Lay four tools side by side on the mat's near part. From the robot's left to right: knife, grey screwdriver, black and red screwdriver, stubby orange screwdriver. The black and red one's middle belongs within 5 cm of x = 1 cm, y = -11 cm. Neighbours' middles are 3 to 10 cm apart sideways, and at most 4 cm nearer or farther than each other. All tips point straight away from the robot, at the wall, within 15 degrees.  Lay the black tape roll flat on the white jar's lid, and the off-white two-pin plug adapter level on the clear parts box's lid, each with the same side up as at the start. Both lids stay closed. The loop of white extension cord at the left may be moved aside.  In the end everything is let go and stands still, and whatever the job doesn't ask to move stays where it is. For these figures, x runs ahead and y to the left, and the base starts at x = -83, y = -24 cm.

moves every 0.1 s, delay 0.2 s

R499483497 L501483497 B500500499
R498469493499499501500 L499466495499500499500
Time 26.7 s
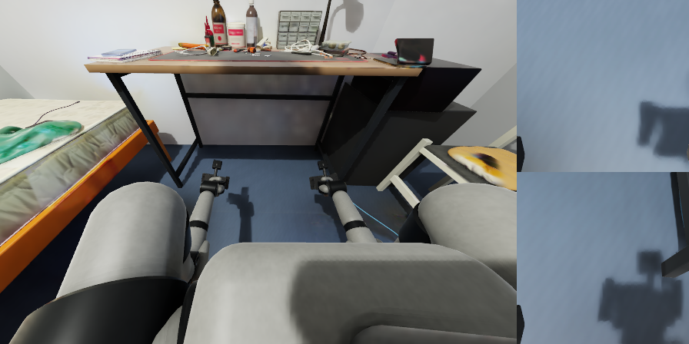C546 R589653384516565574597476500089e576602267 L443654384486564575598521500089e455602266

R498454492 L499453493
R500451490499499501500 L499449491499501499500
R499450488499499502500 L498448489499501498500
R498451488498498502500 L497448489
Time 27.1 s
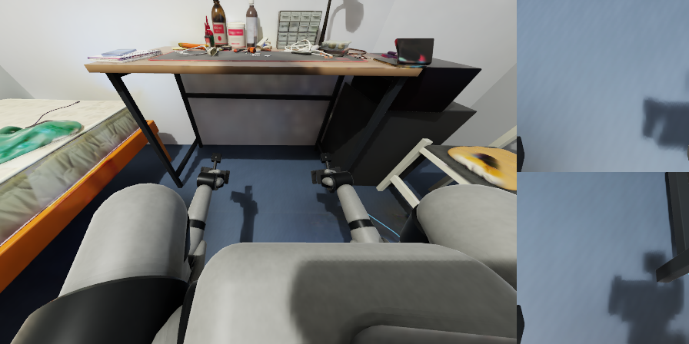C546 R587638383514565574597478501089e578602265 L446639383488565575598520499089e453602265

R497450489498498502500 L501447490499501498500
R498448490e506494508 L501446491499502498500
R498442493501499501500 L500441494
R497443493500498502500 L500441493500501499500
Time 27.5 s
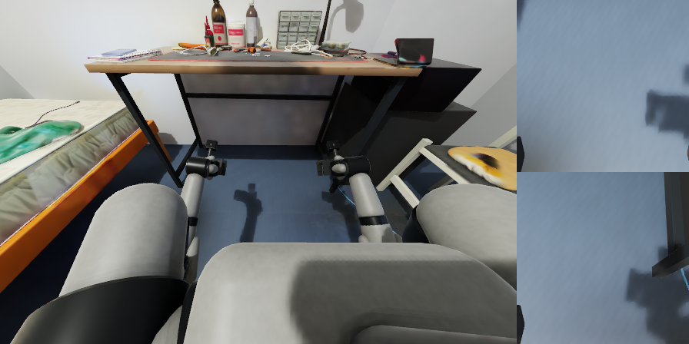C546 R586618378510568572598481504089e582600266 L447618378491567574599517497089e450601265

R497444492 L502442493499502498500
R497442492500498502500 L501440493
R497443493502497502500 L502439493501501498500
R505462493499501499500e516467504 L495460495e487469505
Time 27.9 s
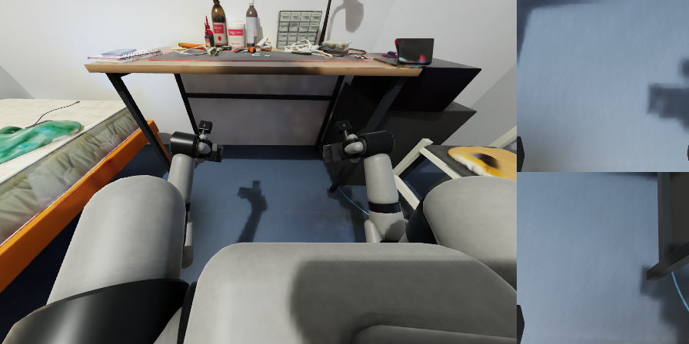C546 R583595375506568573599484506089e585595272 L448596374495568573599514494089e446596271

R506459495501499499500 L493461496500501501500
R499474495497500501500 L498474496497500500500
R501465494500498501500 L498463494500502500500
R500475494499500500500 L498470494498498500500
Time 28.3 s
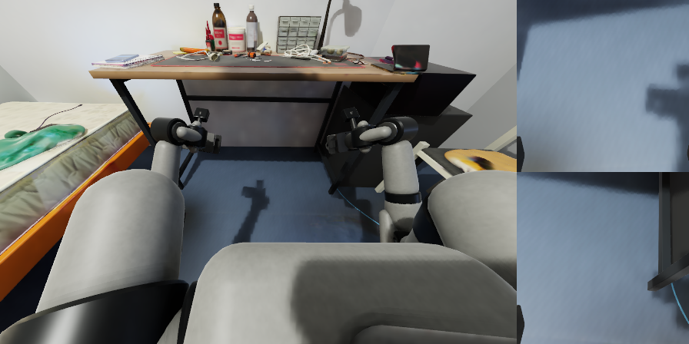C546 R582583373503567574599486509089e589588275 L448584373498567574599513492089e440589274

R502485495497503498500 L497482496498497501500
R500476493498500500500 L497473495499500500500
R497477493497500501500 L502475495497500499500
R502463495501498500500 L498461496501502499500
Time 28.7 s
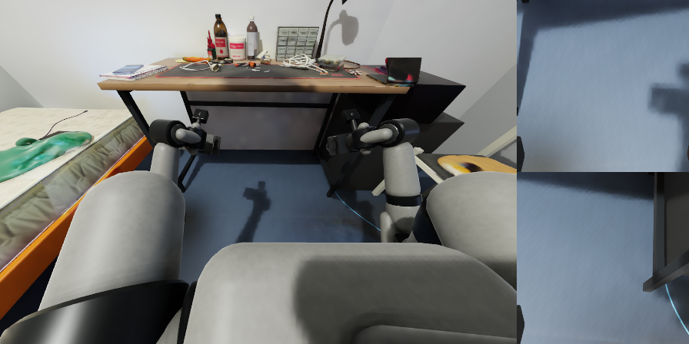C545 R582584373502568574599487509089e590588275 L449585373497567574599513492089e440589274

R501472496499500500500 L497469496500500499500
R500484496496503500500 L498481497497498500500
R499475495499500500500 L499473496499500500500
R498478494496501501500 L500474496497499499500
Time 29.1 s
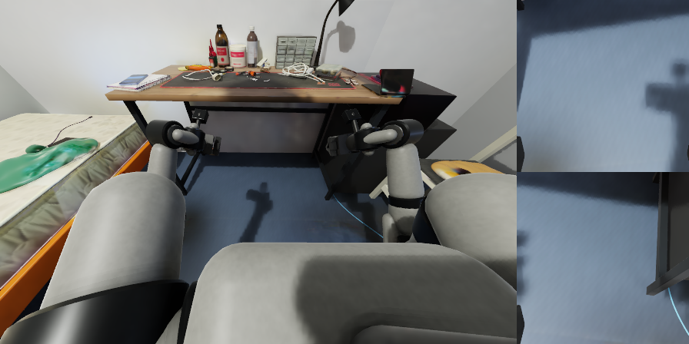C546 R585589368501567574599488510089e594594270 L453590369500567575599511489089e442595271

R501464495500498501500 L499461496501502499500
R501473496499500500500 L498471496499500500500
R503484497496503498500 L497482497497497501500
R500474496499499500500 L499472496499500499500
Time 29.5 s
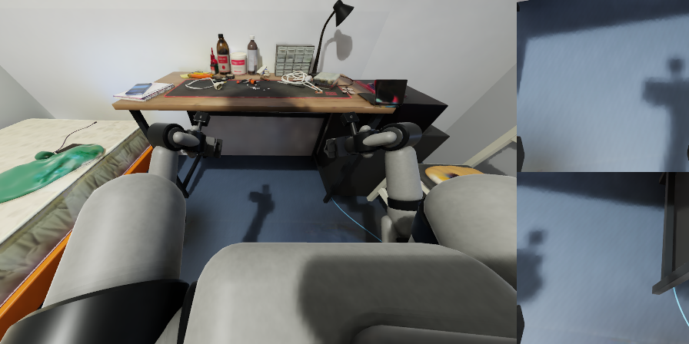C546 R577585369497568574599490513089e589590271 L448586368502567574599509489089e438591269

R498476495497501501500 L501474496497499499500
R500463496501498501500 L498461497501502500500
R499474496498499500500 L496469498500500500500
R500485496496503499500 L499482498497497500500
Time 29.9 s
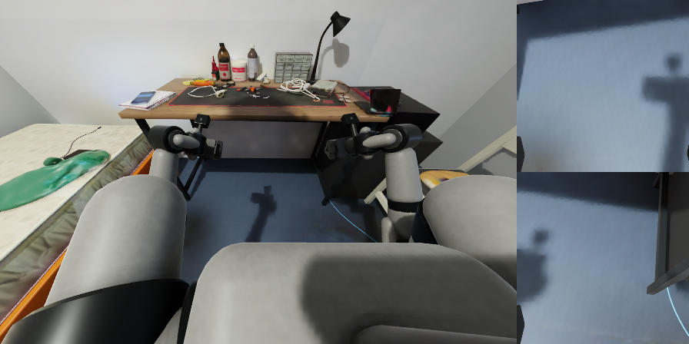C545 R579583369497568573599491512089e590587271 L451584369503568573599508488089e440588271

R499474496499500500500 L499471497499500499500
R498478495496501501500 L500474497497499499500
R501464497500498501500 L497462498500501500500
R501472497499500500500 L496469498500499501500
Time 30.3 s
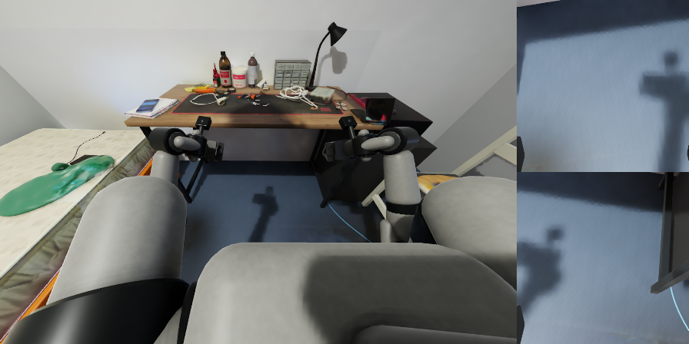C546 R579588365496569572599492513089e590591267 L453589365506569573599507486089e441592267

R502484497497503498500 L497481498497497501500
R500472497499500500500 L497469498500500500500
R497476495497500501500 L501473496497499499500
R502463496500499500500 L500462497500502499500
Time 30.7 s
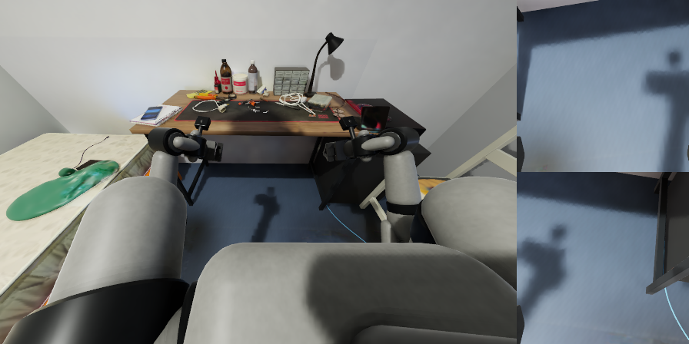C545 R577592367495569572599493514089e589595270 L451593367504569573599507487089e439596269

R500472497499500500500 L499471497499500500500
R502483497497503499500 L496482498497497501500
R500473497499500500500 L496469497499500500500
R498477495497500500500 L501473496497499499500
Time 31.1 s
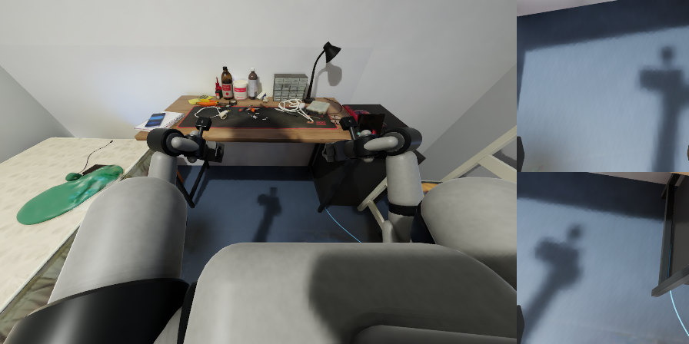C545 R579590369494569572599494514089e591593271 L455591369507569572599506485089e441594271

R501465496500498500500 L497463497501501500500
R501472497499500500500 L496470498499499501500
R502484497497503499500 L499482498497498501500
R500473497499500500500 L499470497499500499500
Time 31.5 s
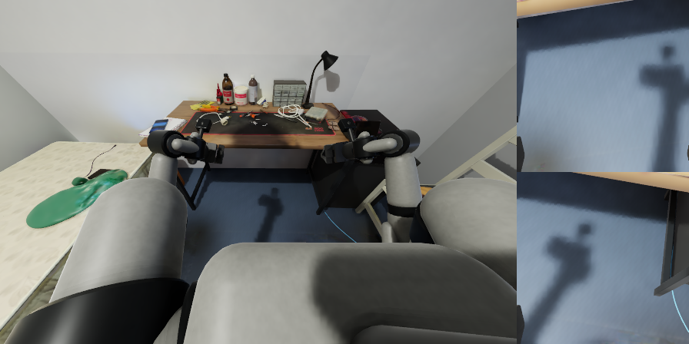C546 R572592367491570571599496516089e585595269 L449593367508569572599505484089e436596269

R497477495497500501500 L499475496497499499500
R502465497500498500500 L497462497500501500500
R501473497499500500500 L496470498500499501500
R501484497497502499500 L497482498497497501500
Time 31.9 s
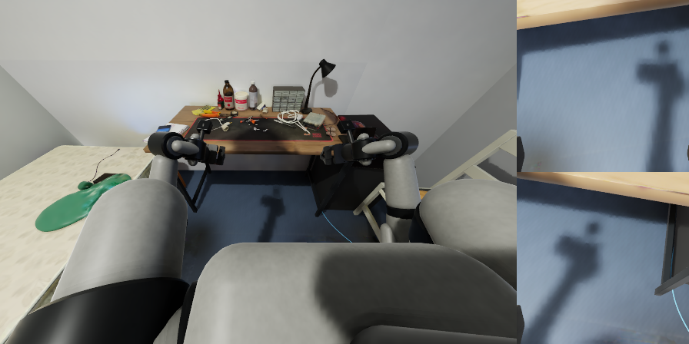C546 R577594364490570570599497517089e591596267 L456594364510570571599502483089e442596266

R500472497499500500500 L497470498499500500500
R498476495497501501500 L500473497497499499500
R502465496500499501500 L497462497501501500500
R500473496497501499500 L496470498499499501500
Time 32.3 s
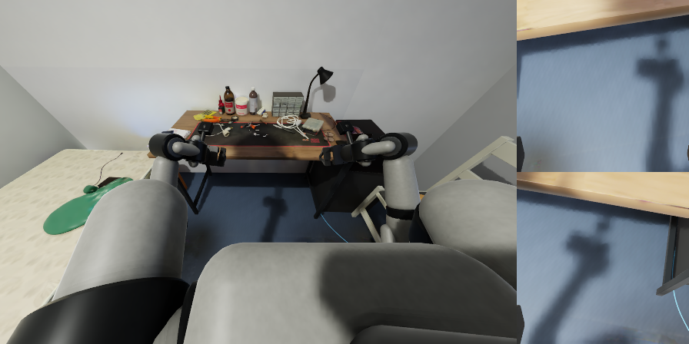C546 R575593365489571570598498517089e589595267 L456595364512570570598501482089e440595267

R502484497497502498500 L498482498497498501500
R500473497499499500500 L498470497499500500500
R499476496497501501500 L499474496497499499500
R499464496500498501500 L498462497500501499500
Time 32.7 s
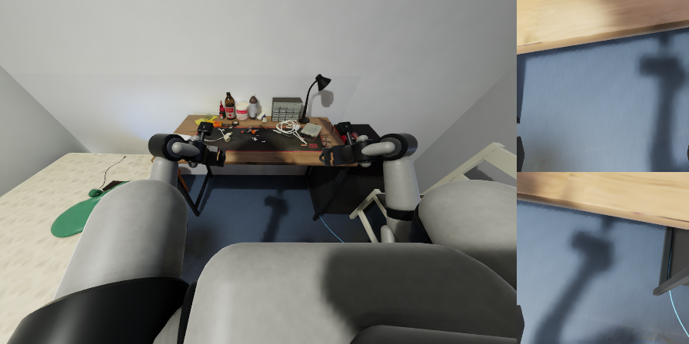C545 R570595368488571569598498519089e586596271 L452596366511571570599502483089e437597269

R498473495497501500500 L497470498499499501500
R502485497497502499500 L497482498497497502500
R501473497499500500500 L497470498499500500500
R498476496497500500500 L500473497498499499500
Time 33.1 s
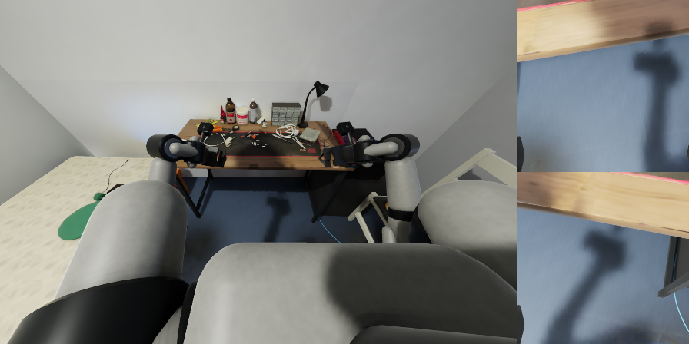C545 R575589362488571569599500517089e589590265 L458590364514571569598500479089e439591267

R501486497498502499500 L496483499498497501500
R500495498 L495492500498497502500
R501499498e500498499 L498497498e499497500
Re501502501 L496500499e497502500
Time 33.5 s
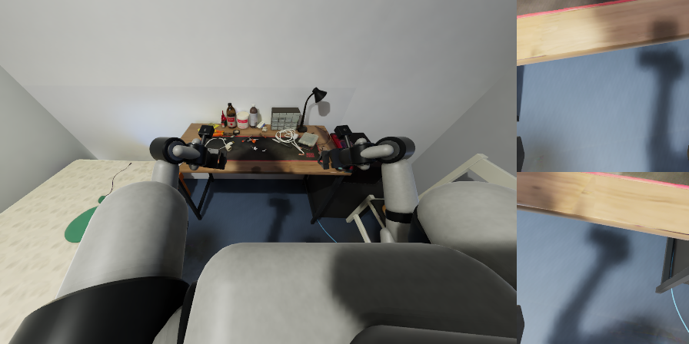C545 R577598360487572568598500519089e593597263 L461598359512572569598500482089e445598262

R501503499e501504501 L496501499e497503501
R501503499e500505502 L496501500e497504501
R501502499e500505503 L497501500e497504501
Re501505503 L498500500e497504501
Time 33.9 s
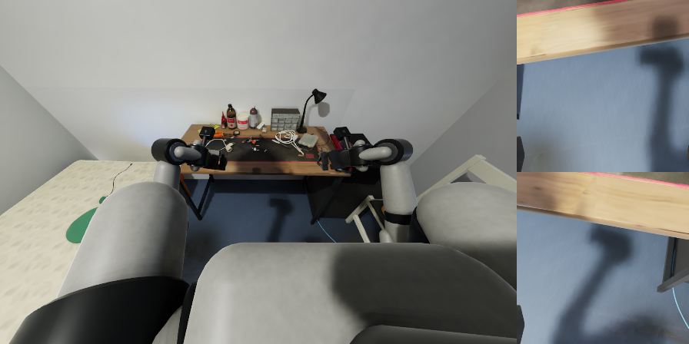C546 R577600365487572568598500518089e593599267 L461601364512572568598500482089e445599267

Re501505503 Le497504501
Re501505504 Le497504501
Re500505504 Le496504501
Re501505504 Le496504501
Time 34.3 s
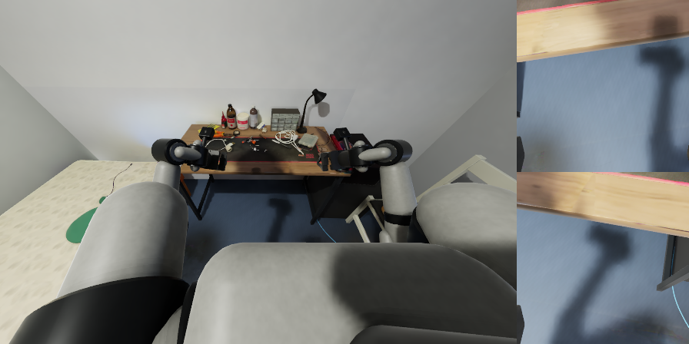C546 R577601364488573568598500518089e593599267 L461601364512573568599500483089e445599267

B505502498
B509504497
B514506497
R500498501 B517507497
B518508497
B518508496
R500498500 B517508496
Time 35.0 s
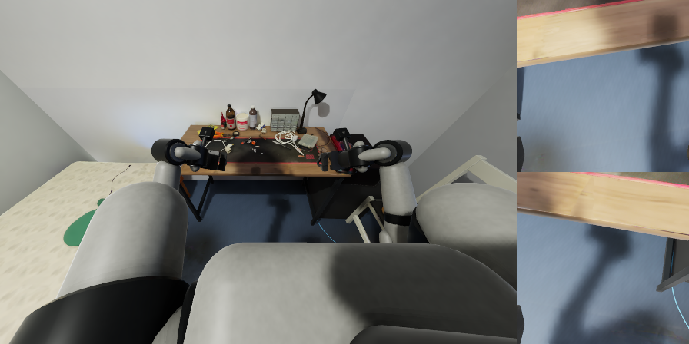C546 R571599362488573567599500517089e586596264 L454599363512573568598500482089e439597265

R500498500 B517508496
R500498500 B517508497
R500498500 B517509497
R500498500 B518509497
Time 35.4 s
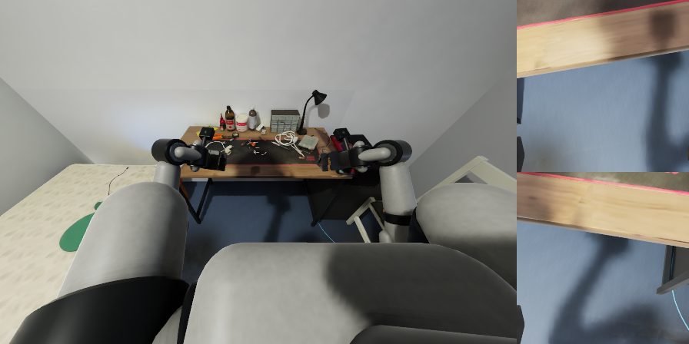C546 R572600362488573567598500517089e587598264 L455600362512573568598500483089e440598264

R500498500 B518509496
R500498500 B518508496
B518508496
B517508496
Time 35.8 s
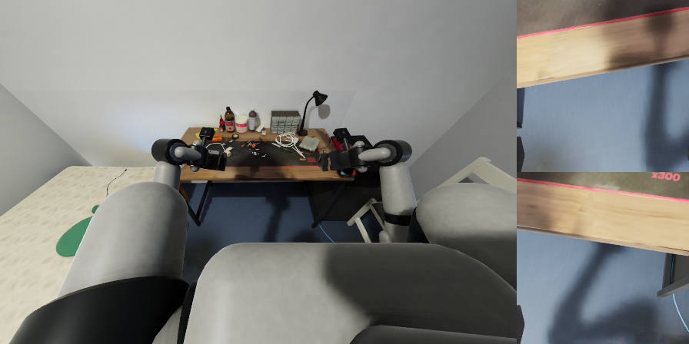C546 R574602364488573567599500517089e589599266 L457602364512573568598500482089e442600267

B517509497
B517509497
B518509496
B518508497
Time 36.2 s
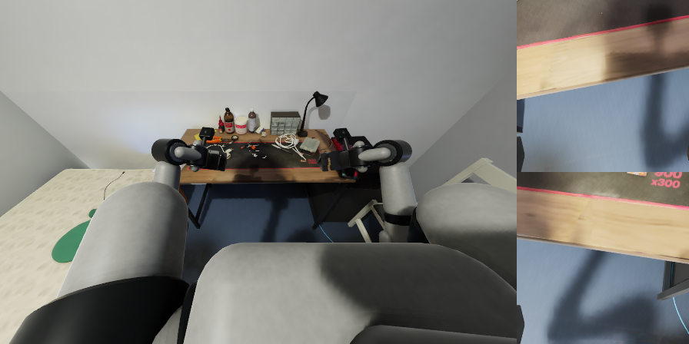C546 R573599362488573567598500518089e589597265 L457599362512573568599500483089e442597265

B518508497
B518508496
B517508496
B517509496
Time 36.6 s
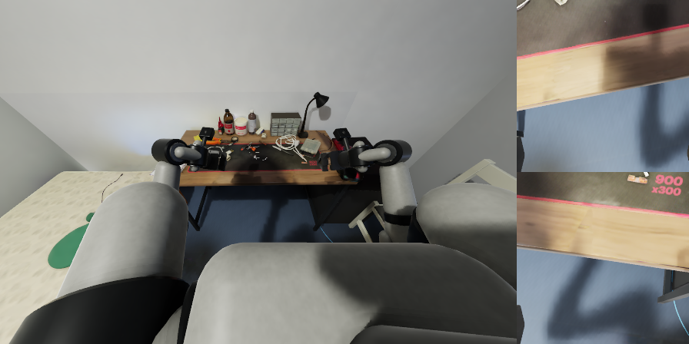C546 R574601361488573567598500518089e590598263 L458601361511573568599500483089e443599263

B517509496
B517509497
B518508497
B518508497
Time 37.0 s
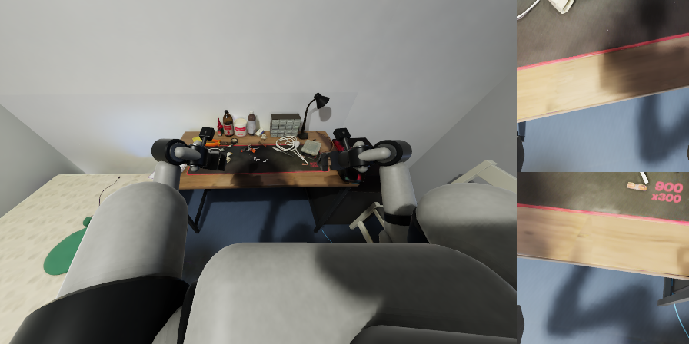C546 R574600360488573567599500517089e589598262 L457600360512573568598500482089e442598263

B518508496
B518509496
B517509497
B517509496
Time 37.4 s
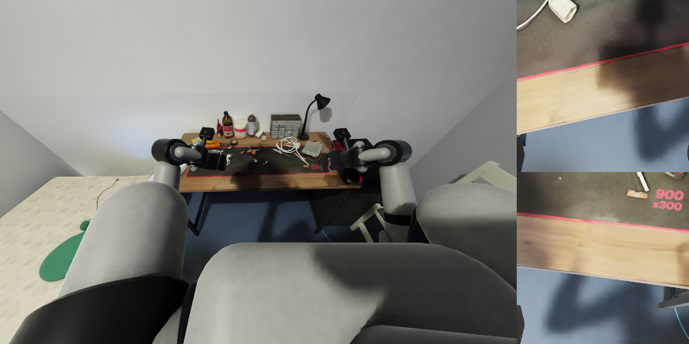C546 R578602360488573567598500517089e593600262 L461602360512573568598500483089e446600262

B517508497
B517508497
B518508496
B518508496
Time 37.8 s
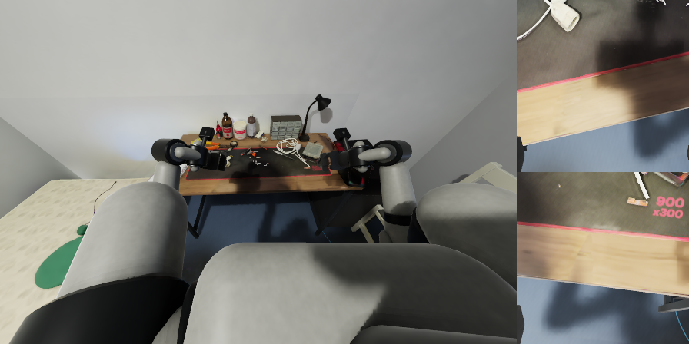C545 R570597368487573567598500519089e587594270 L453597366510573568599500484089e440595268

B518509496
B518509497
B517509497
B517509497
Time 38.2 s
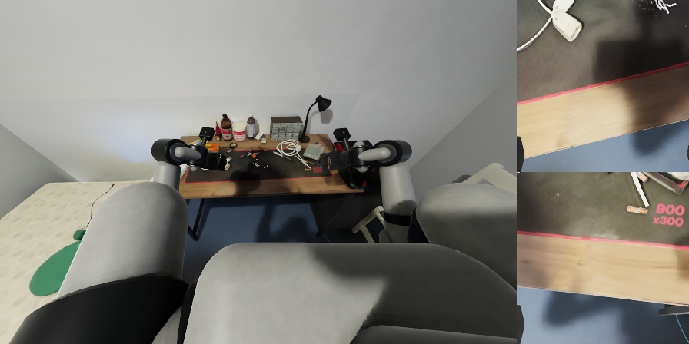C546 R573599362488573567598500518089e589596264 L457599362512573568599500483089e441597265

B517508496
B517508496
B518508496
B518508497
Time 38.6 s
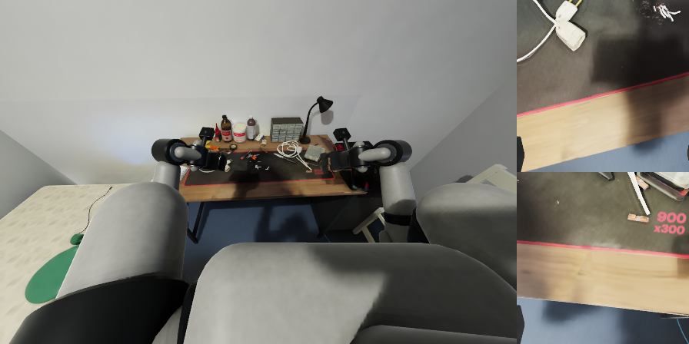C545 R575598369487573567598500518089e592596271 L459598368511573568599500484089e444596271

B518509497
B518509497
B517509496
B517509496
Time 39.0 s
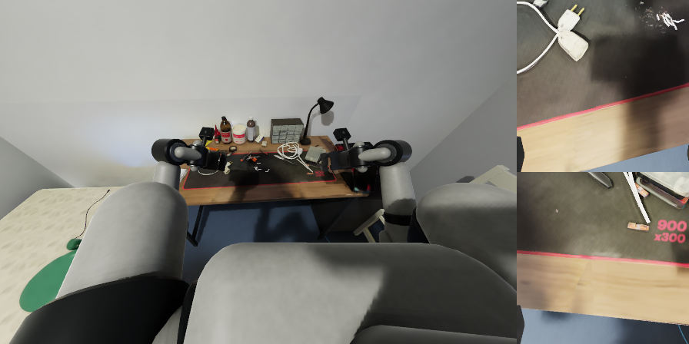C546 R572601363488573567598500518089e588599265 L455601362511573568599500483089e440599265

B517508496
B517508497
B518508497
B518508496
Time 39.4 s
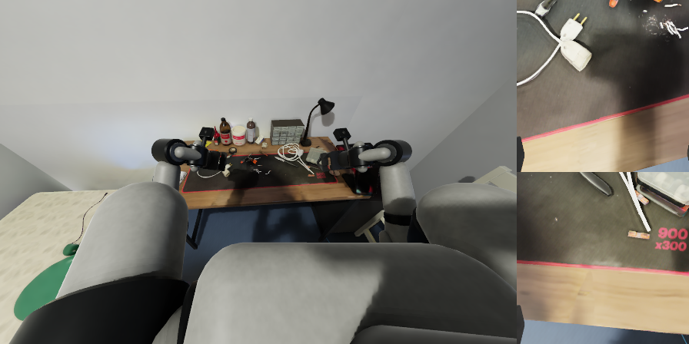C546 R571598363487573567598500518089e587596265 L454598362511573568599500483089e440596264

B518509496
B517509497
B517509497
B517509497
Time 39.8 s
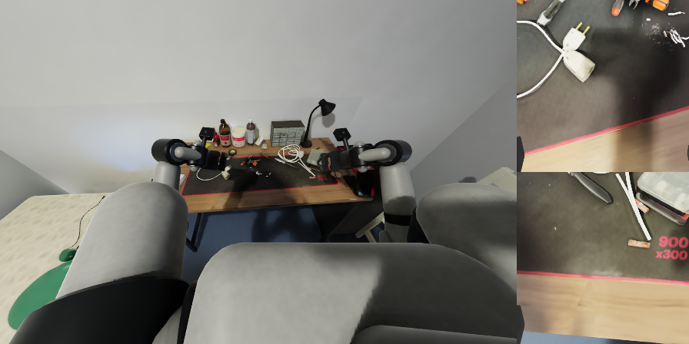C545 R572599364488573567599500517089e587596266 L456599365512573568598500482089e440597267

B517508496
B518508496
B518508496
B518509497
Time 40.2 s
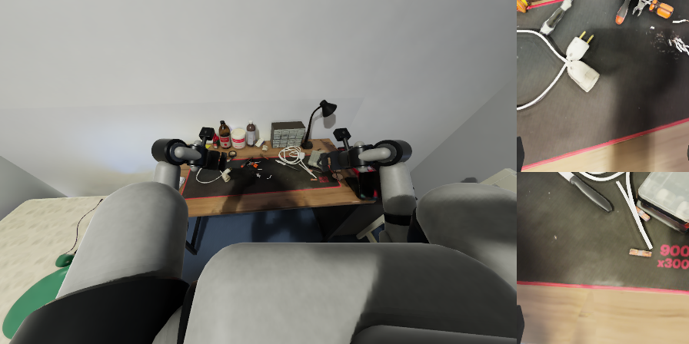C545 R573600362488573567598500518089e589598264 L457600361511573568599500483089e442598264

B517509497
B517509497
B517508496
B517508496
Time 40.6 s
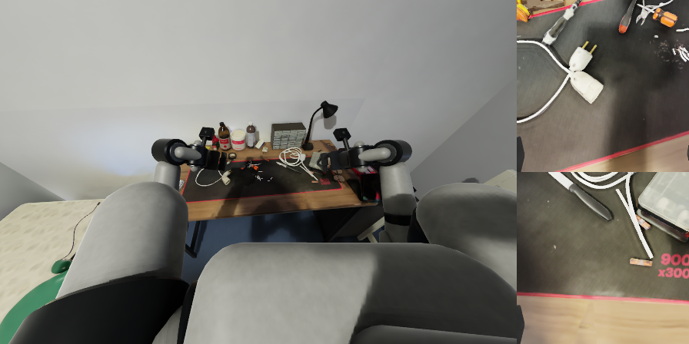C546 R576597365488573567599500517089e591594267 L460597366512573568598500482089e444595268

B518508496
B518509497
B518509497
B517509496
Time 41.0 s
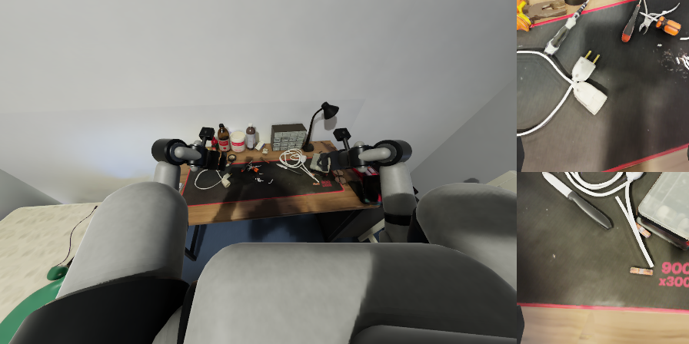C546 R571602364488573567598500518089e587600266 L454602363511573568599500483089e440600266

B517509496
B517508496
B517508497
B518508497
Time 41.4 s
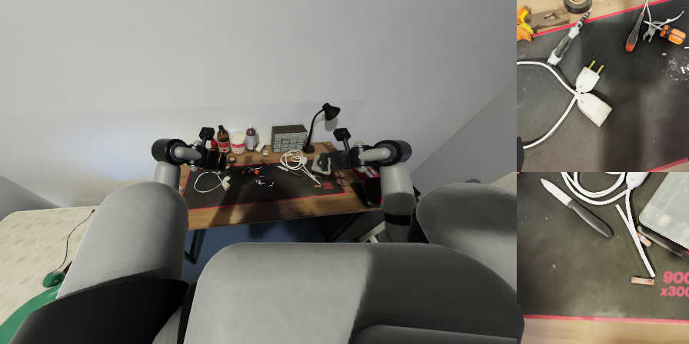C546 R570597358488573567598500517089e586594261 L454596359512573568598500483089e438594261

B518509497
B518509496
B517509496
B517509496
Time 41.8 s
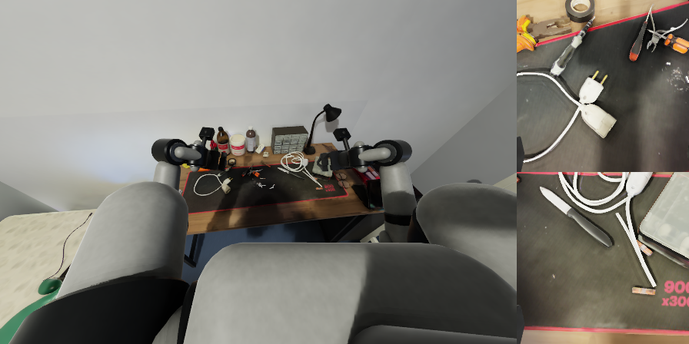C546 R574601360488573567599500517089e589598263 L458600361512573568598500482089e442598264

B517508497
B517508497
B518508497
B518509496
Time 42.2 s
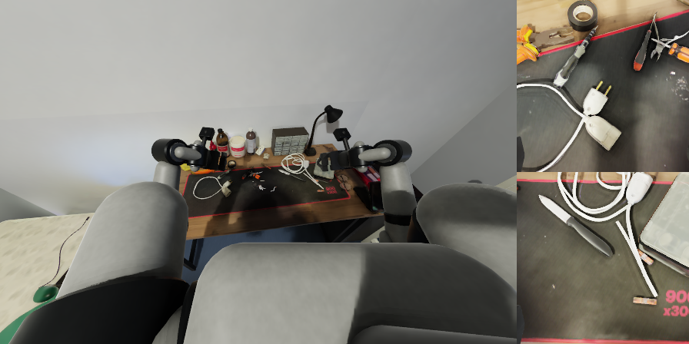C546 R572600364488573567598500518089e587598266 L455600363511573568599500483089e440598266

B518509496
B517509497
B517509497
B517508496
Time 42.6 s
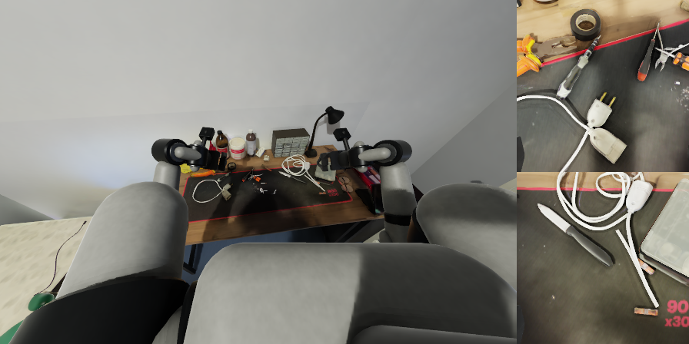C546 R573600362488573567598500518089e589597264 L457600362512573568599500483089e442598264

B517508496
B517508496
B517509497
B517509497
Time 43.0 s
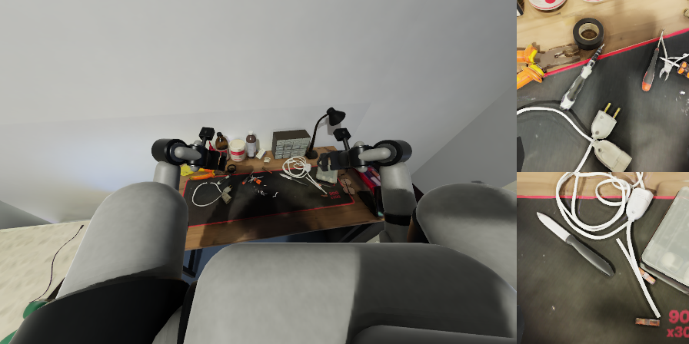C546 R575601364488573567598500518089e590599266 L458601364512573568599500483089e443599266

B518509497
B518509496
B518508496
B518508496
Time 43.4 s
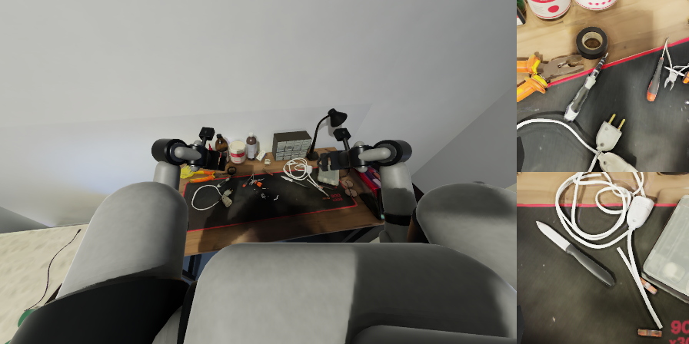C545 R575602363488573567598500518089e591600265 L459602362511573568599500483089e444600265

B517508497
B517509497
B517509497
B517509496
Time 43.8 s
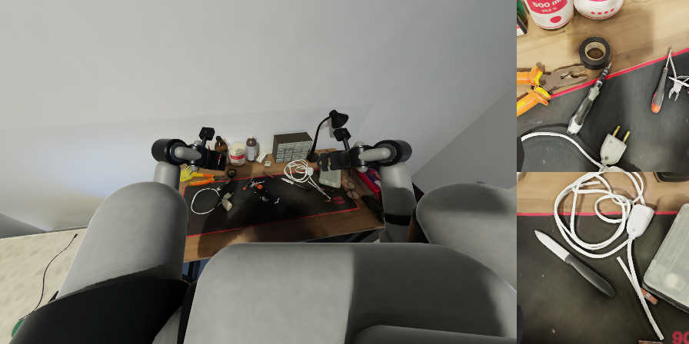C545 R573600363487573567598500518089e589597266 L456600362511573568599500483089e442598265

B517509496
B517508496
B517508497
B518508497
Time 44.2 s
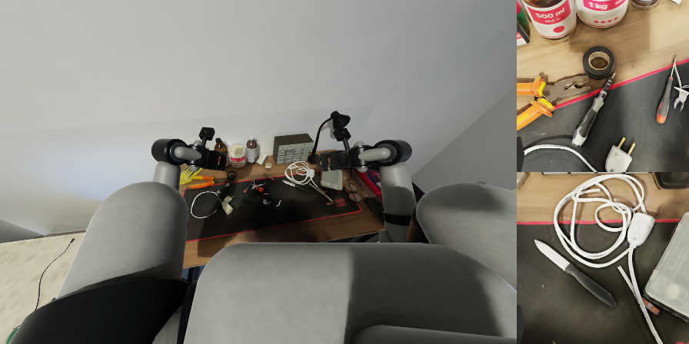C546 R574598365487573567598500518089e591595267 L458598363511573568599500484089e443596266

B518509496
B518509496
B517509496
B517509497
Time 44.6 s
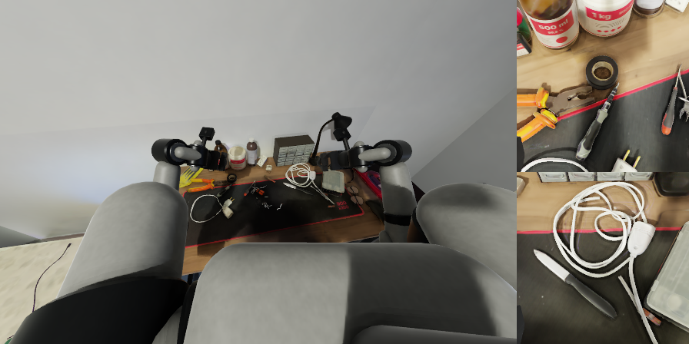C546 R571599361487573567598500518089e588596264 L455599360511573568599500484089e441597263

B517508497
B517508497
B517508496
B517509496
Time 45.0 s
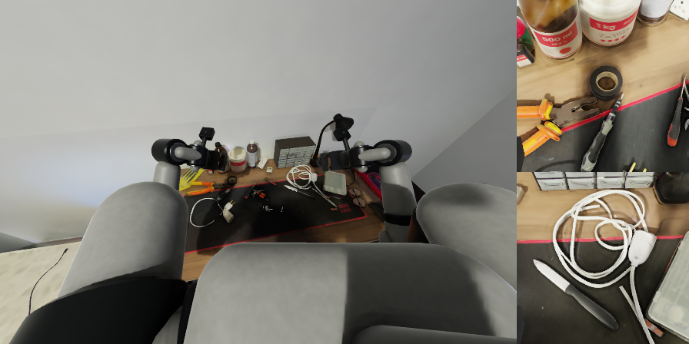C546 R571601361487573567598500518089e587599264 L454601360511573568599500484089e440599263

B517509496
B518509497
B518509497
B518509497
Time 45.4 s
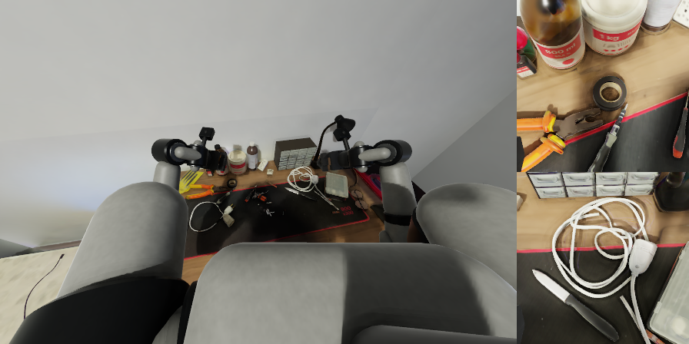C546 R572600362488573567598500518089e588598264 L455600361511573568599500483089e440598264

B517509496
B517508496
B517508496
B517508497
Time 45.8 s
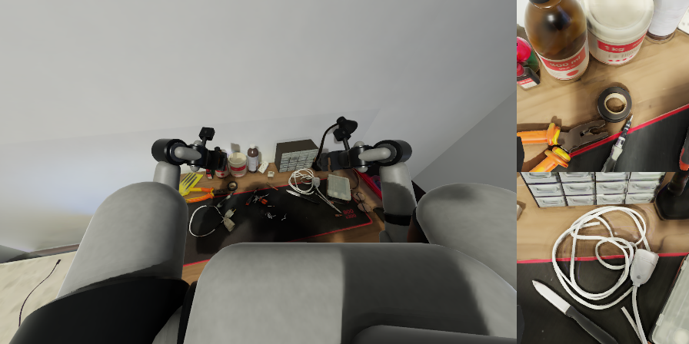C546 R574603364487573567598500519089e590600267 L457603363511573568599500484089e443601265

B517509497
B517509496
B518509496
B518509496
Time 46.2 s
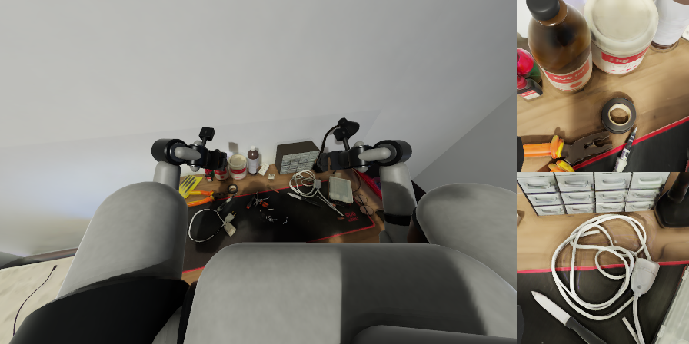C546 R573605362488573567599500517089e589603264 L457605363512573568598500482089e441603265

B518509496
B517509497
B517508497
B517508497
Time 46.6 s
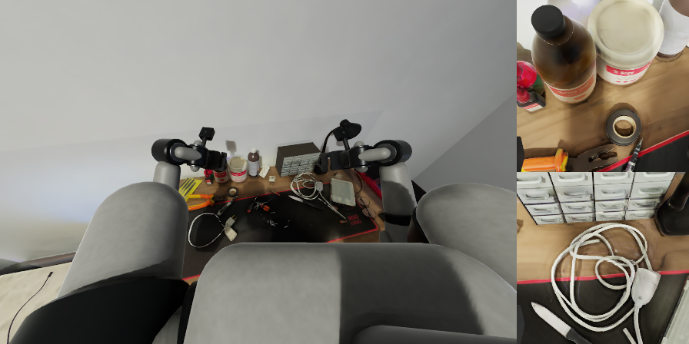C546 R575602363488573567598500517089e590599265 L458601363512573568598500483089e443600265

B517508497
B517509496
B517509496
B517509496
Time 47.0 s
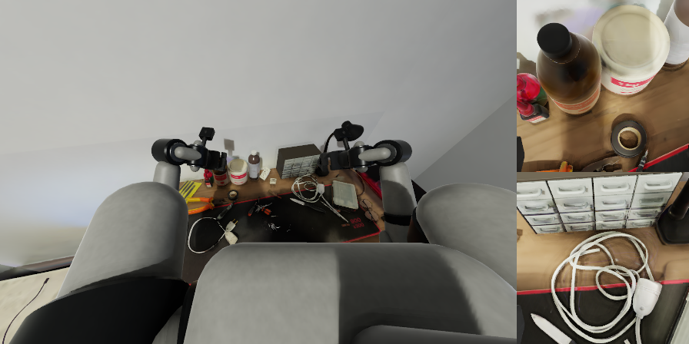C546 R571601363488573567599500517089e586599265 L455601363512573568598500482089e439599266

B517509497
B518508497
B518508497
B513506498
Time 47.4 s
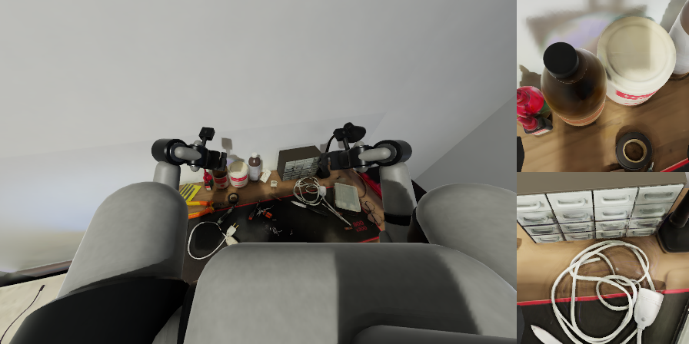C546 R578598362488573567598500518089e594595264 L462597361511573568599500483089e447595264

B508505498
hold
hold
hold
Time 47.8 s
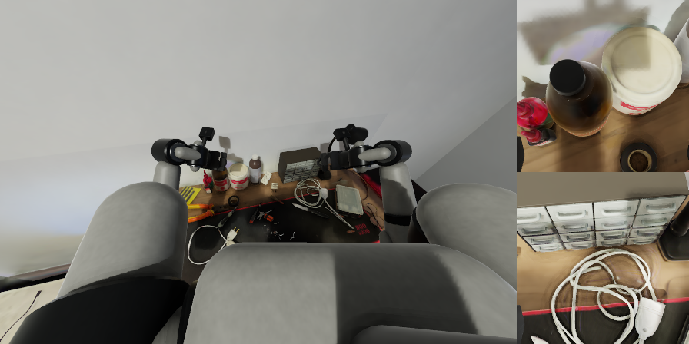C546 R574598364488573567598500518089e590596267 L458598364511573568599500483089e443596267

hold
hold
R489508500500500500472 L502510497500500500493
R477518500500500500472 L504520493500499500493
R468523499501499502486 L506529489499499500500
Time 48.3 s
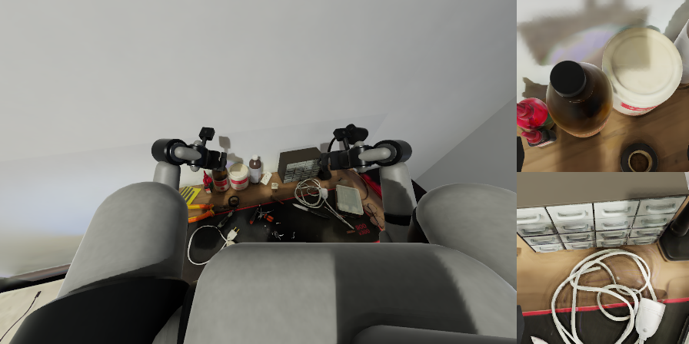C546 R574599364489573567598499518083e590596266 L458599364511572568599500483087e443597266

R470522499 L507527489500499500500e509511478
R476518499 L505521491e511510482
R474518499 L509522491500499499500
R473520500501501501500e478510492 L509523491
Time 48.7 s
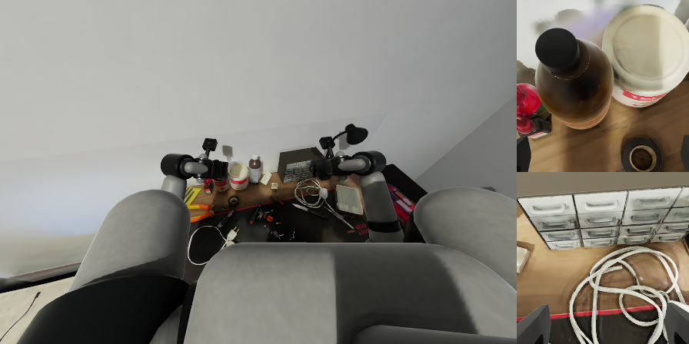C546 R564608364488573568598499518061e584600264 L459609361508573568599502486082e444600258

R473522499 L508524490500499499500
R473523499 L506525490500498500500e510506481
R473522500501501501500 L505526490e512507481
R474521500e478507491 L509525490500499499500
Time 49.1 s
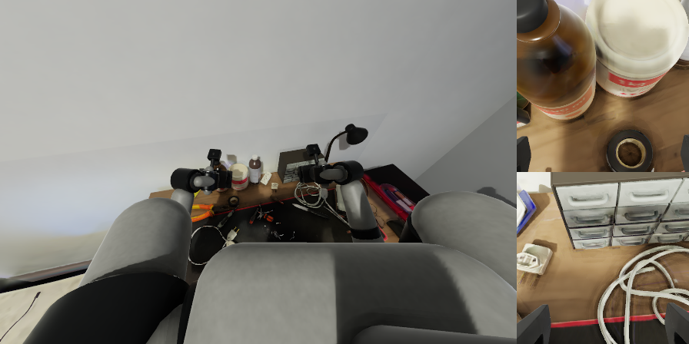C546 R553616364488572569598500518061e577604261 L462618358508572569599500488082e447603251

R474522499 L509523491
R471523499501500502500 L508525491500498499500
R474521499 L505527490e514505484
R479525499e477504491 L505528488499498500500e516505483
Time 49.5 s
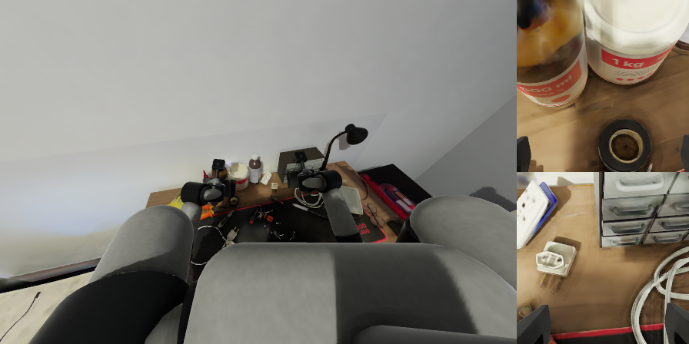C546 R542624365488570570598500518061e570606258 L465627355507571570600500490082e451605244

R479526502e473504492 L508526490
R476525501 L508524490499499499500
R485515500 L505515494
R494512502 L504512495e514503493
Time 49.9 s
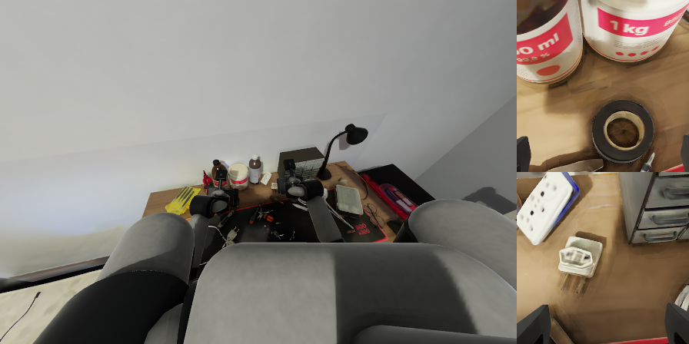C546 R534635365489570570599499517061e563608256 L466638351504571570600500493082e456607238

R495513503e484501494 L503511496e516503492
R495515502e480502492 L507513494500499498500
R494512501 L506511496
R497509502 L503508497
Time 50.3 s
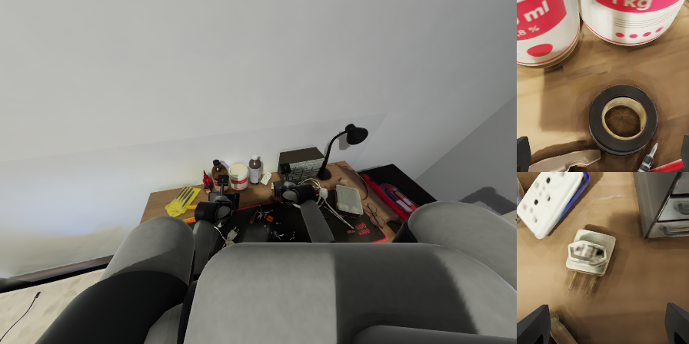C546 R531641366488570570598499518061e559608255 L467643350503571570600501494082e459607236

R499508501 L503506497
R499507501e487500495 L503506497
R500508501e484500494 L503507496e511501496
R497508501 L503507496e512501496
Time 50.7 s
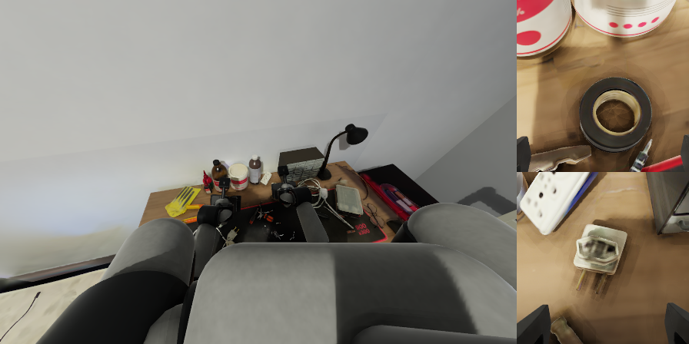C546 R530644367488570570598499518061e556609254 L468646349504571571600500495082e461608234

R498507500 L505505497
R500503501 L503502499
L502501499
L503501499
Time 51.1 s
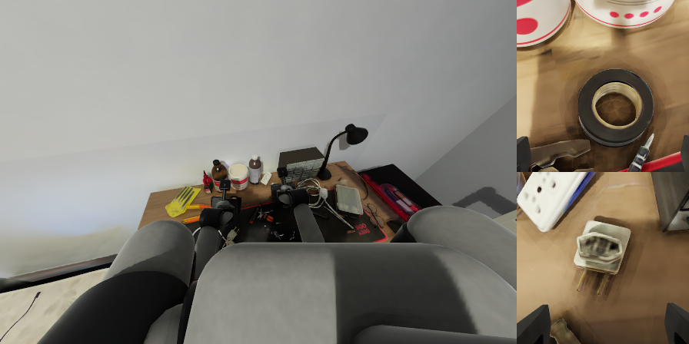C546 R529647367488570570598500517061e552609253 L468648348503571570600501495082e464608233

L502501499
L502501499
hold
hold
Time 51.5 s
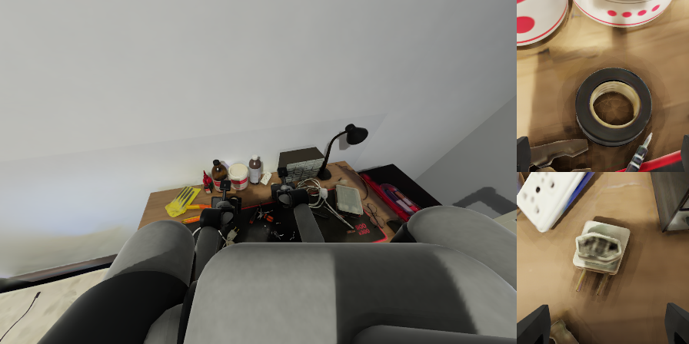C546 R529647367488570570598500517061e552609254 L469648348503571570600500495082e464608233

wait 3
R496508510501501500500 L503507507500499500500
R492517520 L505516514
R492519523 L504517517
R495509528 L499509520
R497505523 L499507518
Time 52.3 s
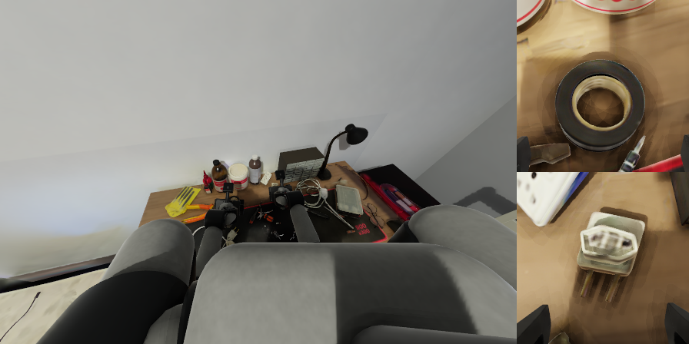C546 R527655370488571569599501517061e550608257 L471655350504572569600499495082e465609235

R497504516 L499505515e510501514
R499502511 L499502512e511501510
R499500509 L500500509
R500497508 L498499507
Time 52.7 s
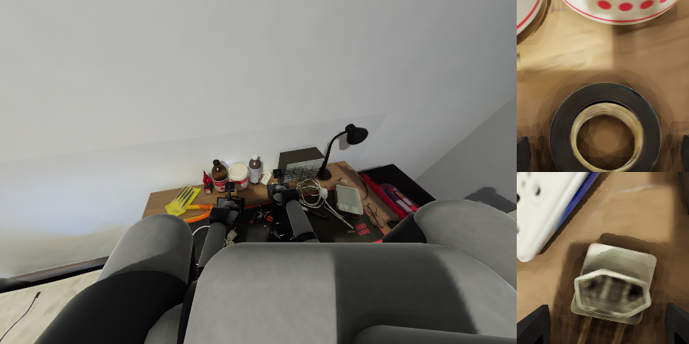C546 R526660377488570570599500516061e548606264 L471660355503572569600500495082e467609240

R500496507e493497503 L498498506
R500496505501500500460e494498501 L498497505500499500460
R498496503501501501460 L498497503500499500460
R498499500500500501460 L498497503500500500460
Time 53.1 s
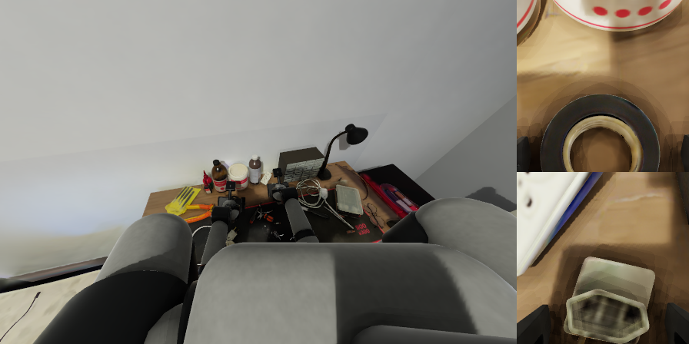C546 R526660380489570571599500516054e546606266 L471661357503572570600500496074e469610242

R499499499500500501465 L497497502500500501460
R499499499500500500465 L497497502500500501460
R500499499500500500465 L497497501500499500460
Re504499501 L498497501e501499501
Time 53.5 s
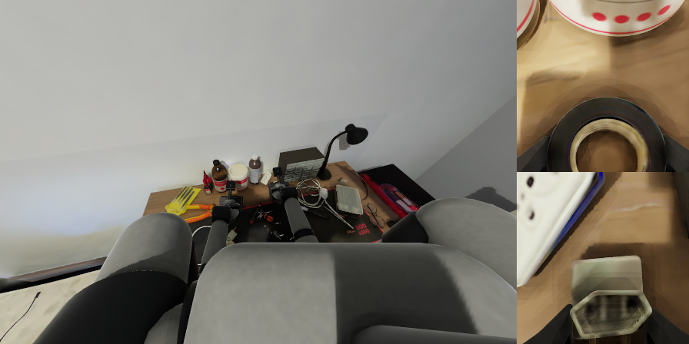C546 R526659380488569571599500516035e546605266 L472660357503571570600499496058e469610242

R500489498 L500486501
R501480496 L500475501
R501483498e505500497 L500479502e503499500
R501483494 L499475501501498500490
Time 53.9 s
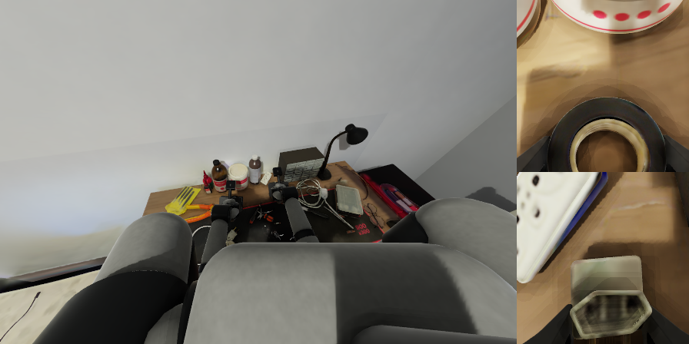C546 R526658379488569571599501516035e547606265 L472658357503572569600499496058e469610242

R503478487 L500467499
R505469483 L500452503502497500490
R506470478 L498451503501497500490
R515481477 L501454504501498500490
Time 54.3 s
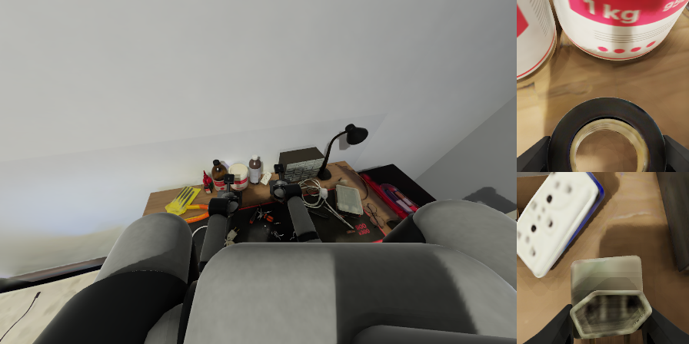C546 R526649376488569571599501516035e549607261 L471647357502572569600500498058e470610243

R520488479 L502457507502498500490
R517491484 L504468506
R520493486e506501485 L505478518501497499490
R522494487e506501486 L506487526500497499490
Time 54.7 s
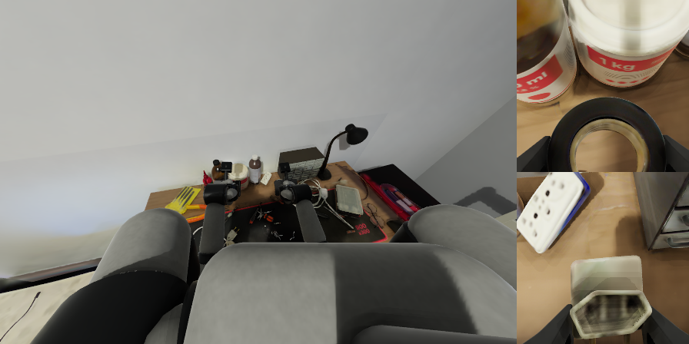C546 R532641368488569572599500516035e552609254 L470631358499572569600501501058e471610249

R523496488 L507488528501498499490
R513498493 L503492515e512496515
R509498494 L502496512500498500490e513497511
R510497494 L505499513
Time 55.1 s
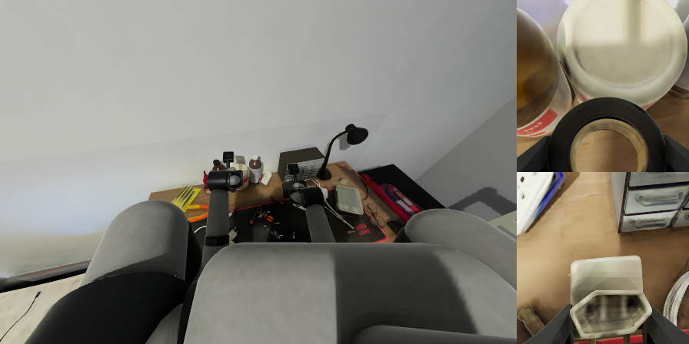C546 R539639364488569572599501516035e555610249 L472625367497571570600500504058e475608258

R512497494 L505498514
R509498495 L502495513501499500490
R507497496 L501496510
R506497497 L500496509
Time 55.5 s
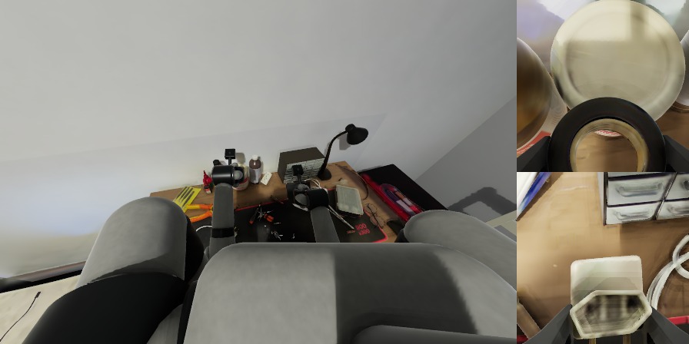C546 R543638362488569572599500516035e557610247 L473626371497572569600499505058e478607262

R506498497 L500497509501498501490e510497506
R506498496 L500497509e512496507
R506498496 L504497508
R503498497 L503497506
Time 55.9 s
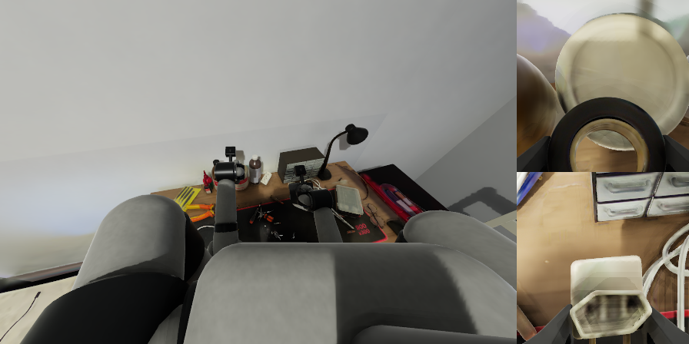C546 R546638361488569572599500516035e558610246 L473626375494572569600501508058e480606265

R502498498 L501496504
R501498499 L501497502
L501498501
L501498501
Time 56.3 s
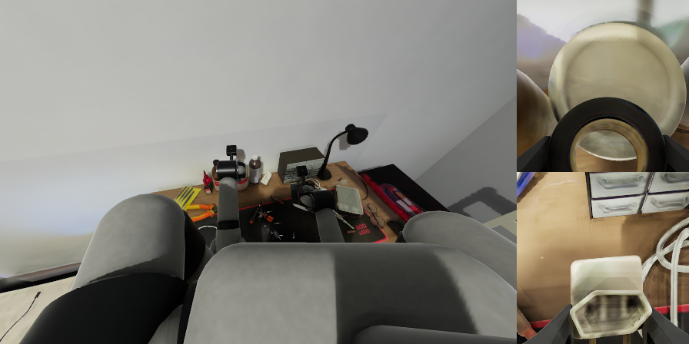C546 R547638361488569571599500516035e559610245 L474625376494572569600501507058e481606267

L500498501
R500498500
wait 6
R514498499 L500500504
R527498498 L501501507
R537499497 L501500509
R533500496 L500499510
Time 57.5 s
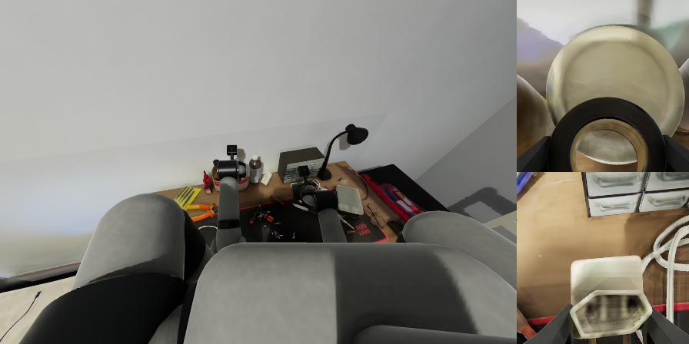C546 R551638360488569571599501516035e561610245 L474626377495572569600500507058e482606267

R525500496 L499499508
R525500496 L498499509
R529499497 L499500511
R531499498 L498500511
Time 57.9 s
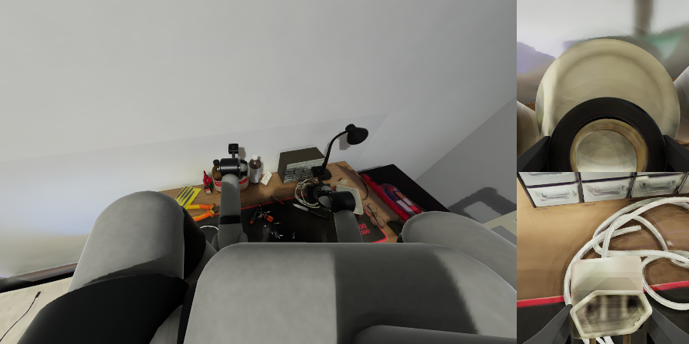C546 R564638359488569571599501516035e567609243 L475626381495572570600500506058e482604270

R527498498e518495496 L499500511e507495508
R530499497e520494495 L499502511e507494509
R531500497 L500502509
R528502497 L500502507
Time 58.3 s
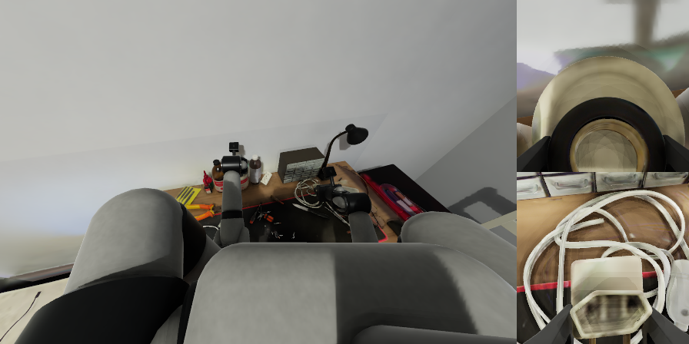C546 R576637358488569571599501516035e573608242 L475627385495572570600501506058e483603273

R531502497500498501490 L499503506
R532502497 L500504505
R529502497 L499504503
R531501497 L499503502
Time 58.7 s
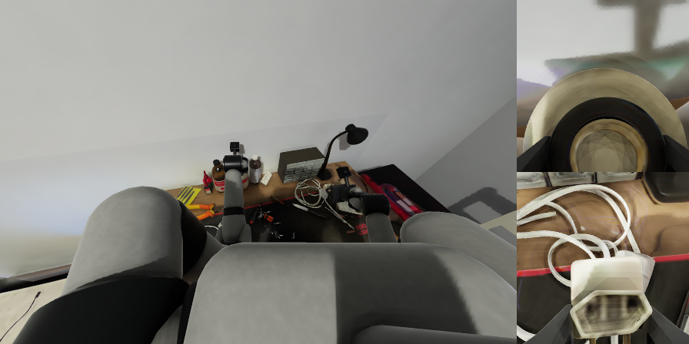C546 R590636357488569571599501516035e579606240 L475629388495572570600501506058e484602275

R532500497 L498503501
R529502498 L499503501
R529502499 L499503500
R532502498 L499503499
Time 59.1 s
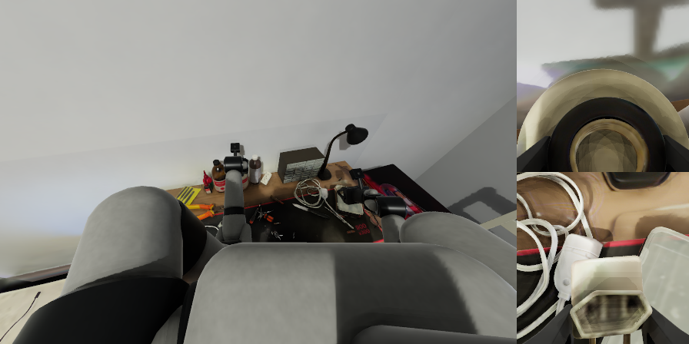C546 R602637355487569571599501517035e583604240 L475631389495571570600501506058e484602276

R516499502 L499501499
R508505502 L499502499
R507510502 L499502499
R508514500 L498503499
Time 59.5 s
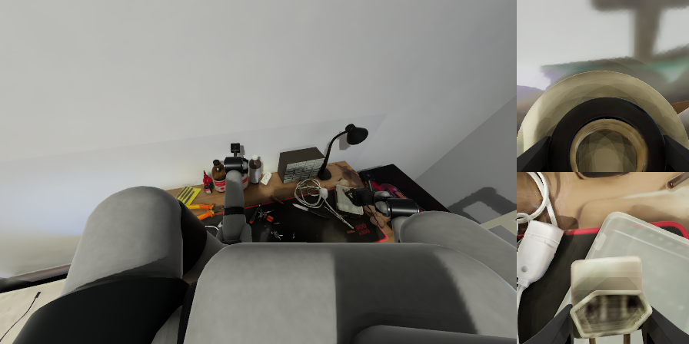C546 R611639354487569571599501517035e586603240 L476631389495571570600501506058e484602276

R506511501 L498502499
R504508501 L499502498
R503506502 L499501499
R503506502
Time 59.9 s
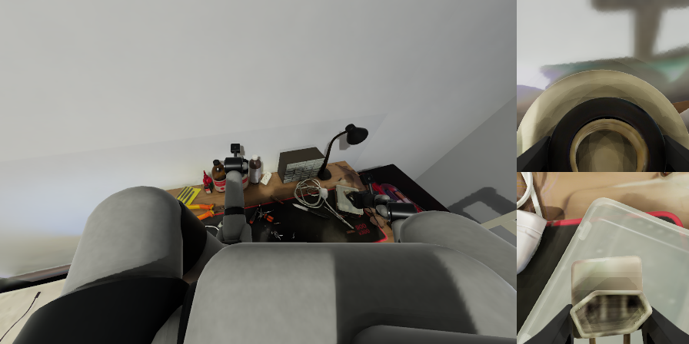C546 R614643354487569571599501516035e586603240 L475632389495571570600501506058e484602276

R502504502 L499501499
R500505502 L498501498
R499506502 L499500499
R500505502 L499500499
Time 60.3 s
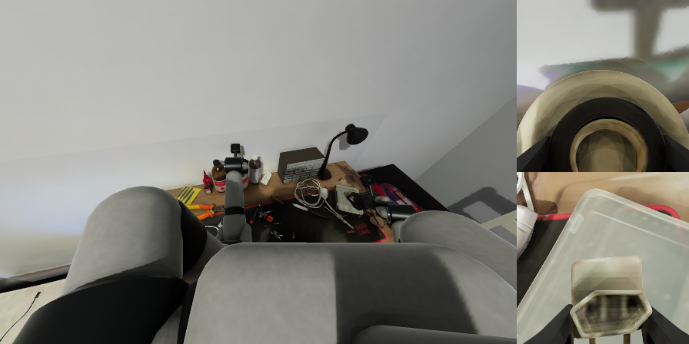C546 R615646354487569571599502516035e586603240 L475632389495571570600501506058e484602276

R500502502500499499524 L499500499500499499514
R500501501500500499524 L499500499500499499514
R500501501500500499521 L501499500500500500513
hold
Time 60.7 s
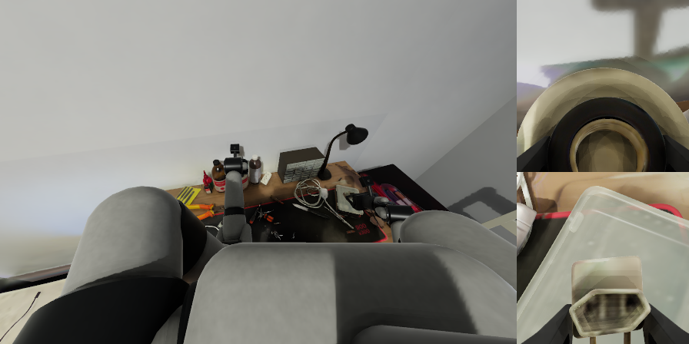C546 R615647354487569571599502517045e586603240 L475633389495571570600500507063e485602276

L501498500
hold
hold
hold
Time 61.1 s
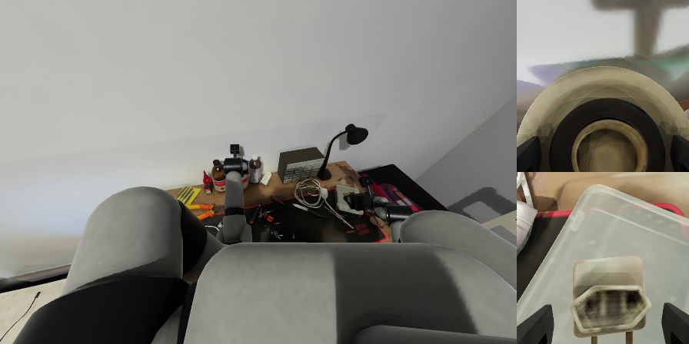C546 R615647354487569571598501517058e586603240 L475633389495571570600500507070e485602275

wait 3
R500487495 L500487492
R501476491 L501475485
R501472490499495500500 L507474477501506500500
R499481487496489500500 L511484471500511500500
R499490489496491500500 L508498475498509500500
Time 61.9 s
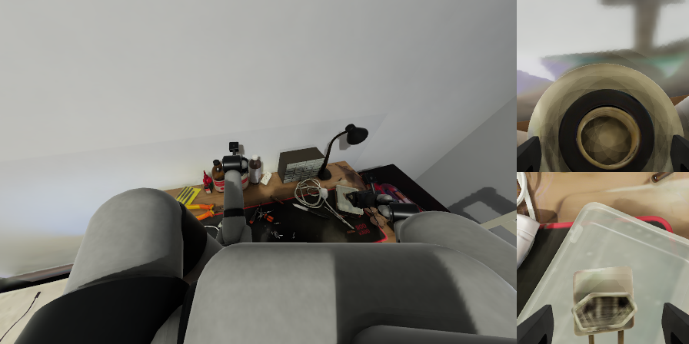C546 R616640354487569572598499518058e587602239 L476626385496571571600500507070e484603273

R499492493496490500500 L511509478498512501500
R496493493495486500500 L519513477500518500500
R499491494495484498500 L520520474499521500477
R500493495495483498500 L517523474498520501477
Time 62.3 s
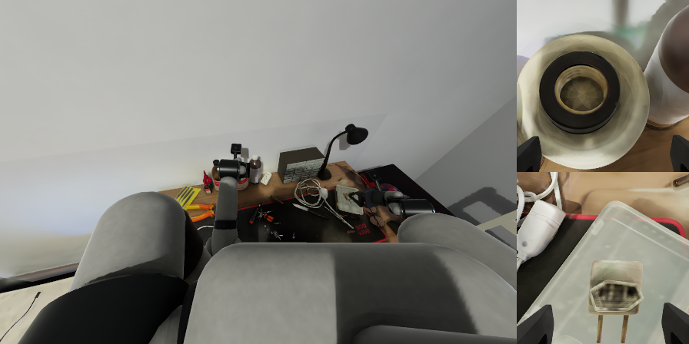C546 R615636351477572565594500533058e594598238 L480624376507571570600500490070e475606266

R498495495495483498500 L516516478497520502488
R499494496495484498500 L516512480496520502500
R498493498496483497500 L514509483496520502500
R498494499496483497500 L513504485496520503500
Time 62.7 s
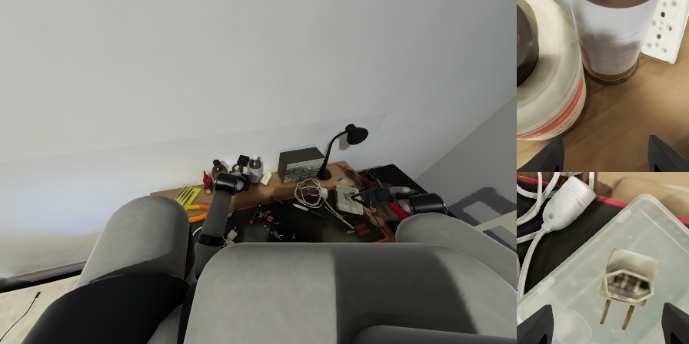C546 R614635349465577554584500554058e603591238 L488633366525574563593500463046e462606258

R497496497495483497500 L511503486496519504500
R498496497495484496500 L511503487496519505500
R498495498496483496500 L509502488495519505500e466474518
R498495498497483497500 L508503488494519506500e468471522
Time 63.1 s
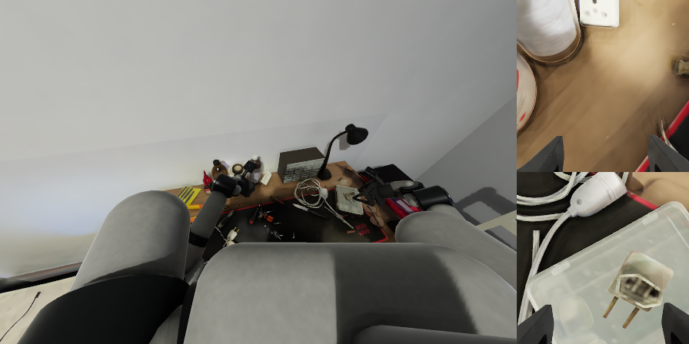C546 R613633349458581540569500572058e610584242 L494636360538578549579500439046e448601259

R500495498497484496500 L504502490495518508500
R499496498497484495500 L506501490496518507500
R498496499497483495500 L505501491497518507500
R499496499497483496500 L502501492497518509500
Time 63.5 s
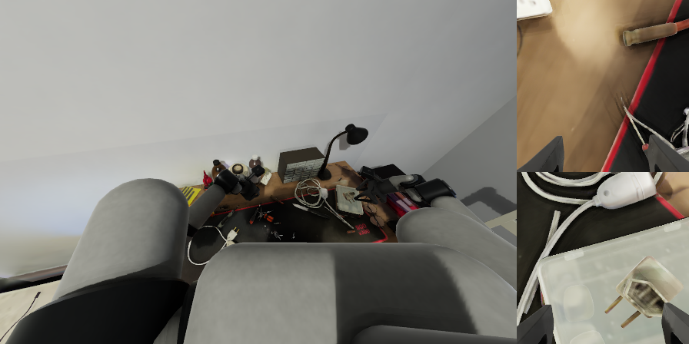C546 R612632348454585527550500587058e614578246 L500638354544584531560499420046e438591267

R500495499498484495500 L502500492497518509500
R501494499498484495500 L503499493498518509500
R499495499498483495500e510476515 L503500493499517509500
R501496499499484495500e509475515 L504500492499517509500
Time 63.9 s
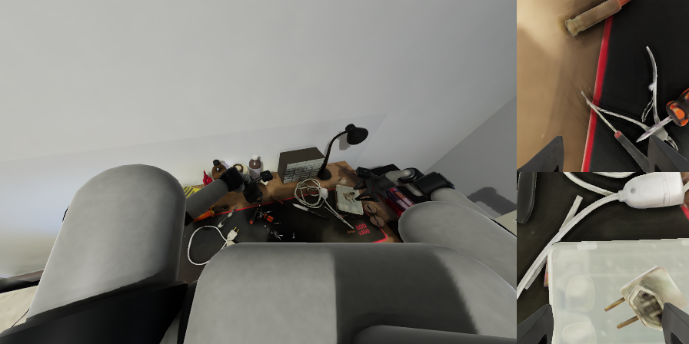C546 R611632348455588513528500596058e618572251 L504640348541590515537499407046e433581275

R502493501500485495500 L503500493500518509500
R501493503500485495500 L504499494500518509500
R499495501500483495500 L505499494500518509500
R499495501500484495500e501485514 L508498494501518509500
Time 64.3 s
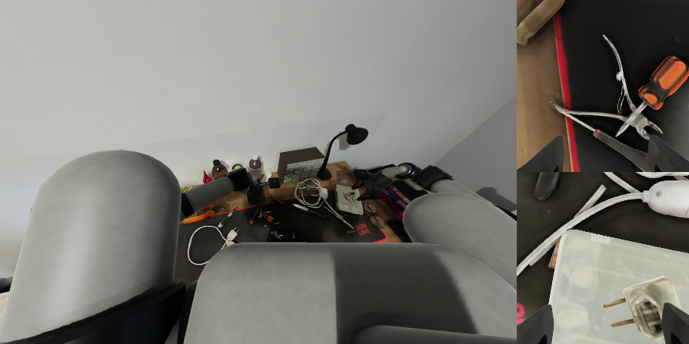C546 R611631347460592502505500600058e620565257 L506642343533594503512499401046e433573282

R498496500500484495500e501484514 L509498493502518508500
R501494501501484495500 L508498493502518508500
R503492504502485495500 L507499493503518509500
R499495502502484496500 L508499494503518508500
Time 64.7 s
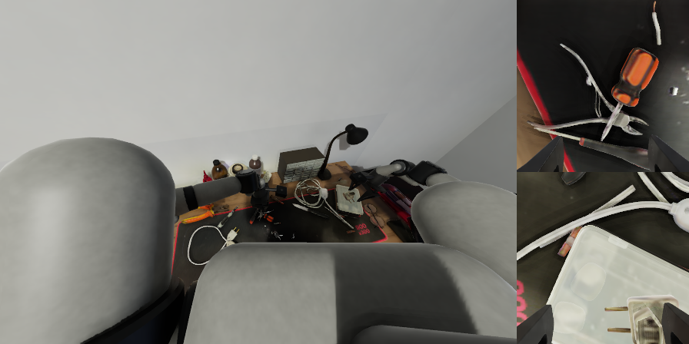C546 R609632347467594493480501598058e620562262 L510643338522598497486500401046e435567288

R496500499500490498500e500488508 L506498498502510505500
R498500499500493498500e501485508 L503498499503509505500
R502494502502491497500 L503499497503511506500
R503491505503491496500 L504500494502511505500
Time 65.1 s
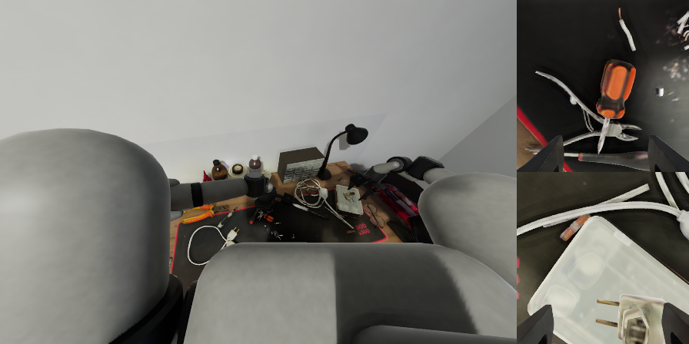C546 R608632346473596488462500592058e619560266 L513644335512599496467501406046e438564292

R501496502501495498500 L503497500502506503500
R498500499500495499500e500492506 L501498500502506503500
R498500498500493498500e499490507 L502500498502508504500
R500496502502492498500 L504500496502509505500
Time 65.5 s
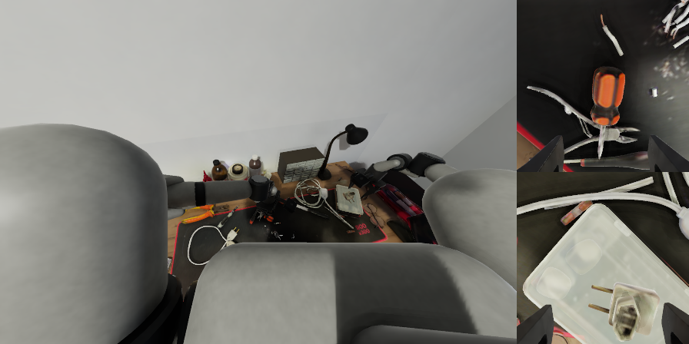C546 R609630347478597489453499588058e619557268 L514644333507600498456501410046e440562294

R503493504502493498500 L504499497502509504500
R501496502501496499500 L502497500502507503500
R498498501 L499498502501503502500
Re500493503 L498498503
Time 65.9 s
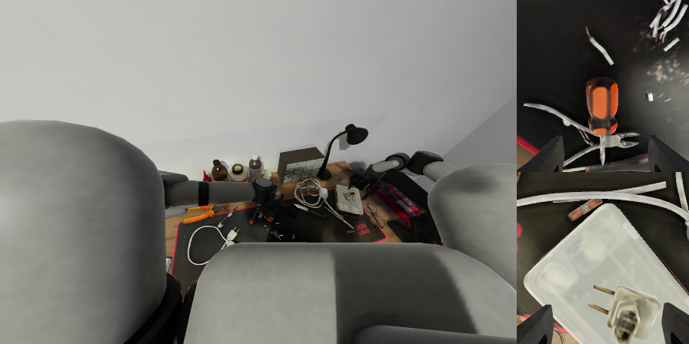C546 R609630347482598488444500583058e619555269 L516645331503600499446501416046e441561295

Re500493503 L498498502
R501497502 L499498502
R503497501 L498498502
L499498502
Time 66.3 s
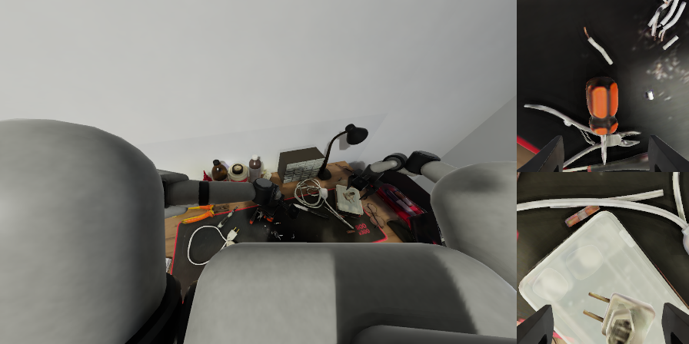C546 R608630347481597488443499582058e619554270 L516645331502600499445501417046e442560295

hold
hold
hold
hold
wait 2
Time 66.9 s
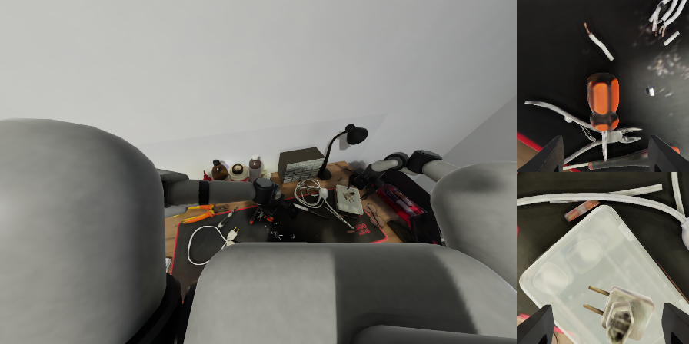C546 R609630347482598488443499582058e619554270 L516645331502600500445500417046e442560295

hold
R500499501501494499500 L498511502501499500500
R500499501502489498500 L497522504501498501500
R498498502502485498500 L498527501
R497498502502483498500 L503524499
R499497503503482498500e495496511 L504519499
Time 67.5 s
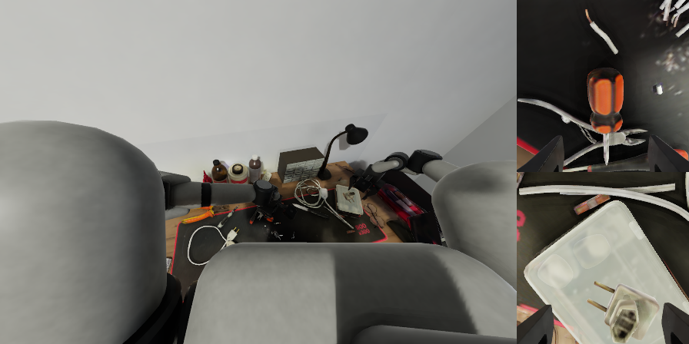C546 R610630347485598487435500576058e618554271 L514650333499600500446500416046e443562295

R499497504504482498500e495494511 L503516498
R498495505505482498500 L503511499
R496496505504482499500 L503508500
R497498504504482500500 L503504501
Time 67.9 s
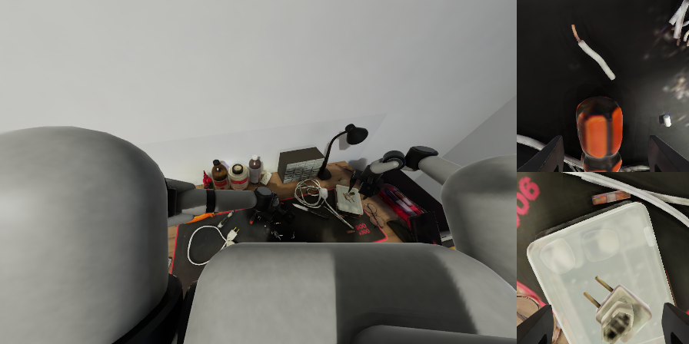C546 R610630346493599488417501556058e616555275 L514658332499600499445499416046e445567294

R497498505505482500500 L503503501
R496498504505482500500 L503501501500499498460
R495499502504481500500 L503500501500499498460
R494502501503481501500e494511504 L501499501500499499470
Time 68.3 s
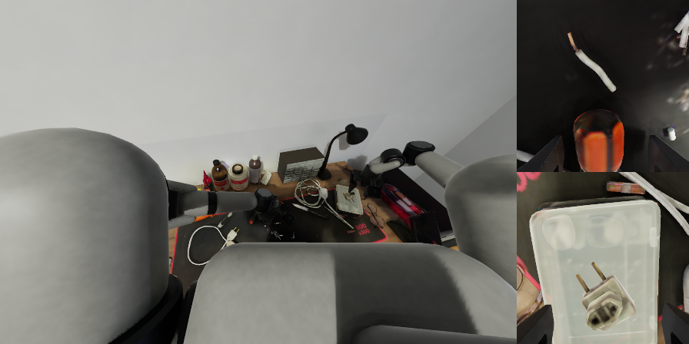C546 R611629347499600492405501532058e614557277 L514660332499600499445499416038e446568294

R493502501504481501500e499499501 L501500500500499499479
R494499502505482501500 L501488500500499499479
R497497502504483501500 L501478500500499499479
R501498499502489500500e504492497 L501479500
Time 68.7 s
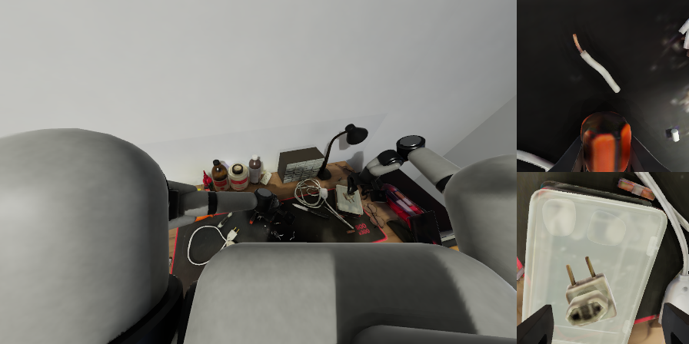C546 R609630348500600498400500505058e613560278 L515660332500600499445499416022e446568294

R497501496500496501500 L497483500
R499499501 L496485498
R500496504e502485503 L497485499
R499497504e502482504 L498487499
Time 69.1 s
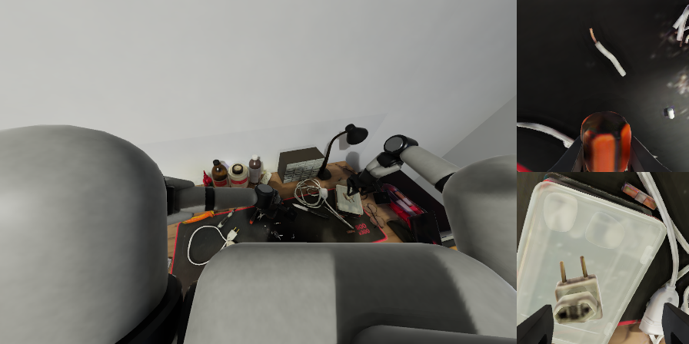C546 R609631346500600499400500492058e614558277 L516653333501600501445501416022e444565295

R501494504 L497490498
R502496504 L497490499
L498491499
Re500480504 L498491498
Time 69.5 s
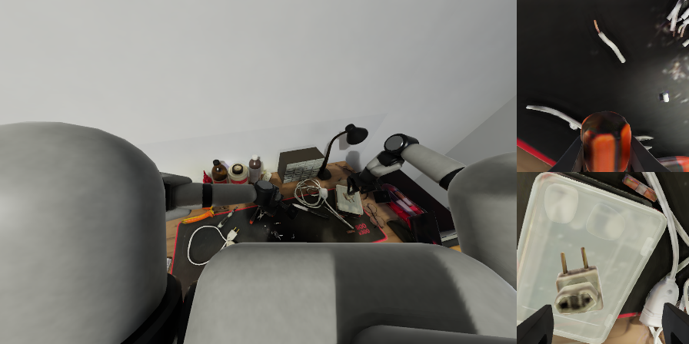C546 R609630347500600501400500492058e615554277 L516648333501600501445501416022e443562295

Re500477505 L498491498
R502494502 L498494498
R503494503 L497497498
R499501498 L498498498
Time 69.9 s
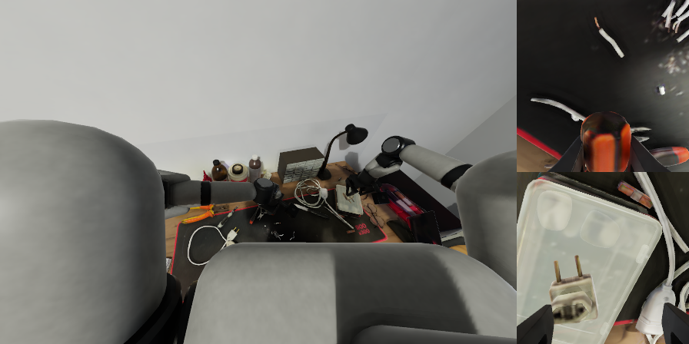C546 R609630347499600500400499492058e615551278 L516646333501600501445502416022e442561295

R498502497 L498498498
R499501498 L498498498
L499498498
L499498499
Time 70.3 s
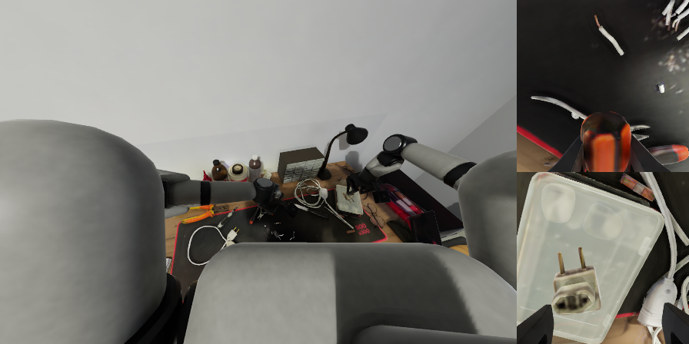C546 R608630347499600500400499492058e615549278 L516645333501600501446501416022e442561295

L499498499
hold
hold
hold
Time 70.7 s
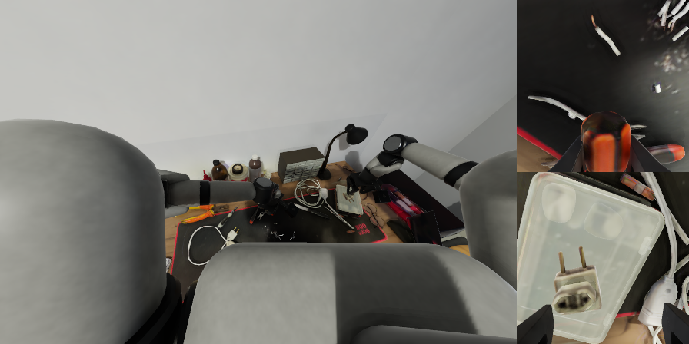C546 R609630347499600501400499492058e615549278 L515645333501600500446501416022e442561295

hold
R494502498500494499483 L505499490500506500490
R488505496500489498483 L509500481500511500490
R479507494500484499491 L513501473500516500490
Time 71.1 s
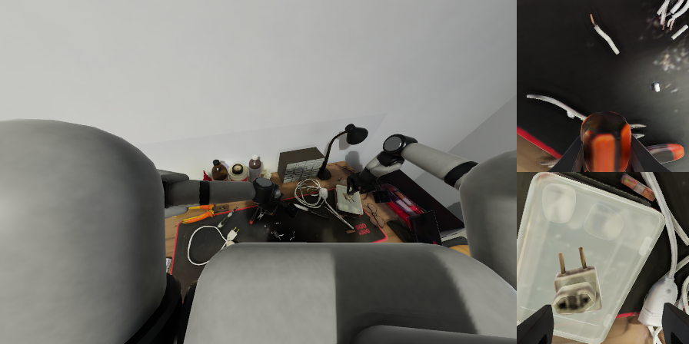C546 R609630347500600501400500491053e615549278 L515645332501600500445501416022e442560295

R477511491499482499500e499494501 L514500473501517500490
R475513489499482499500e498490502 L516498471502519500490
R478507493501482498500 L518498470502520499490
R479500501504481498500 L520498469501520499490
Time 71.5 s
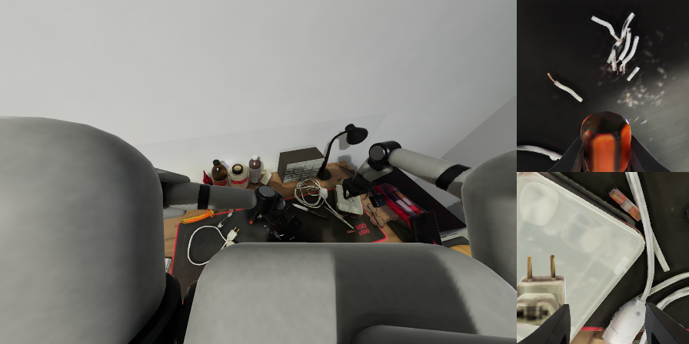C546 R599637339502600499404502471040e611551274 L516648318500600499429499430022e439561294

R477504497502481499500 L520498471501519499490
R475508492501481499500e494486507 L520498470501520499490
R475508493501481499500e489473513 L520498469501520499490
R477501502503482499500 L519503469501519499490
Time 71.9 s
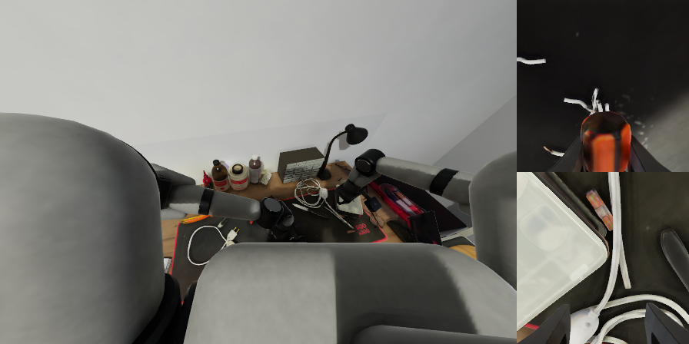C546 R592641336506600502416506446040e610548275 L522649305500600499413499451022e441561295

R479497508505482499500 L519507470501519499490
R484497507504488500500 L513505481501513499490
R486499503502491500500 L507513493501506499490
R487501502502491499500e489488510 L504521497501503499490
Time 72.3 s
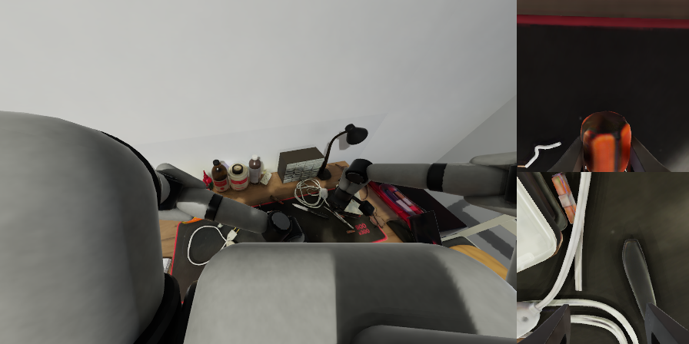C546 R584644333506600506432508427040e606539279 L528650292500600499403500475022e446562296

R486502500501491499500 L505522494500503499490
R486499504502492500500 L507517492500504499490
R490499504502494500500 L507511496501503498490
R492501500501494500500 L505507498
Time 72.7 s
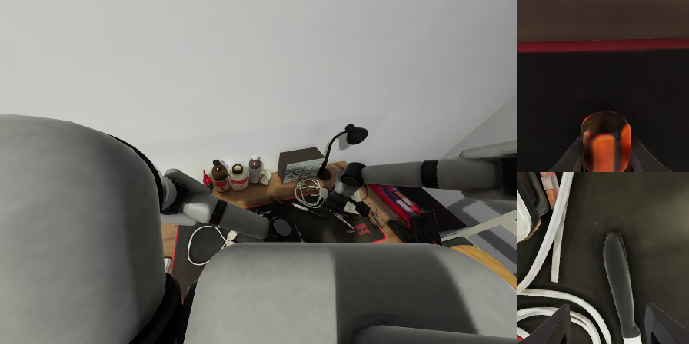C546 R580646332506600507441509420040e603536282 L528658290499600499402499478022e448565296

R491502500501494500500e490491508 L504504498
R490501501501494500500 L504503499
R488499504502494500500 L505503499
R489500503502493500500 L504503499
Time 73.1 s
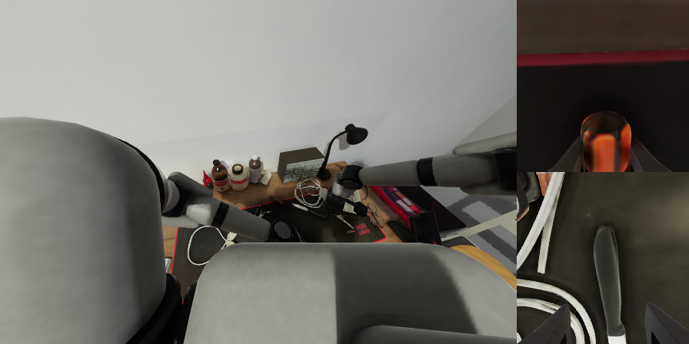C546 R578647331506600508448509415040e600534284 L529660290499600499402499479022e449567296

R490502499501493500500e488491508 L504503499
R490501499501495500500e487490509 L505502498
R493497506502498500500 L504501498500501499521
R495496508 L504500498500502499521
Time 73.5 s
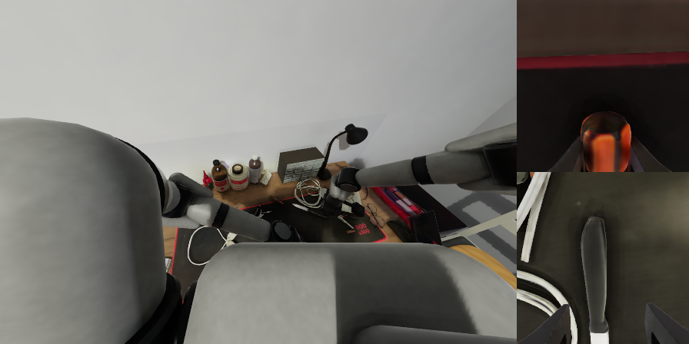C546 R575648329505600508455510411040e598532286 L529661290499600499402499479022e449568295

R498499503 L504500499500501499518
R497499501 L504500499
R496499501 L503500500
R496499501 L502500501
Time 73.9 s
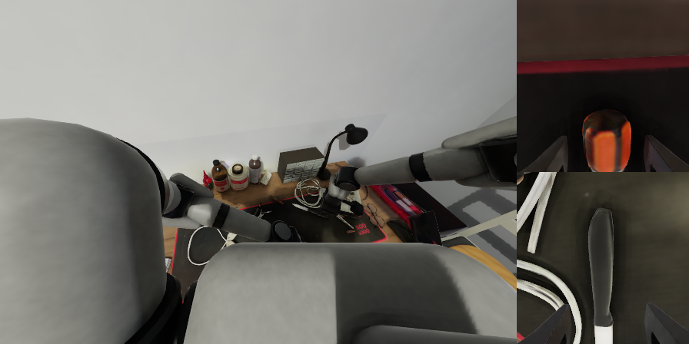C546 R575648331505599510456511411040e596531287 L529662290500600499402499480041e450568295

R498499501
hold
hold
hold
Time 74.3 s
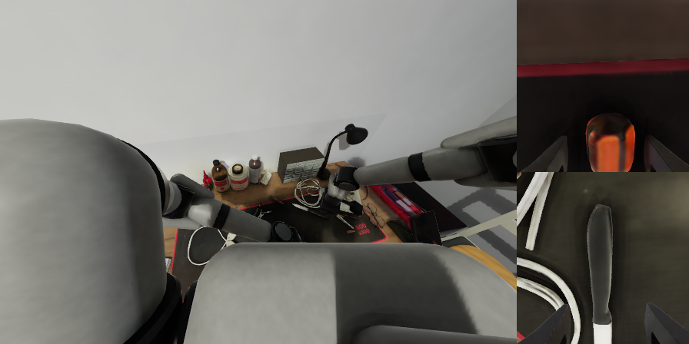C546 R574648331505599510456511411040e596531287 L530662290500600499402500480041e450568295

hold
L500485500
L500471500
L494460505500503500495
L483460512500504502495
L474473523501507503500
L471486528501510502500
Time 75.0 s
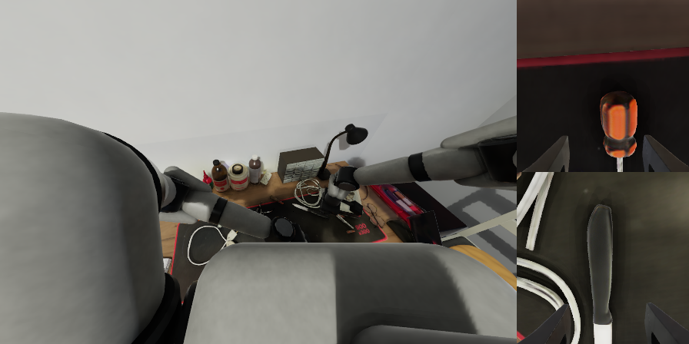C546 R574648331505599510456511411040e596531287 L531651289503600499401503485038e447562297

L472495524500507502500
L472498526500507502500
L473499526500510501500
L474499527500508501500
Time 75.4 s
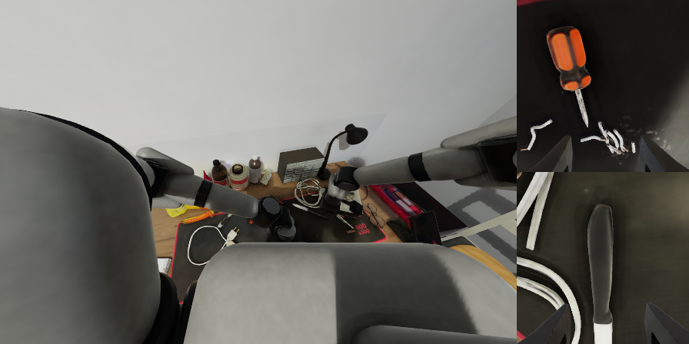C546 R574648331505599510456511411040e596531287 L522646297501600499400501499037e441551297

L474499527501508501500
L474499527501510500500
L474499527501508501500
L473498529501508501500
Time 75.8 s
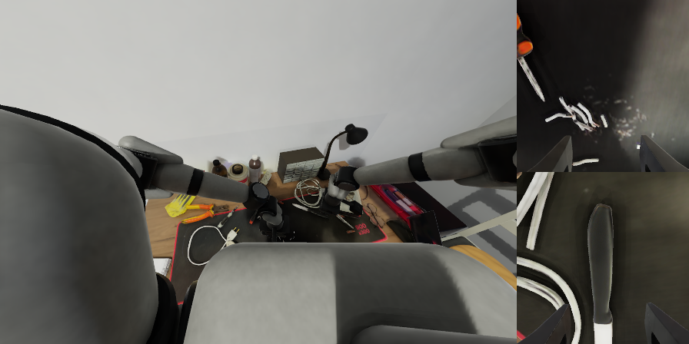C546 R574648331505599510456511411040e596531287 L513647306501600498401501515037e439545297

L476498527501510500500
L476499526501508501500
L485498517501504501500
L489497513501503500500
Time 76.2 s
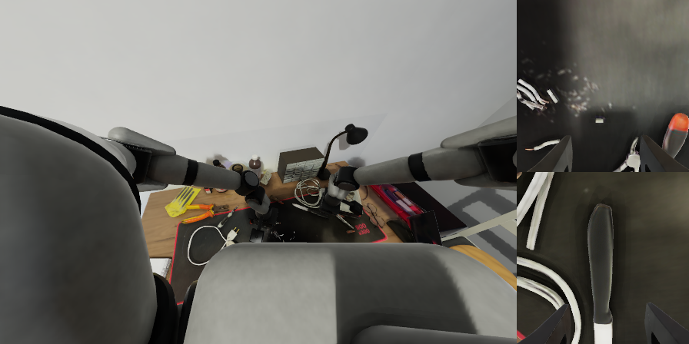C546 R574648331505599510456511411040e596531287 L503648316501600498404501529037e438542297

L489497513501505500500
L487497516502504501500
L490497513501503500500
L493497510501502500500
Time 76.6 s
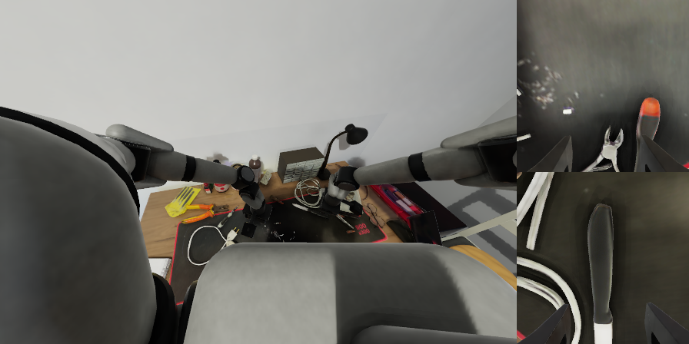C546 R574648331505599510456511411040e596531287 L499648321500600498406501535037e438541297

L493497510501502500500
L494496509
L494496510501502500500
L494496509501503501500
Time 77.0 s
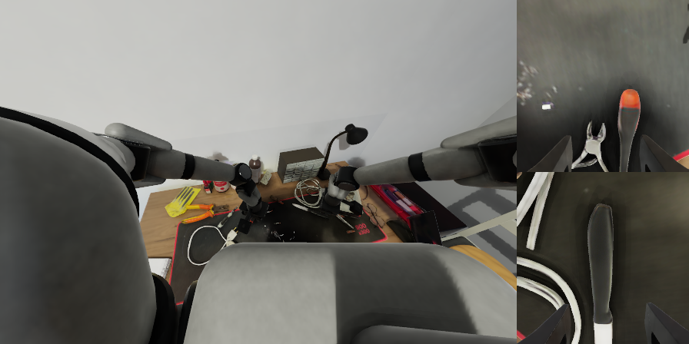C546 R574648331505599510456511411040e596531287 L496649323500600498408501539037e438541297

L496497508
L500496506
L501496504
L501496503
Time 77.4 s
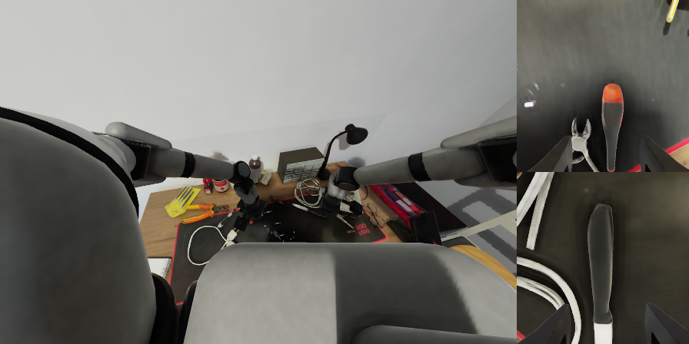C546 R574648331505599510456511411040e596531287 L494649325499600498409500541037e439540298

L501496503
L501496503
L501496503
L500498502
L500498501
hold
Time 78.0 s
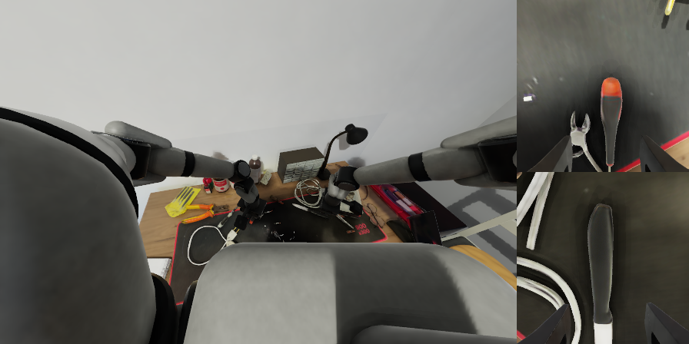C546 R574648331505599510456511411040e596531288 L494648326499600499409500541037e439540298

hold
R495509505 L500509503
R490519510501500499500 L500520507
R490525508 L500526504
R493526501e481513514 L501526496
R500521500e482507512 L503520497
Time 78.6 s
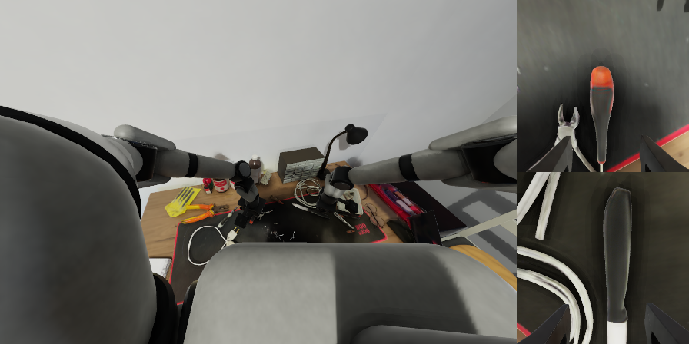C546 R572651335506599512456513411040e593534290 L493652330499600500409499541037e441543299

R501515502 L502517499
R499508506 L502512498
R501508500 L501509498
R501507498e489498506 L501506499
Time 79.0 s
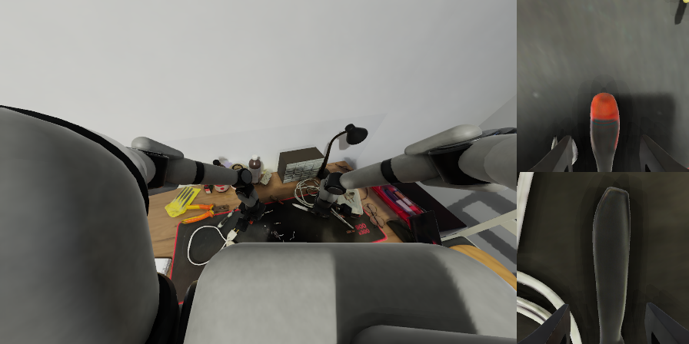C546 R571659336506599511456513411040e588539294 L493660329499600499409499542037e443549299

R501504500e486495507 L501505500
R499499503500500500460 L501503499500499499464
R500500500500500500460 L500500500500500500464 B500500500
R500500500500500500476 L500500500500500500480
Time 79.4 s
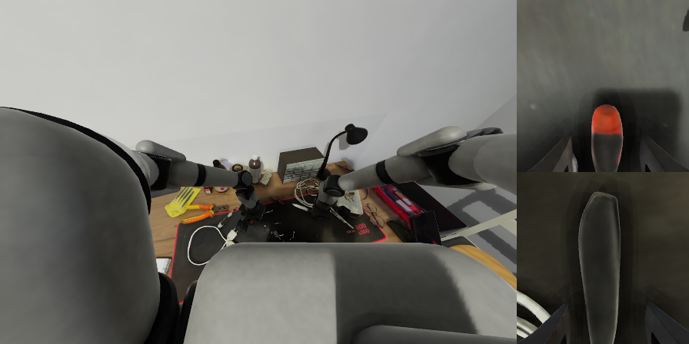C546 R570662335505599511455512411032e586540295 L494662329499600499409500542029e443550299

R500500499500500500486 L500500500500500500486
R500500499500500500486 L500500500500500500486
R501500499500500500486 L500500500500500500486
hold
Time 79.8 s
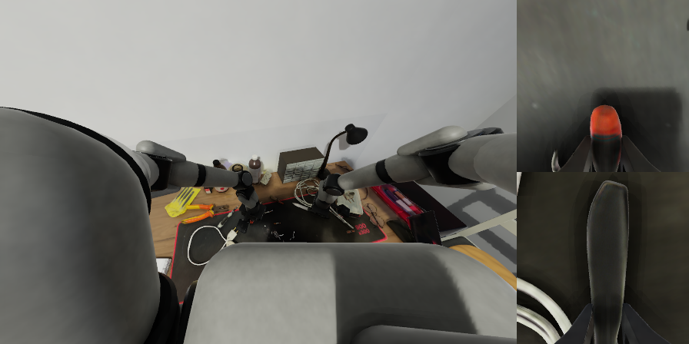C546 R570661336505599512455513412015e586539295 L494662329499600499409500542015e443550299

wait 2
R502488498 L500488499
R504475498 L499475499
R506461501500500499490 L498462499
R510454504e498458494 L493458503501499501490
R507470502e496471497 L493474501
R501487504 L494491500
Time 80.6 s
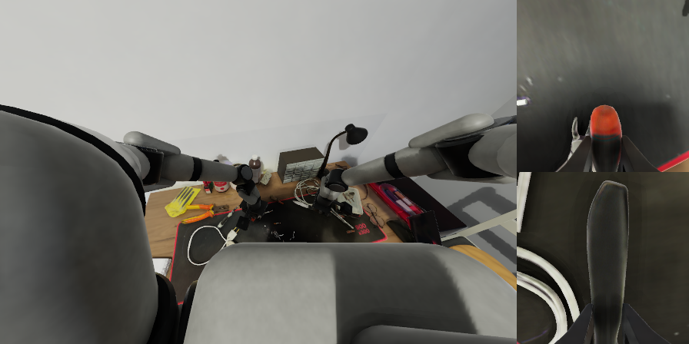C546 R570653335505599511455512411015e587533294 L496652328501600499409502542015e441545299

R496497501 L496499498
R498498499 L497499497
R498498499 L497499497
R498498499 L497499497
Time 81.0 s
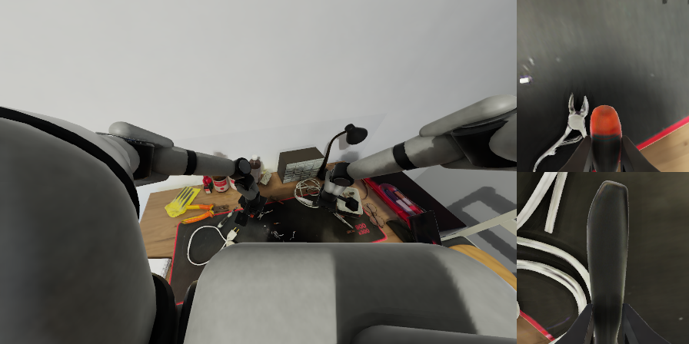C546 R572647336506599512455514412015e587527293 L495648330501600500409501542015e440541298

R499498499 L498499498
L499499499
hold
hold
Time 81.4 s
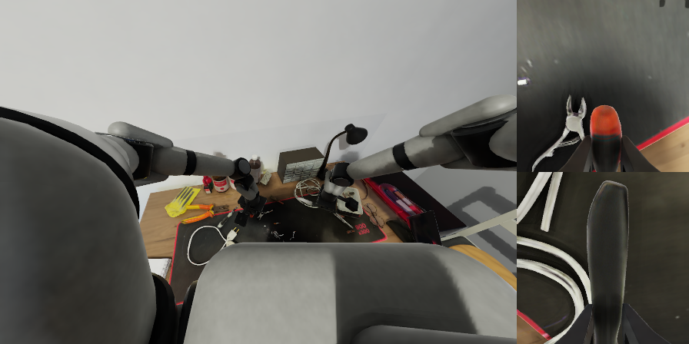C546 R572647336506599512455513412015e587527293 L494648329501600500409501542015e439541298

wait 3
L507499487500494500490
L514499474500489500490
L518501466499488500490
L515503467499488500490
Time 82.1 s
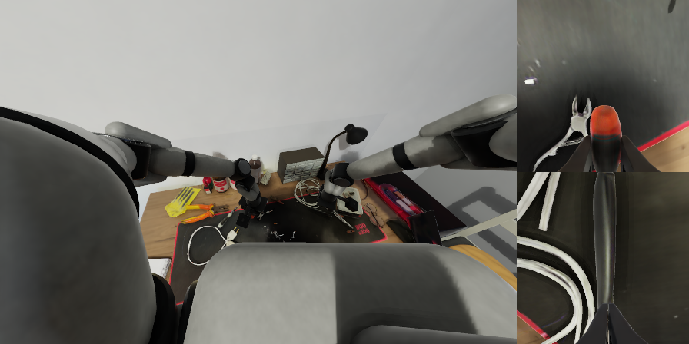C546 R572647336505599511455513412000e587527293 L496647327501600500407500537015e438541297

L513502472500489500490
L513502472500489500490
L515502470500488500490
L515502469499488500490
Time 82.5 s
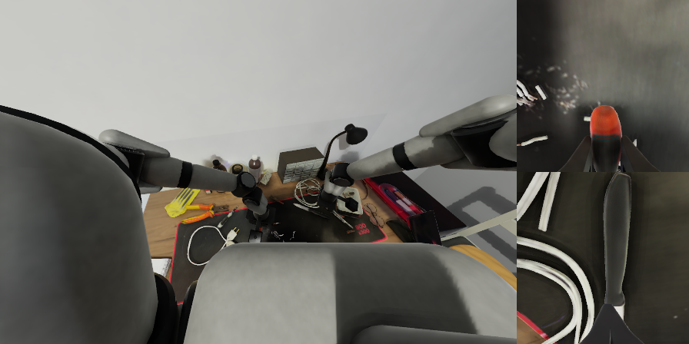C546 R572647336505599511455513412000e587527293 L503648314501600500402501521015e435543295

L516502468499488500490
L516501469500488500490
L516501469499489499490
L517504470500489499490
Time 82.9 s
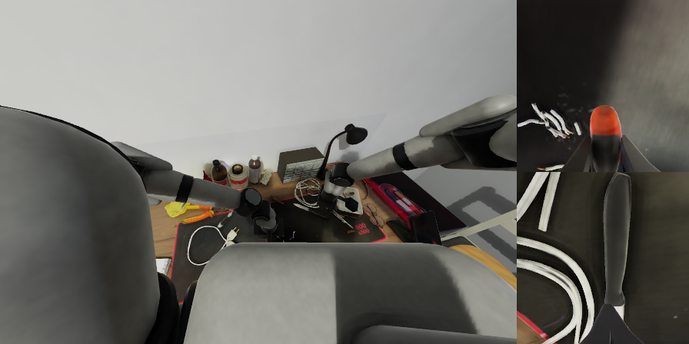C546 R572647336505599511455513412000e587527293 L509648302500600500400500503015e434547293

L517506472501489500490
L520506469500491499490
L515511481500494499490
L509516492
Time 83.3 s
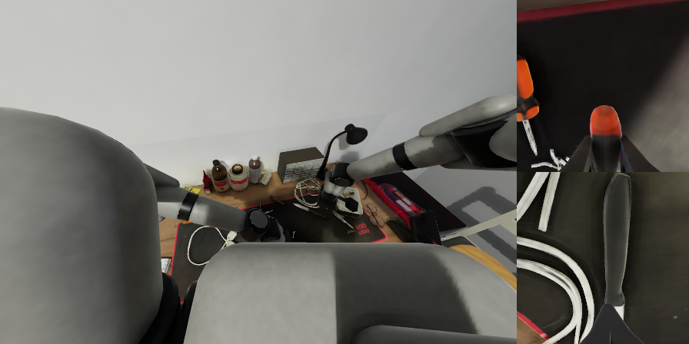C546 R572647336505599511455513412000e587527293 L514650290500600499401500486015e435555292

L504517499
L503514499501499499490
L504511498
L504509500502499499490
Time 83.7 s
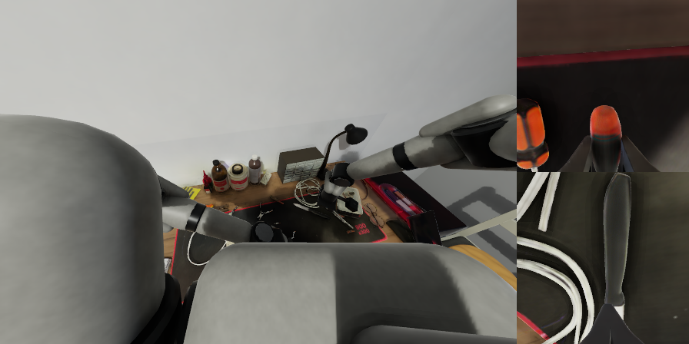C546 R572647336505599511455513412000e587527293 L517656285500600498402499482015e437562291

L504508500
L504507500
L503507501
L503507502
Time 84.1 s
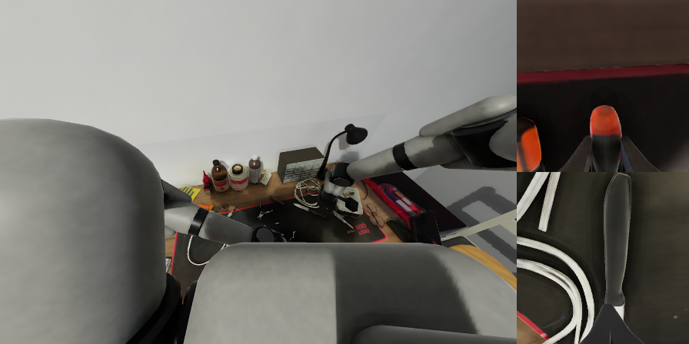C546 R572647336505599511455513412000e587527293 L517659284500600498402499481015e438564291

L503506502
L504503502501500499521
L504500502501500499521
L503500502501500499518
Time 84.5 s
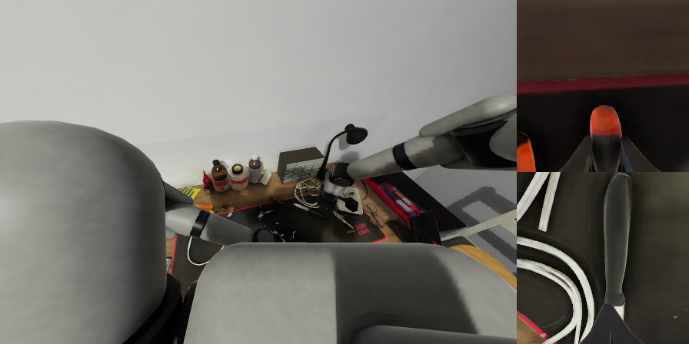C546 R572647336505599511455513412000e587527293 L517662284499600498402499480016e439566290

L503500502
L503500502
L502499502
L501499502
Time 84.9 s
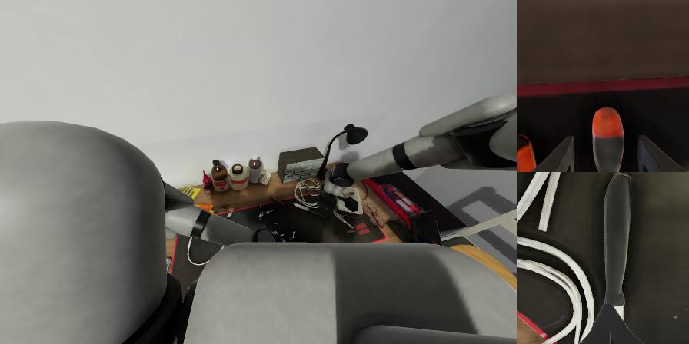C546 R572647336505599511455513412000e587527293 L518662284500600498402499480034e439566290

hold
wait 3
R488500493499503500500 L500485500
R476500486499507500500 L500472500
R468499483499509501500 L495463504500502500500
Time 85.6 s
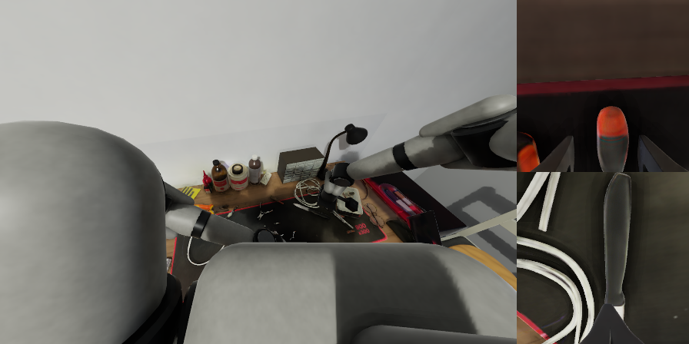C546 R571647335505599511454512412000e587527293 L518661284501600499402500480034e439565290

R466499484499509501500 L485466507500503502500
R477500487499508500500 L484475507500503502500
R475501486499508500500 L479484511499506502500
R473501482499509500500 L471490516499509502500
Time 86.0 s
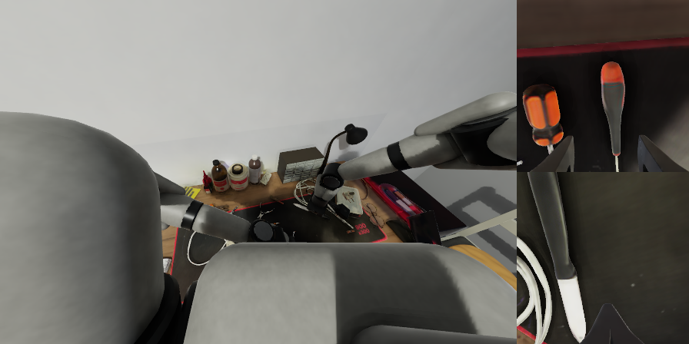C546 R559647329505599509444511418000e586527294 L518649286502600501401502484034e435557291

R472501482498507501500 L472491521500508501500
R472501483498508500500 L472495520500509501500
R472501483499510500500 L469499521500510501500
R472501482498507501500 L470499521500508501500
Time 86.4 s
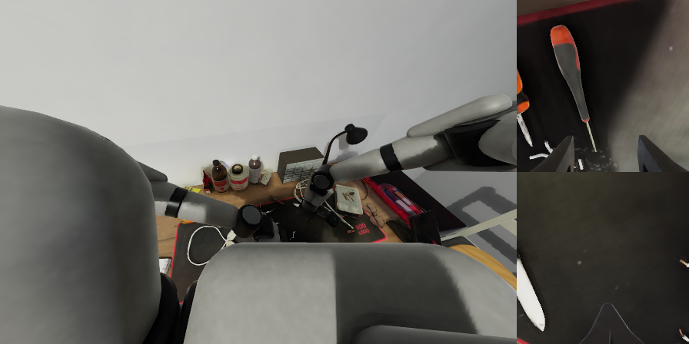C546 R549647323505600507435509425000e585528295 L509645291501600499400501497034e431547290

R472501482498508501500 L471498522501508501500
R469501484500510501500 L471498522500510500500
R469500484499508501500 L471499522501509501500
R471501483499507501500 L471498523502509501500
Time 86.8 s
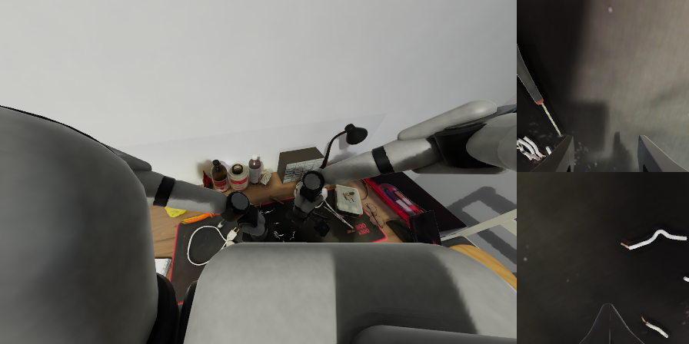C546 R538647317506600505425508434000e584531296 L499646298501600498401502512034e428540288

R469500484500509501500 L471498521500511501500
R471500483499508502500 L472498521500509501500
R470500483498508502500 L472498523501509501500
R470500483499510501500 L471498521501511500500
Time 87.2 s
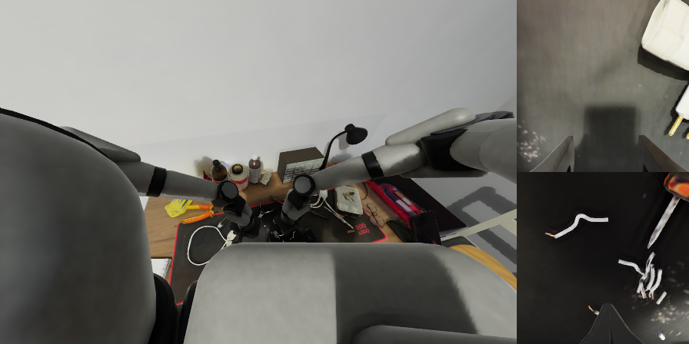C546 R526648310505600504418506443000e582534298 L488647306501600498404501527034e427536288

R470500483499508501500 L472498521501509501500
R469500481499507501500 L472497521501509501500
R469500483499509501500e495520502 L471498521500511500500
R471499483498508502500e495519501 L473498519500509501500
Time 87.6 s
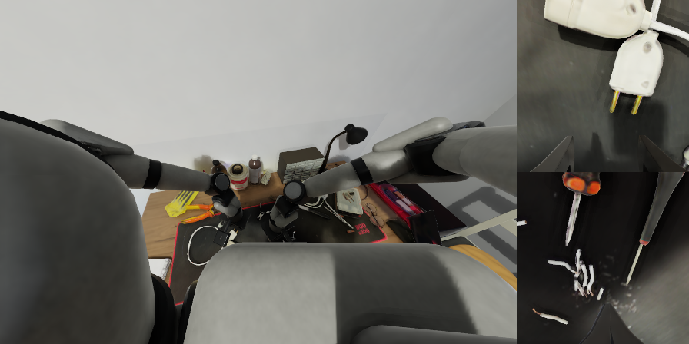C546 R515648304504600503412505453000e580539299 L478648314501600499409501541034e427534288

R471500481498509502500 L474497520501509501500
R470500481499510501500 L474498521500511500500
R471499480499507501500 L474498520500509501500
R471502481498507501500 L488497511500504501500
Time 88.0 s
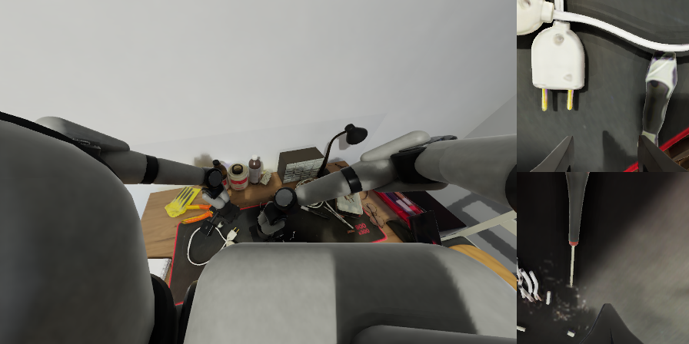C546 R504649299503600502406503465000e577546300 L466648322501600498416502554034e427533288

R471505482499509501500 L500496502
R473506483499508501500 L503496501
R485513489499505500500 L501496501
R495518495 L501496501
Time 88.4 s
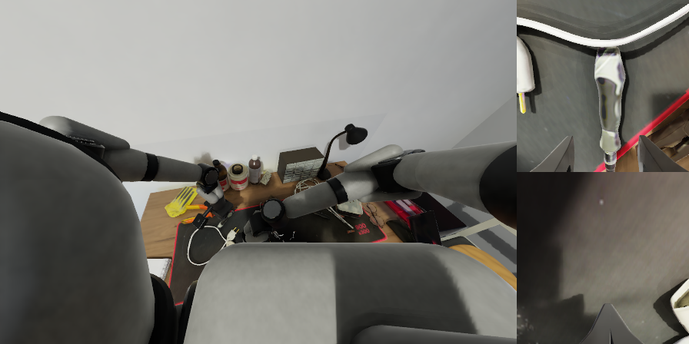C546 R492649292500600501403500476000e572554301 L461649326500600499419501558034e428534289

R499518497 L501496501
R499514498 L501497501
R496511497 L501498500
R498510497499501500500
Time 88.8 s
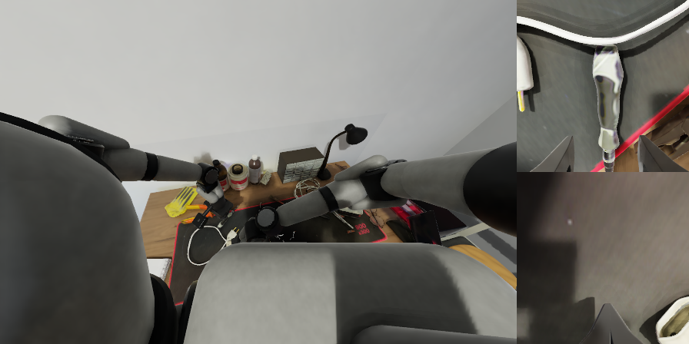C546 R489655290501600501402501479000e568560300 L461648326499600499419500558034e428533289

R498509497
R499507498
R499507498
R500508498
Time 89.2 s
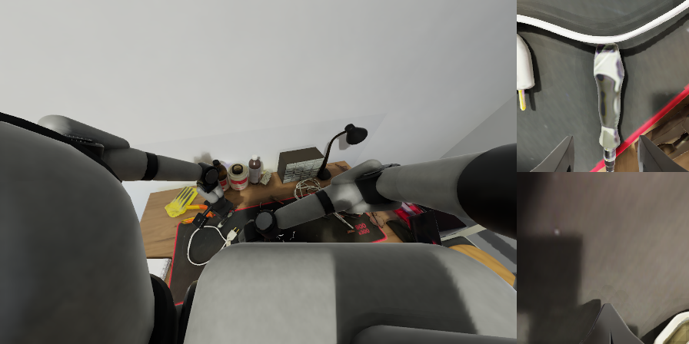C546 R488659290501600500402501479000e567562300 L461648326500600499419500558034e428533289

R500507498
R500503498499501500521
R499501499500500500521
R500501499500500500516
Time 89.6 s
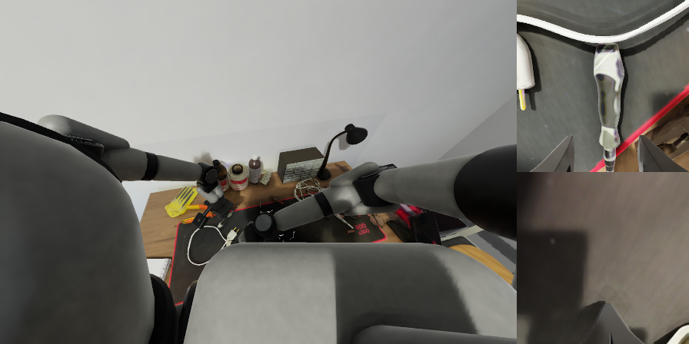C546 R488661289501600500402501480003e566564299 L461648326500600499419500558034e428533289

hold
hold
hold
hold
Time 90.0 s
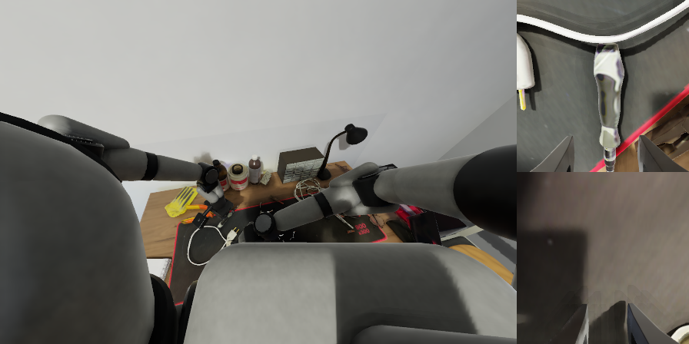C546 R488661289501600500402501479021e566564299 L461648326500600499419500558034e428533289

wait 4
R500484500 L503509505
R500470500 L506519512500498500500
R506462504500498499520 L506524509
R514464514501498499520 L504524501
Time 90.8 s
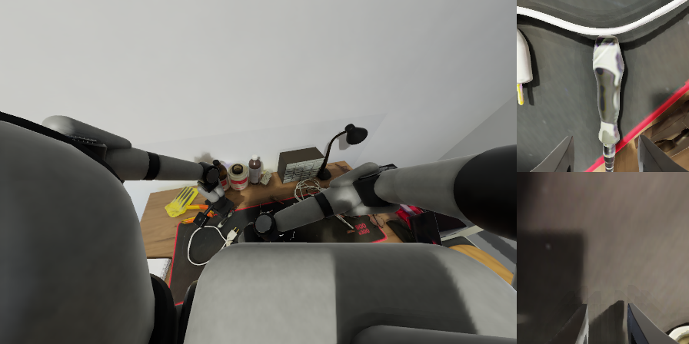C546 R488658288500600499402500479021e567563299 L462649328500600499418500558034e429535290

R517472513501497498510 L502518500
R524483514501494498500 L501513501
R530489517501491498500 L501512501
R531492520501493498500 L499512500
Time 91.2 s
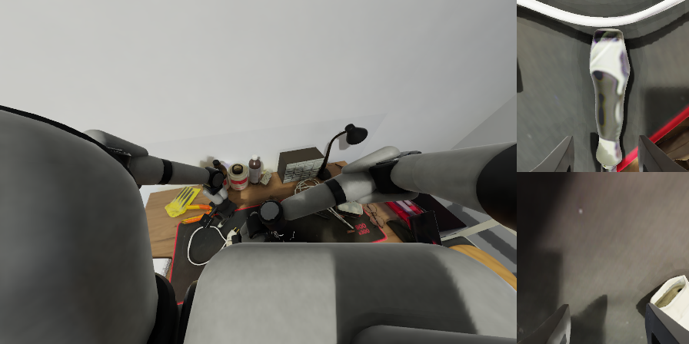C546 R492647290500600500403500475040e572553301 L463657330500600498418501557034e432541293

R530494520501492498500 L500510499
R530495519501490499500 L500507500
R531497520502492499500 L500506501
R534499522502493498500 L500505501
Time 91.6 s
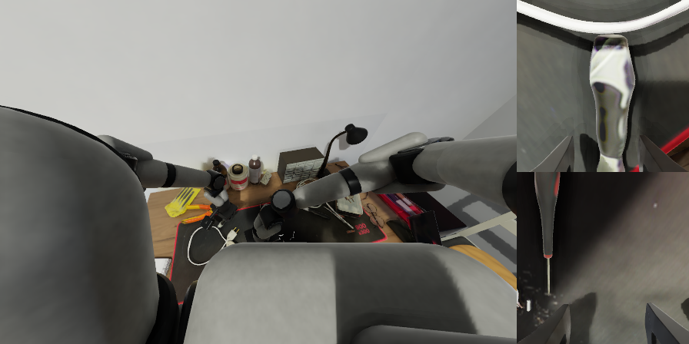C546 R503645295502600499407502462040e578545300 L464660329500600498418501557034e433544293

R535499519501491498500 L500505500
R533499518501491498500 L500504500
R533498519501492498500 L499503500501500500466
R534498519501491498500 L499502501501500500466
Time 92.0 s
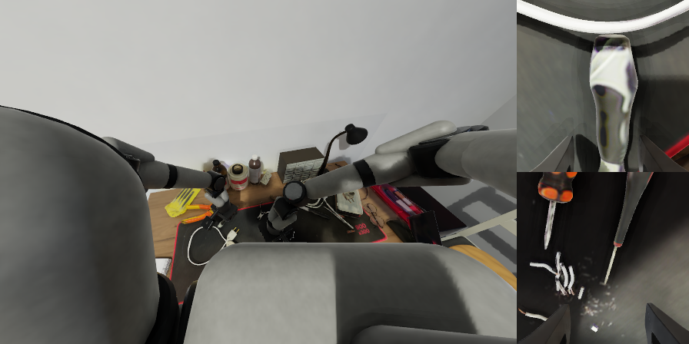C546 R515646302502600501413503451040e582539298 L464662330500600498418501557034e433545293

R534498518501492498500 L498502500500500500481
R534498517501492498500 L498502499500500500486
R535498517501491498500 L498502499500500500486
R534498517501492497500 L498502500501500501486
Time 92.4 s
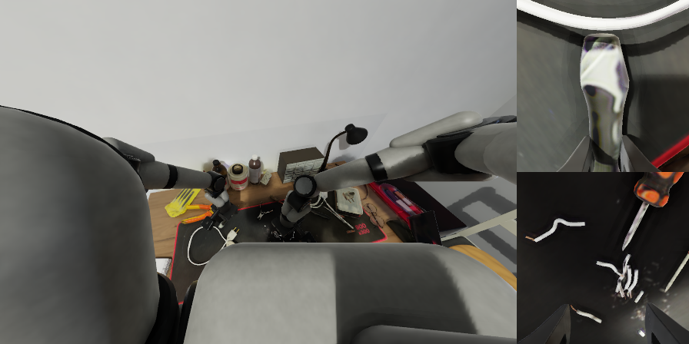C546 R527646309503600503419504441040e585534296 L464662330500600499418501557016e433545293

R534498518501492497500 L499493500
R534498518501490498500 L499484499
R533498517501492498500 L499479500
R534498516501492498500 L496471503
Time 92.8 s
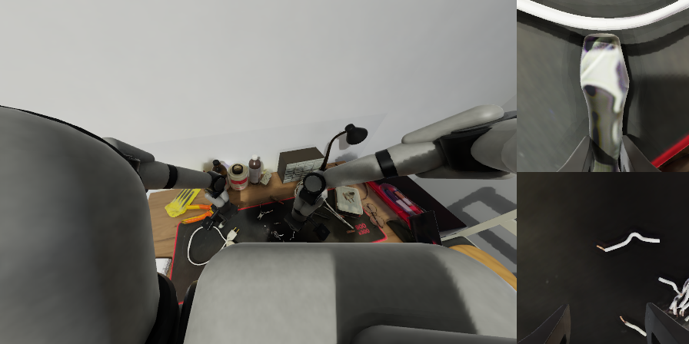C546 R539647315504600505428506430040e587531294 L465661330501600499418501558016e433544293

R534497517501491498500 L496467500
R534497517502493498500 L496468499
R533497518502493498500 L496481500
R532497518502492499500 L496493499
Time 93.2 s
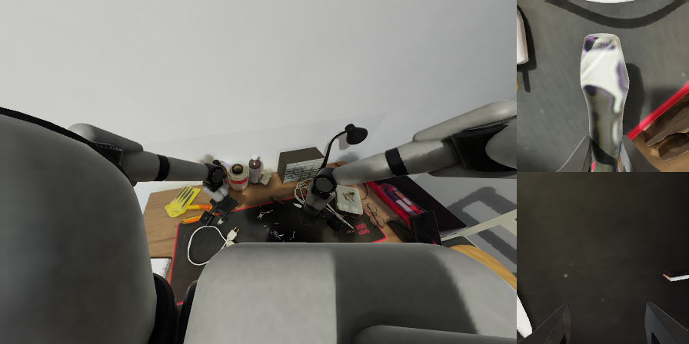C546 R552648321505600506438508422040e589529293 L465650331501600500418501558016e431538292

R529497517502493499500 L497498497
R519496512501496499500 L498499496
R515496510501497499500 L498499496
R514496510501496500500 L498499496
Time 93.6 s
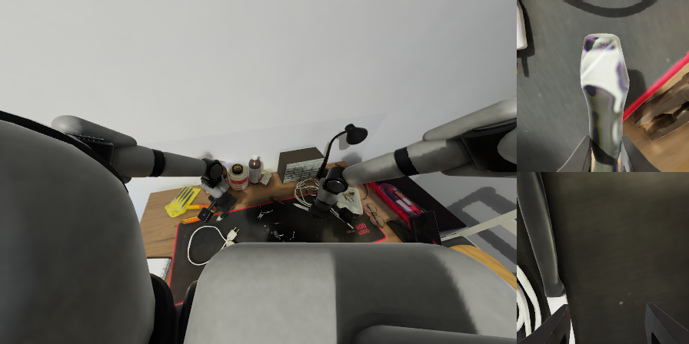C546 R564648326505600508447510416040e590528291 L465647332501600501418500558016e430535291

R516497510502496499500 L499498497
R513497509502497499500 L499498498
R510496507
R509496507501499500500
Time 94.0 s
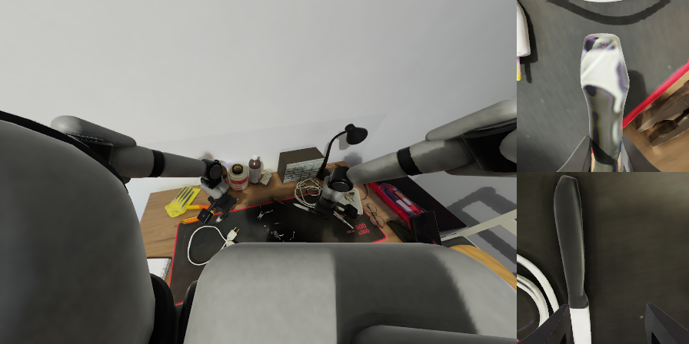C546 R569648329505599509452511413040e590527291 L464648330500600500418500557016e430535291

R509496506501498500500
R510496506
R510496506501499499500e495493502
R508496506e494493502
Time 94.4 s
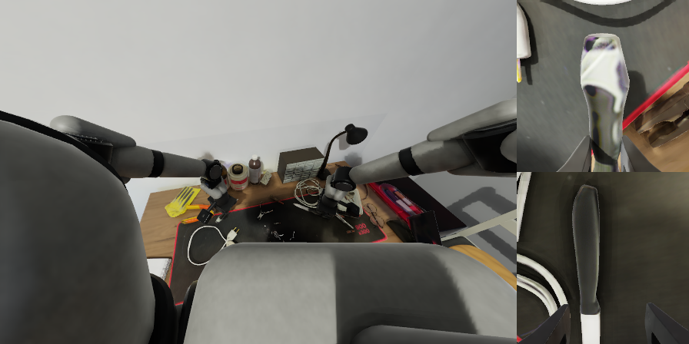C546 R571649330505599510455511411040e590527291 L464647330500600500418500557016e430535291

R503495505
R496495505
R497496504
R498496503
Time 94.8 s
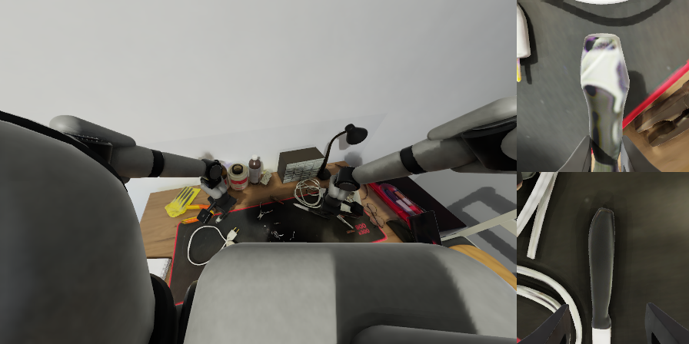C546 R575649331506599510456512411040e589526291 L464647330500600500418500557016e430534291

R498496503
R499496503
R499497502
R499498501
R499498501
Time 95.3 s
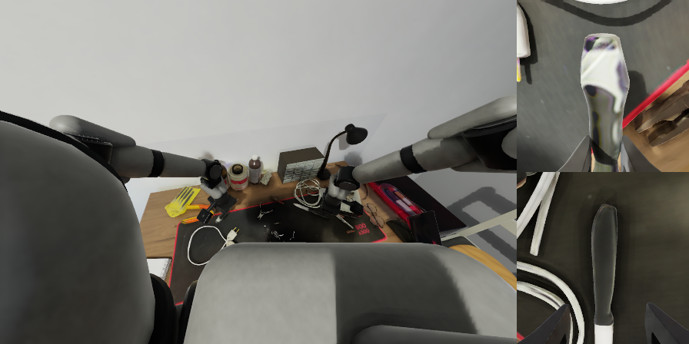C546 R575648332506599511455512411040e589526291 L464647330500600500418500557016e430534290

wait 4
R497509503 L510500491500494500490
R494519506500502500500 L520500481499488500490
R494523503 L527501476500487499490
R497523497 L525502475500486499490
R501516499 L517503478499489500490
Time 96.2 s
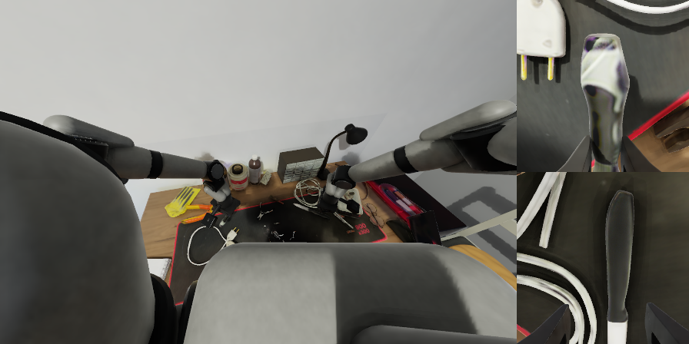C546 R573651335506599511454513412040e588529293 L470647326500600500412500548016e429534290

R501512502 L517502480500489500490
R500512502 L522502479501486500490
R500512501 L522502476499488500490
R501510499 L520503476499488500490
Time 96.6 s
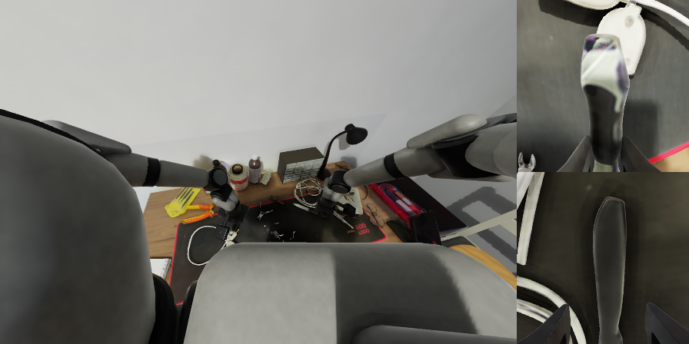C546 R573657335506599510453512412040e586534295 L478647317501600500405501532016e426535287

R501507500 L521502477500486501490
R501506501e494502503 L521502477499488500490
R500505501e494501503 L522502476499488500490
R501504499 L522502476500486500490
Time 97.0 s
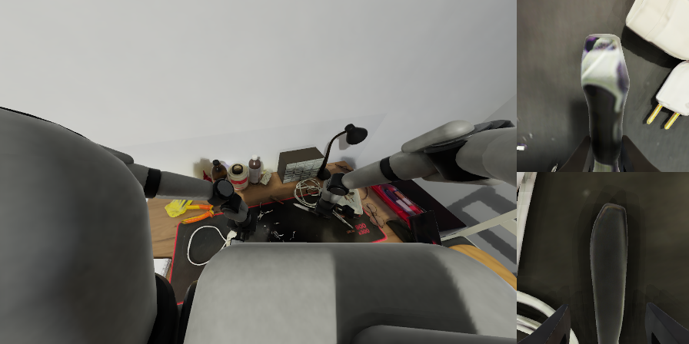C546 R573660335505599510453512412040e586537295 L487647308501600500401501514015e425538286

R502503500 L522502475499488500490
R503502500501501499460 L521506475499488500490
R502501500501500500460 L524508477500486500490
R502501499500500500476 L525507476499490499490
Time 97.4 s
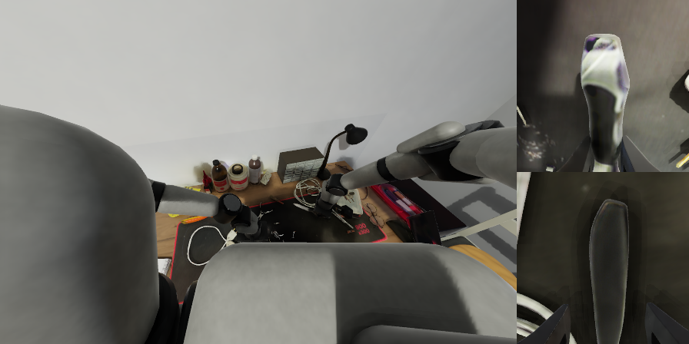C546 R573661335505599511453512412032e584537296 L495648299501600500400501495015e425543285

R502501499 L518518484499495499490
R502501498 L510530494501497500490
R502501498 L506530496501497500490
R501501498 L506518497
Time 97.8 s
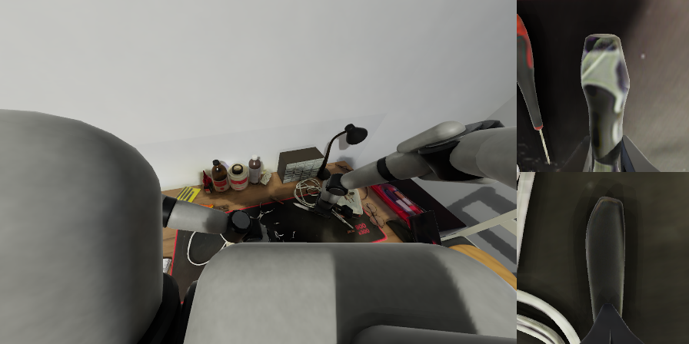C546 R573661336505599511453512413000e584537296 L502654291501600499402501482015e427551285

R501501498 L506510500
R501489498 L504505502501501499522
R501479498 L502502502501501499522
R501480499 L503500503501500499518
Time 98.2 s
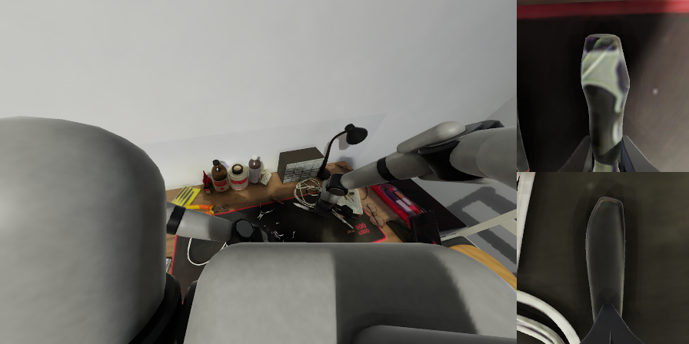C546 R573661335505599511453512412000e584537296 L503661290500600498402500480017e429558286

R504479505 L503500503
R502480501 L502501502
R500482499 L502501502
R501484500 L502500502
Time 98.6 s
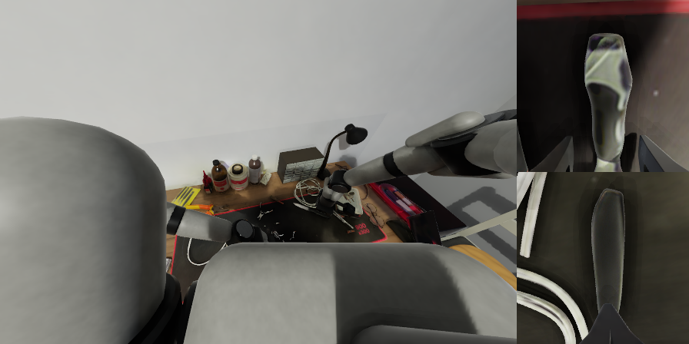C546 R573655335505599511454512412000e585532295 L503661290500600498402500480035e429558286

R502486499 L502500501
R502487499
R502488500
R502488500
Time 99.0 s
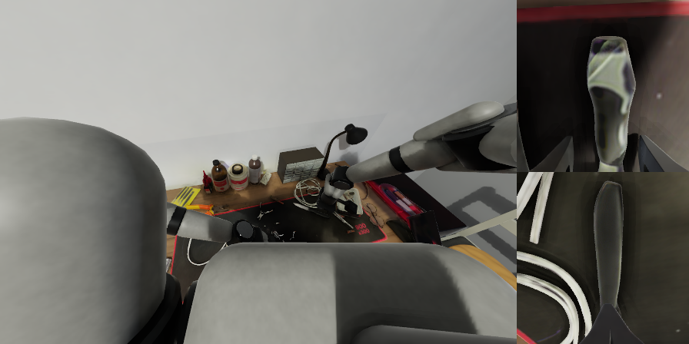C546 R572651335505599511454512412000e586529294 L503662290501600498402500480035e429558286

R501488499
R501491499
R501494499
R501496498
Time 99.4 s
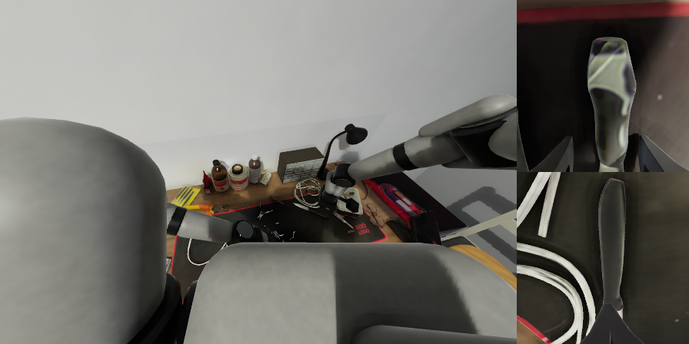C546 R572648335505599512454512412000e586526293 L503662290501600498402500480035e429558286

R501496498
R501496498
R501496500
R501497500
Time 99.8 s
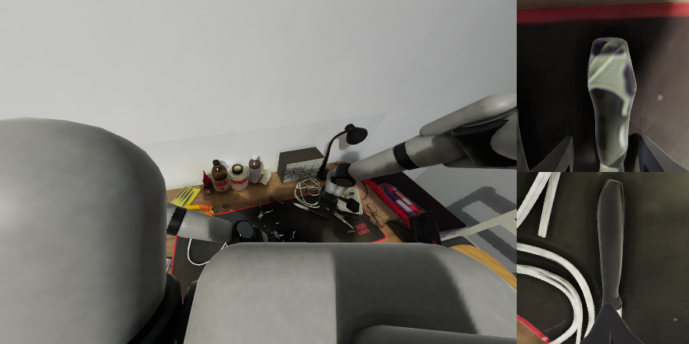C546 R573647335505599511454512412000e586526293 L503662290501600498402500480035e429558286

hold
hold
hold
hold
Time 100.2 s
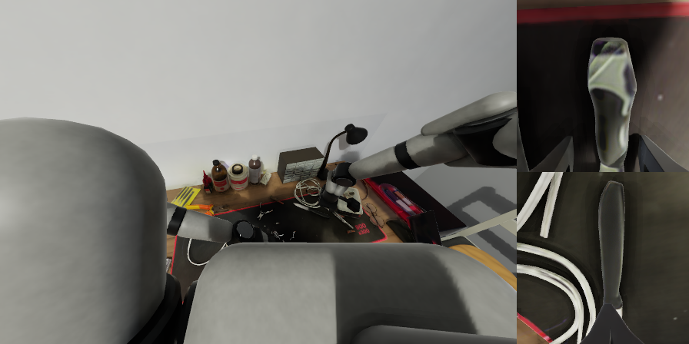C546 R573647335505599511453512412000e586526293 L503662290501600498402500480035e429558286

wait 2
R501504500499500500535 L500485500
R501508500497500501535 L500471500
R502511502497500501525 L494462502
R499513501498500502506 L484464503
R495510502 L483473502
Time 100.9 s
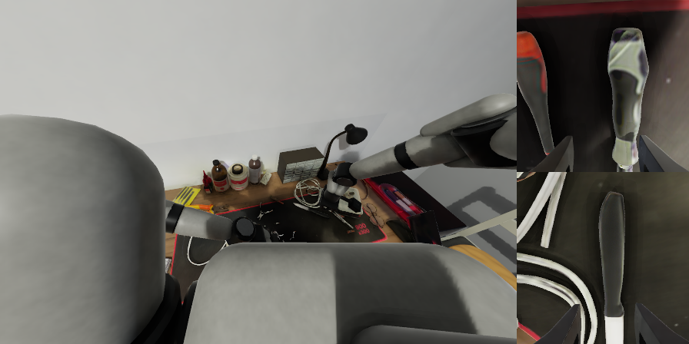C546 R575648335505600508452510413031e586527293 L505655290503600500402503481035e428555285

R495508504499499502500 L476481501
R496508504499499502500 L467485501
R495508504499499502500 L467487503
R495508503 L468490503
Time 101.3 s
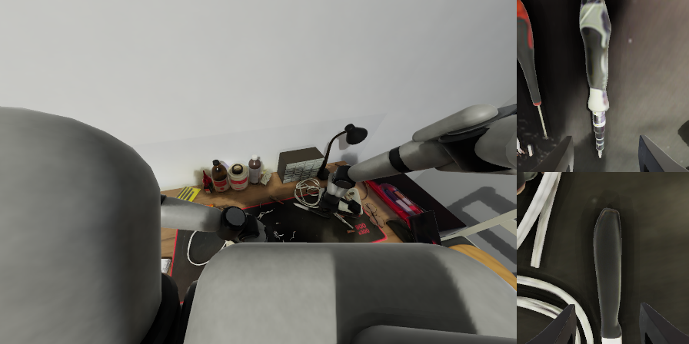C546 R576652334504600505452506413034e586530294 L498645292502600500402502481035e423544282

R495508504 L467492502
R495507503500499502500 L467494503
R495508503 L466494504
R495508504 L463494505
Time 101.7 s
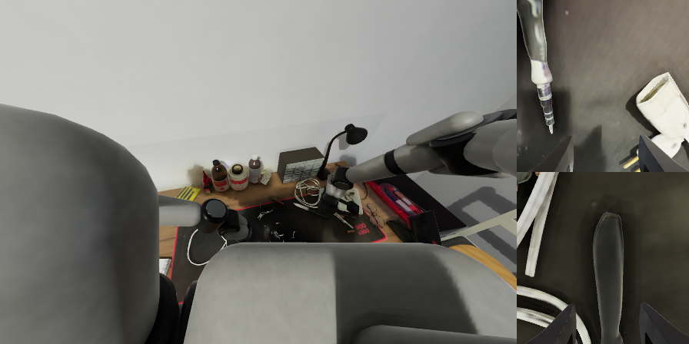C546 R576655334504600503452504413034e585533295 L486642295502600500402502481035e417535275

R494507504 L465494505
R495508504 L465494505
R495510504 L465493506
R495510503 L466493508
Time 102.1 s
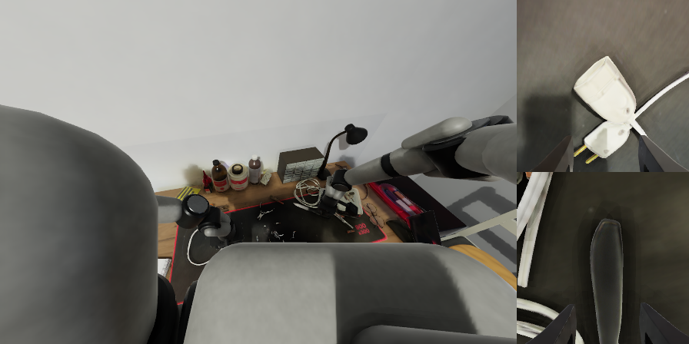C546 R576657334503600502452504413034e584536296 L473641295502600498402501481035e415528269

R494509503 L466493508
R494506504 L467493507
R495505503 L466493507
R495503503 L479494505
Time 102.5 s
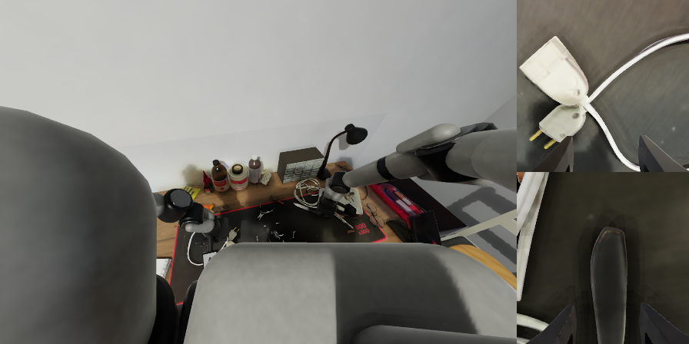C546 R576661334503600502452504413034e584538296 L461640298502600498402502481035e413524264

R495502504 L484495504
R495501505 L485495504
R495502504 L482495505
R495502503 L485495503
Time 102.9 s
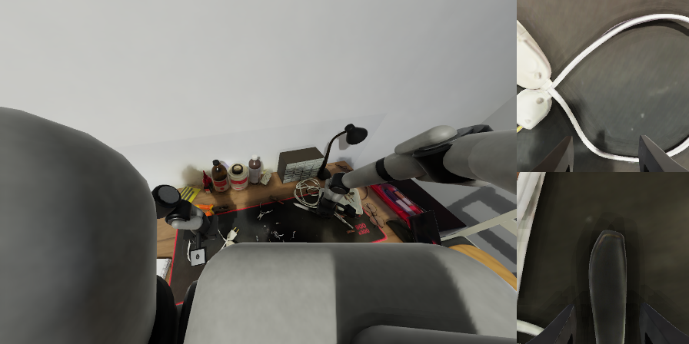C546 R576662334503600502452504412034e583539296 L453639299502600498402502480035e413521261

R495502503 L488495502
R496501504 L489495502
R496501504 L490495503
R495501504 L490496503
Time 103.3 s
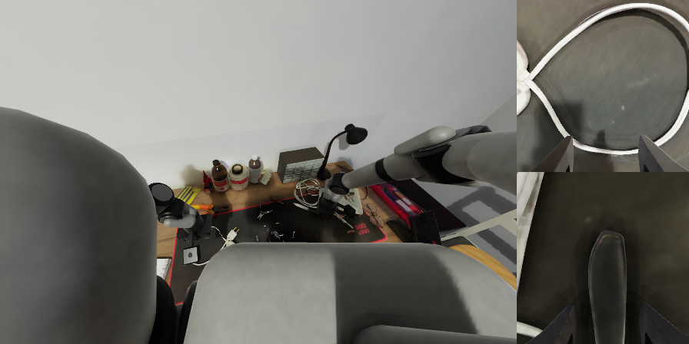C546 R576662334503600502452503412034e583540297 L449638300502600498402501480035e413520260

R495501504 L489496503
R496501502 L492496502
R498500501501500501466 L495496501
R500499501501500500466 L497496501
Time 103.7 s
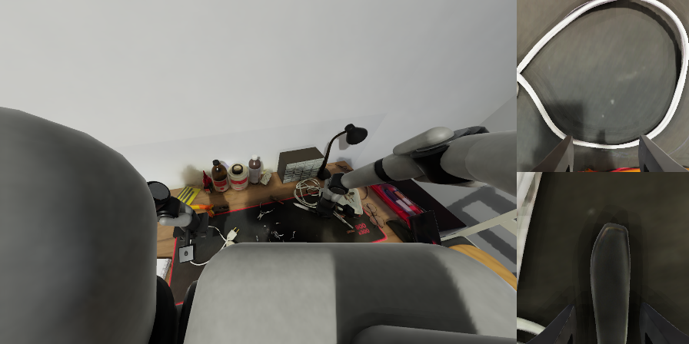C546 R575662335502600503452504412034e583540297 L446638301502600498402501480035e413520259

R500499501500500500481e496497502 L497496501
R501499501500500500484 L497496501
R501499500500500500484 L497497501
R501499500500500500484 L498497501
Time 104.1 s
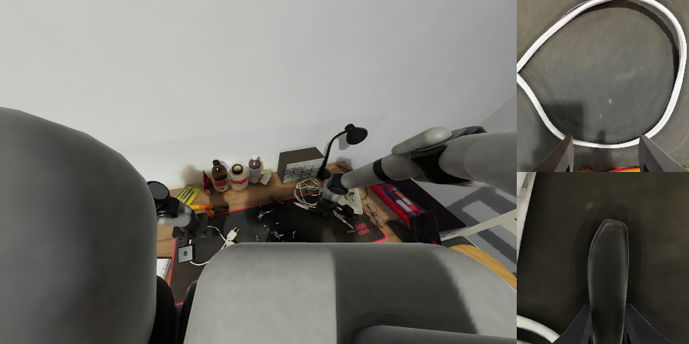C546 R574663335501600503452503412017e583540297 L445638301502600498402501480035e413520259

L499498500
hold
hold
hold
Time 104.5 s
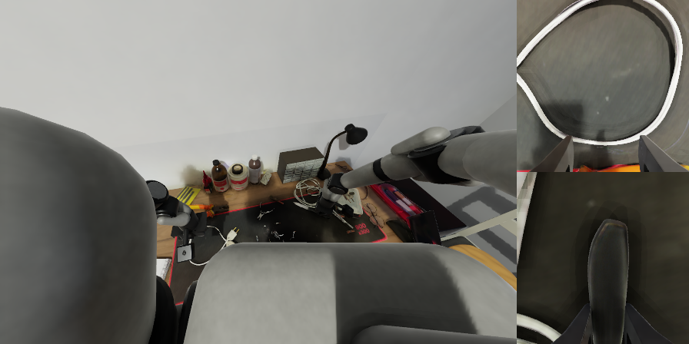C546 R574663335501600503452504412017e582540297 L445637301501600498402501480035e413519259

hold
R501484499
R501470499
R491460497501503500490
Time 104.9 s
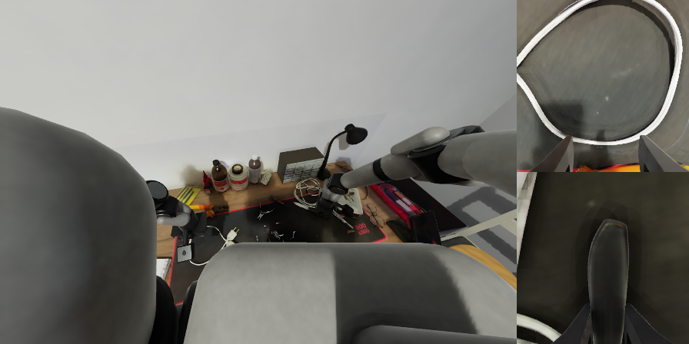C546 R574662335501600503453503412017e582539297 L445637301501600498402501480035e413519259

R487458495501506499490
R477474487500508499490
R472489485500509499490
R472496484500508500490e508500497
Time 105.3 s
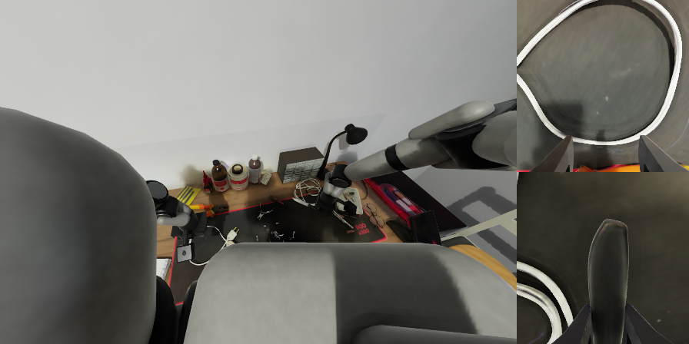C546 R569649332501600503448503415017e584529295 L445637301501600498402501480035e413519258

R471497483500507501490e508503497
R472499481499509501490
R474501479498508500490
R470499482499508501490
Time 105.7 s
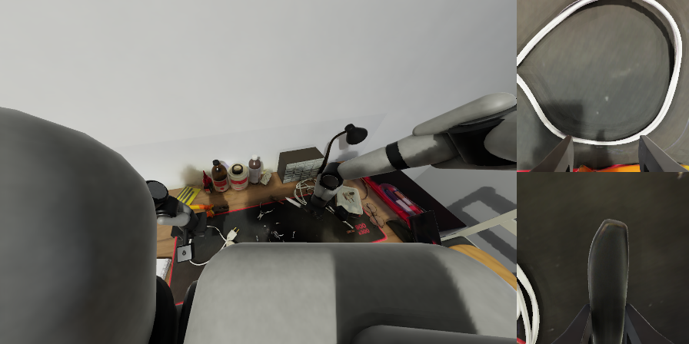C546 R558647326502600504438504422016e586527294 L445637301501600498402501480035e413519258

R468498482500508500490
R469499481499507501490
R469499481499507501490
R467499482500508501490
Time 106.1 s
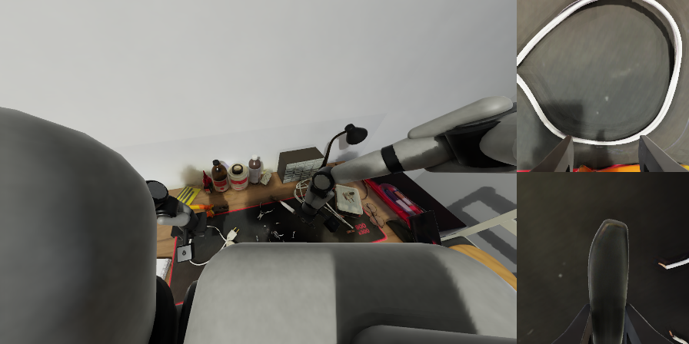C546 R547648319502600503428504430016e586528294 L445637301501600498402501480035e413519258

R466498483500507502490
R466498482499507502490
R465498482500508501490
R465498483500507501490
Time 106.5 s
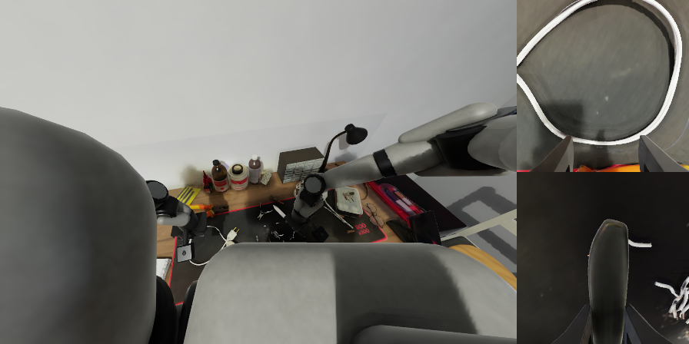C546 R536648312503600501421503439016e585531296 L445637301501600498402501480035e413519258

R465498481499507502490
R466498482500508502490
R467498482500507502490
R465498481499507502490
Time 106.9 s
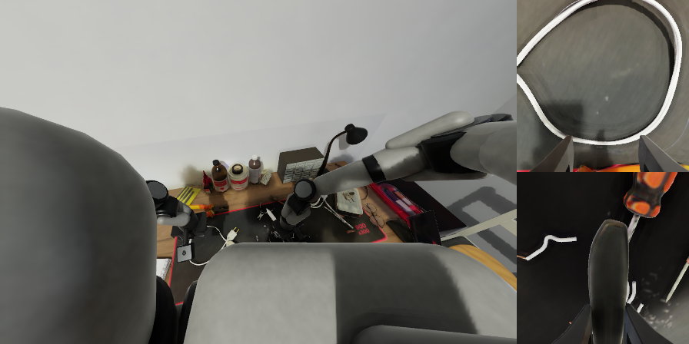C546 R524649306503600501414503449016e583535297 L445637301501600498402501480035e413519258

R464497481500508501490
R466497481500507502490
R466497480499507502490
R466497481499508501490
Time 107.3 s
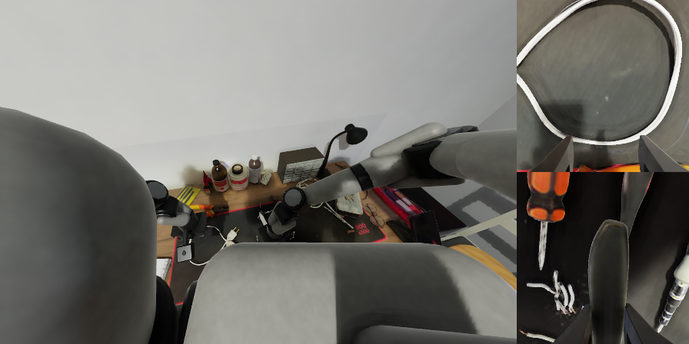C546 R512649299503600501409503460016e579541299 L445637301501600498402501480035e413519258

R465496481499507502490
R464498480499507503490
R466502481500508502490
R468502481499507501490
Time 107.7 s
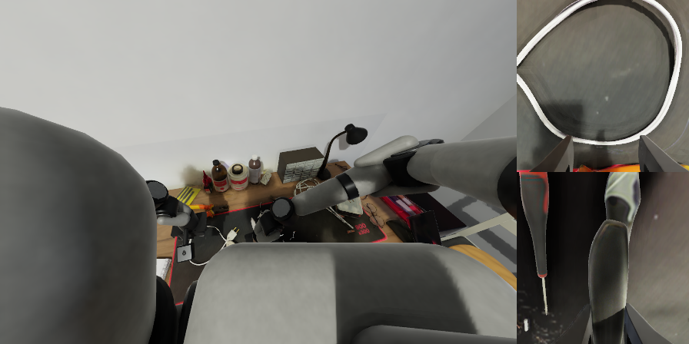C546 R501650292502600501404502470016e575549301 L445637301501600498402501480035e413519258

R479509486499504501490
R490515494e494519496
R496516497
R496513497
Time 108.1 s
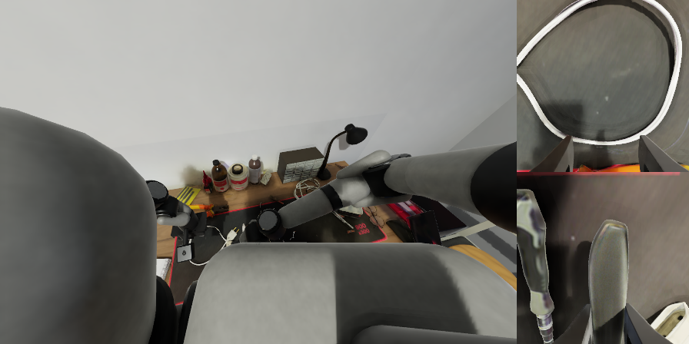C546 R490653286501600500402501478016e569557301 L445637301501600498402501480035e413519258

R496509498500501501490
R494506497
R495506497
R495505499
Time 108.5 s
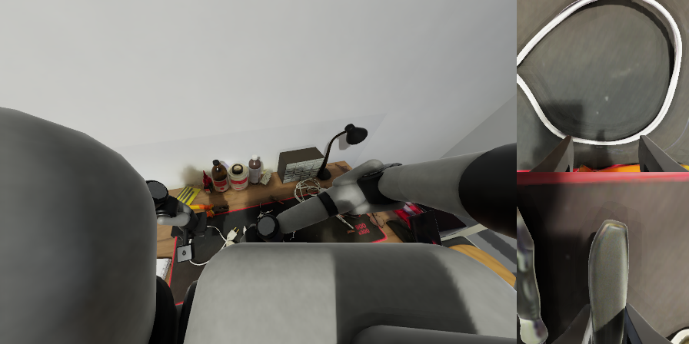C546 R490658286502600500402502480016e568562299 L445637301501600498402501480035e413519259

R496504499
R496505499
R497504499
R497501498500500501522
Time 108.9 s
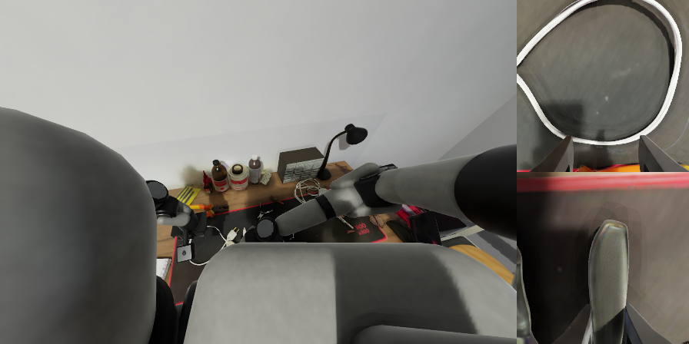C546 R490661286501600500402501480016e567564299 L445637301501600498402501480035e413519259

R497498499500500501522
R497498500500500501518
R497498500
R497498500
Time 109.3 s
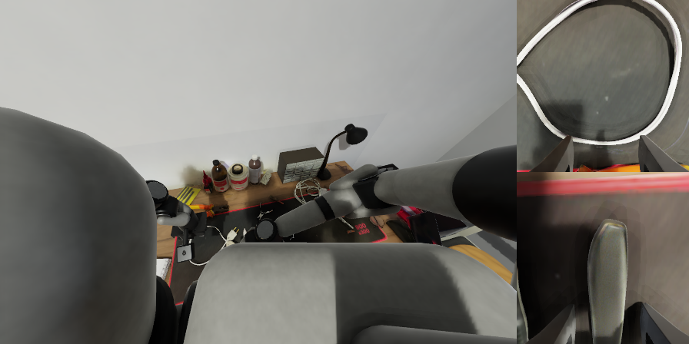C546 R490662286501600500402501480035e567565299 L445637301501600498402501480035e413519259

R497498500
R497498500
R498498500
hold
hold
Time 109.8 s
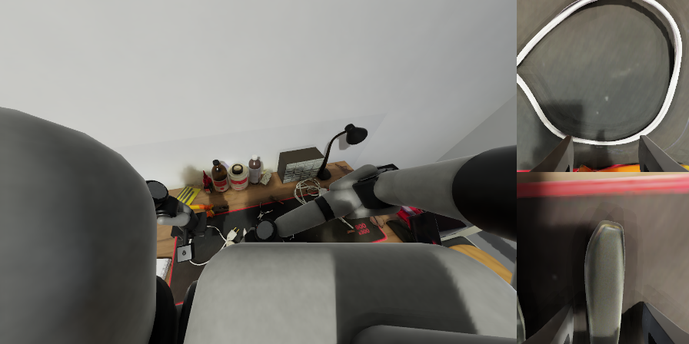C546 R489662285501600500402501480037e567564299 L445637301501600498402501480035e413519259

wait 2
R500485500
R500472500
R505461502
R513460506
R523460505
R527460505
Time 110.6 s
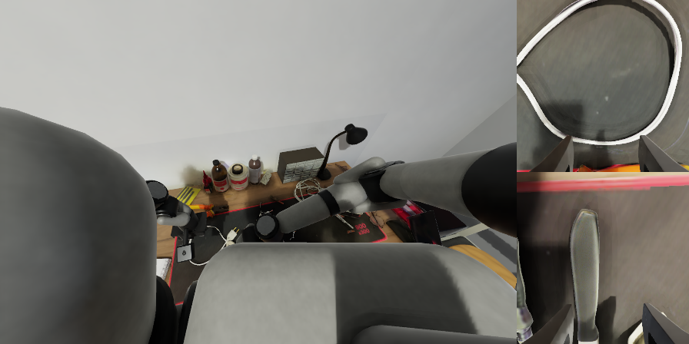C546 R488650284498600499402498479037e570559300 L445637301501600498402501480035e413519259

R534462506
R537464506
R539466504
R538466504
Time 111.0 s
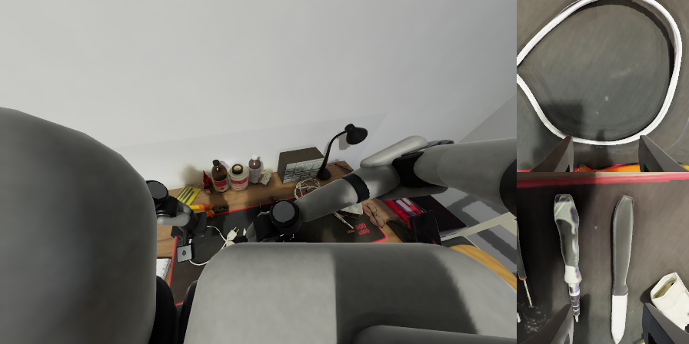C546 R497635284499600500402498480037e580545299 L445637301501600498402501480035e413519259

R523480504
R510493504
R502498500
R502499499
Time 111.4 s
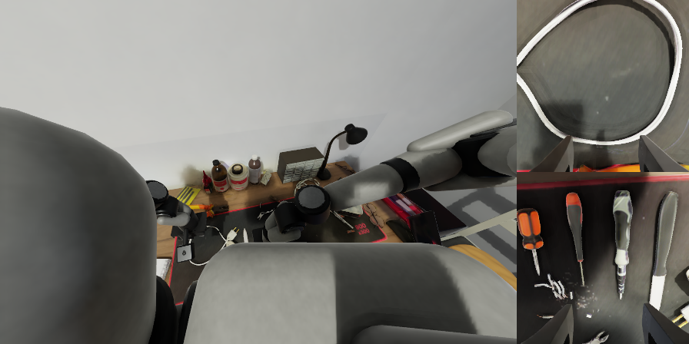C546 R508625285500600501402500480037e590533293 L445637301501600498402501480035e413519258

R502499499
R502499500
hold
hold
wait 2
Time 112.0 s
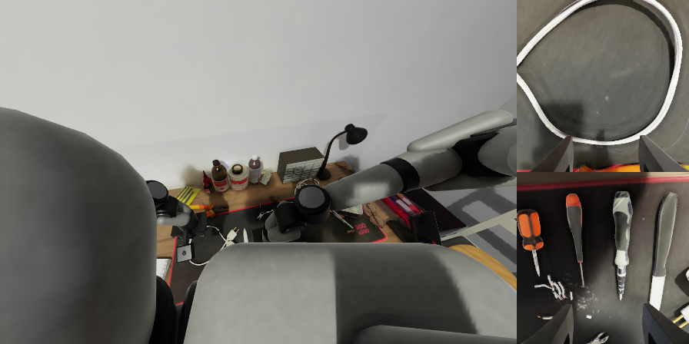C546 R508625285500600500402500480037e590533293 L445637301501600498402501480035e413519258

hold
hold
hold
hold
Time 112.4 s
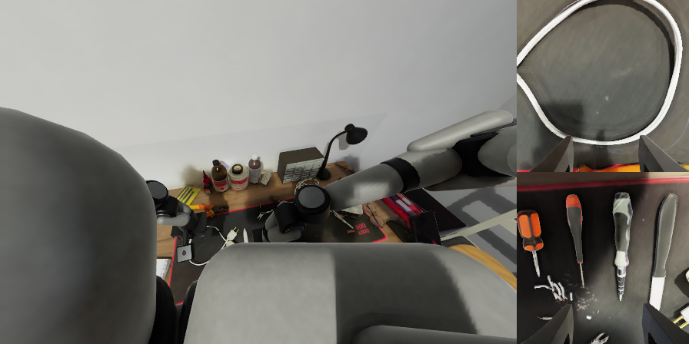C546 R508625285500600500402500480037e590533293 L445637301501600498402501480035e413519258

hold
hold
hold
hold
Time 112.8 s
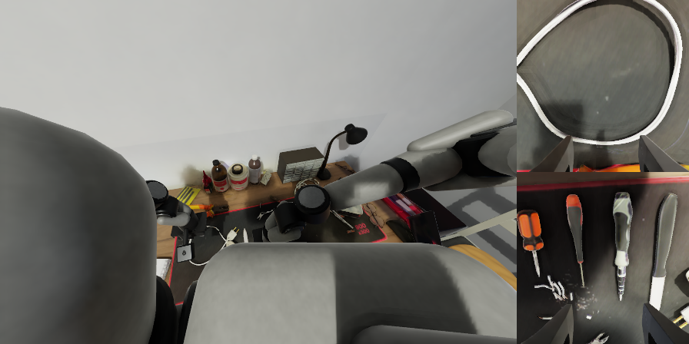C546 R508624285500600500402500480037e590533293 L445637301501600498402501480035e413519258

hold
hold
hold
hold
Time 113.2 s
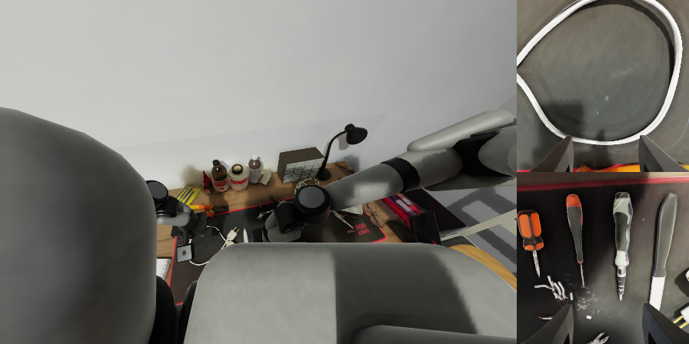C546 R508624285500600500402500480037e590533293 L445637301501600498402501480035e413519258

done
